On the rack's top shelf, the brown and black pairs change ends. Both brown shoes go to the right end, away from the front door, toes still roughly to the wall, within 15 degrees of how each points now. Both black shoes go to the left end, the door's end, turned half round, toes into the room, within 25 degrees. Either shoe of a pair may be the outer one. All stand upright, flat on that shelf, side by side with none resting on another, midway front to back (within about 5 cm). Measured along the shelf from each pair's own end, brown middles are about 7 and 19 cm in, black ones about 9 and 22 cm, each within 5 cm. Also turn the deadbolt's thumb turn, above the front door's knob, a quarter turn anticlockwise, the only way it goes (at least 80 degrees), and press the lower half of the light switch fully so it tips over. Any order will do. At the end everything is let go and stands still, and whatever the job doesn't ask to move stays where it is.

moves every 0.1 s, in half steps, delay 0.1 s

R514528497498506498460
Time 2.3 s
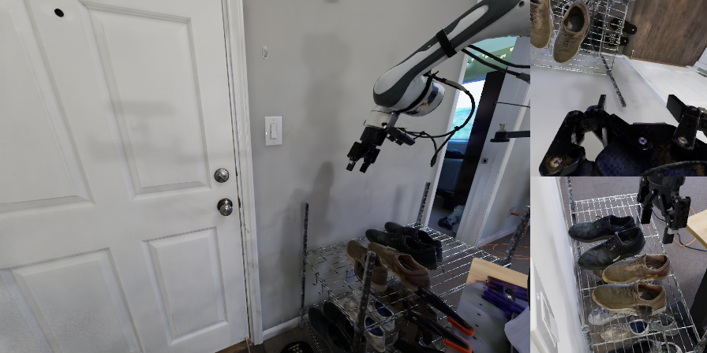C515 R588545408468594509417476450088e644443297

R526558496497512494460
R549602493493522489460
R565636492491530485470
R577656491492534483479
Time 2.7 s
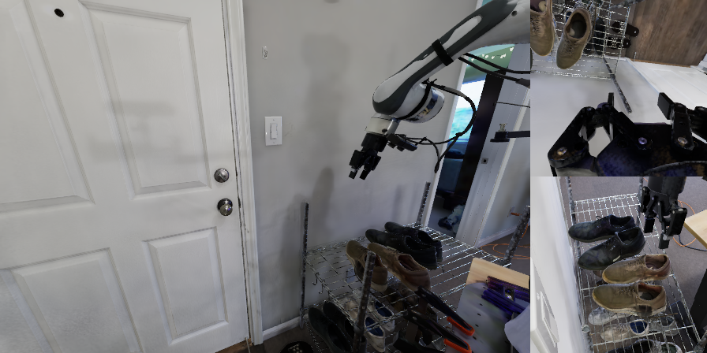C515 R591553407471595508413477455062e642443299

R581664491492536483488
R581666491490538483500
R579664491490538483500
R579664493490540483500
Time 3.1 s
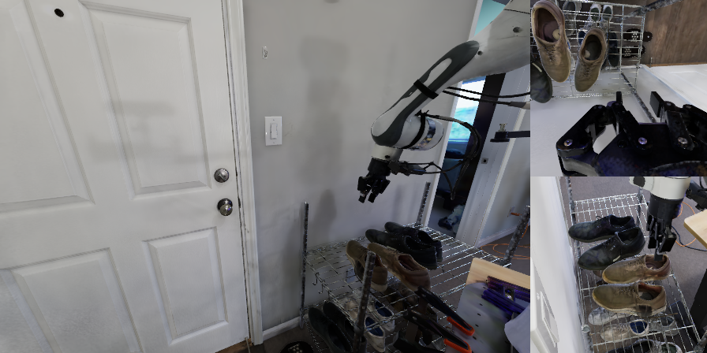C515 R603577405480598508406483472045e636444309

R579664495490540481500
R581666495490538481500
R583668498490538481500
R578666499492534481500
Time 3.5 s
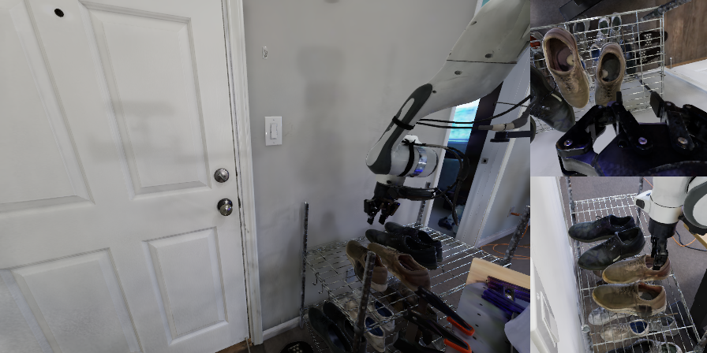C515 R614600402489599505401490492045e625449326

R576664505492532481500
R561640510493526485500
R549616511495520489500
R529572515497512494500
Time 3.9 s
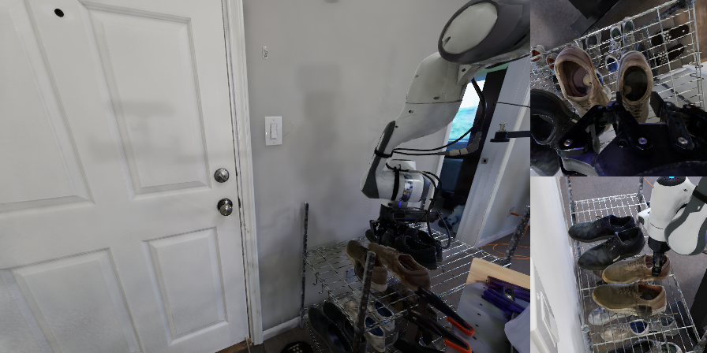C515 R625622400499600501400499509045e616459345

R514538517
R504512518
R499500516
R499496510
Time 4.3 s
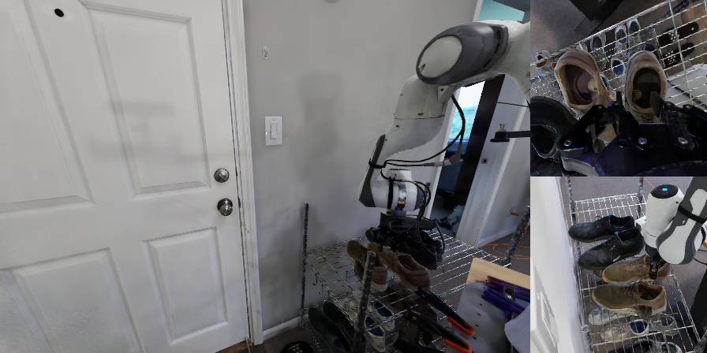C515 R627629401502600499401502512045e614466352

R499498508
R500498504
hold
hold
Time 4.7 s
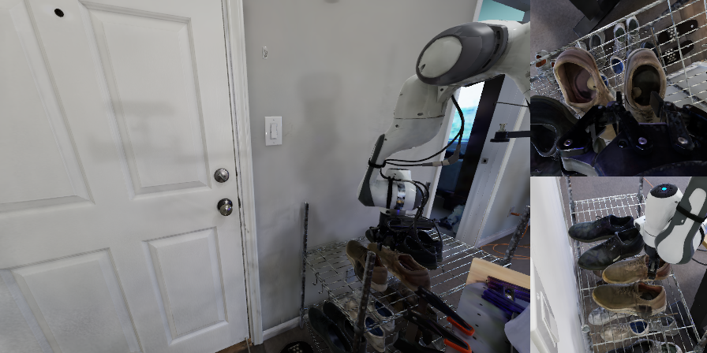C515 R627629402501600499401501514045e614466352

hold
hold
hold
hold
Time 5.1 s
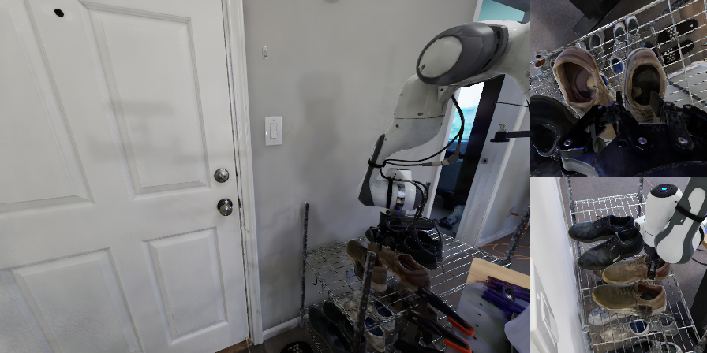C515 R627629402501600500401501513045e614466352

R502528502500498500500
R501558506502496500500
R503588506
R508608505
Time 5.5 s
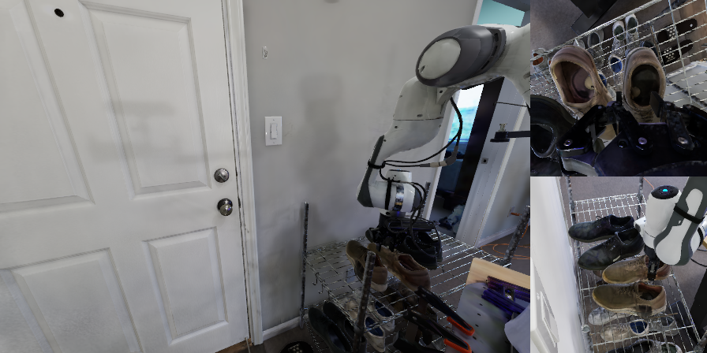C515 R627631402500600501401500512045e615468355

R508614505498498500500
R505610507
R503602508
R501590508
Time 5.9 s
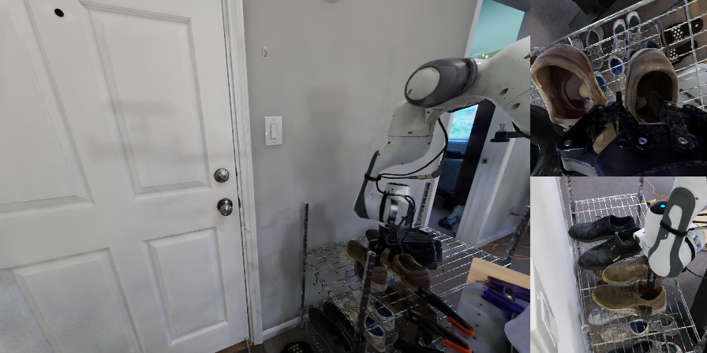C515 R627645402500600501401500511045e620479365

R501582508
R499558506
R500538504
R500522504
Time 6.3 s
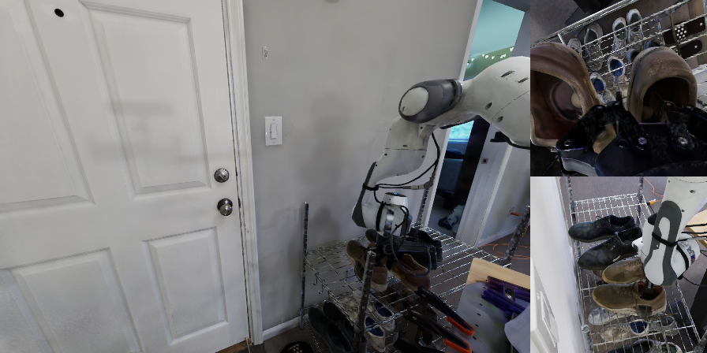C515 R628655402500600500401500511045e623488371

R500512504
R500508502500498498460
R500506500500498498460
R502508498498500498460
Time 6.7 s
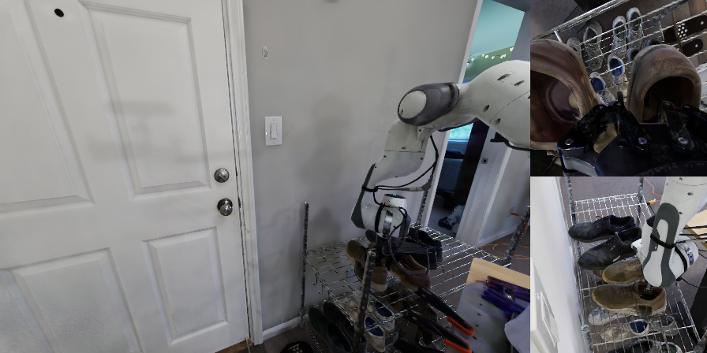C515 R627656403500600501401500511038e623489372

R500506498498500498467
R500504498500500498477
R502502498500500498486
R498500500500500500493
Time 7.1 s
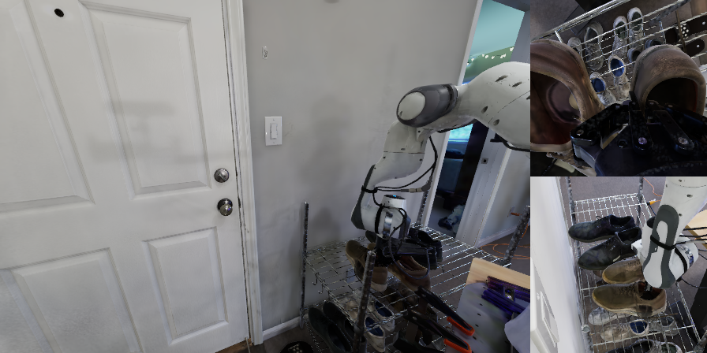C515 R628657403501600501401500511008e623490372

R498500500500500500493
R498500500500500500493
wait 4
R498472500
R498444500
R498406498
R498368496
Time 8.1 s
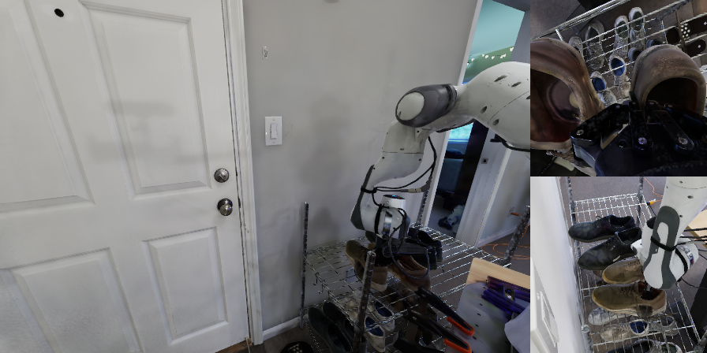C515 R628656403502600501400502510007e621489371

R497340492
R495326487
R496342480497502506493
R496362474495502506493
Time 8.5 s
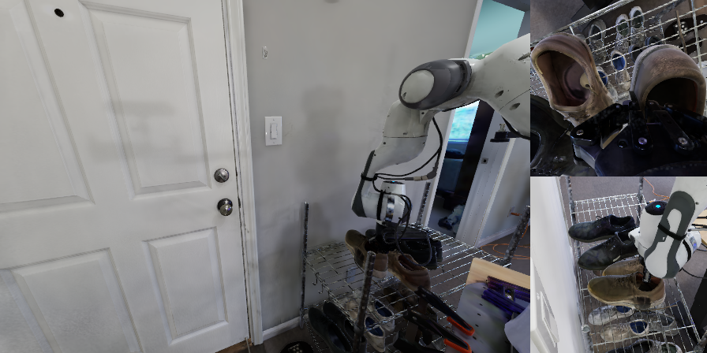C515 R628640406503600502400502510007e614476362

R501404468496502504493
R505438470
R505464472
R506476476
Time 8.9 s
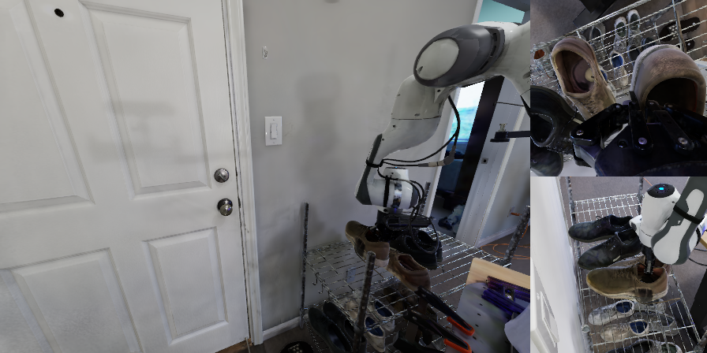C515 R627628405502600502400502510007e612466352

R506480482
R505478486
R503478490
R501480494
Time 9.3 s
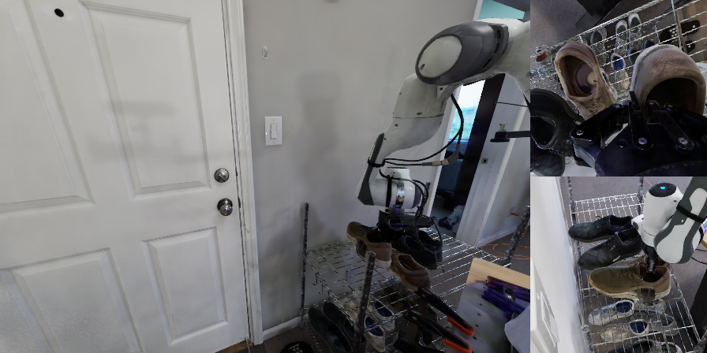C515 R627628403502600500401502510007e613465351

R498486496
R498494498
hold
R502504502
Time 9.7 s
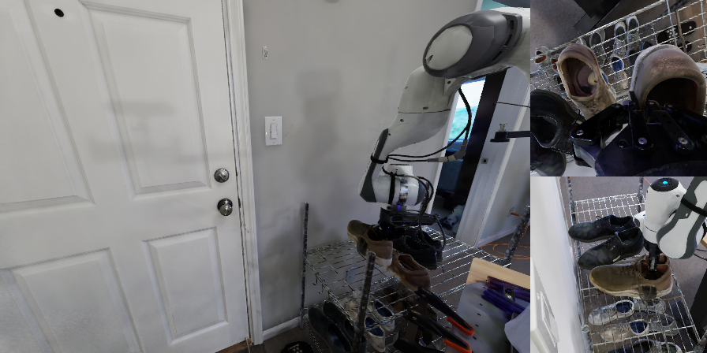C515 R627625402501600500401501510007e614463349

R502506502
R502506504
R502506504
R502506504
R502506504
R502506504
R500506504
R500506504
R498506504
R498504504
R500502504
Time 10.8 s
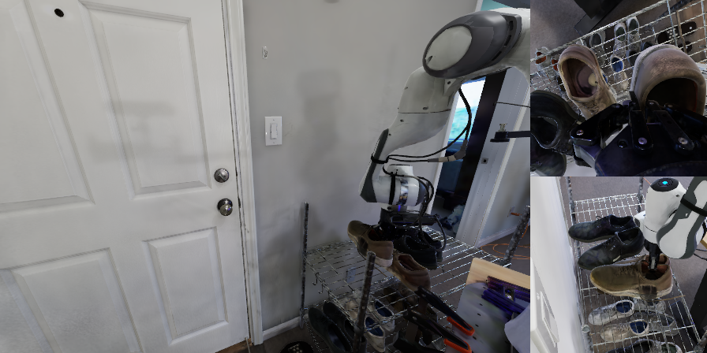C515 R627625402501600500401501510007e614463349

hold
hold
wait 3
R531498509
R563496518500502496493
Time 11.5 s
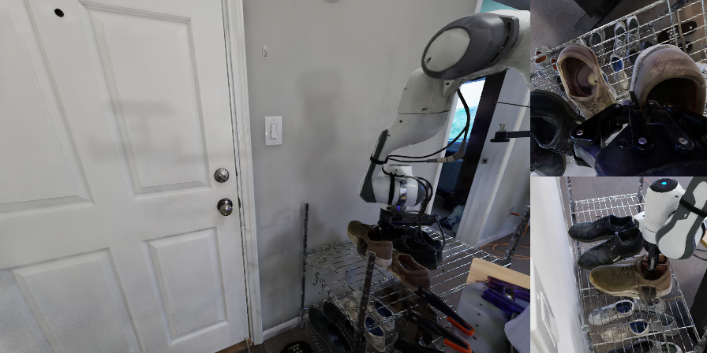C515 R628625403501600500401501511007e614463350

R611492532499502494493
R649490542499502492493
R670490548497502490493
R678492551497502490493
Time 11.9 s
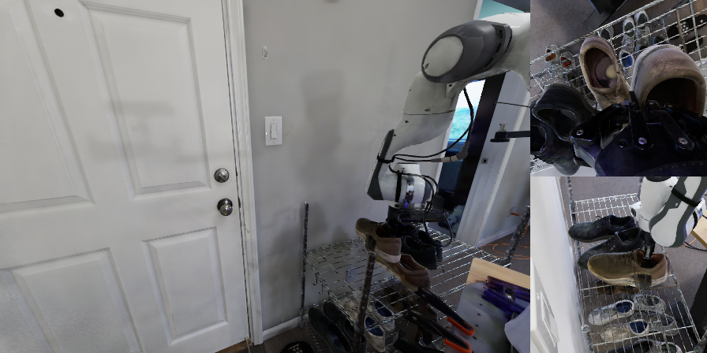C515 R643624407504600501401504513007e618464352

R674492550495502489493
R670494552495502489493
R668496554495500489493
R668496556495500489493
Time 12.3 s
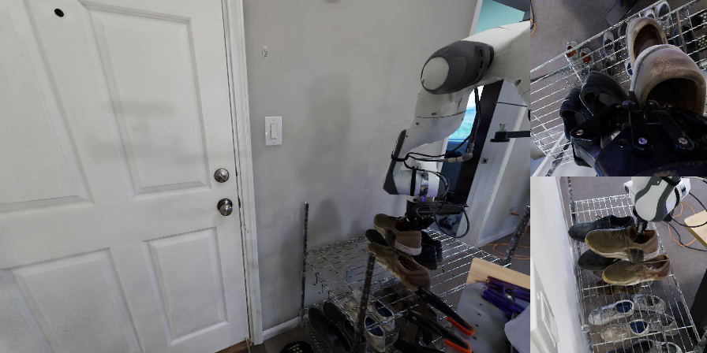C515 R669622414510600499402509517007e626467357

R670496556495500489493
R672496556495500487493
R673496558495500487493
R673498558495500487493
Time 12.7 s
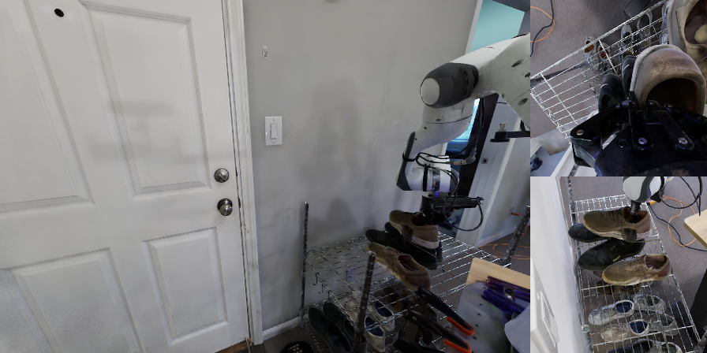C515 R695620421515599498403515519007e633473363

R673498560495500487493
R673498562495498489493
R671502560495500487493
R669506560495500487493
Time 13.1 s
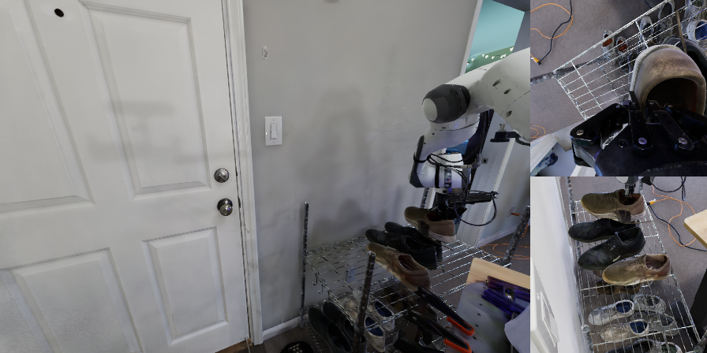C515 R721619428521598497405521522007e642482368

R652524552495498489493
R634542547494496495493
R615566537496494500493
R604582532498494502493
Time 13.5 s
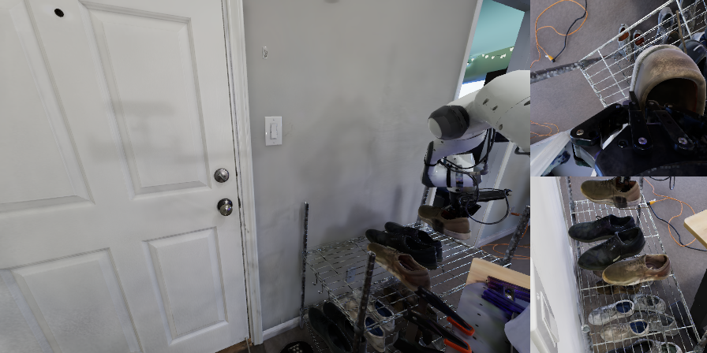C515 R744621433525597495406525524007e653494372

R592594527500494504493
R584600524499494506493
R570594525501494510493
R558586525503494514493
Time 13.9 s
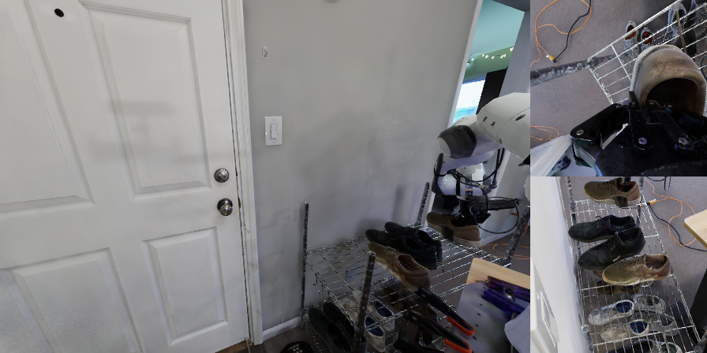C515 R757631432524597495406524524007e664507373

R546582526504494518493
R538578526506494521493
R526570526506492519493
R516564528507492515493
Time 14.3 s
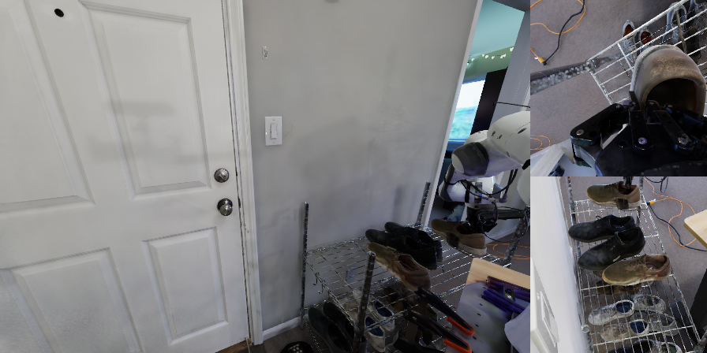C515 R767644431516599495404516524007e676522369

R503560530507492513493
R493556531505494511493
R487542531505494509493
R487528529503494506493
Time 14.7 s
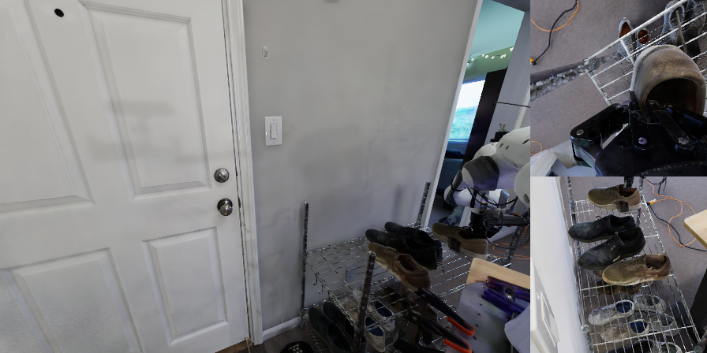C515 R770651431511599496404512524007e682532365

R486516525504496504493
R484508523504496504493
R482506520504496504540
R480506518502496504540
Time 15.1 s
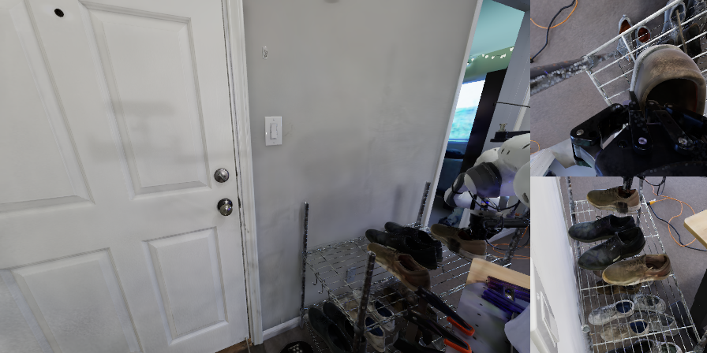C515 R771654433511599497403511523007e684537363

R483508514502498504540
R485510507500498504532
R490512501500498502523
R494510499500498500515
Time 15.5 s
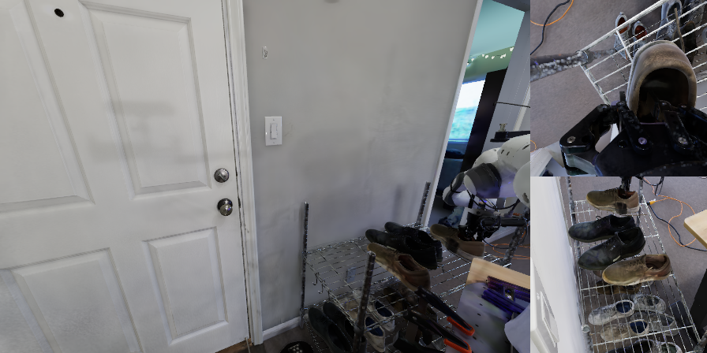C515 R769653435509600498403509522040e683538363

R498506500500498500506
hold
hold
R502496498
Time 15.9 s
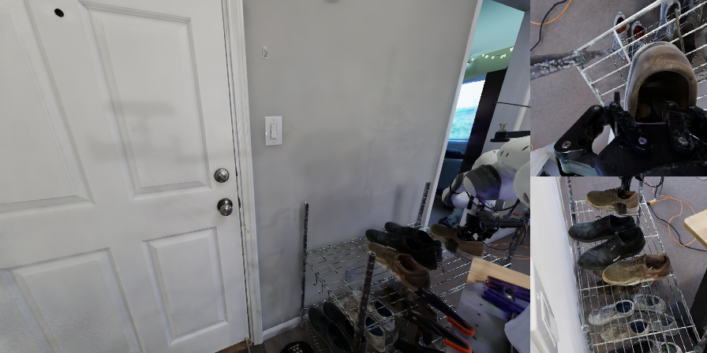C515 R768655435508600499403508521051e683539363

R504496498
R502498498
R502498498
R502498498
R502498498
R502498498
R502498498
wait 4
R497482490499500494500
R496466480497500488500
R492446475494502481500
R484432472492502477500
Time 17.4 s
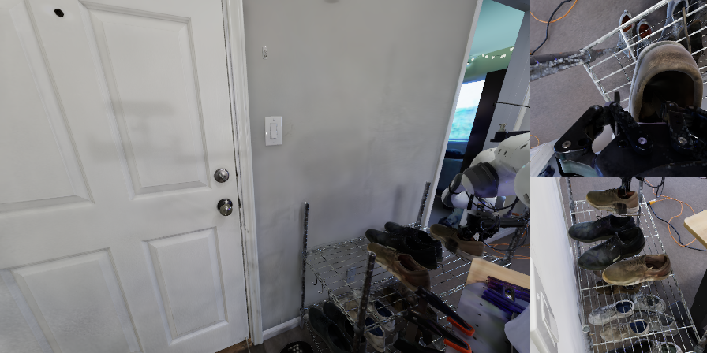C515 R770653435514599499403514521051e681536365

R476418474489504471500
R470410475487506463500
R425418481490506473500
R383430487493506485500
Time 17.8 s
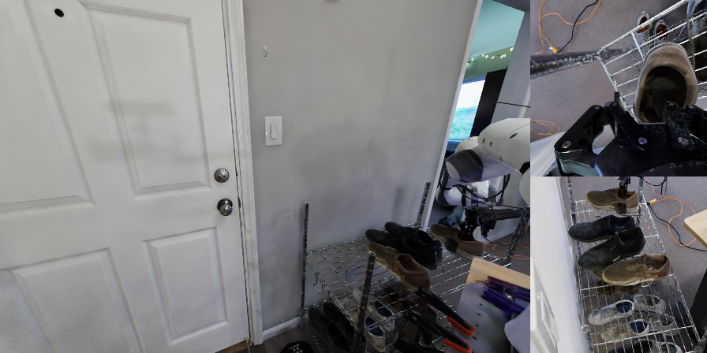C515 R770642435530595496407530519051e671524372

R362446493498518498537
R364452495502530504537
R392462498507552511534
R420472497513570515525
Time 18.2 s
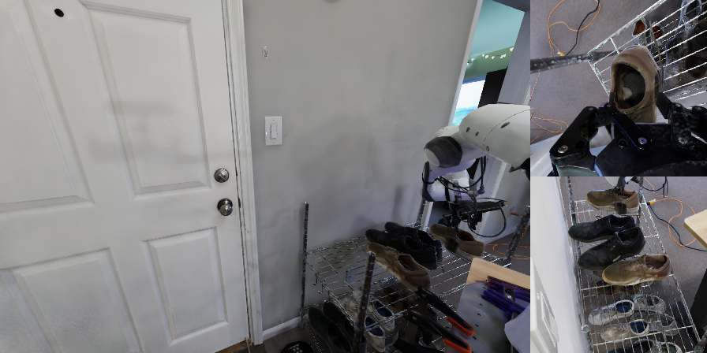C515 R753634437534594493410534526067e656512377

R440480498516584520517
R451484506518590520508
R453488514518590520500
R449488525518590520500
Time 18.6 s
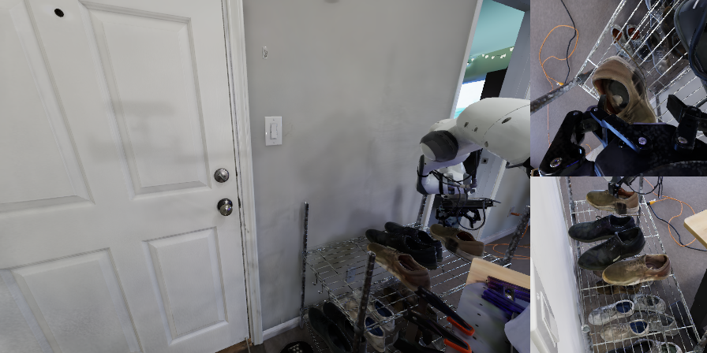C515 R744631437524597491425524562088e652508377

R447490531518590522500
R447490535518590522500
R448490535518592522500
R450490536518592522500
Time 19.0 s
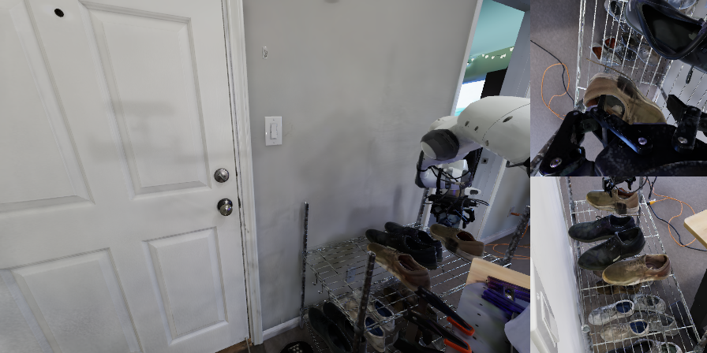C515 R738630440512599493459511590088e652507377

R451492534514592519500
R449492533512592519500
R447492533506592519500
R445492533502592518500
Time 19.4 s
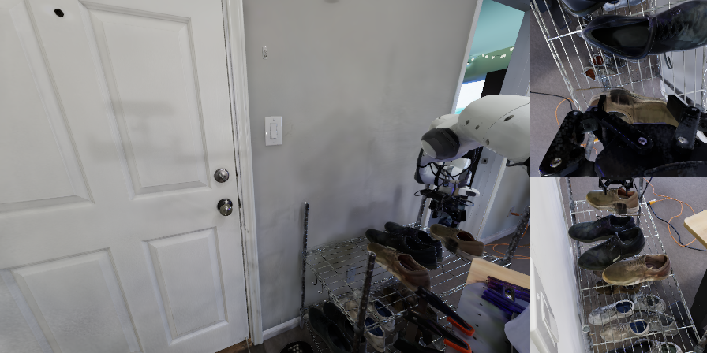C515 R732629444503600499503501600088e652506377

R445492533498592518500
R445494535497592516500
R447496535495592516500
R447500533495592516500
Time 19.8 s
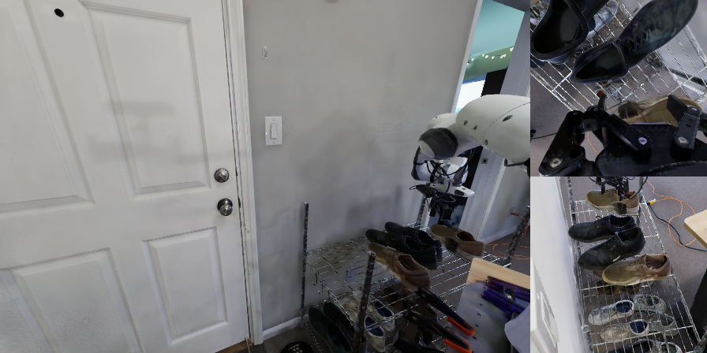C515 R725628448497600501547501588088e650505377

R449504533493594515500
R451506532493594515500
R453508532493592515500
R455510532493590515500
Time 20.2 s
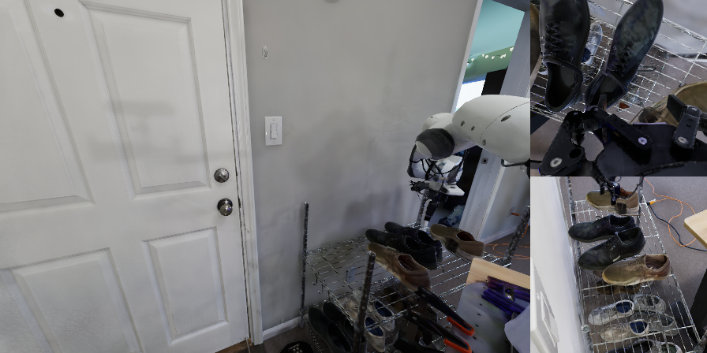C515 R719627452491600503582506557088e648505377

R461512527493574513500
R468512523493558511500
R476512516495536510500
R485510513495520508500
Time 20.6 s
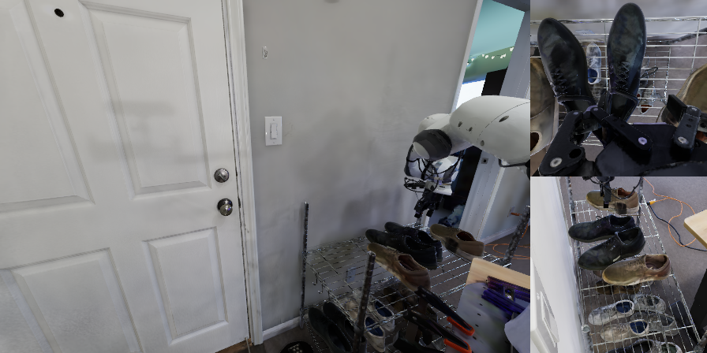C515 R715627455488599505596510527088e646506378

R489510509495512506500
R491510507495506506500
R489510509497504506500
R489510509497504506500
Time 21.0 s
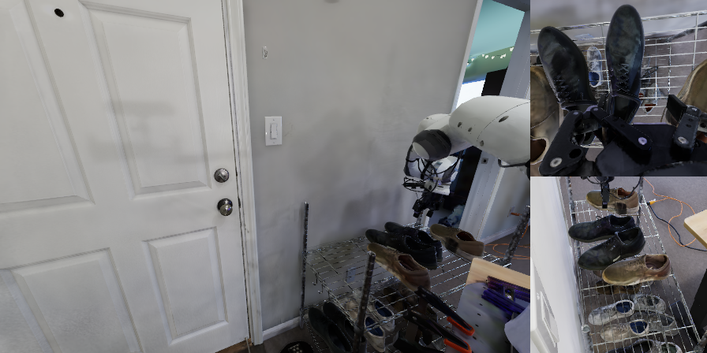C515 R714627456488599506597511519088e646506378

R491508509
R497506506
R502504504
hold
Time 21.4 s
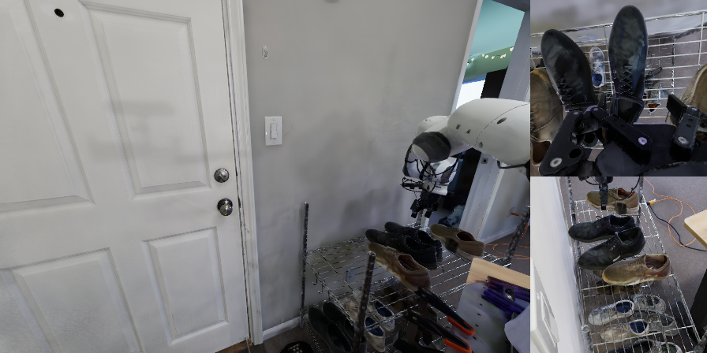C515 R712628457486599505598513518088e646507378

hold
hold
hold
R496498500
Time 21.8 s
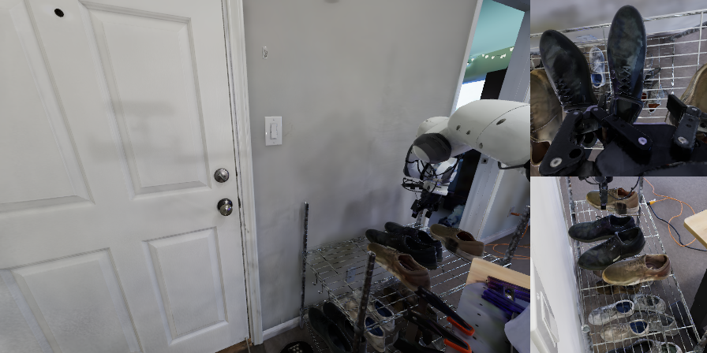C515 R713628457486599505598513517088e647508378

R496500500
R496500500
R496500500
R496500500
R496500500
R496498500
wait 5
R492528501
R488556503500498498500
R490560503
R496580504
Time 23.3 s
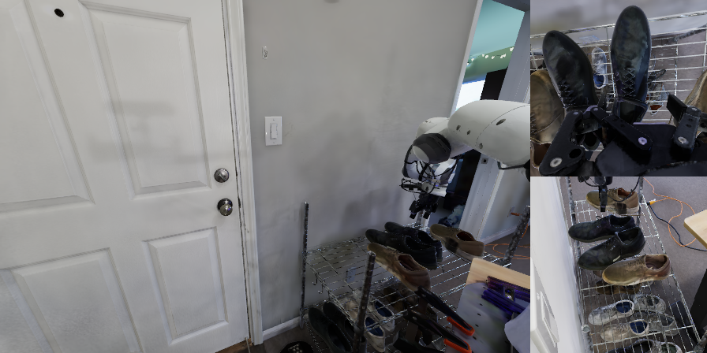C515 R710631457484599504597515518088e647509378

R501592508
R503602512
R509582513
R511582515
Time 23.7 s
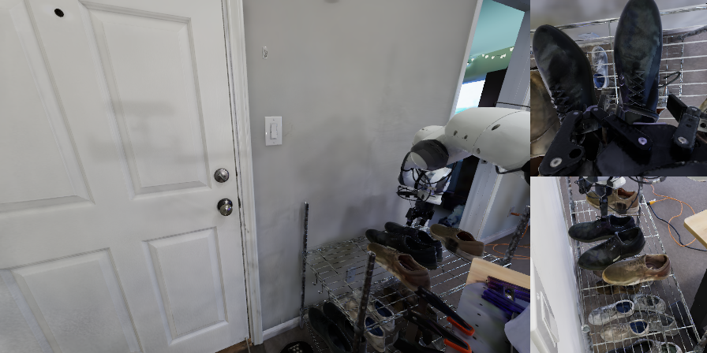C515 R707642456484599504597515518088e647515379

R510582517
R508580517
R508582517
R511562513
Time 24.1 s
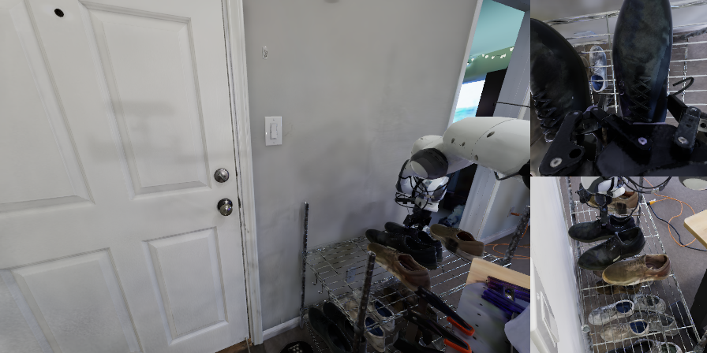C515 R707651457485599504597514519088e648522380

R507546511
R505530511
R507520511
R507516511
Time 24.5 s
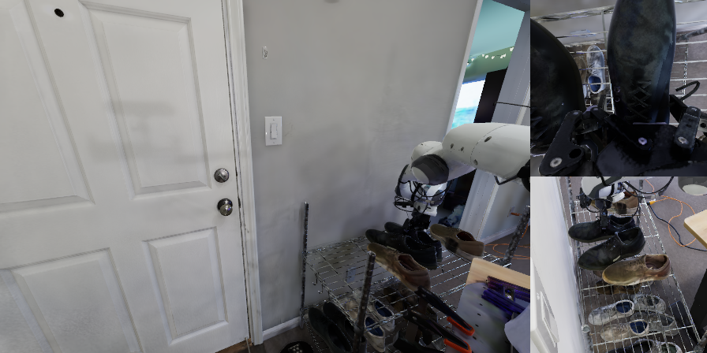C515 R707656457485599504597514519088e650527379

R507514507
R508512505500500498460
R506508501500500498460
R504502500500500500460
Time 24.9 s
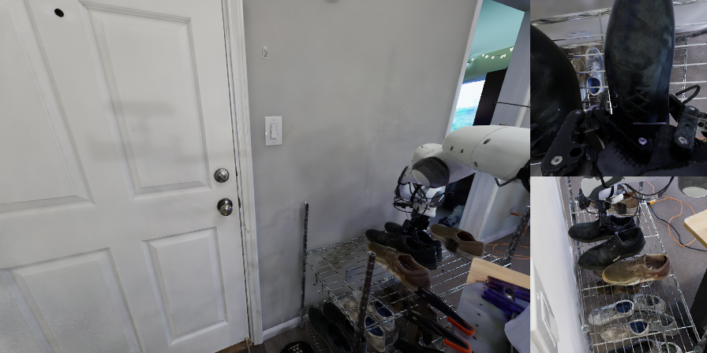C515 R707658458486599505597513518083e650529379

R502500500500500500460
R502500500500500500460
R502500500500500500460
hold
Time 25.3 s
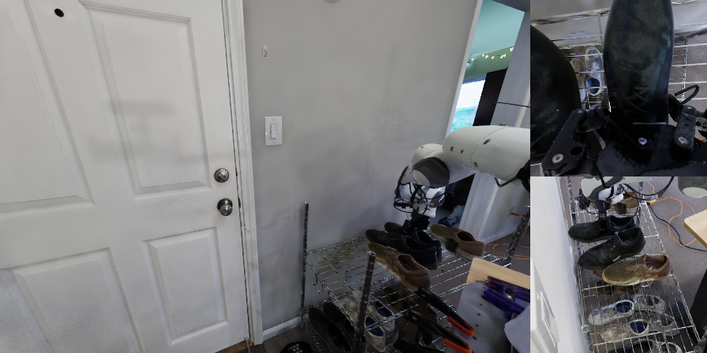C515 R707658459486599505597513518081e650529379

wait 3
R502472500
R502446500
R502406498
R500370496
R495342489
R486330479
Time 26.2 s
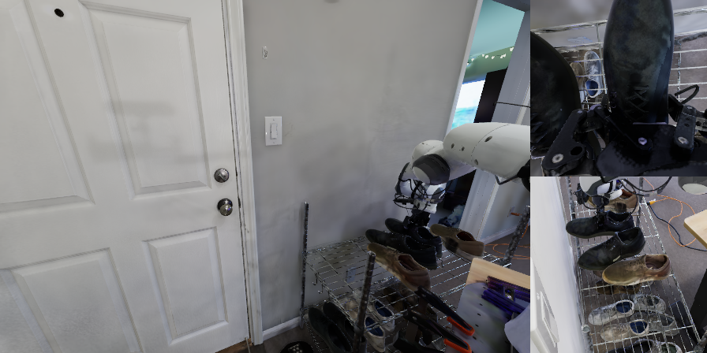C515 R709651462487599507598511518081e650525379

R479348468494498503490
R478368460492498503490
R478410456492498503490
R478442454490498503490
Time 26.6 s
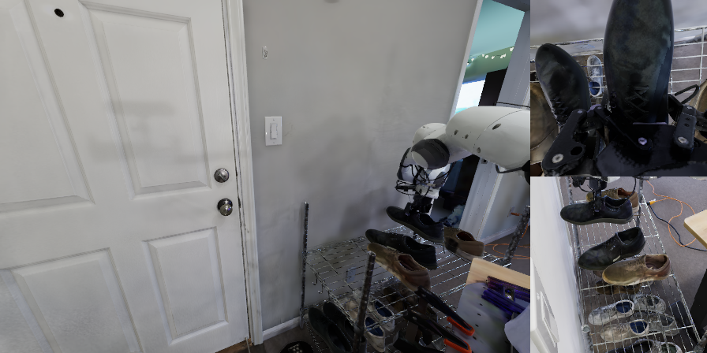C515 R710634464488599509598511518081e647513379

R480464456492498503490
R484474460492498503490
R485474464492498503490
R487470469494496503490
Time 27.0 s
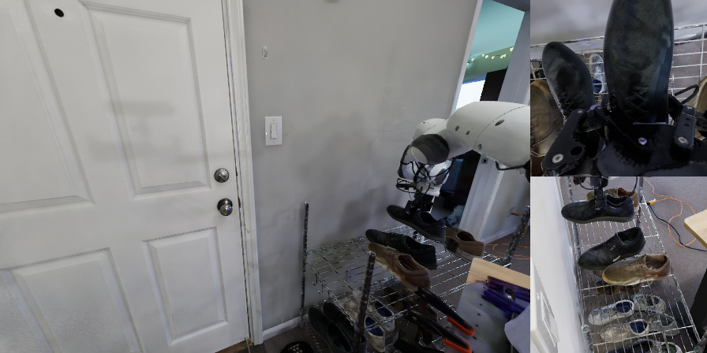C515 R709630462487599508598511517081e645509379

R488470473494498501490
R492476477
R496486482
R499498486
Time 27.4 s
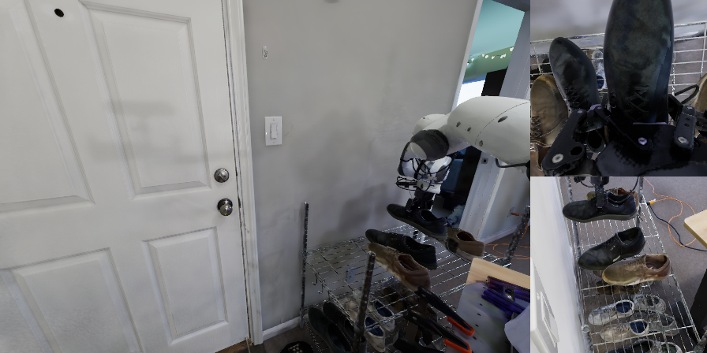C515 R707626460487599505598512518081e644506378

R503506492
R504508498
R504508502
R503504506
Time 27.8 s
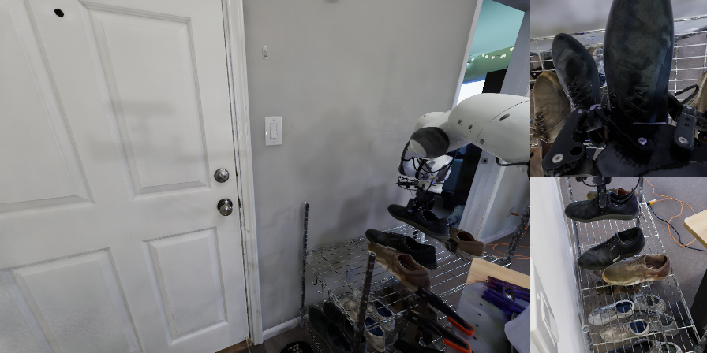C515 R707626458486599504598513517081e643504378

R503504508
R503504508
R503504508
R503504508
R503504508
R503504506
R504506504
R504506504
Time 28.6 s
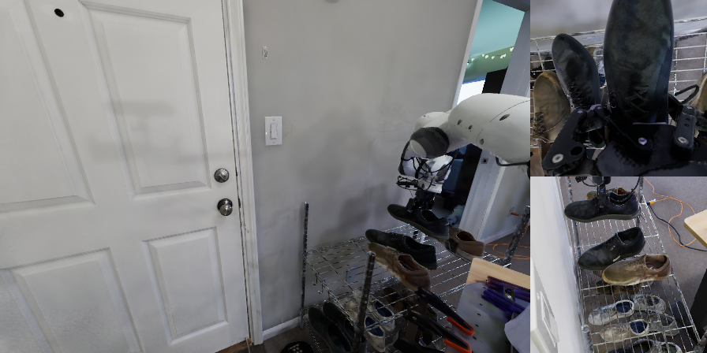C515 R707626458486599504597513518081e643504378

R504504502
R504502502
R506500503
R506498503
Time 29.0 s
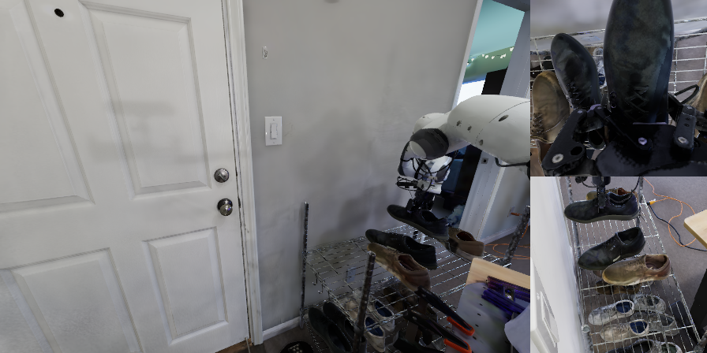C515 R707626458486599504597513519081e643505378

R504498500
hold
hold
hold
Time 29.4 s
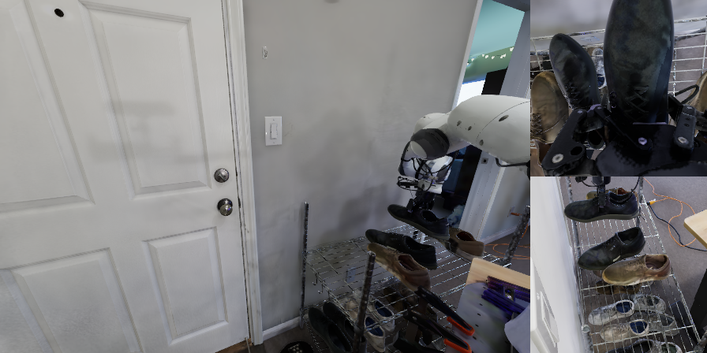C515 R708626458487599504598512518081e644505378

hold
R477500490500484502490
R458500478500468502490
R427500461500442500490
R401496441498424500490
R382490429498412500490
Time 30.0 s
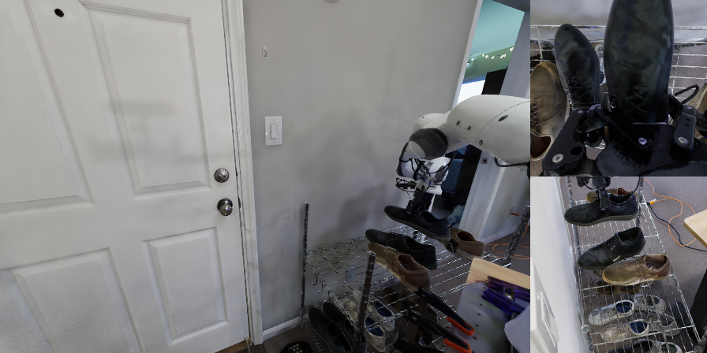C515 R704628457486599502593512535081e641504378

R373482420498408502490
R371478414498406504490
R374476410498406504490
R378476406498406504490
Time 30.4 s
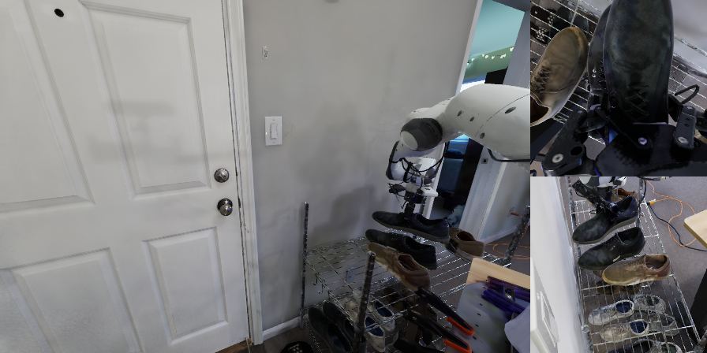C515 R687629450488599495568512572081e632498376

R380476406500406504490
R380476406500406504490
R380476406498406504490
R378476406498404504490
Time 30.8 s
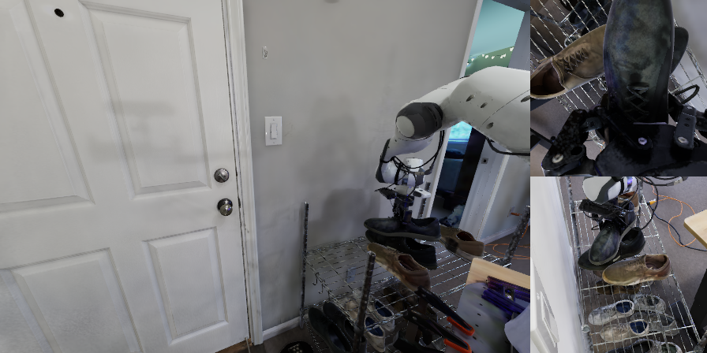C515 R671629441492599490528512595081e624489372

R378476408498404504490
R376478412498404502490
R373478416498404502490
R369480421498406502490
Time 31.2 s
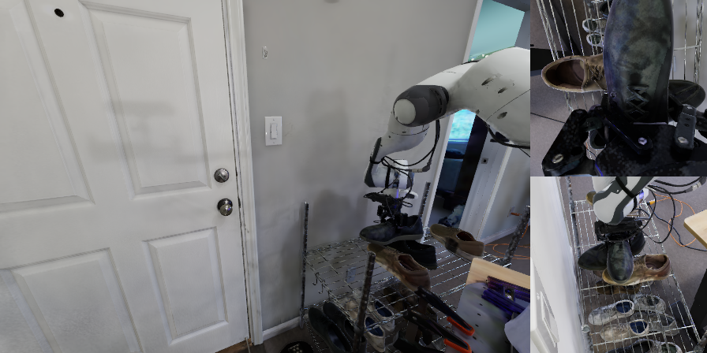C515 R653628433498599486481513597081e616482366

R367482423498406502490
R366482427498406502490
R368482429498404502490
R370484432498404502490
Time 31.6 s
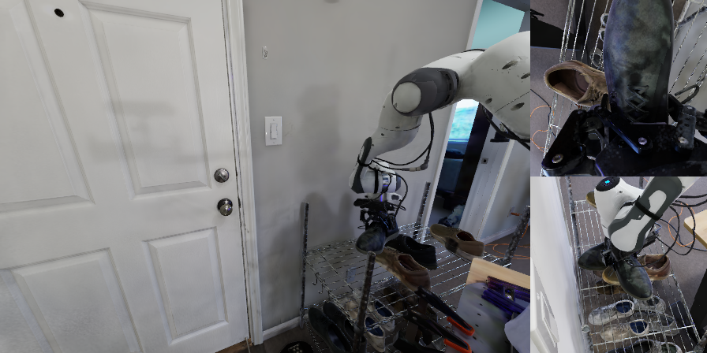C515 R631629426505599486439514578081e608477360

R372484432498404502490
R374484432498404500490
R376486434498404500490
R375486436496406500490
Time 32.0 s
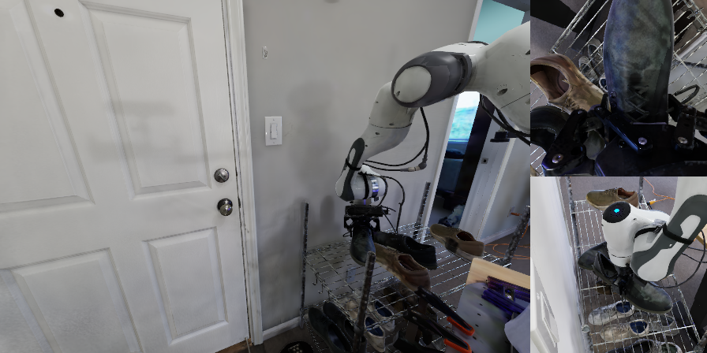C515 R610629419511599489410514541081e601474354

R377486436496406500490
R391500444496412500490
R407512447498416500490
R445566461498442500490
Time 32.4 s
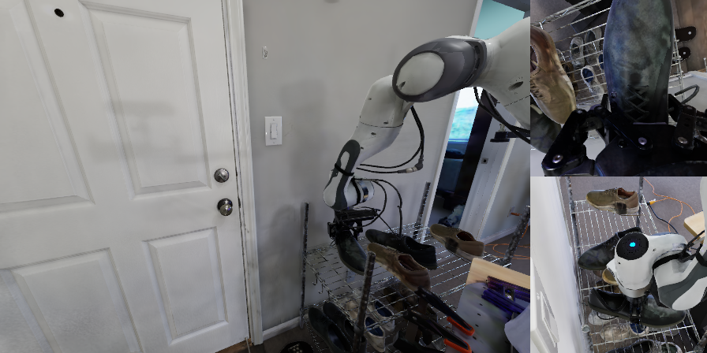C515 R588629413515599495401514497081e594474349

R479616472498466498490
R507642485498482496490
R518648496498490496490
R518622504498494498490
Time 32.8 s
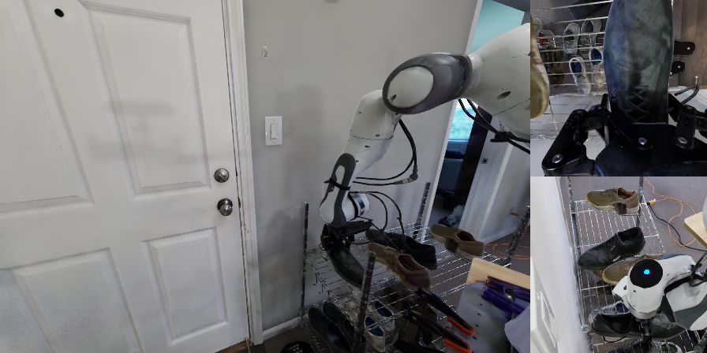C515 R582642408515599498403514479081e589481351

R512590505
R505564507
R502550504
R500532500
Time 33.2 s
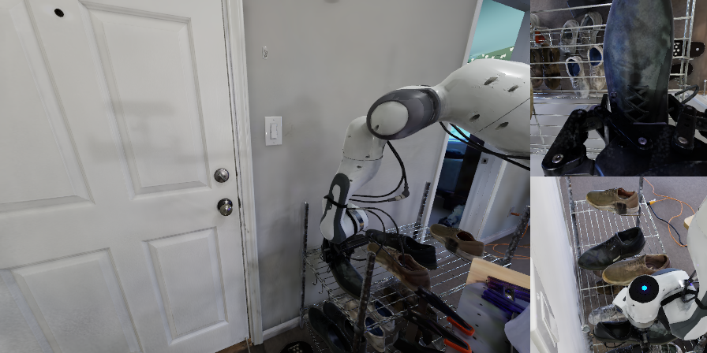C515 R583656409516599498404516478081e586493357

R502520496
R505512494
R505506492
R505506492498498500514
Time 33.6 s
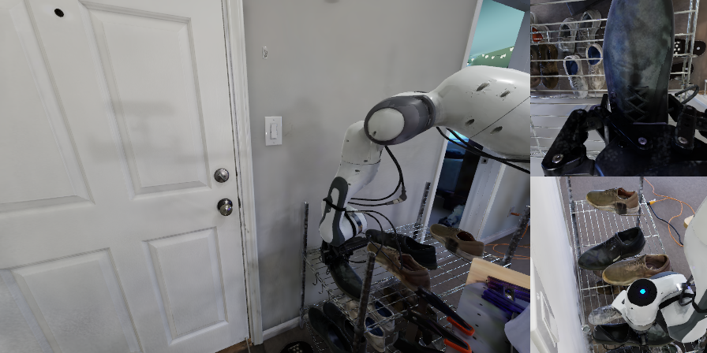C515 R583659410516599498404515477081e586496358

R505506492498500500507
R505506492498500500507
R505506492
R505504494
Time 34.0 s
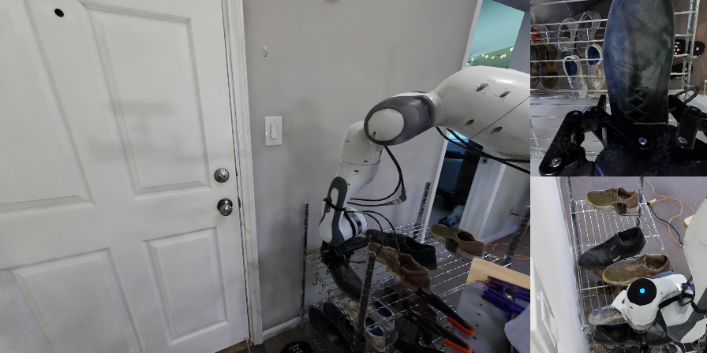C515 R583659409516599498404515477088e586496358

R502502496
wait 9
R496472498
R490446497
R484408499
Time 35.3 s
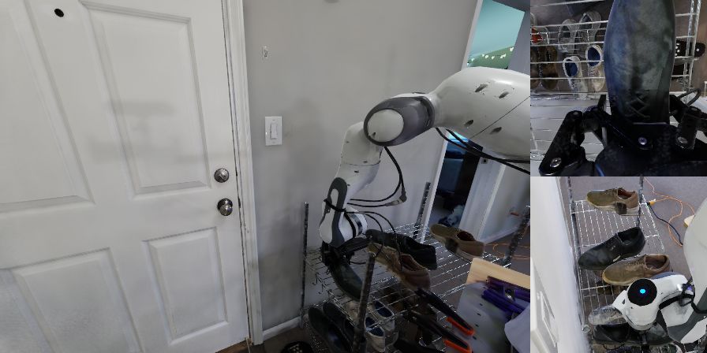C515 R583659409516599497404515477088e586495358

R482378494
R511356485498500498460
R542348476498502498460
R600380463498504498461
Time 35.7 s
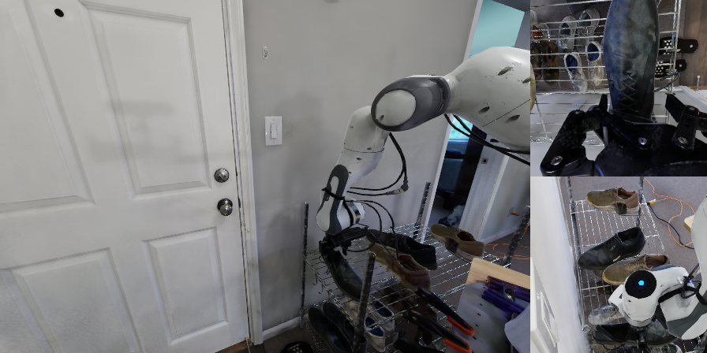C515 R580648412514599499404514477085e587488354

R647414453498504500470
R676442448500504500479
R685458453502504502488
R683462457506504503500
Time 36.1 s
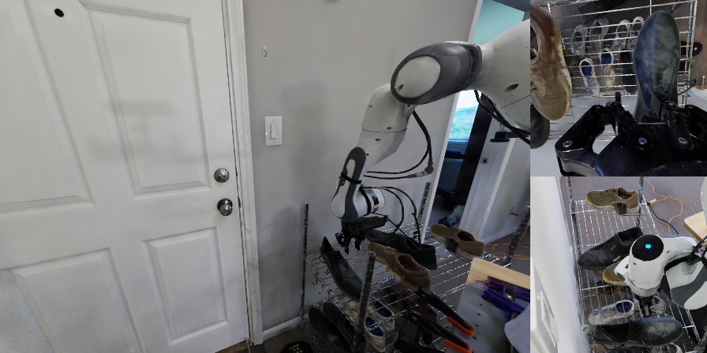C515 R599635408514599498403514481047e597474351

R675462458506502505500
R662462461506502505500
R654462462505502507500
R619464469505502507500
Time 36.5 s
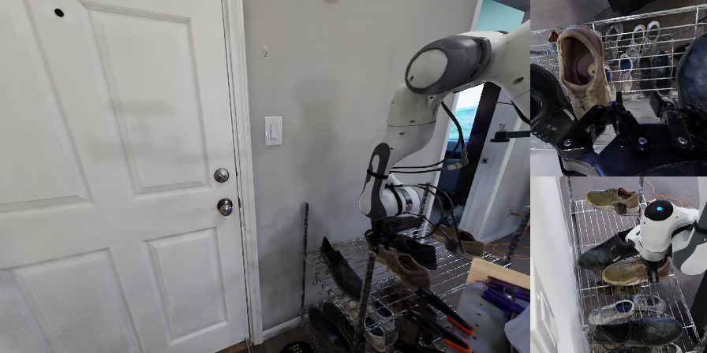C515 R628632403514599499402514484045e611469354

R591468476505500507500
R546474484504498504500
R513480491
R492484495
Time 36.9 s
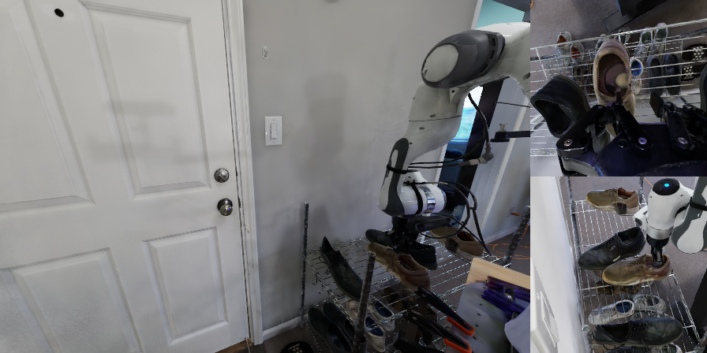C515 R643630400512599500402512487045e622466355

R486486497
R490486497
R496488496
R500490498
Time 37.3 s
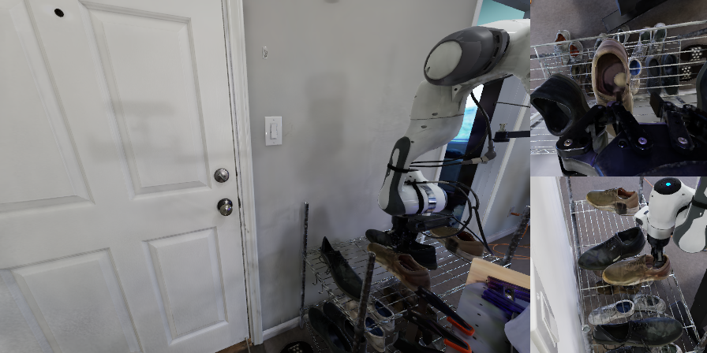C515 R642629400511599501402511485045e622465354

R502494498
hold
R504500500
R506502501
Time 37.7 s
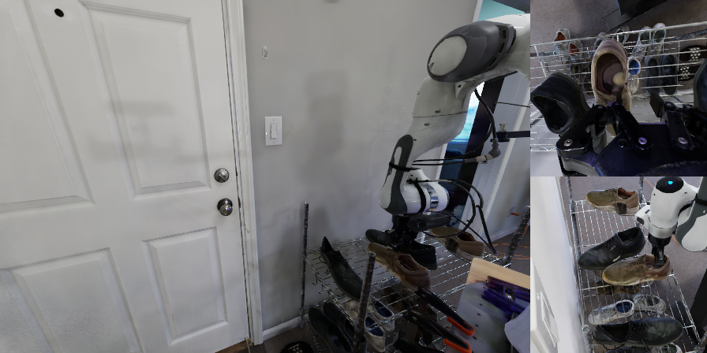C515 R642627400511599502402511484045e623464352

R506502503
R504502502
hold
hold
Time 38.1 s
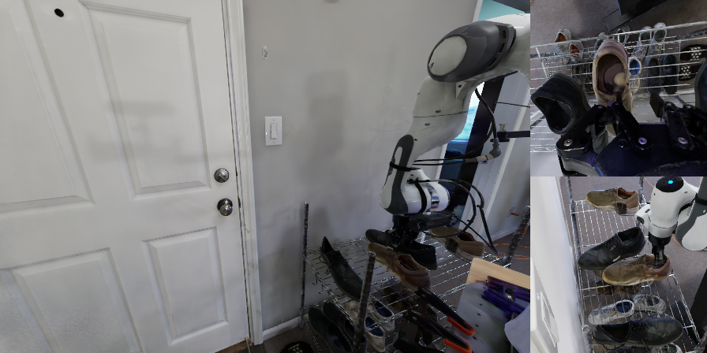C515 R642627400511599502402511485045e623464353

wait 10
R502534500500498500500
R504564498500494500500
R504566498500494500500
R508582499500492500500
R510592503500492500500
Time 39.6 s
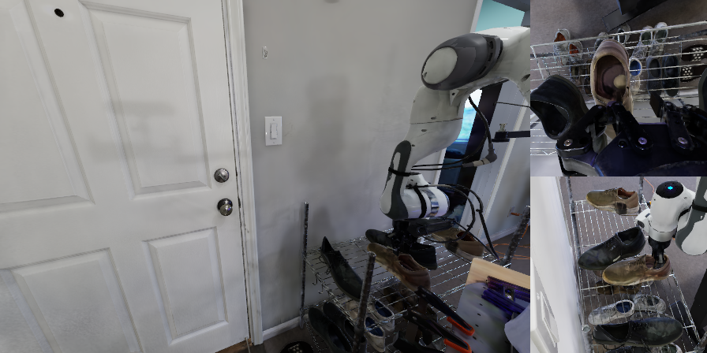C515 R642632399511599502402511485045e623467356

R510602505500492500500
R508580505500494502500
R505580507
R505578509
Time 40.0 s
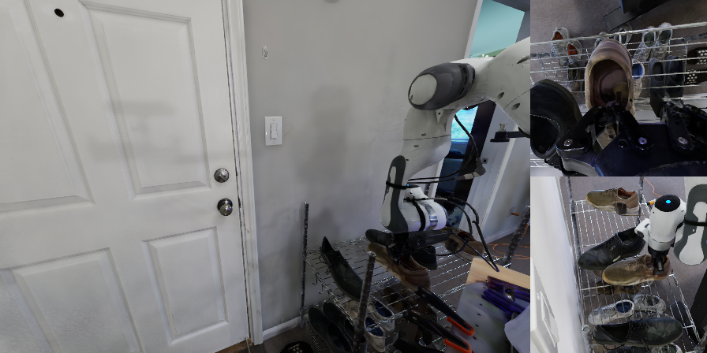C515 R644645399512599501402512483045e625478366

R505576511
R505576509
R503556506
R502536504
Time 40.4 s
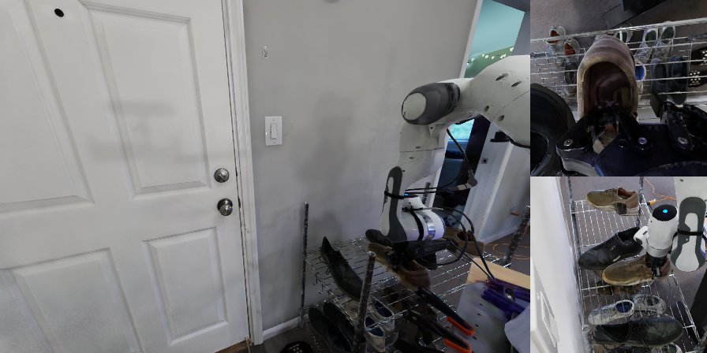C515 R645655399512599501402512483045e627487371

R498518504
R496508504
R496502504502496502460
R496502502502496502460
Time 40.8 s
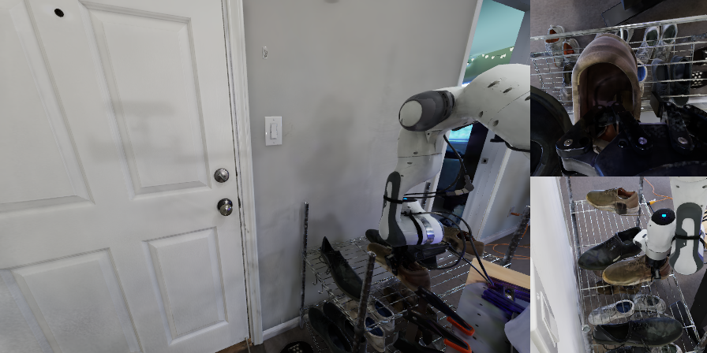C515 R646658400512599502402512483044e627491373

R498502500502496500460
R500502498500498500468
R500502498500498500477
R500502498500500500486
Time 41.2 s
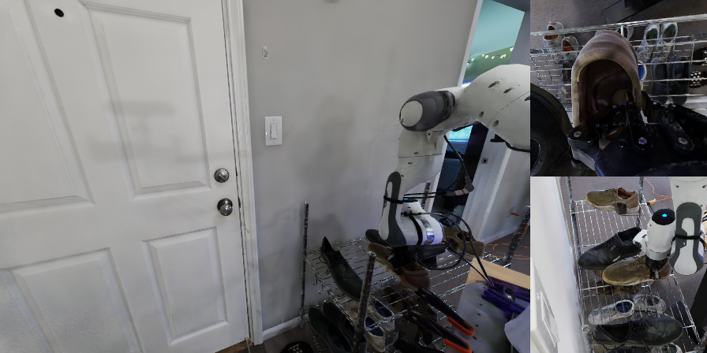C515 R645658400511599502403511481012e628491373

R498500498500500500492
R498500498500500500492
R498500498500500500492
hold
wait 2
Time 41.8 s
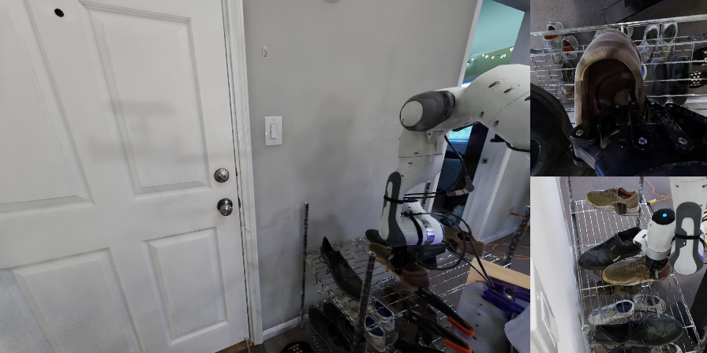C515 R645658400511599503403511481009e628491373

hold
R498474498
R498446498
R498406498
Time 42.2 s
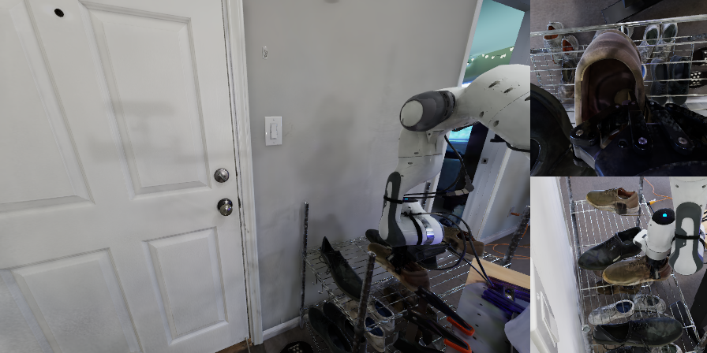C515 R645658400511599503403511480009e628490373

R498368498
R498342496
R501326492
R501340488
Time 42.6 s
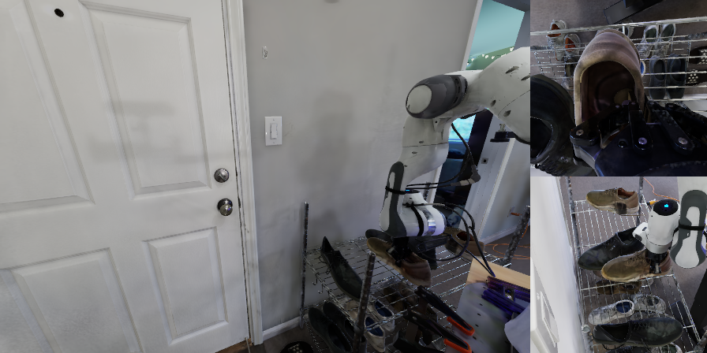C515 R645646401511599504403511480008e627481367

R499358484
R498400482
R498434484
R499458486
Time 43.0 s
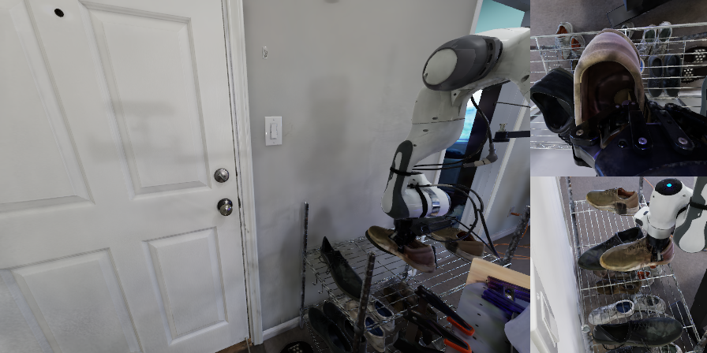C515 R645631401511599504403512479008e625467356

R503472490
R505474494
R504474496
R502474498
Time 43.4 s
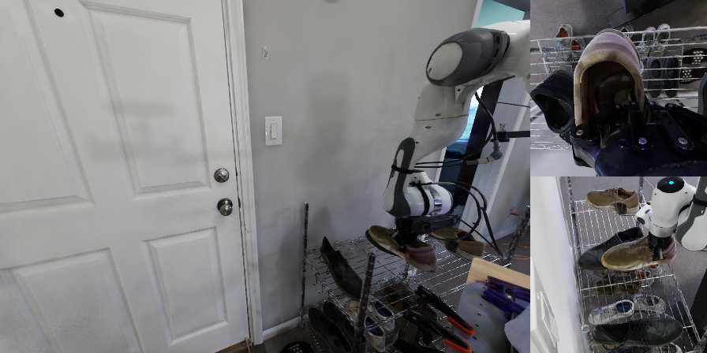C515 R645629400511599503403512479008e625465354

R498480500
R496486500
R498494498
R500502498
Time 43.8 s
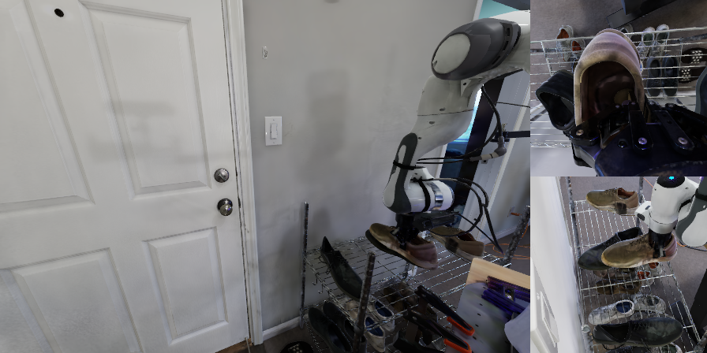C515 R645626400511599503403511480008e625463352

R500506500
R500506502
R500506504
R502506504
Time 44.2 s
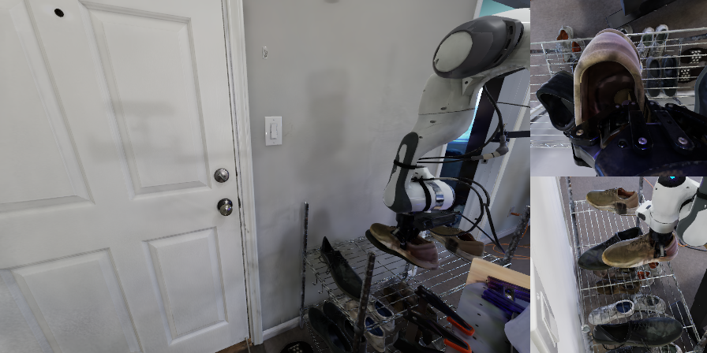C515 R645626399511599502403511481008e625462351

R502506504
R502506504
R502506504
R502506504
R502506504
R500504504
R499504506
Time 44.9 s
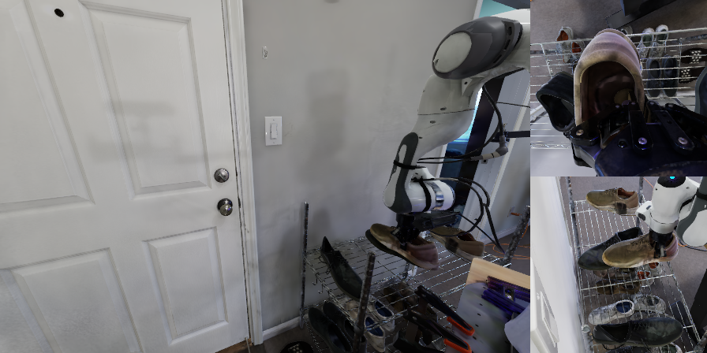C515 R645626399511599502402511481008e625462351

R499502506
hold
hold
hold
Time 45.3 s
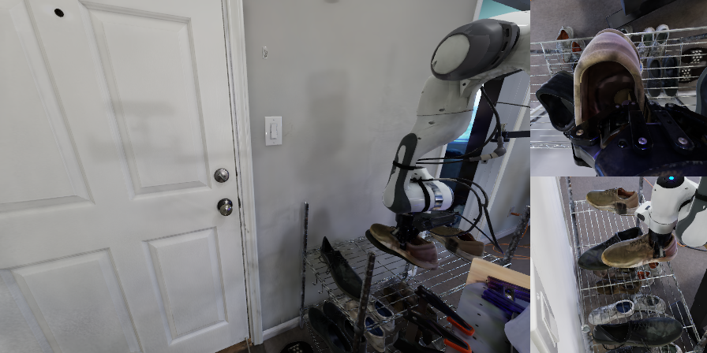C515 R645626400511599502402511481008e625463352

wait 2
R527498513
R554498525
R600498547500502500492
R635498563
R658498573496500500492
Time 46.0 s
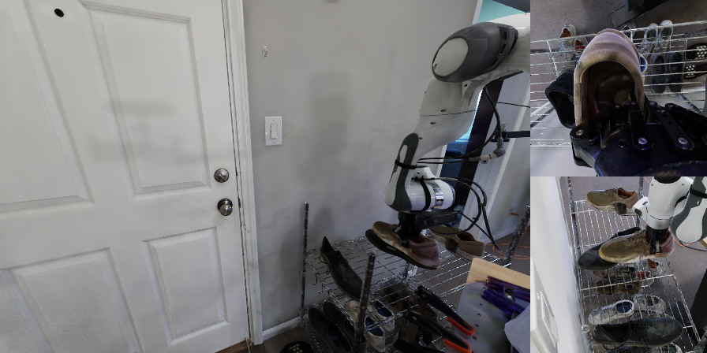C515 R652626404511599504402512484008e628464353

R664500576
R662502577494498501492
R658504577
R655506579496498502492
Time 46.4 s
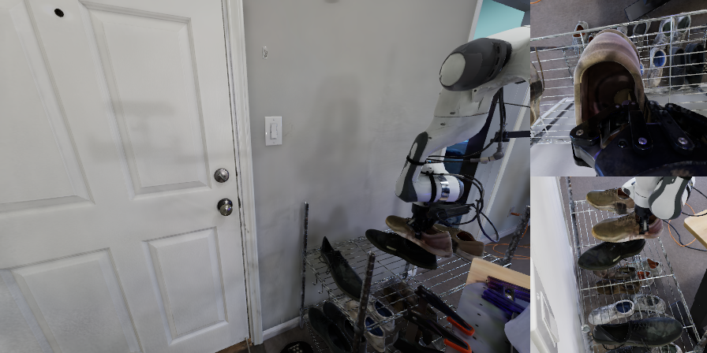C515 R676624415512599504402512487008e640467357

R653506581
R653508581496498502492
R653508581494496503492
R645532578494496503492
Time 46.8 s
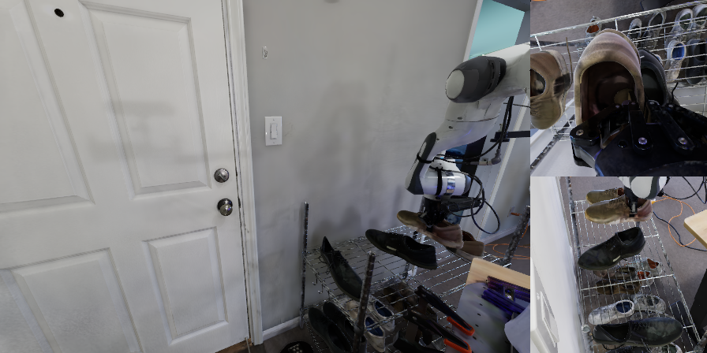C515 R699624426512599504401513489008e650474361

R638554575494496503492
R595606555496496502492
R555648535496494502492
R522656520496494504492
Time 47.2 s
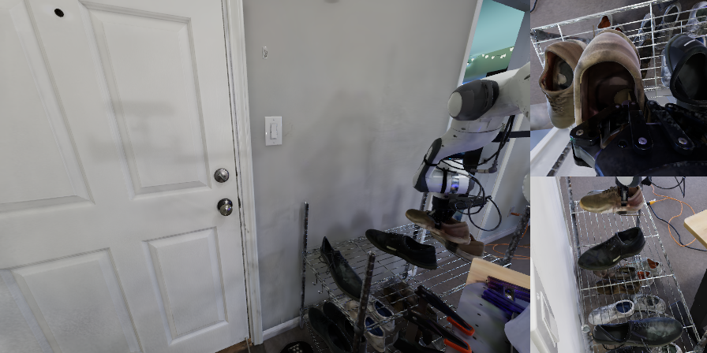C515 R718630435512599503401513490008e659486366

R507646515498494502492
R506608517
R510574517
R513550515
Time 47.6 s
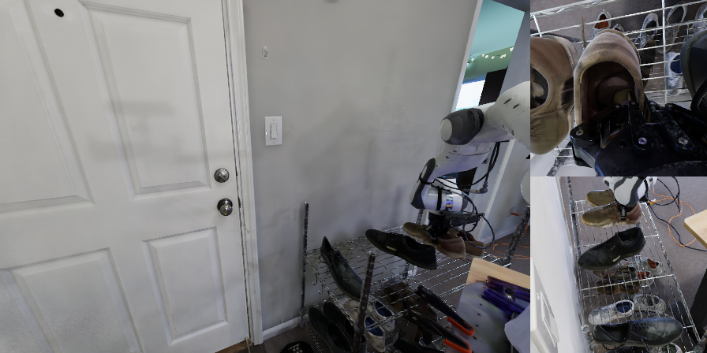C515 R718650435512599501401512488008e663502372

R513540513
R511528511
R507518507
R505510507
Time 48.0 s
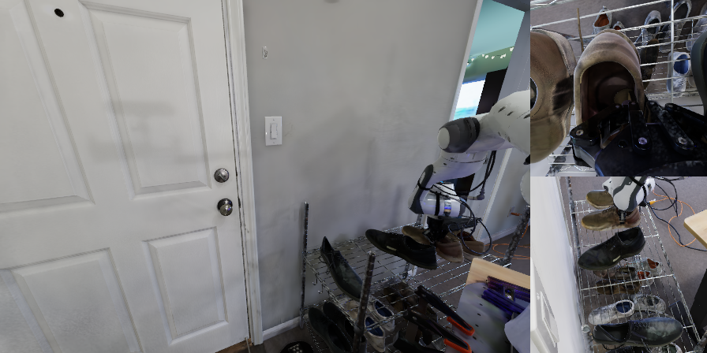C515 R719655436512599501402512488008e664507373

R504504504
R504504504502500502537
R504504502500500502537
R502506500500498502535
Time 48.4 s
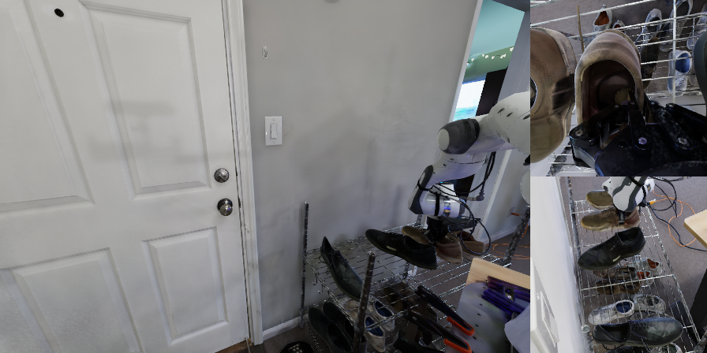C515 R720656437512599502402513488014e665508373

R498508496500498504527
R497510492498498504518
R499508494498498502509
R498504496
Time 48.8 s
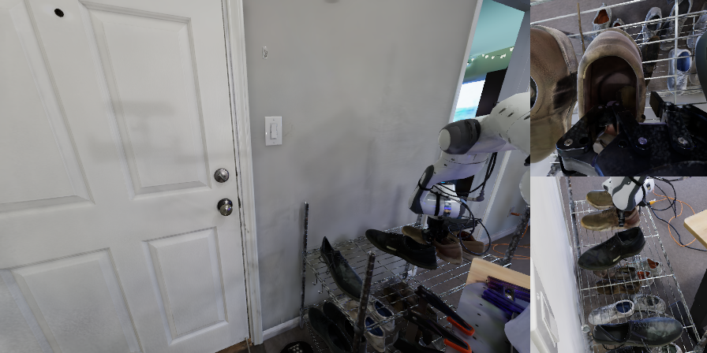C515 R720656438512599502401512488045e665509373

R496500498
hold
hold
hold
hold
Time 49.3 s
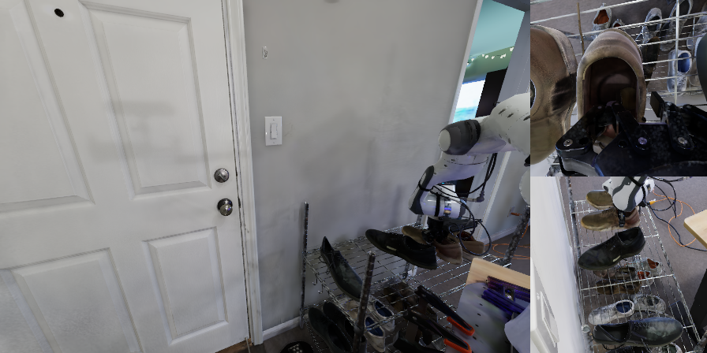C515 R720657437511599502401512487046e666509373

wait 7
R502498498
hold
hold
hold
hold
hold
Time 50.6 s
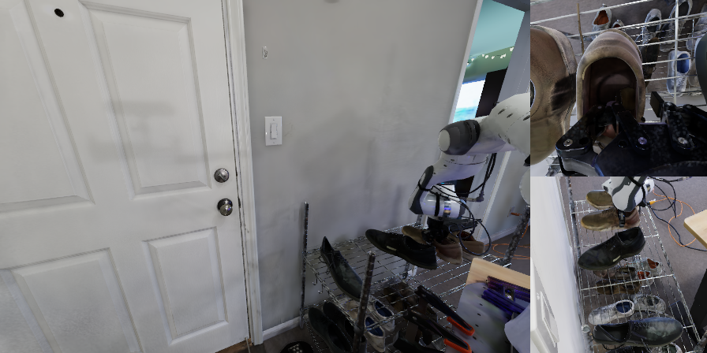C515 R720657437511599502402511487046e665509373

R499474490
R496450480
R492414475
R484388472
R470376475500510504540
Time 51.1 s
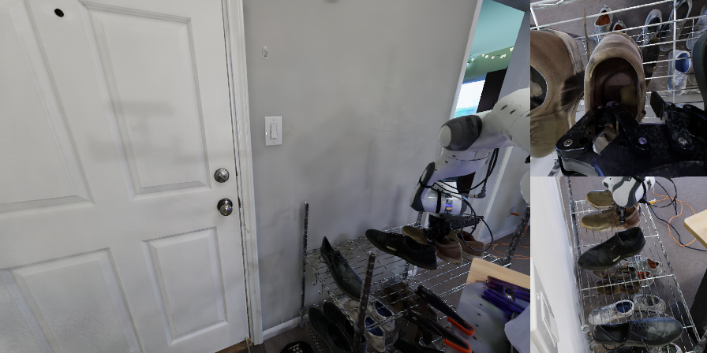C515 R721651437512599502402512488046e664504372

R456376480500522504540
R450406481501546506539
R449438485501566506530
R449468487501578506522
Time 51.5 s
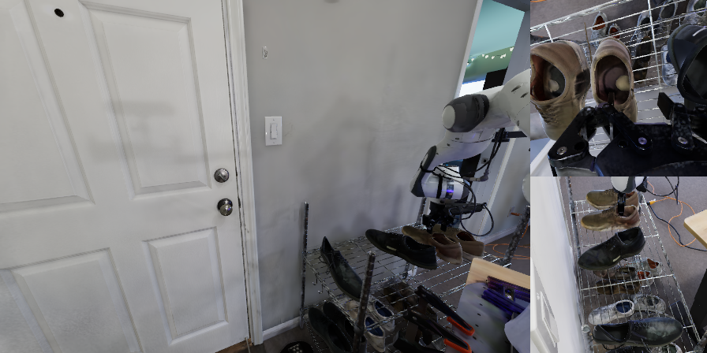C515 R717634437510600501400510501070e659491369

R455484490501586506514
R456490494502588504505
R458490496504590504500
R460490498504590504500
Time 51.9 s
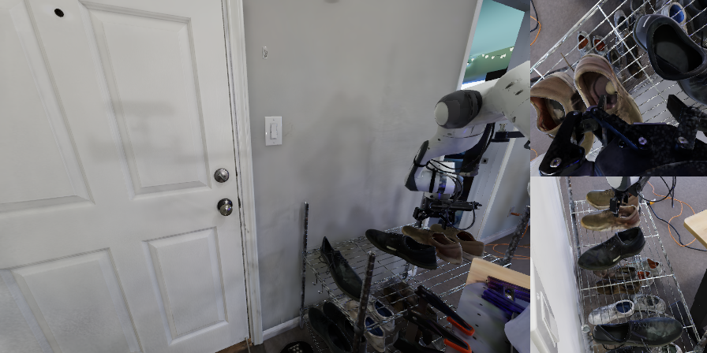C515 R709631437506600499409506542088e653488370

R460488498503590506500
R460488498503590506500
R460488498501590506500
R460490498500590504500
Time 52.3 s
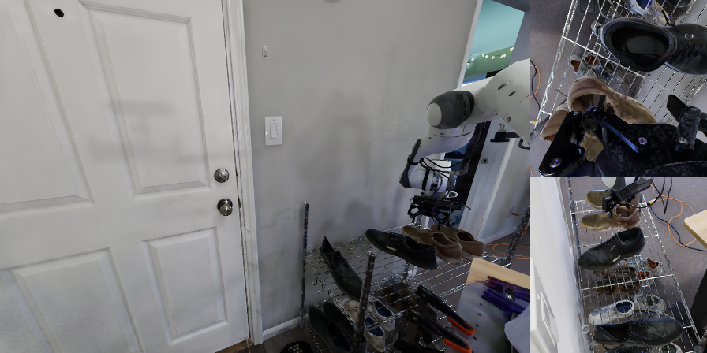C515 R703630439502600500437501578088e648487371

R460492498498590504500
R460492498494590503500
R460494498490590503500
R462496498488590501500
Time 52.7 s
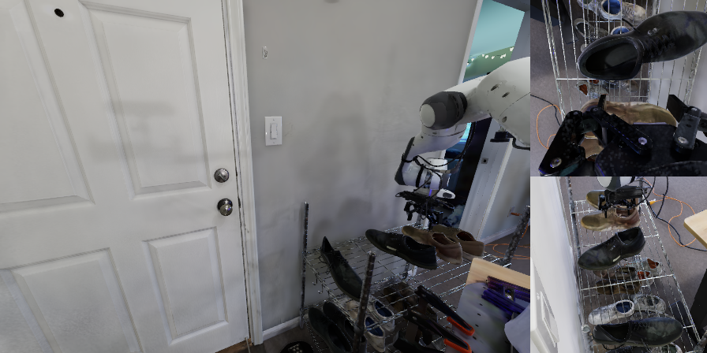C515 R697628440499600499472501596088e643486371

R464500503488590501500
R467502507488590501500
R469506509488590501500
R473512512486590501500
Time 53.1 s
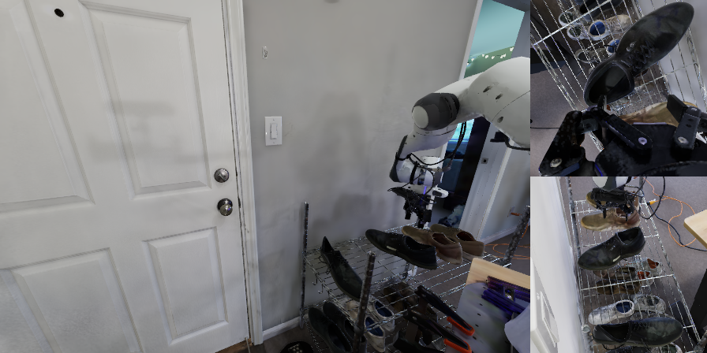C515 R688626440494600494522507597088e636486371

R475516512486590499500
R477518514486588499500
R477520512486586499500
R483518510488570499500
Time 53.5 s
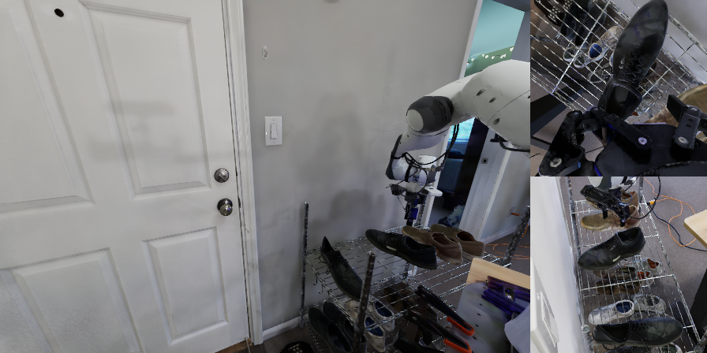C515 R682625441488599492562513577088e632487372

R491518509490556497500
R501518506492536497500
R510516505494520497500
R514516503496510498500
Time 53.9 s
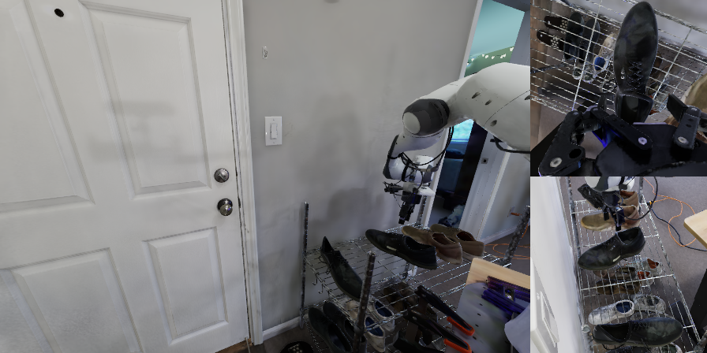C515 R678626442485599492580517558088e630488372

R516516503496506496500
R514516501496506496500
R514518501496504496500
R512516501
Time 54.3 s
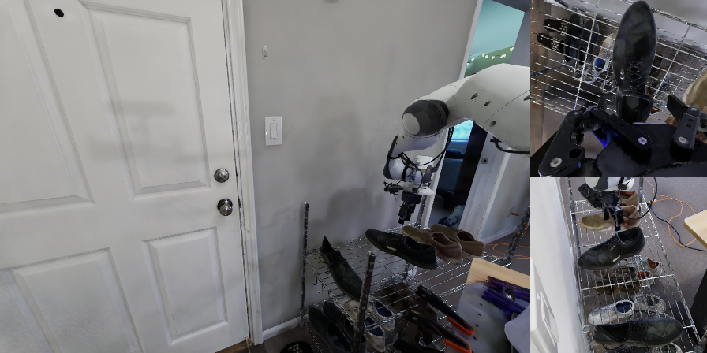C515 R678626442485599492581517556088e630489372

R510512501
R506506503
hold
hold
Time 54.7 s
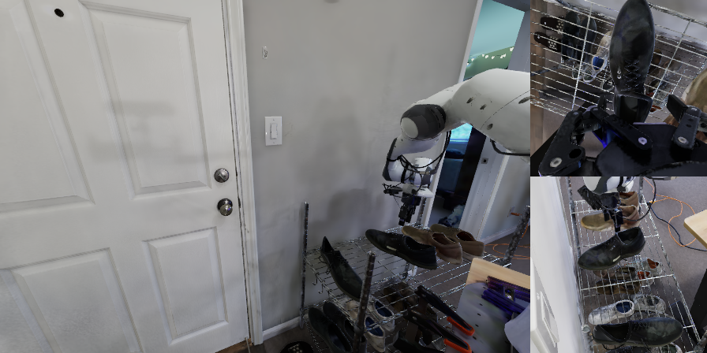C515 R680628443487599491582516555088e630491373

R500496498
R500496496
R500496496
R500496496
R498496496
R498496496
R498496496
R498496498
R498496498
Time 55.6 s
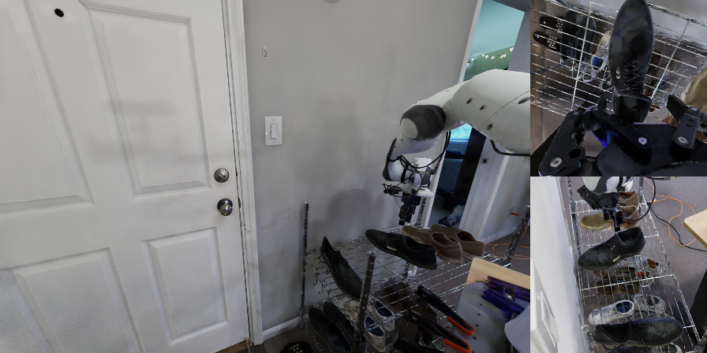C515 R680628443487599490582516555088e630491374

R498496498
R496496498
R496498500
R496498498
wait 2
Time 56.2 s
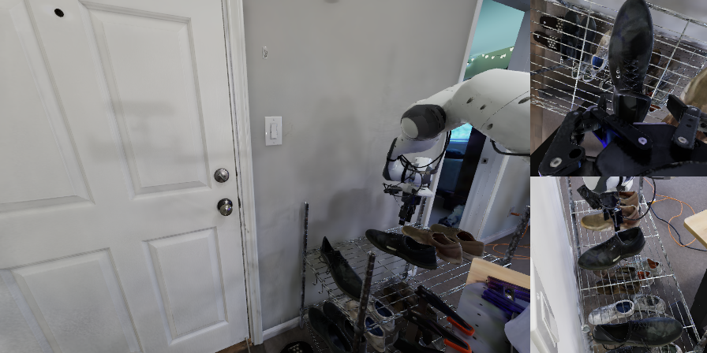C515 R680628443487599490582516555088e630491373

hold
hold
hold
hold
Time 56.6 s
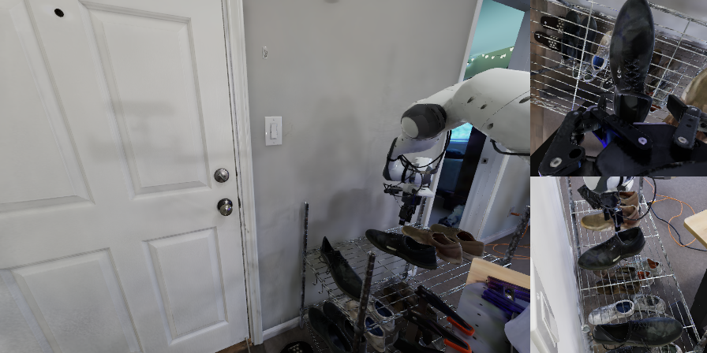C515 R680628442487599490582517555088e630491373

hold
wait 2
R498530498
R495560493
R496562496
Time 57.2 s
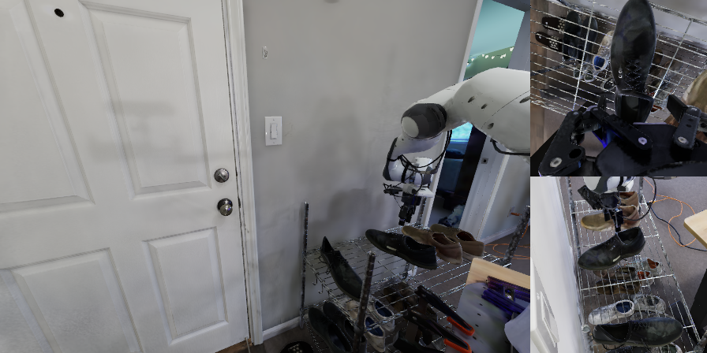C515 R679628442486598490582517555088e630491373

R500582496
R502594498
R500608502504498498500
R503588508
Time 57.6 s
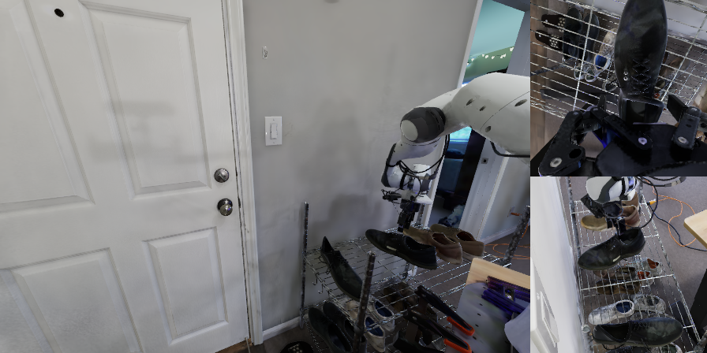C515 R677637439486598489582518554088e631494375

R505588513506498499500
R507588515506498499500
R504588516506498499500
R503590512
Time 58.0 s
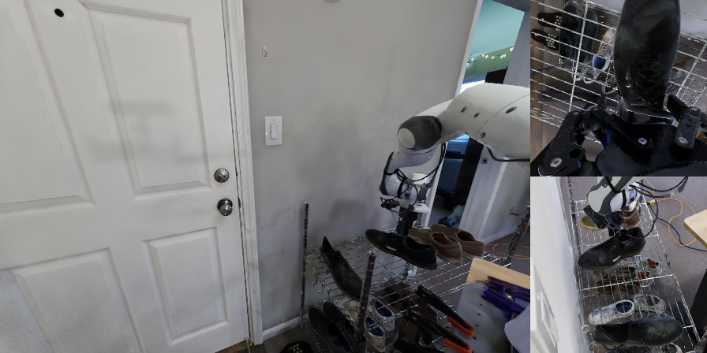C515 R676646438486598489582518554088e632500377

R501574510
R503556510
R505540513
R507528515
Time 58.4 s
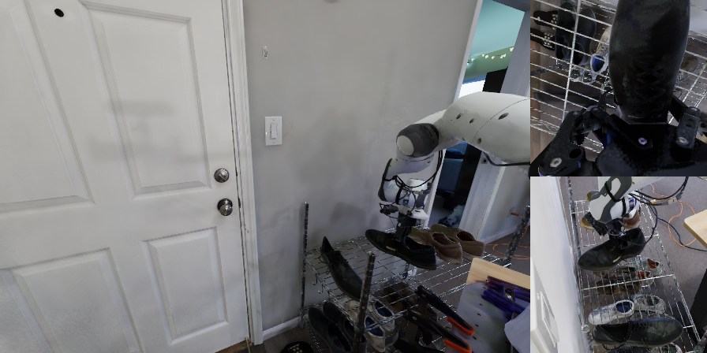C515 R675654437486598489582518554088e633506379

R509522513
R509514509
R508508505502500498460
R506502501500500498460
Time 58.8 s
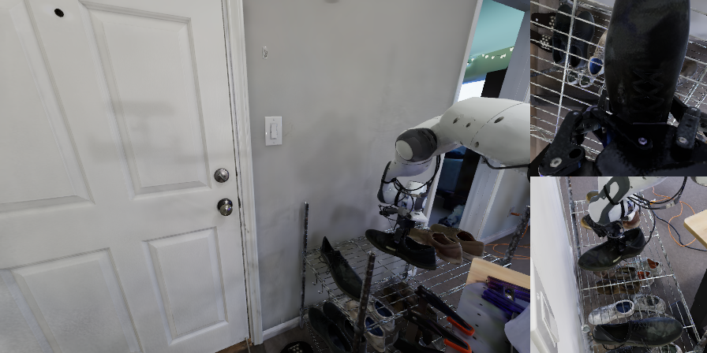C515 R675657439486599491582517555086e633509379

R504496498500500500460
R504496498500500498460
R504498498500500498460
R504498498500500498460
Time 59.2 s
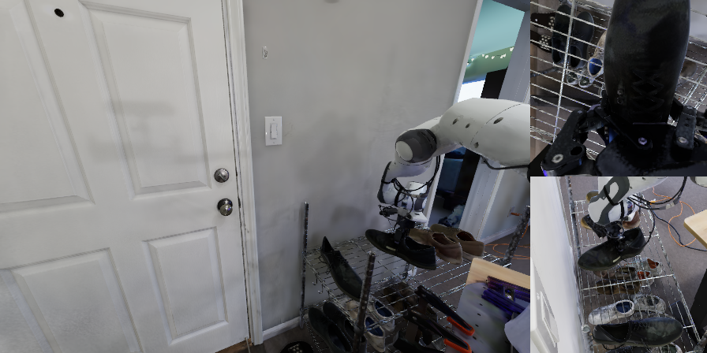C515 R675658439485599491581517555082e633510379

R504498498
R504498498
R504498498
R504498498
R504470498
R504442498
R504402496
R498368496
R487342487
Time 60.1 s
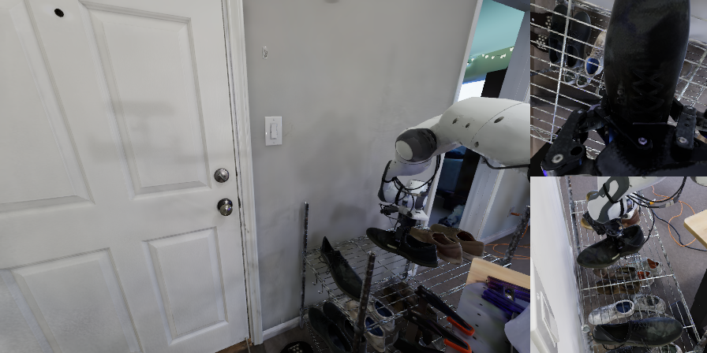C515 R678654441488599492582515556082e632507379

R480330476496500504490
R477344468493500505490
R475364462491502505490
R476406458491504505490
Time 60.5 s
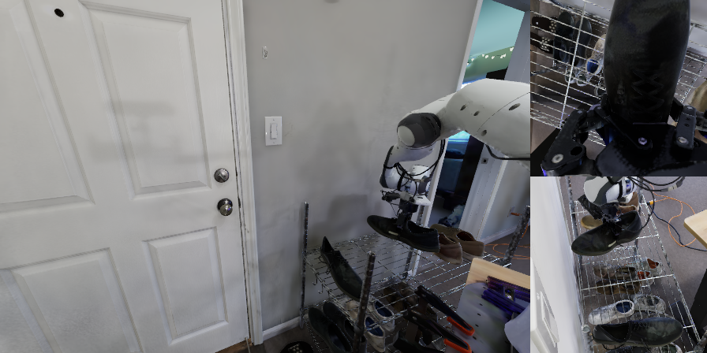C515 R679635444488599495581513558082e630496375

R478440458492504503490
R480462460490504503490
R481472462490504501490
R483472466492504501490
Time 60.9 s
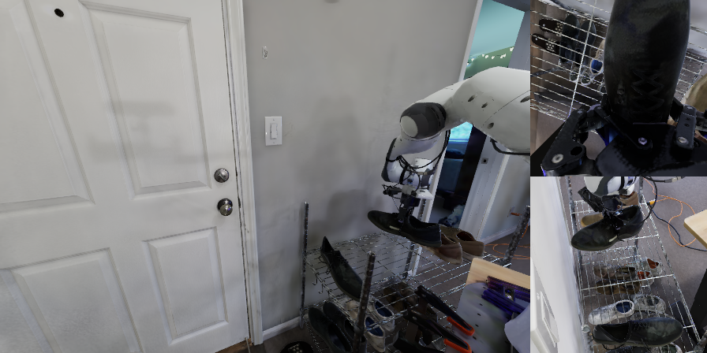C515 R678629443487599494581514557082e629490373

R485470470492504501490
R486470477494502501490
R489474487
R495482493
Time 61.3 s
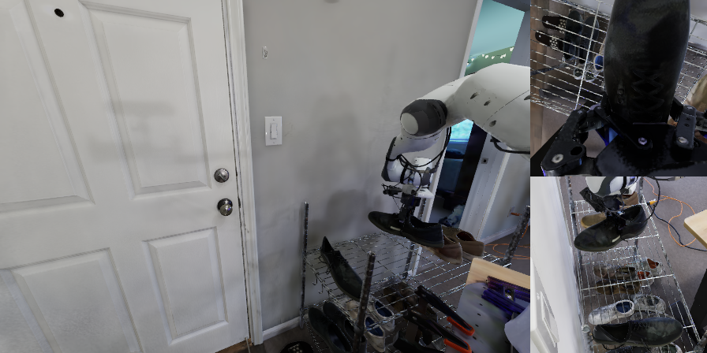C515 R676627440487599491581516556082e628488372

R498494498
hold
R504506500
R504508502
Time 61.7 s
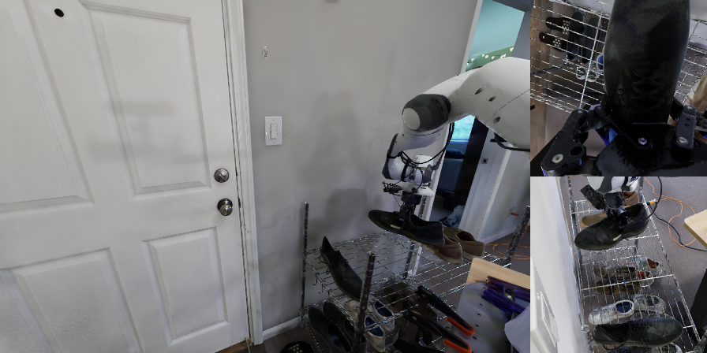C515 R675625438486599491581517555082e628485371

R504506504
R503506506
R503506506
R503506506
R503506506
R503506506
R503506506
R503504506
R504504504
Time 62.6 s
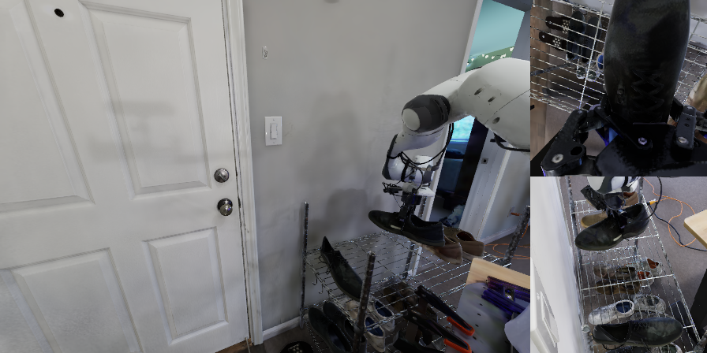C515 R676625438486599490581517556082e628486371

R502502504
hold
hold
hold
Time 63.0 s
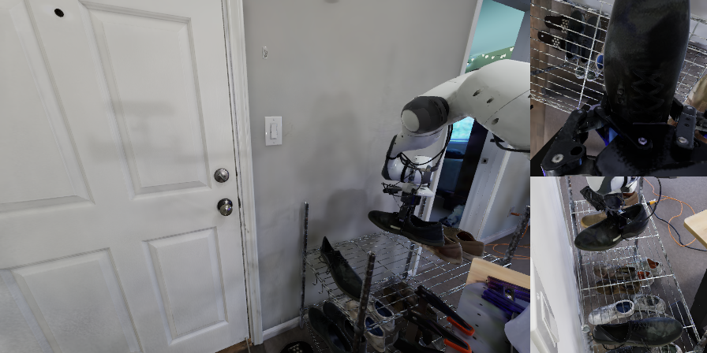C515 R676626439486599490581517556082e628487371

hold
R493498493500484500490
R483498488500468500490
R468496481500444500490
R452496473500426500490
R443492469502414500490
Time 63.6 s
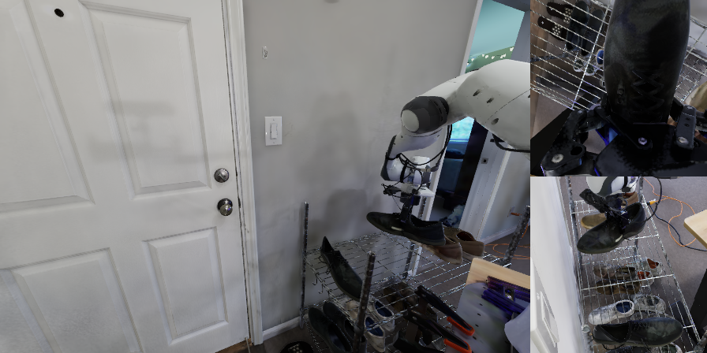C515 R675626438488599488571517569082e627486371

R437488462502408500490
R436484458502406502490
R438482454500406502490
R438480452500406502490
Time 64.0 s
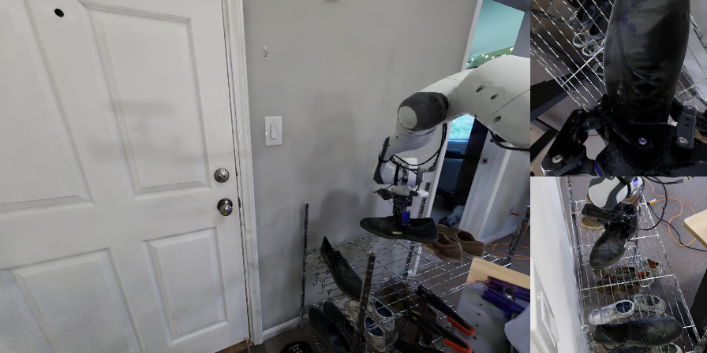C515 R667627436496599483534517593082e623485370

R438480452502406502490
R434480454502406502490
R432480453500406504490
R430482453500404504490
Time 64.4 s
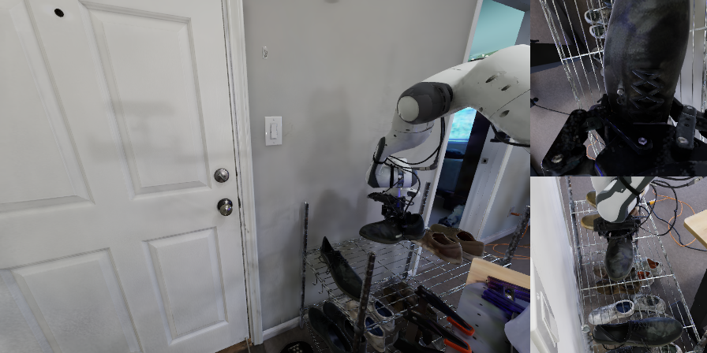C515 R659627432504598483488517598081e619481366

R428482455500404502490
R428482457500404502490
R426484457500406502490
R422484459500406502490
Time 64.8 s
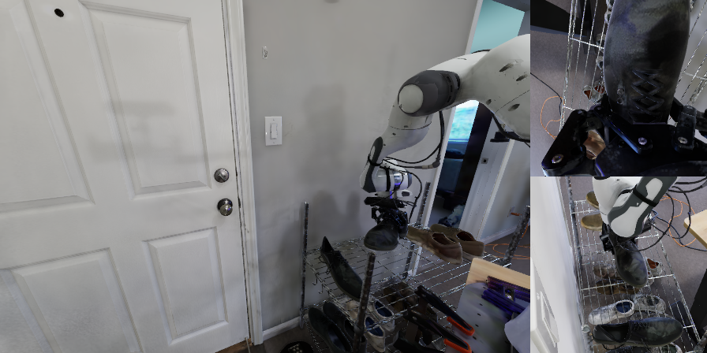C515 R651627429511598486449518584081e616477363

R419484460500404502490
R417484464500404502490
R415484466500404502490
R415486466498404502490
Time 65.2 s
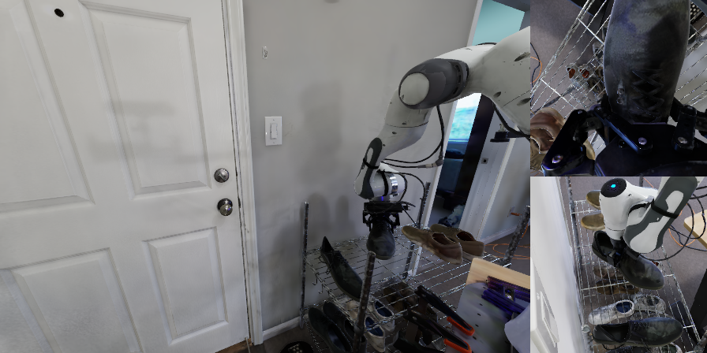C515 R638627427517598493413519546081e612474359

R417486466498404502490
R419488468498406502490
R421488469500406502490
R427498469500408502490
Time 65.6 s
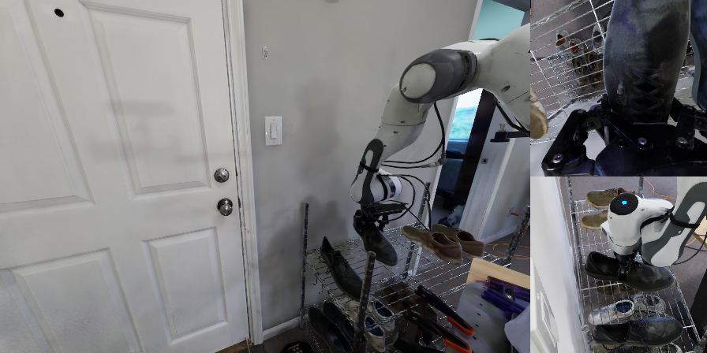C515 R625627425519598500402519501081e609472357

R433510470500412502490
R452562473498438502490
R470610477500464500490
R489636485500482500490
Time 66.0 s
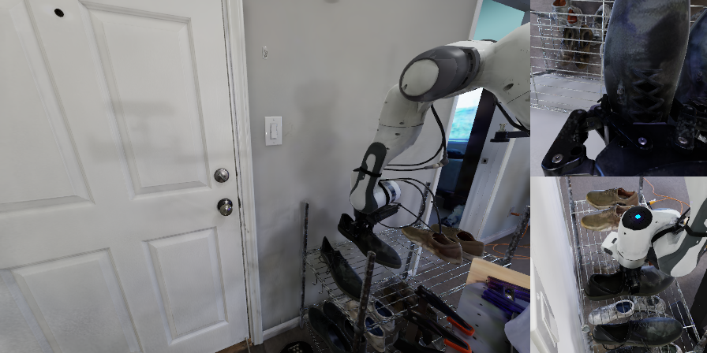C515 R615631423517598507408518464081e608474357

R501646492500490500490
R504622502500494500490
R503592508
R499566510
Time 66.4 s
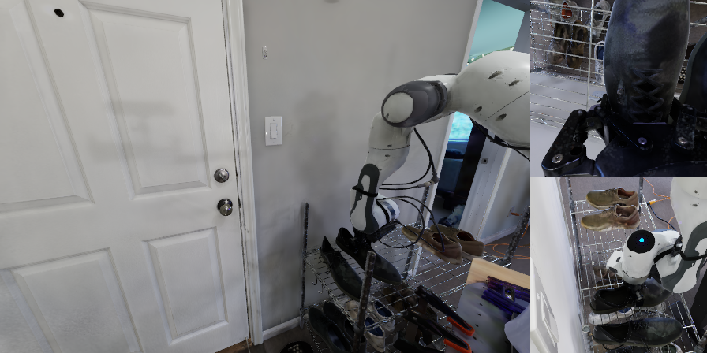C515 R615650420517598507410518459081e604487365

R495550508
R493532505
R496520502
R498510500
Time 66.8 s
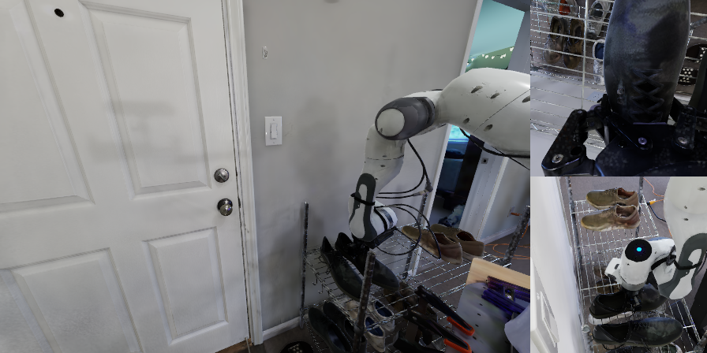C515 R615657422517598507411518458081e604494368

R498504498
R498502496500500502514
R499502494500500502507
R499502494500500502507
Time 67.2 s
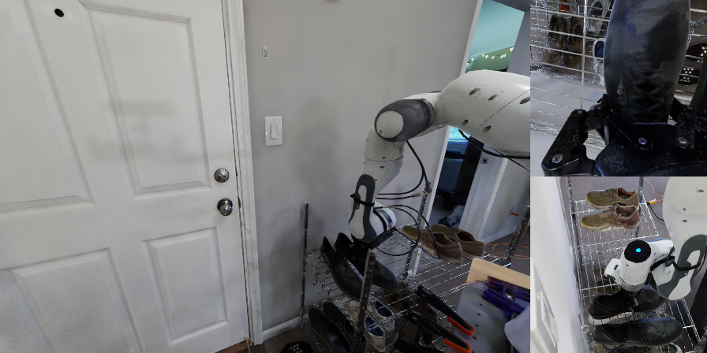C515 R615657422517598508411518458084e604495369

R499502494
R499502492
R501502492
R501502492
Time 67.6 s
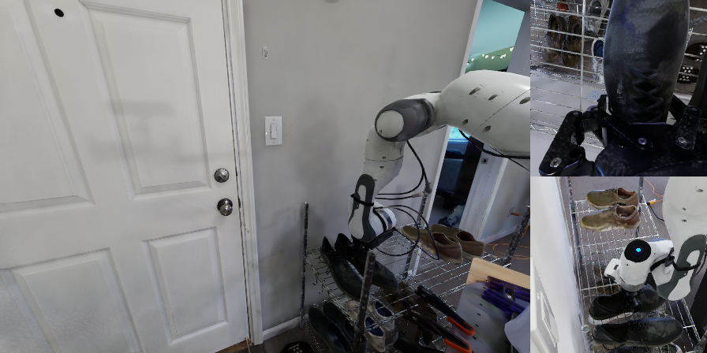C515 R614658422516598508411518459088e604495369

R503500494
R503500494
hold
hold
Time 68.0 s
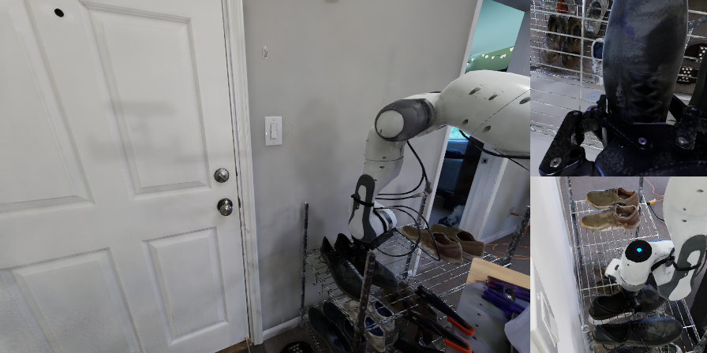C515 R615658422516598508411518458088e604495369

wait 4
R496472500
R490444497
R485404493
R479372486
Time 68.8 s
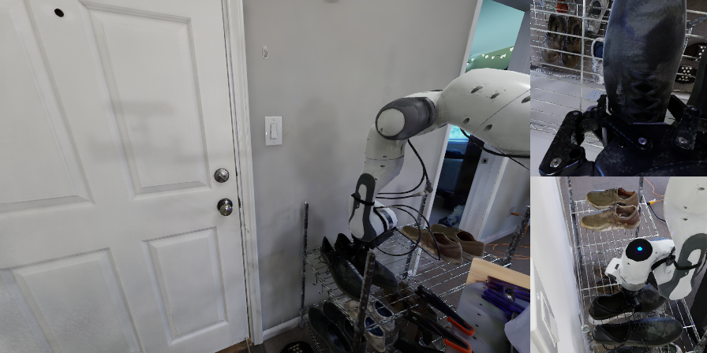C515 R614655422515598509411517459088e604492367

R470340473
R465318463496500496500
R454308454496500496500
R447306445494502495500
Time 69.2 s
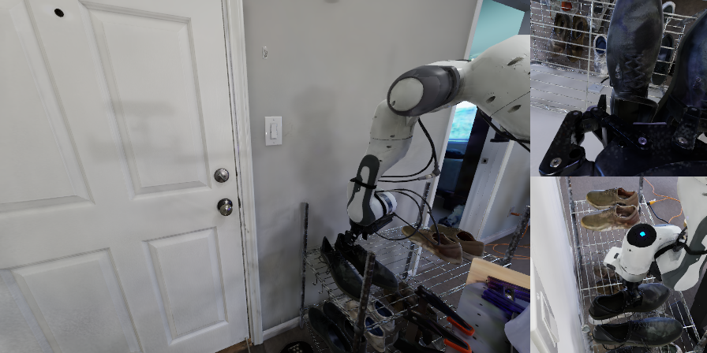C515 R609636423515598510411518457088e604477358

R441310438494504497500
R441312438496506498500
R445314441498506498500
R449316443498504498500
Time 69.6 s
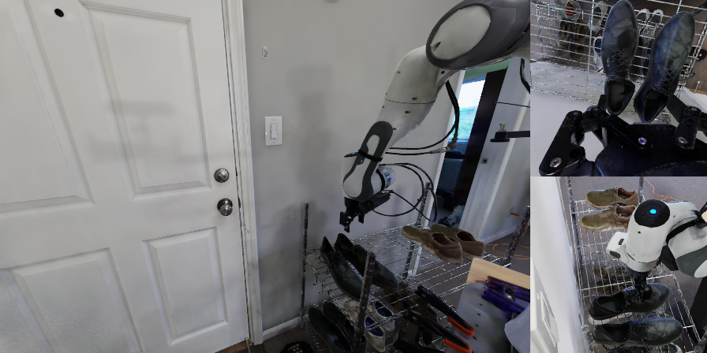C515 R599610417515598509412518457088e607459339

R441322446
R435326448
R416340452500506496500
R403350459501506494500
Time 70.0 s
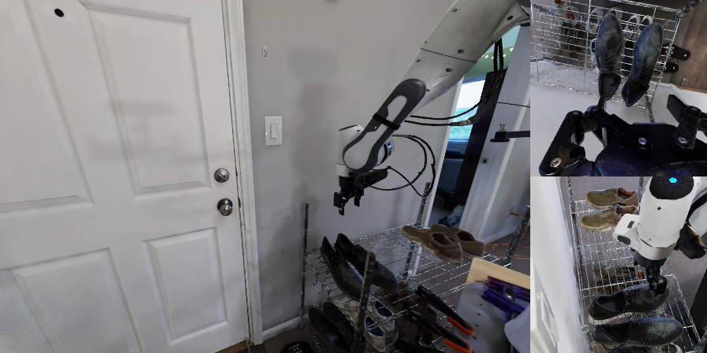C515 R588585410514599508412516456088e618448323

R382372469526502502460
R367388480549498509460
R355414480565496516463
R345434478570494523473
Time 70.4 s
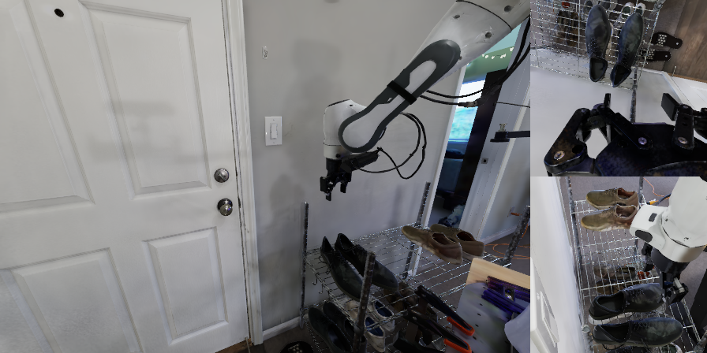C515 R568567406510597521412519456071e626445314

R340454475568494524482
R335466479566494526491
R331470484564494526500
R324474494564494526500
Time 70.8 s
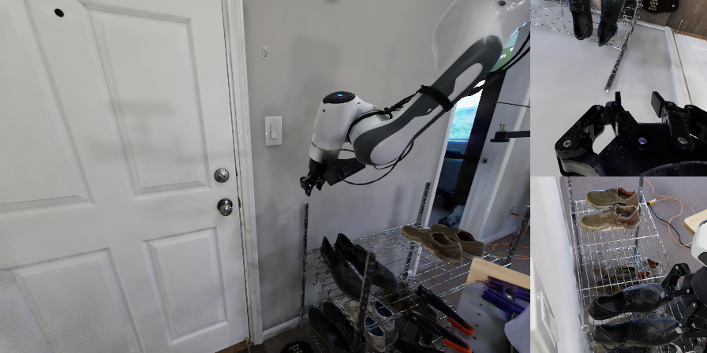C515 R544559402498584554412524459048e625444310

R315474503564494526500
R306474508564494526500
R300472512566496526500
R294470511568494528500
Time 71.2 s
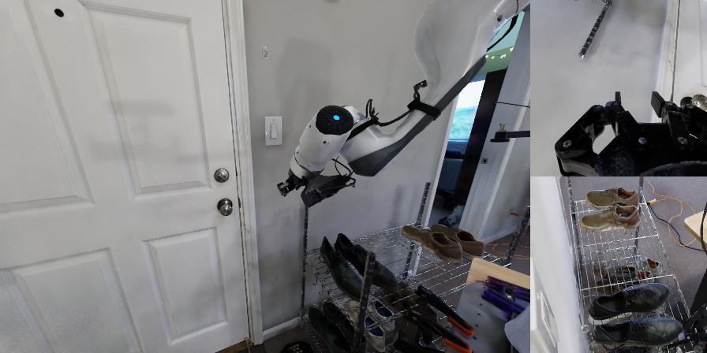C515 R520555397486563576412526461048e615446311

R290470511569492531500
R286470508569490531500
R288472506567490530500
R291472503565490530500
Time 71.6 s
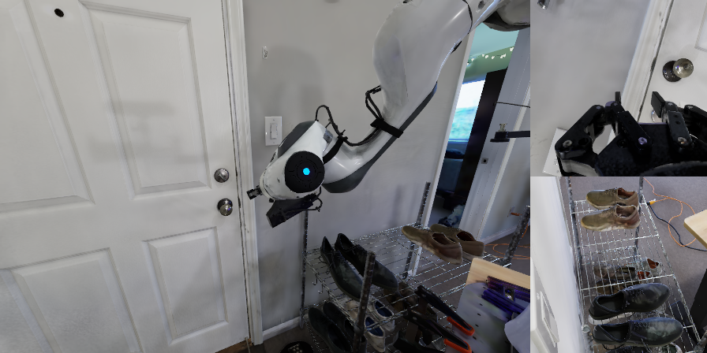C515 R494551396476534591410529466048e598453313

R321478503556490527500
R349482504546492524500
R397486508530494519500
R431484510521496514500
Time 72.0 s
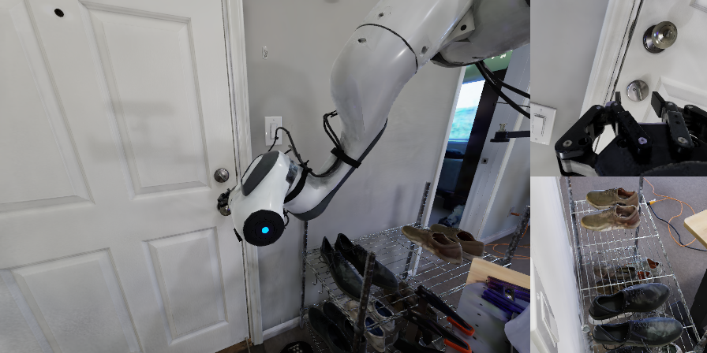C515 R473550395471509595409529470048e581465314

R457480510515496511500
R467478507511496509500
R474478504509496509500
R476482502509496509500
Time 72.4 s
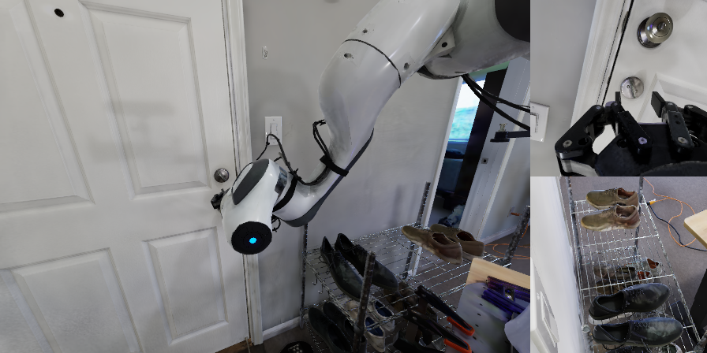C515 R468549396471505595409528471048e577469315

R480488502507496507500
R486496501506498505500
R492500499
hold
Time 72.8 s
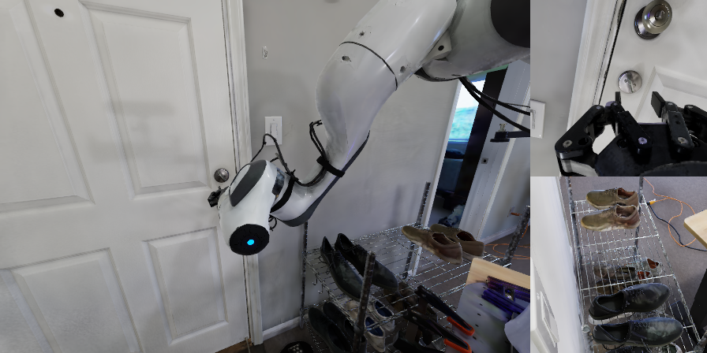C515 R466547396469501595408526470048e576470314

hold
hold
R504498500
R504498500
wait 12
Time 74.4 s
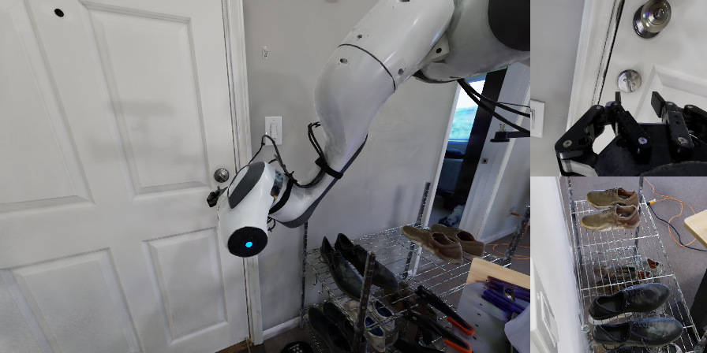C515 R465547396469500595408526470048e576470314

hold
hold
hold
hold
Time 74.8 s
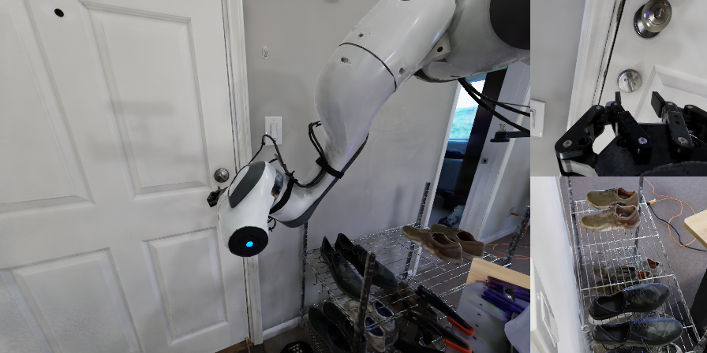C515 R466547396469500595408526470048e576470314

hold
hold
R490498523503498490500
R479494548506498480500
R467490573509498471500
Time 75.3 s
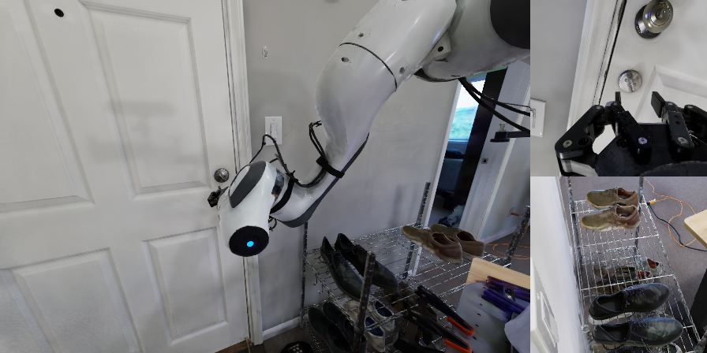C515 R466547397469500595409528470048e576470315

R456488588511498467500
R450492586511498469500
R447502573511498473500
R448508559510498479500
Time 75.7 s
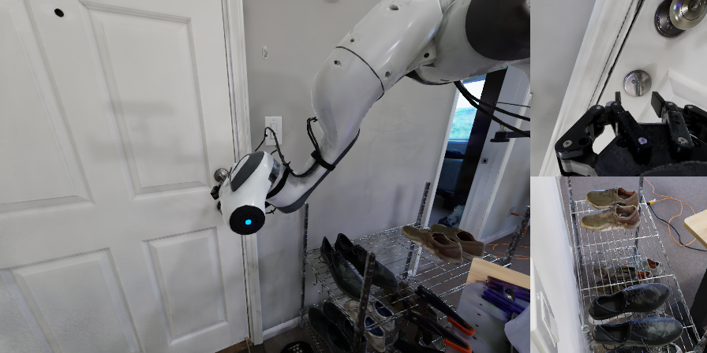C515 R464544408469501595414542472048e576471318

R454512540507498485500
R459514534505498490500
R461512533505498494500
R463510533
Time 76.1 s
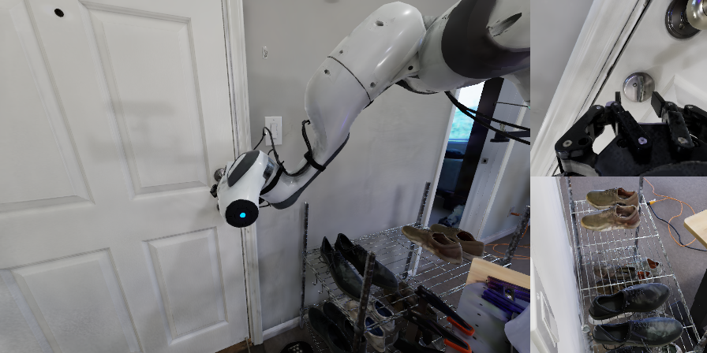C515 R461544413470501595417549473048e574474320

R467510529
R469512527
R470512525
R469512527
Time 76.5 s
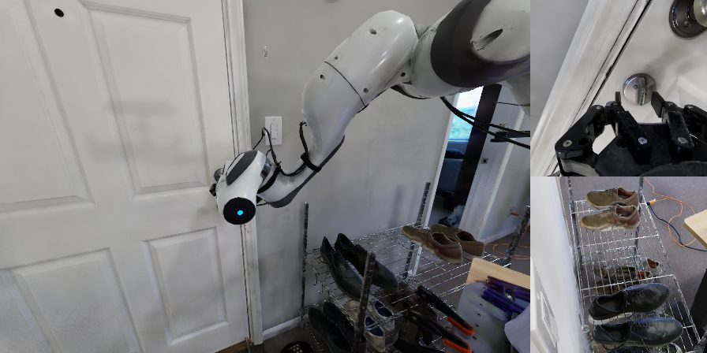C515 R460544416470501595417550474048e573476322

R469510527
R470510523
R472510518
R475510514
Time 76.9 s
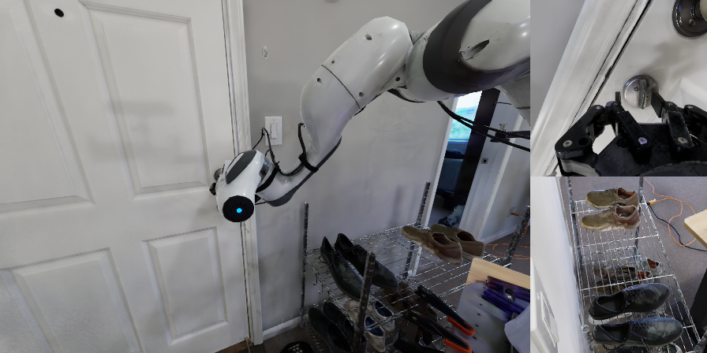C515 R459544419470501595417550474048e572478323

R475510510
R477510508
R477510508
R481510508
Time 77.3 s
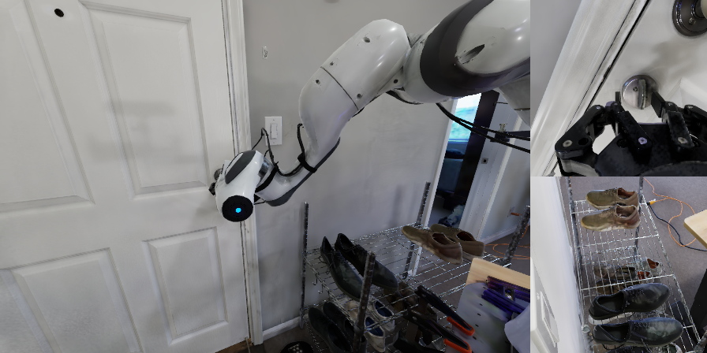C515 R458544420470501595418550473048e572478323

R485508507500498500460
R492504503500498500460
R496498500500500500460
R500496498500500500464
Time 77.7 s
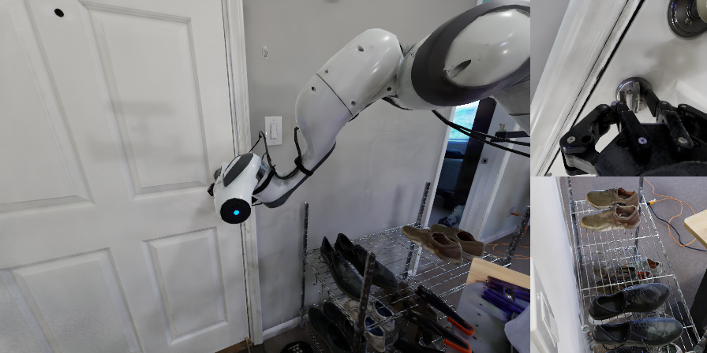C515 R456545421469500595418550473031e570481324

R502496498500500500473
R504498498500500500483
R504500498500500500492
R504500498500500502492
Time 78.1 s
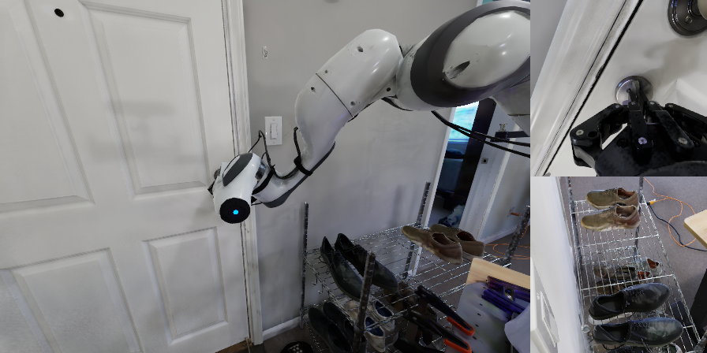C515 R455545421468500595418551473009e570481324

R504500498500500502492
R504500498
R504500498
R504500498
R504500498
R504500498509500473492
R504500498519500444492
R504500498531502402492
R504500498540502377492
R504500498545502362492
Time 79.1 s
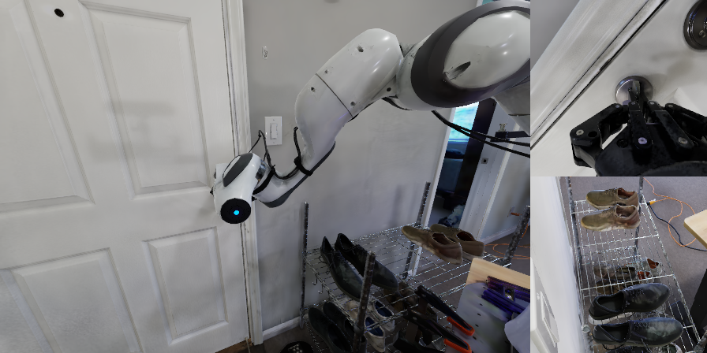C515 R455545421467500595436574478008e570481323

R504498498548504354492
R504498498547504358492
R504498498545506364492
R504498498539506385492
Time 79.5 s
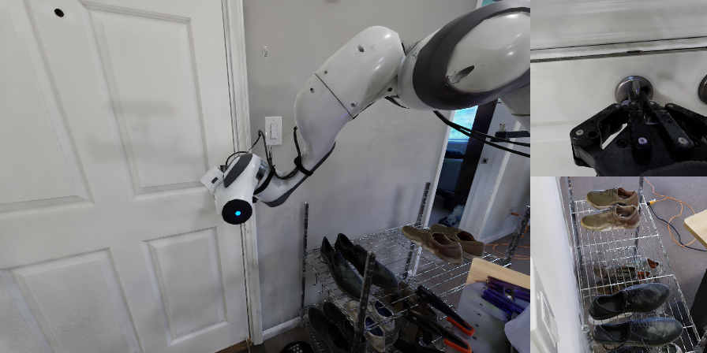C515 R455545421466500594492600498008e569481322

R504498498533506405492
R504498498520506438492
R504498498511506465492
R504498498504506482492
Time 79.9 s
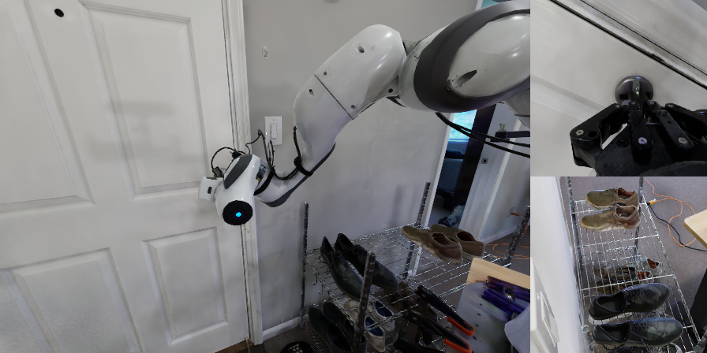C515 R455545421466499594544588516008e568482320

R504498498503506492492
R504498498501506494492
R504498498500506496492
R504498498500506498492
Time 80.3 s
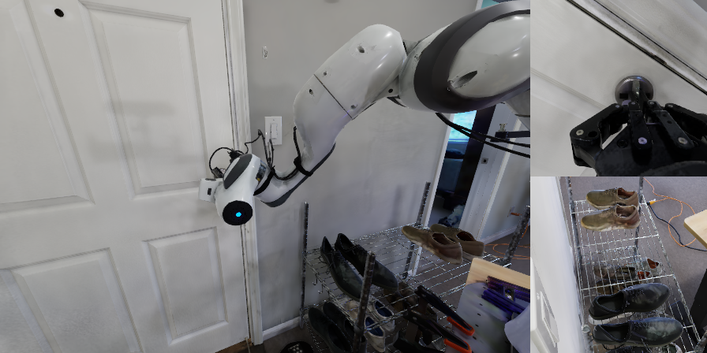C515 R455545421466499594548586518008e568482320

R504498498498506500492
R504498498498506500492
R504498498498506500522
R504498498498506500522
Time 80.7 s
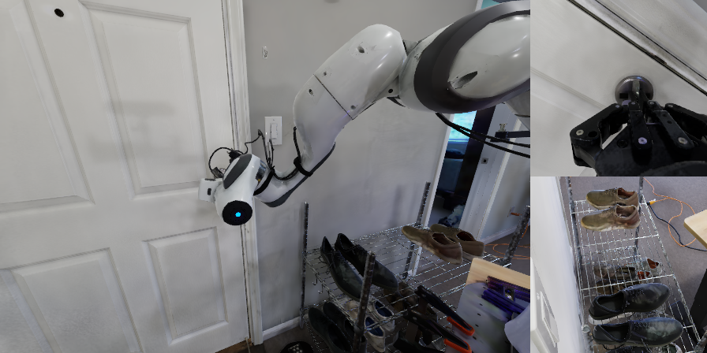C515 R455545421466500594548586518008e568482320

R504498498500506500521
R500496498500504500512
R498496498
hold
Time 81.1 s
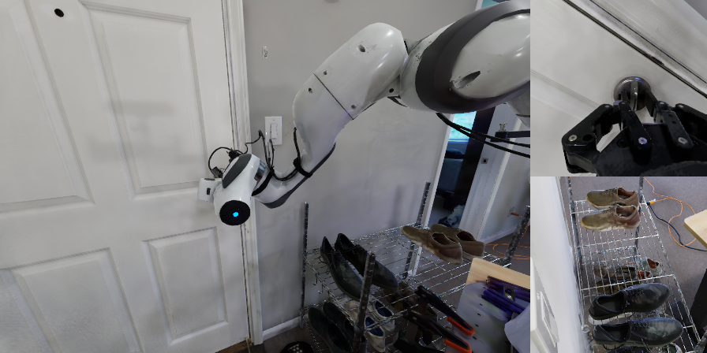C515 R456545420469500595549586516030e568482319

hold
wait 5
R509502471
R518500441
R540492413
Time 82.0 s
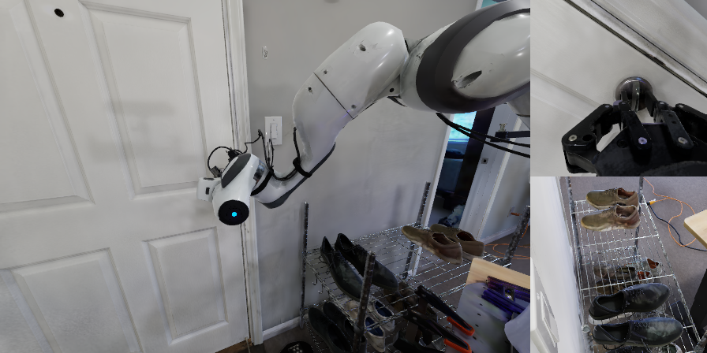C515 R456545420469500595549586516030e568481318

R564482395
R603452427493500515470
R636424466487500531470
R662402507482500541473
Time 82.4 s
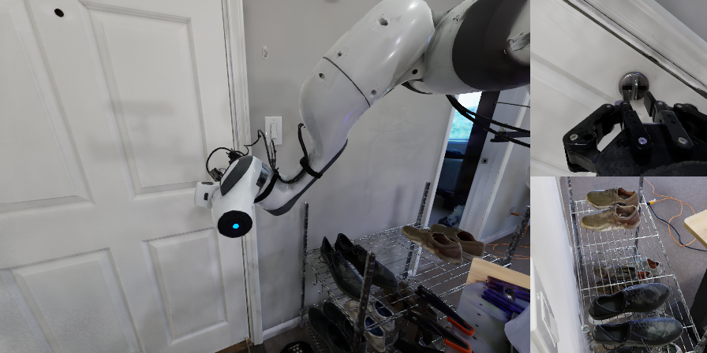C515 R461542409470498595547587517022e572475313

R674390528482498543483
R676388530482496543492
R672394526480492542500
R669398522480492542500
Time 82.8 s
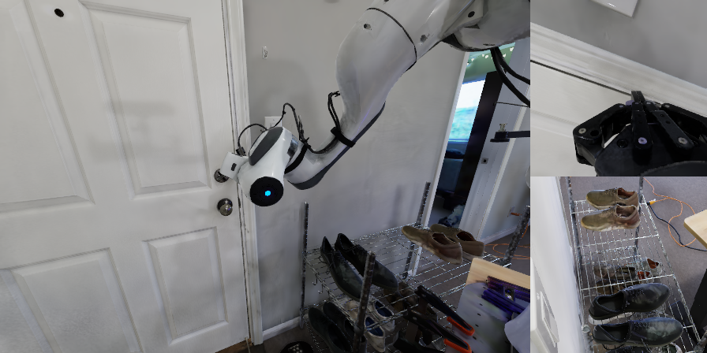C515 R482526415474497597529595511000e588460312

R665400519480490544500
R651412536482490541500
R638424553485490537500
R601454560488492525500
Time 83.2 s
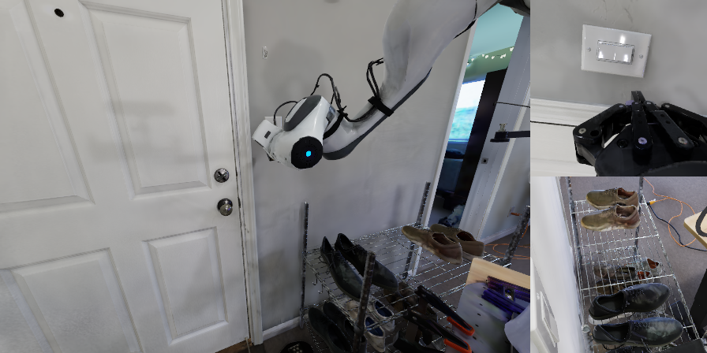C515 R502511422475498597511599505000e606449312

R567480560491492515500
R529500533493492507500
R505510511496490504500
R492508495498490504500
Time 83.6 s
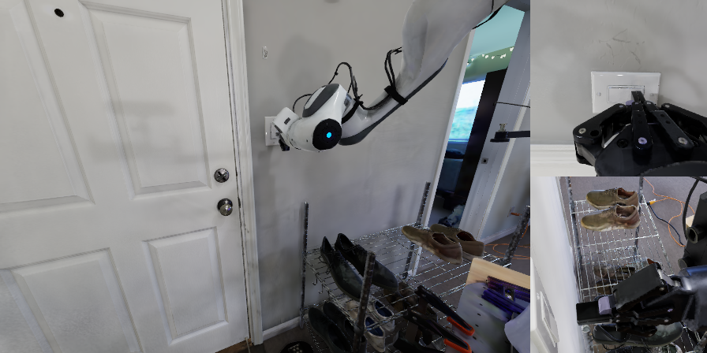C515 R516505434475500597501600500000e616446313

R489506493498490502500
R491506493498492502500
R491506493498492502500
R494504495500494502500
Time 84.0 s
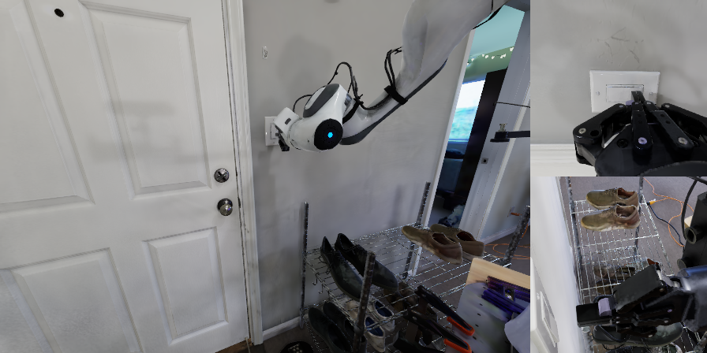C515 R516505433473500596501600500000e616446313

hold
R502504500
R504504500
R504504500
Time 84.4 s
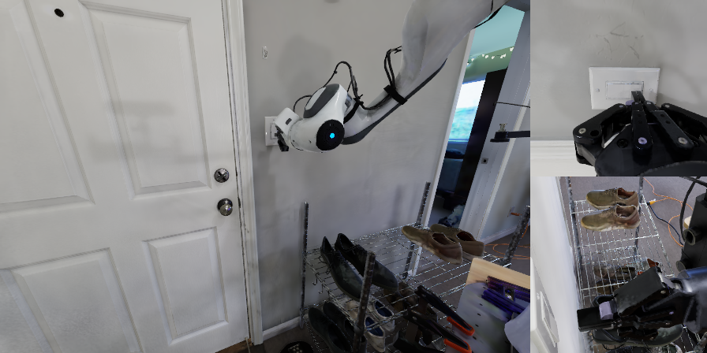C515 R515505433471500596500600500000e616446313

hold
hold
hold
hold
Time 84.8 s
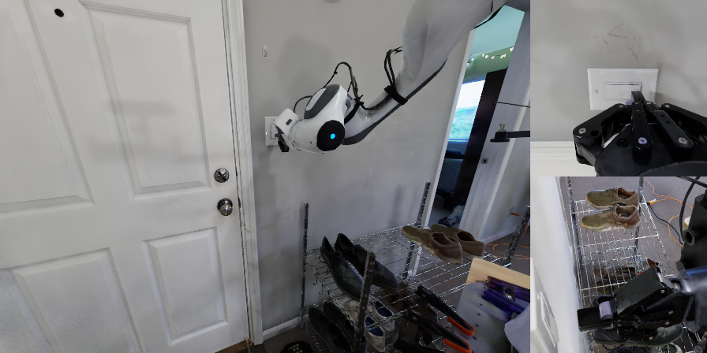C515 R515506433471500596500600500000e616446313

hold
R499498506
R497500510500498500500
R497500516500496500500
R494502520
R492502519500496502500
R488502521
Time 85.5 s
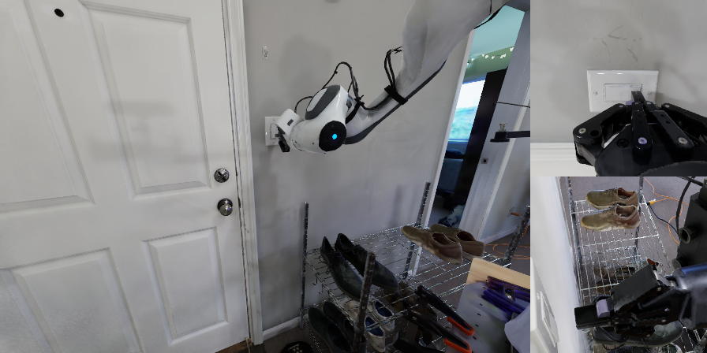C515 R515506434470500595500600500000e616446313

R484500523
R482500522
R482498522
R482498522
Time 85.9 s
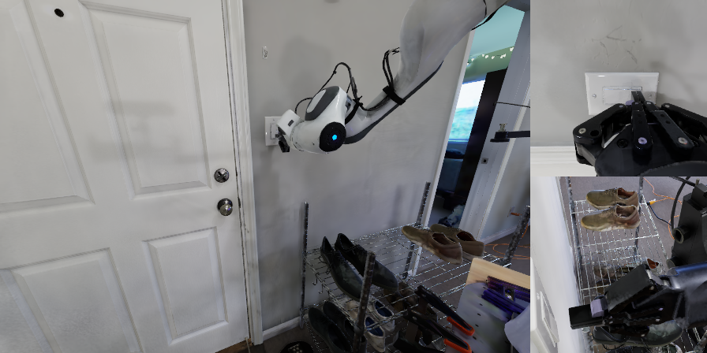C515 R515506436469500595500600500000e615446314

R484498523
R484498523
R484498521
R484498521
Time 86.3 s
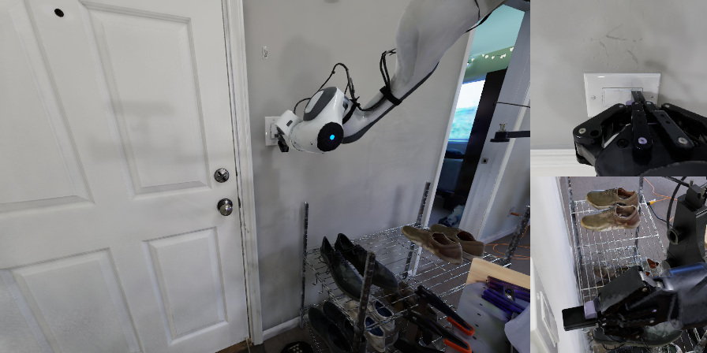C515 R515506437469500595500600500000e614447315

R484498519
R484498519
R484498519
R484498519
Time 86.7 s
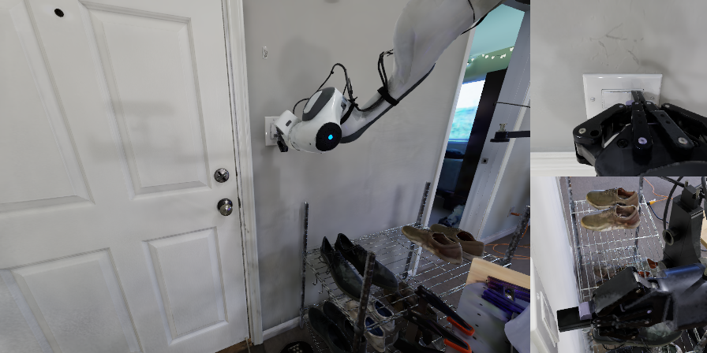C515 R514506439469500595500600500000e613447315

R484498519
R484498517
R486498517
R486498519
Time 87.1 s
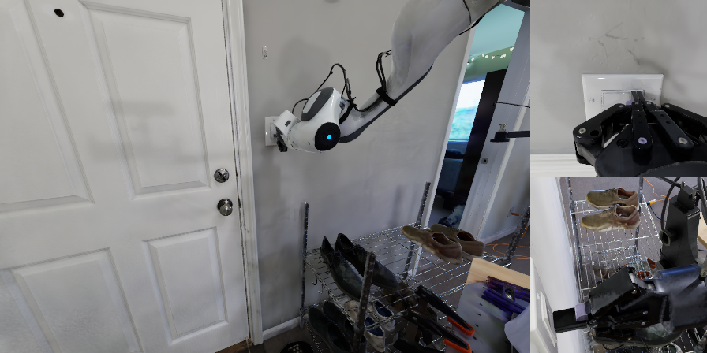C515 R514506440469500595500600500000e612448316

R486498517
R484498519
R484498521
R484498523
R500500500
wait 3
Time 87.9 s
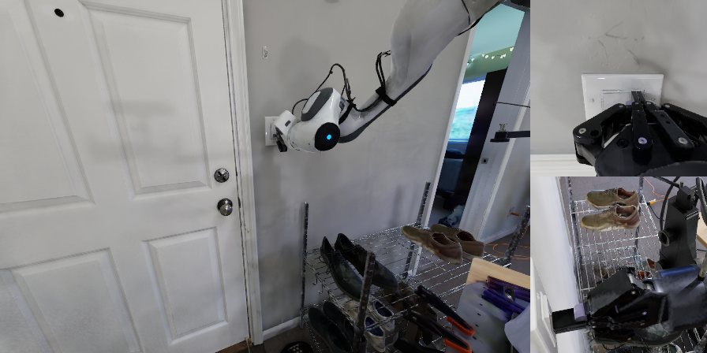C515 R514506440469500595500600500000e612448316

R508500475500500500540
R517500447500500500540
R528498410500500500540
R539490381502502502540
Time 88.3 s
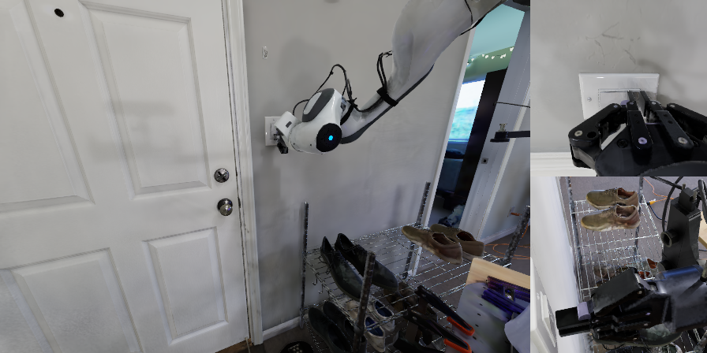C515 R514508438468501595500600499017e614447315

R549486366502502502540
R557486363502504500540
R557486385500506498540
R555488409500506496540
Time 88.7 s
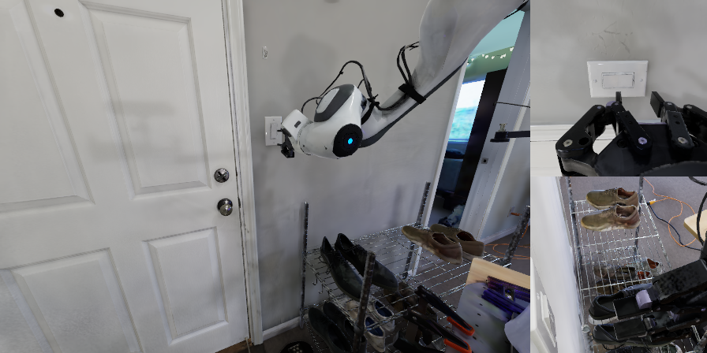C515 R517508421466500594498600499051e623444310

R544488442500508496533
R533490467502508496524
R524490484502508496516
R517492492502508496507
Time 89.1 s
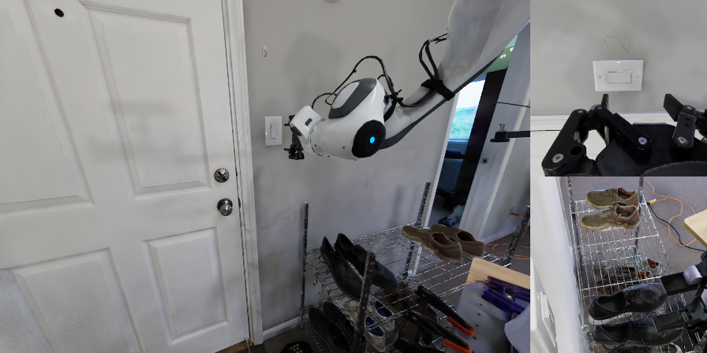C515 R521507413466500594498600499084e631443306

R513492493500508496500
R513492493500506496500
R509492493
R507494495
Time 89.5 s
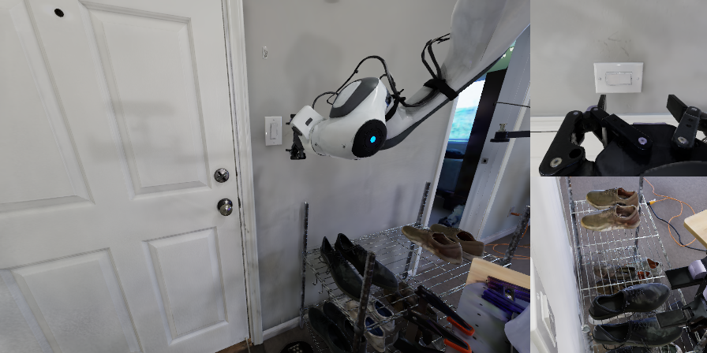C515 R523507412468501595499600499088e632443306

R504496496
hold
hold
hold
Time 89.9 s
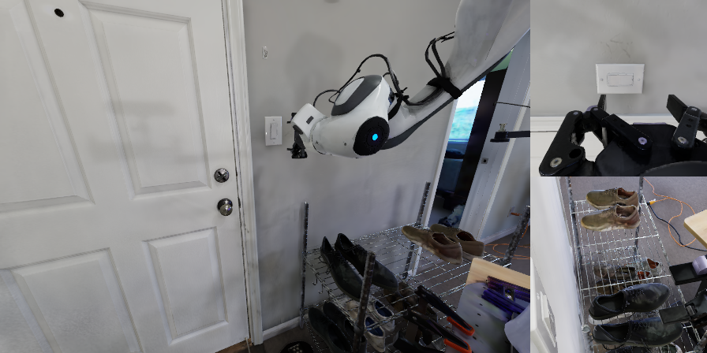C515 R523506411469501595500600499088e633443306

hold
hold
hold
hold
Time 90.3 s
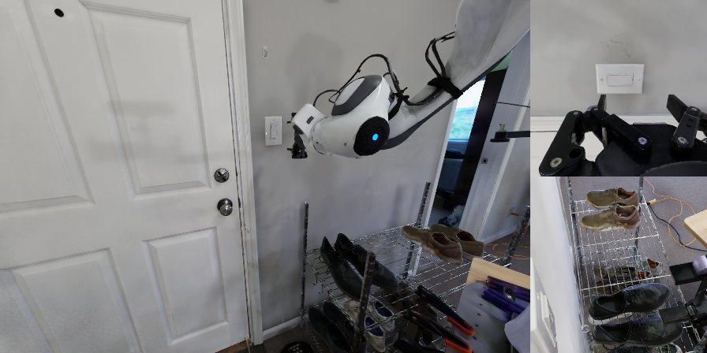C515 R523506411469501595500600499088e633443306

hold
hold
hold
hold
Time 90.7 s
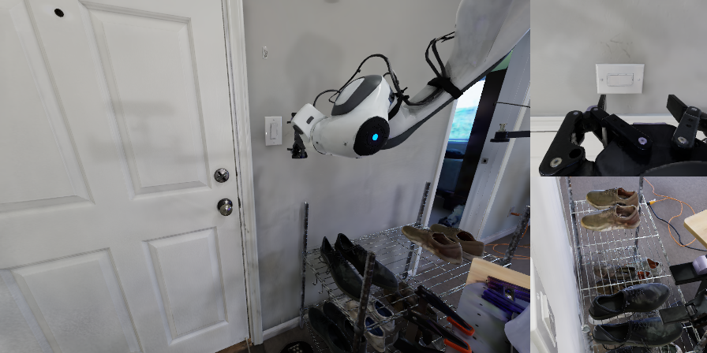C515 R523506411469501595500600499088e633443306

hold
hold
hold
hold
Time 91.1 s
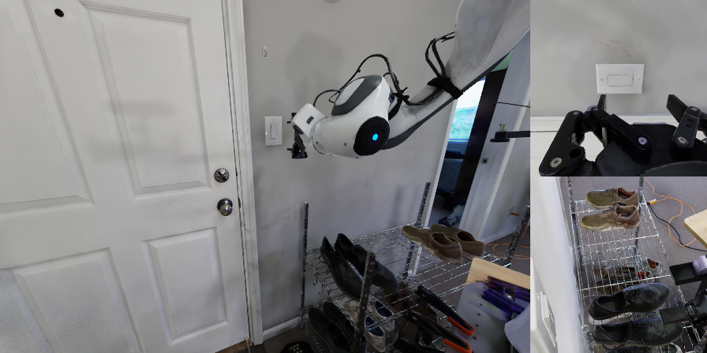C515 R523506411469501595500600499088e633443306

done
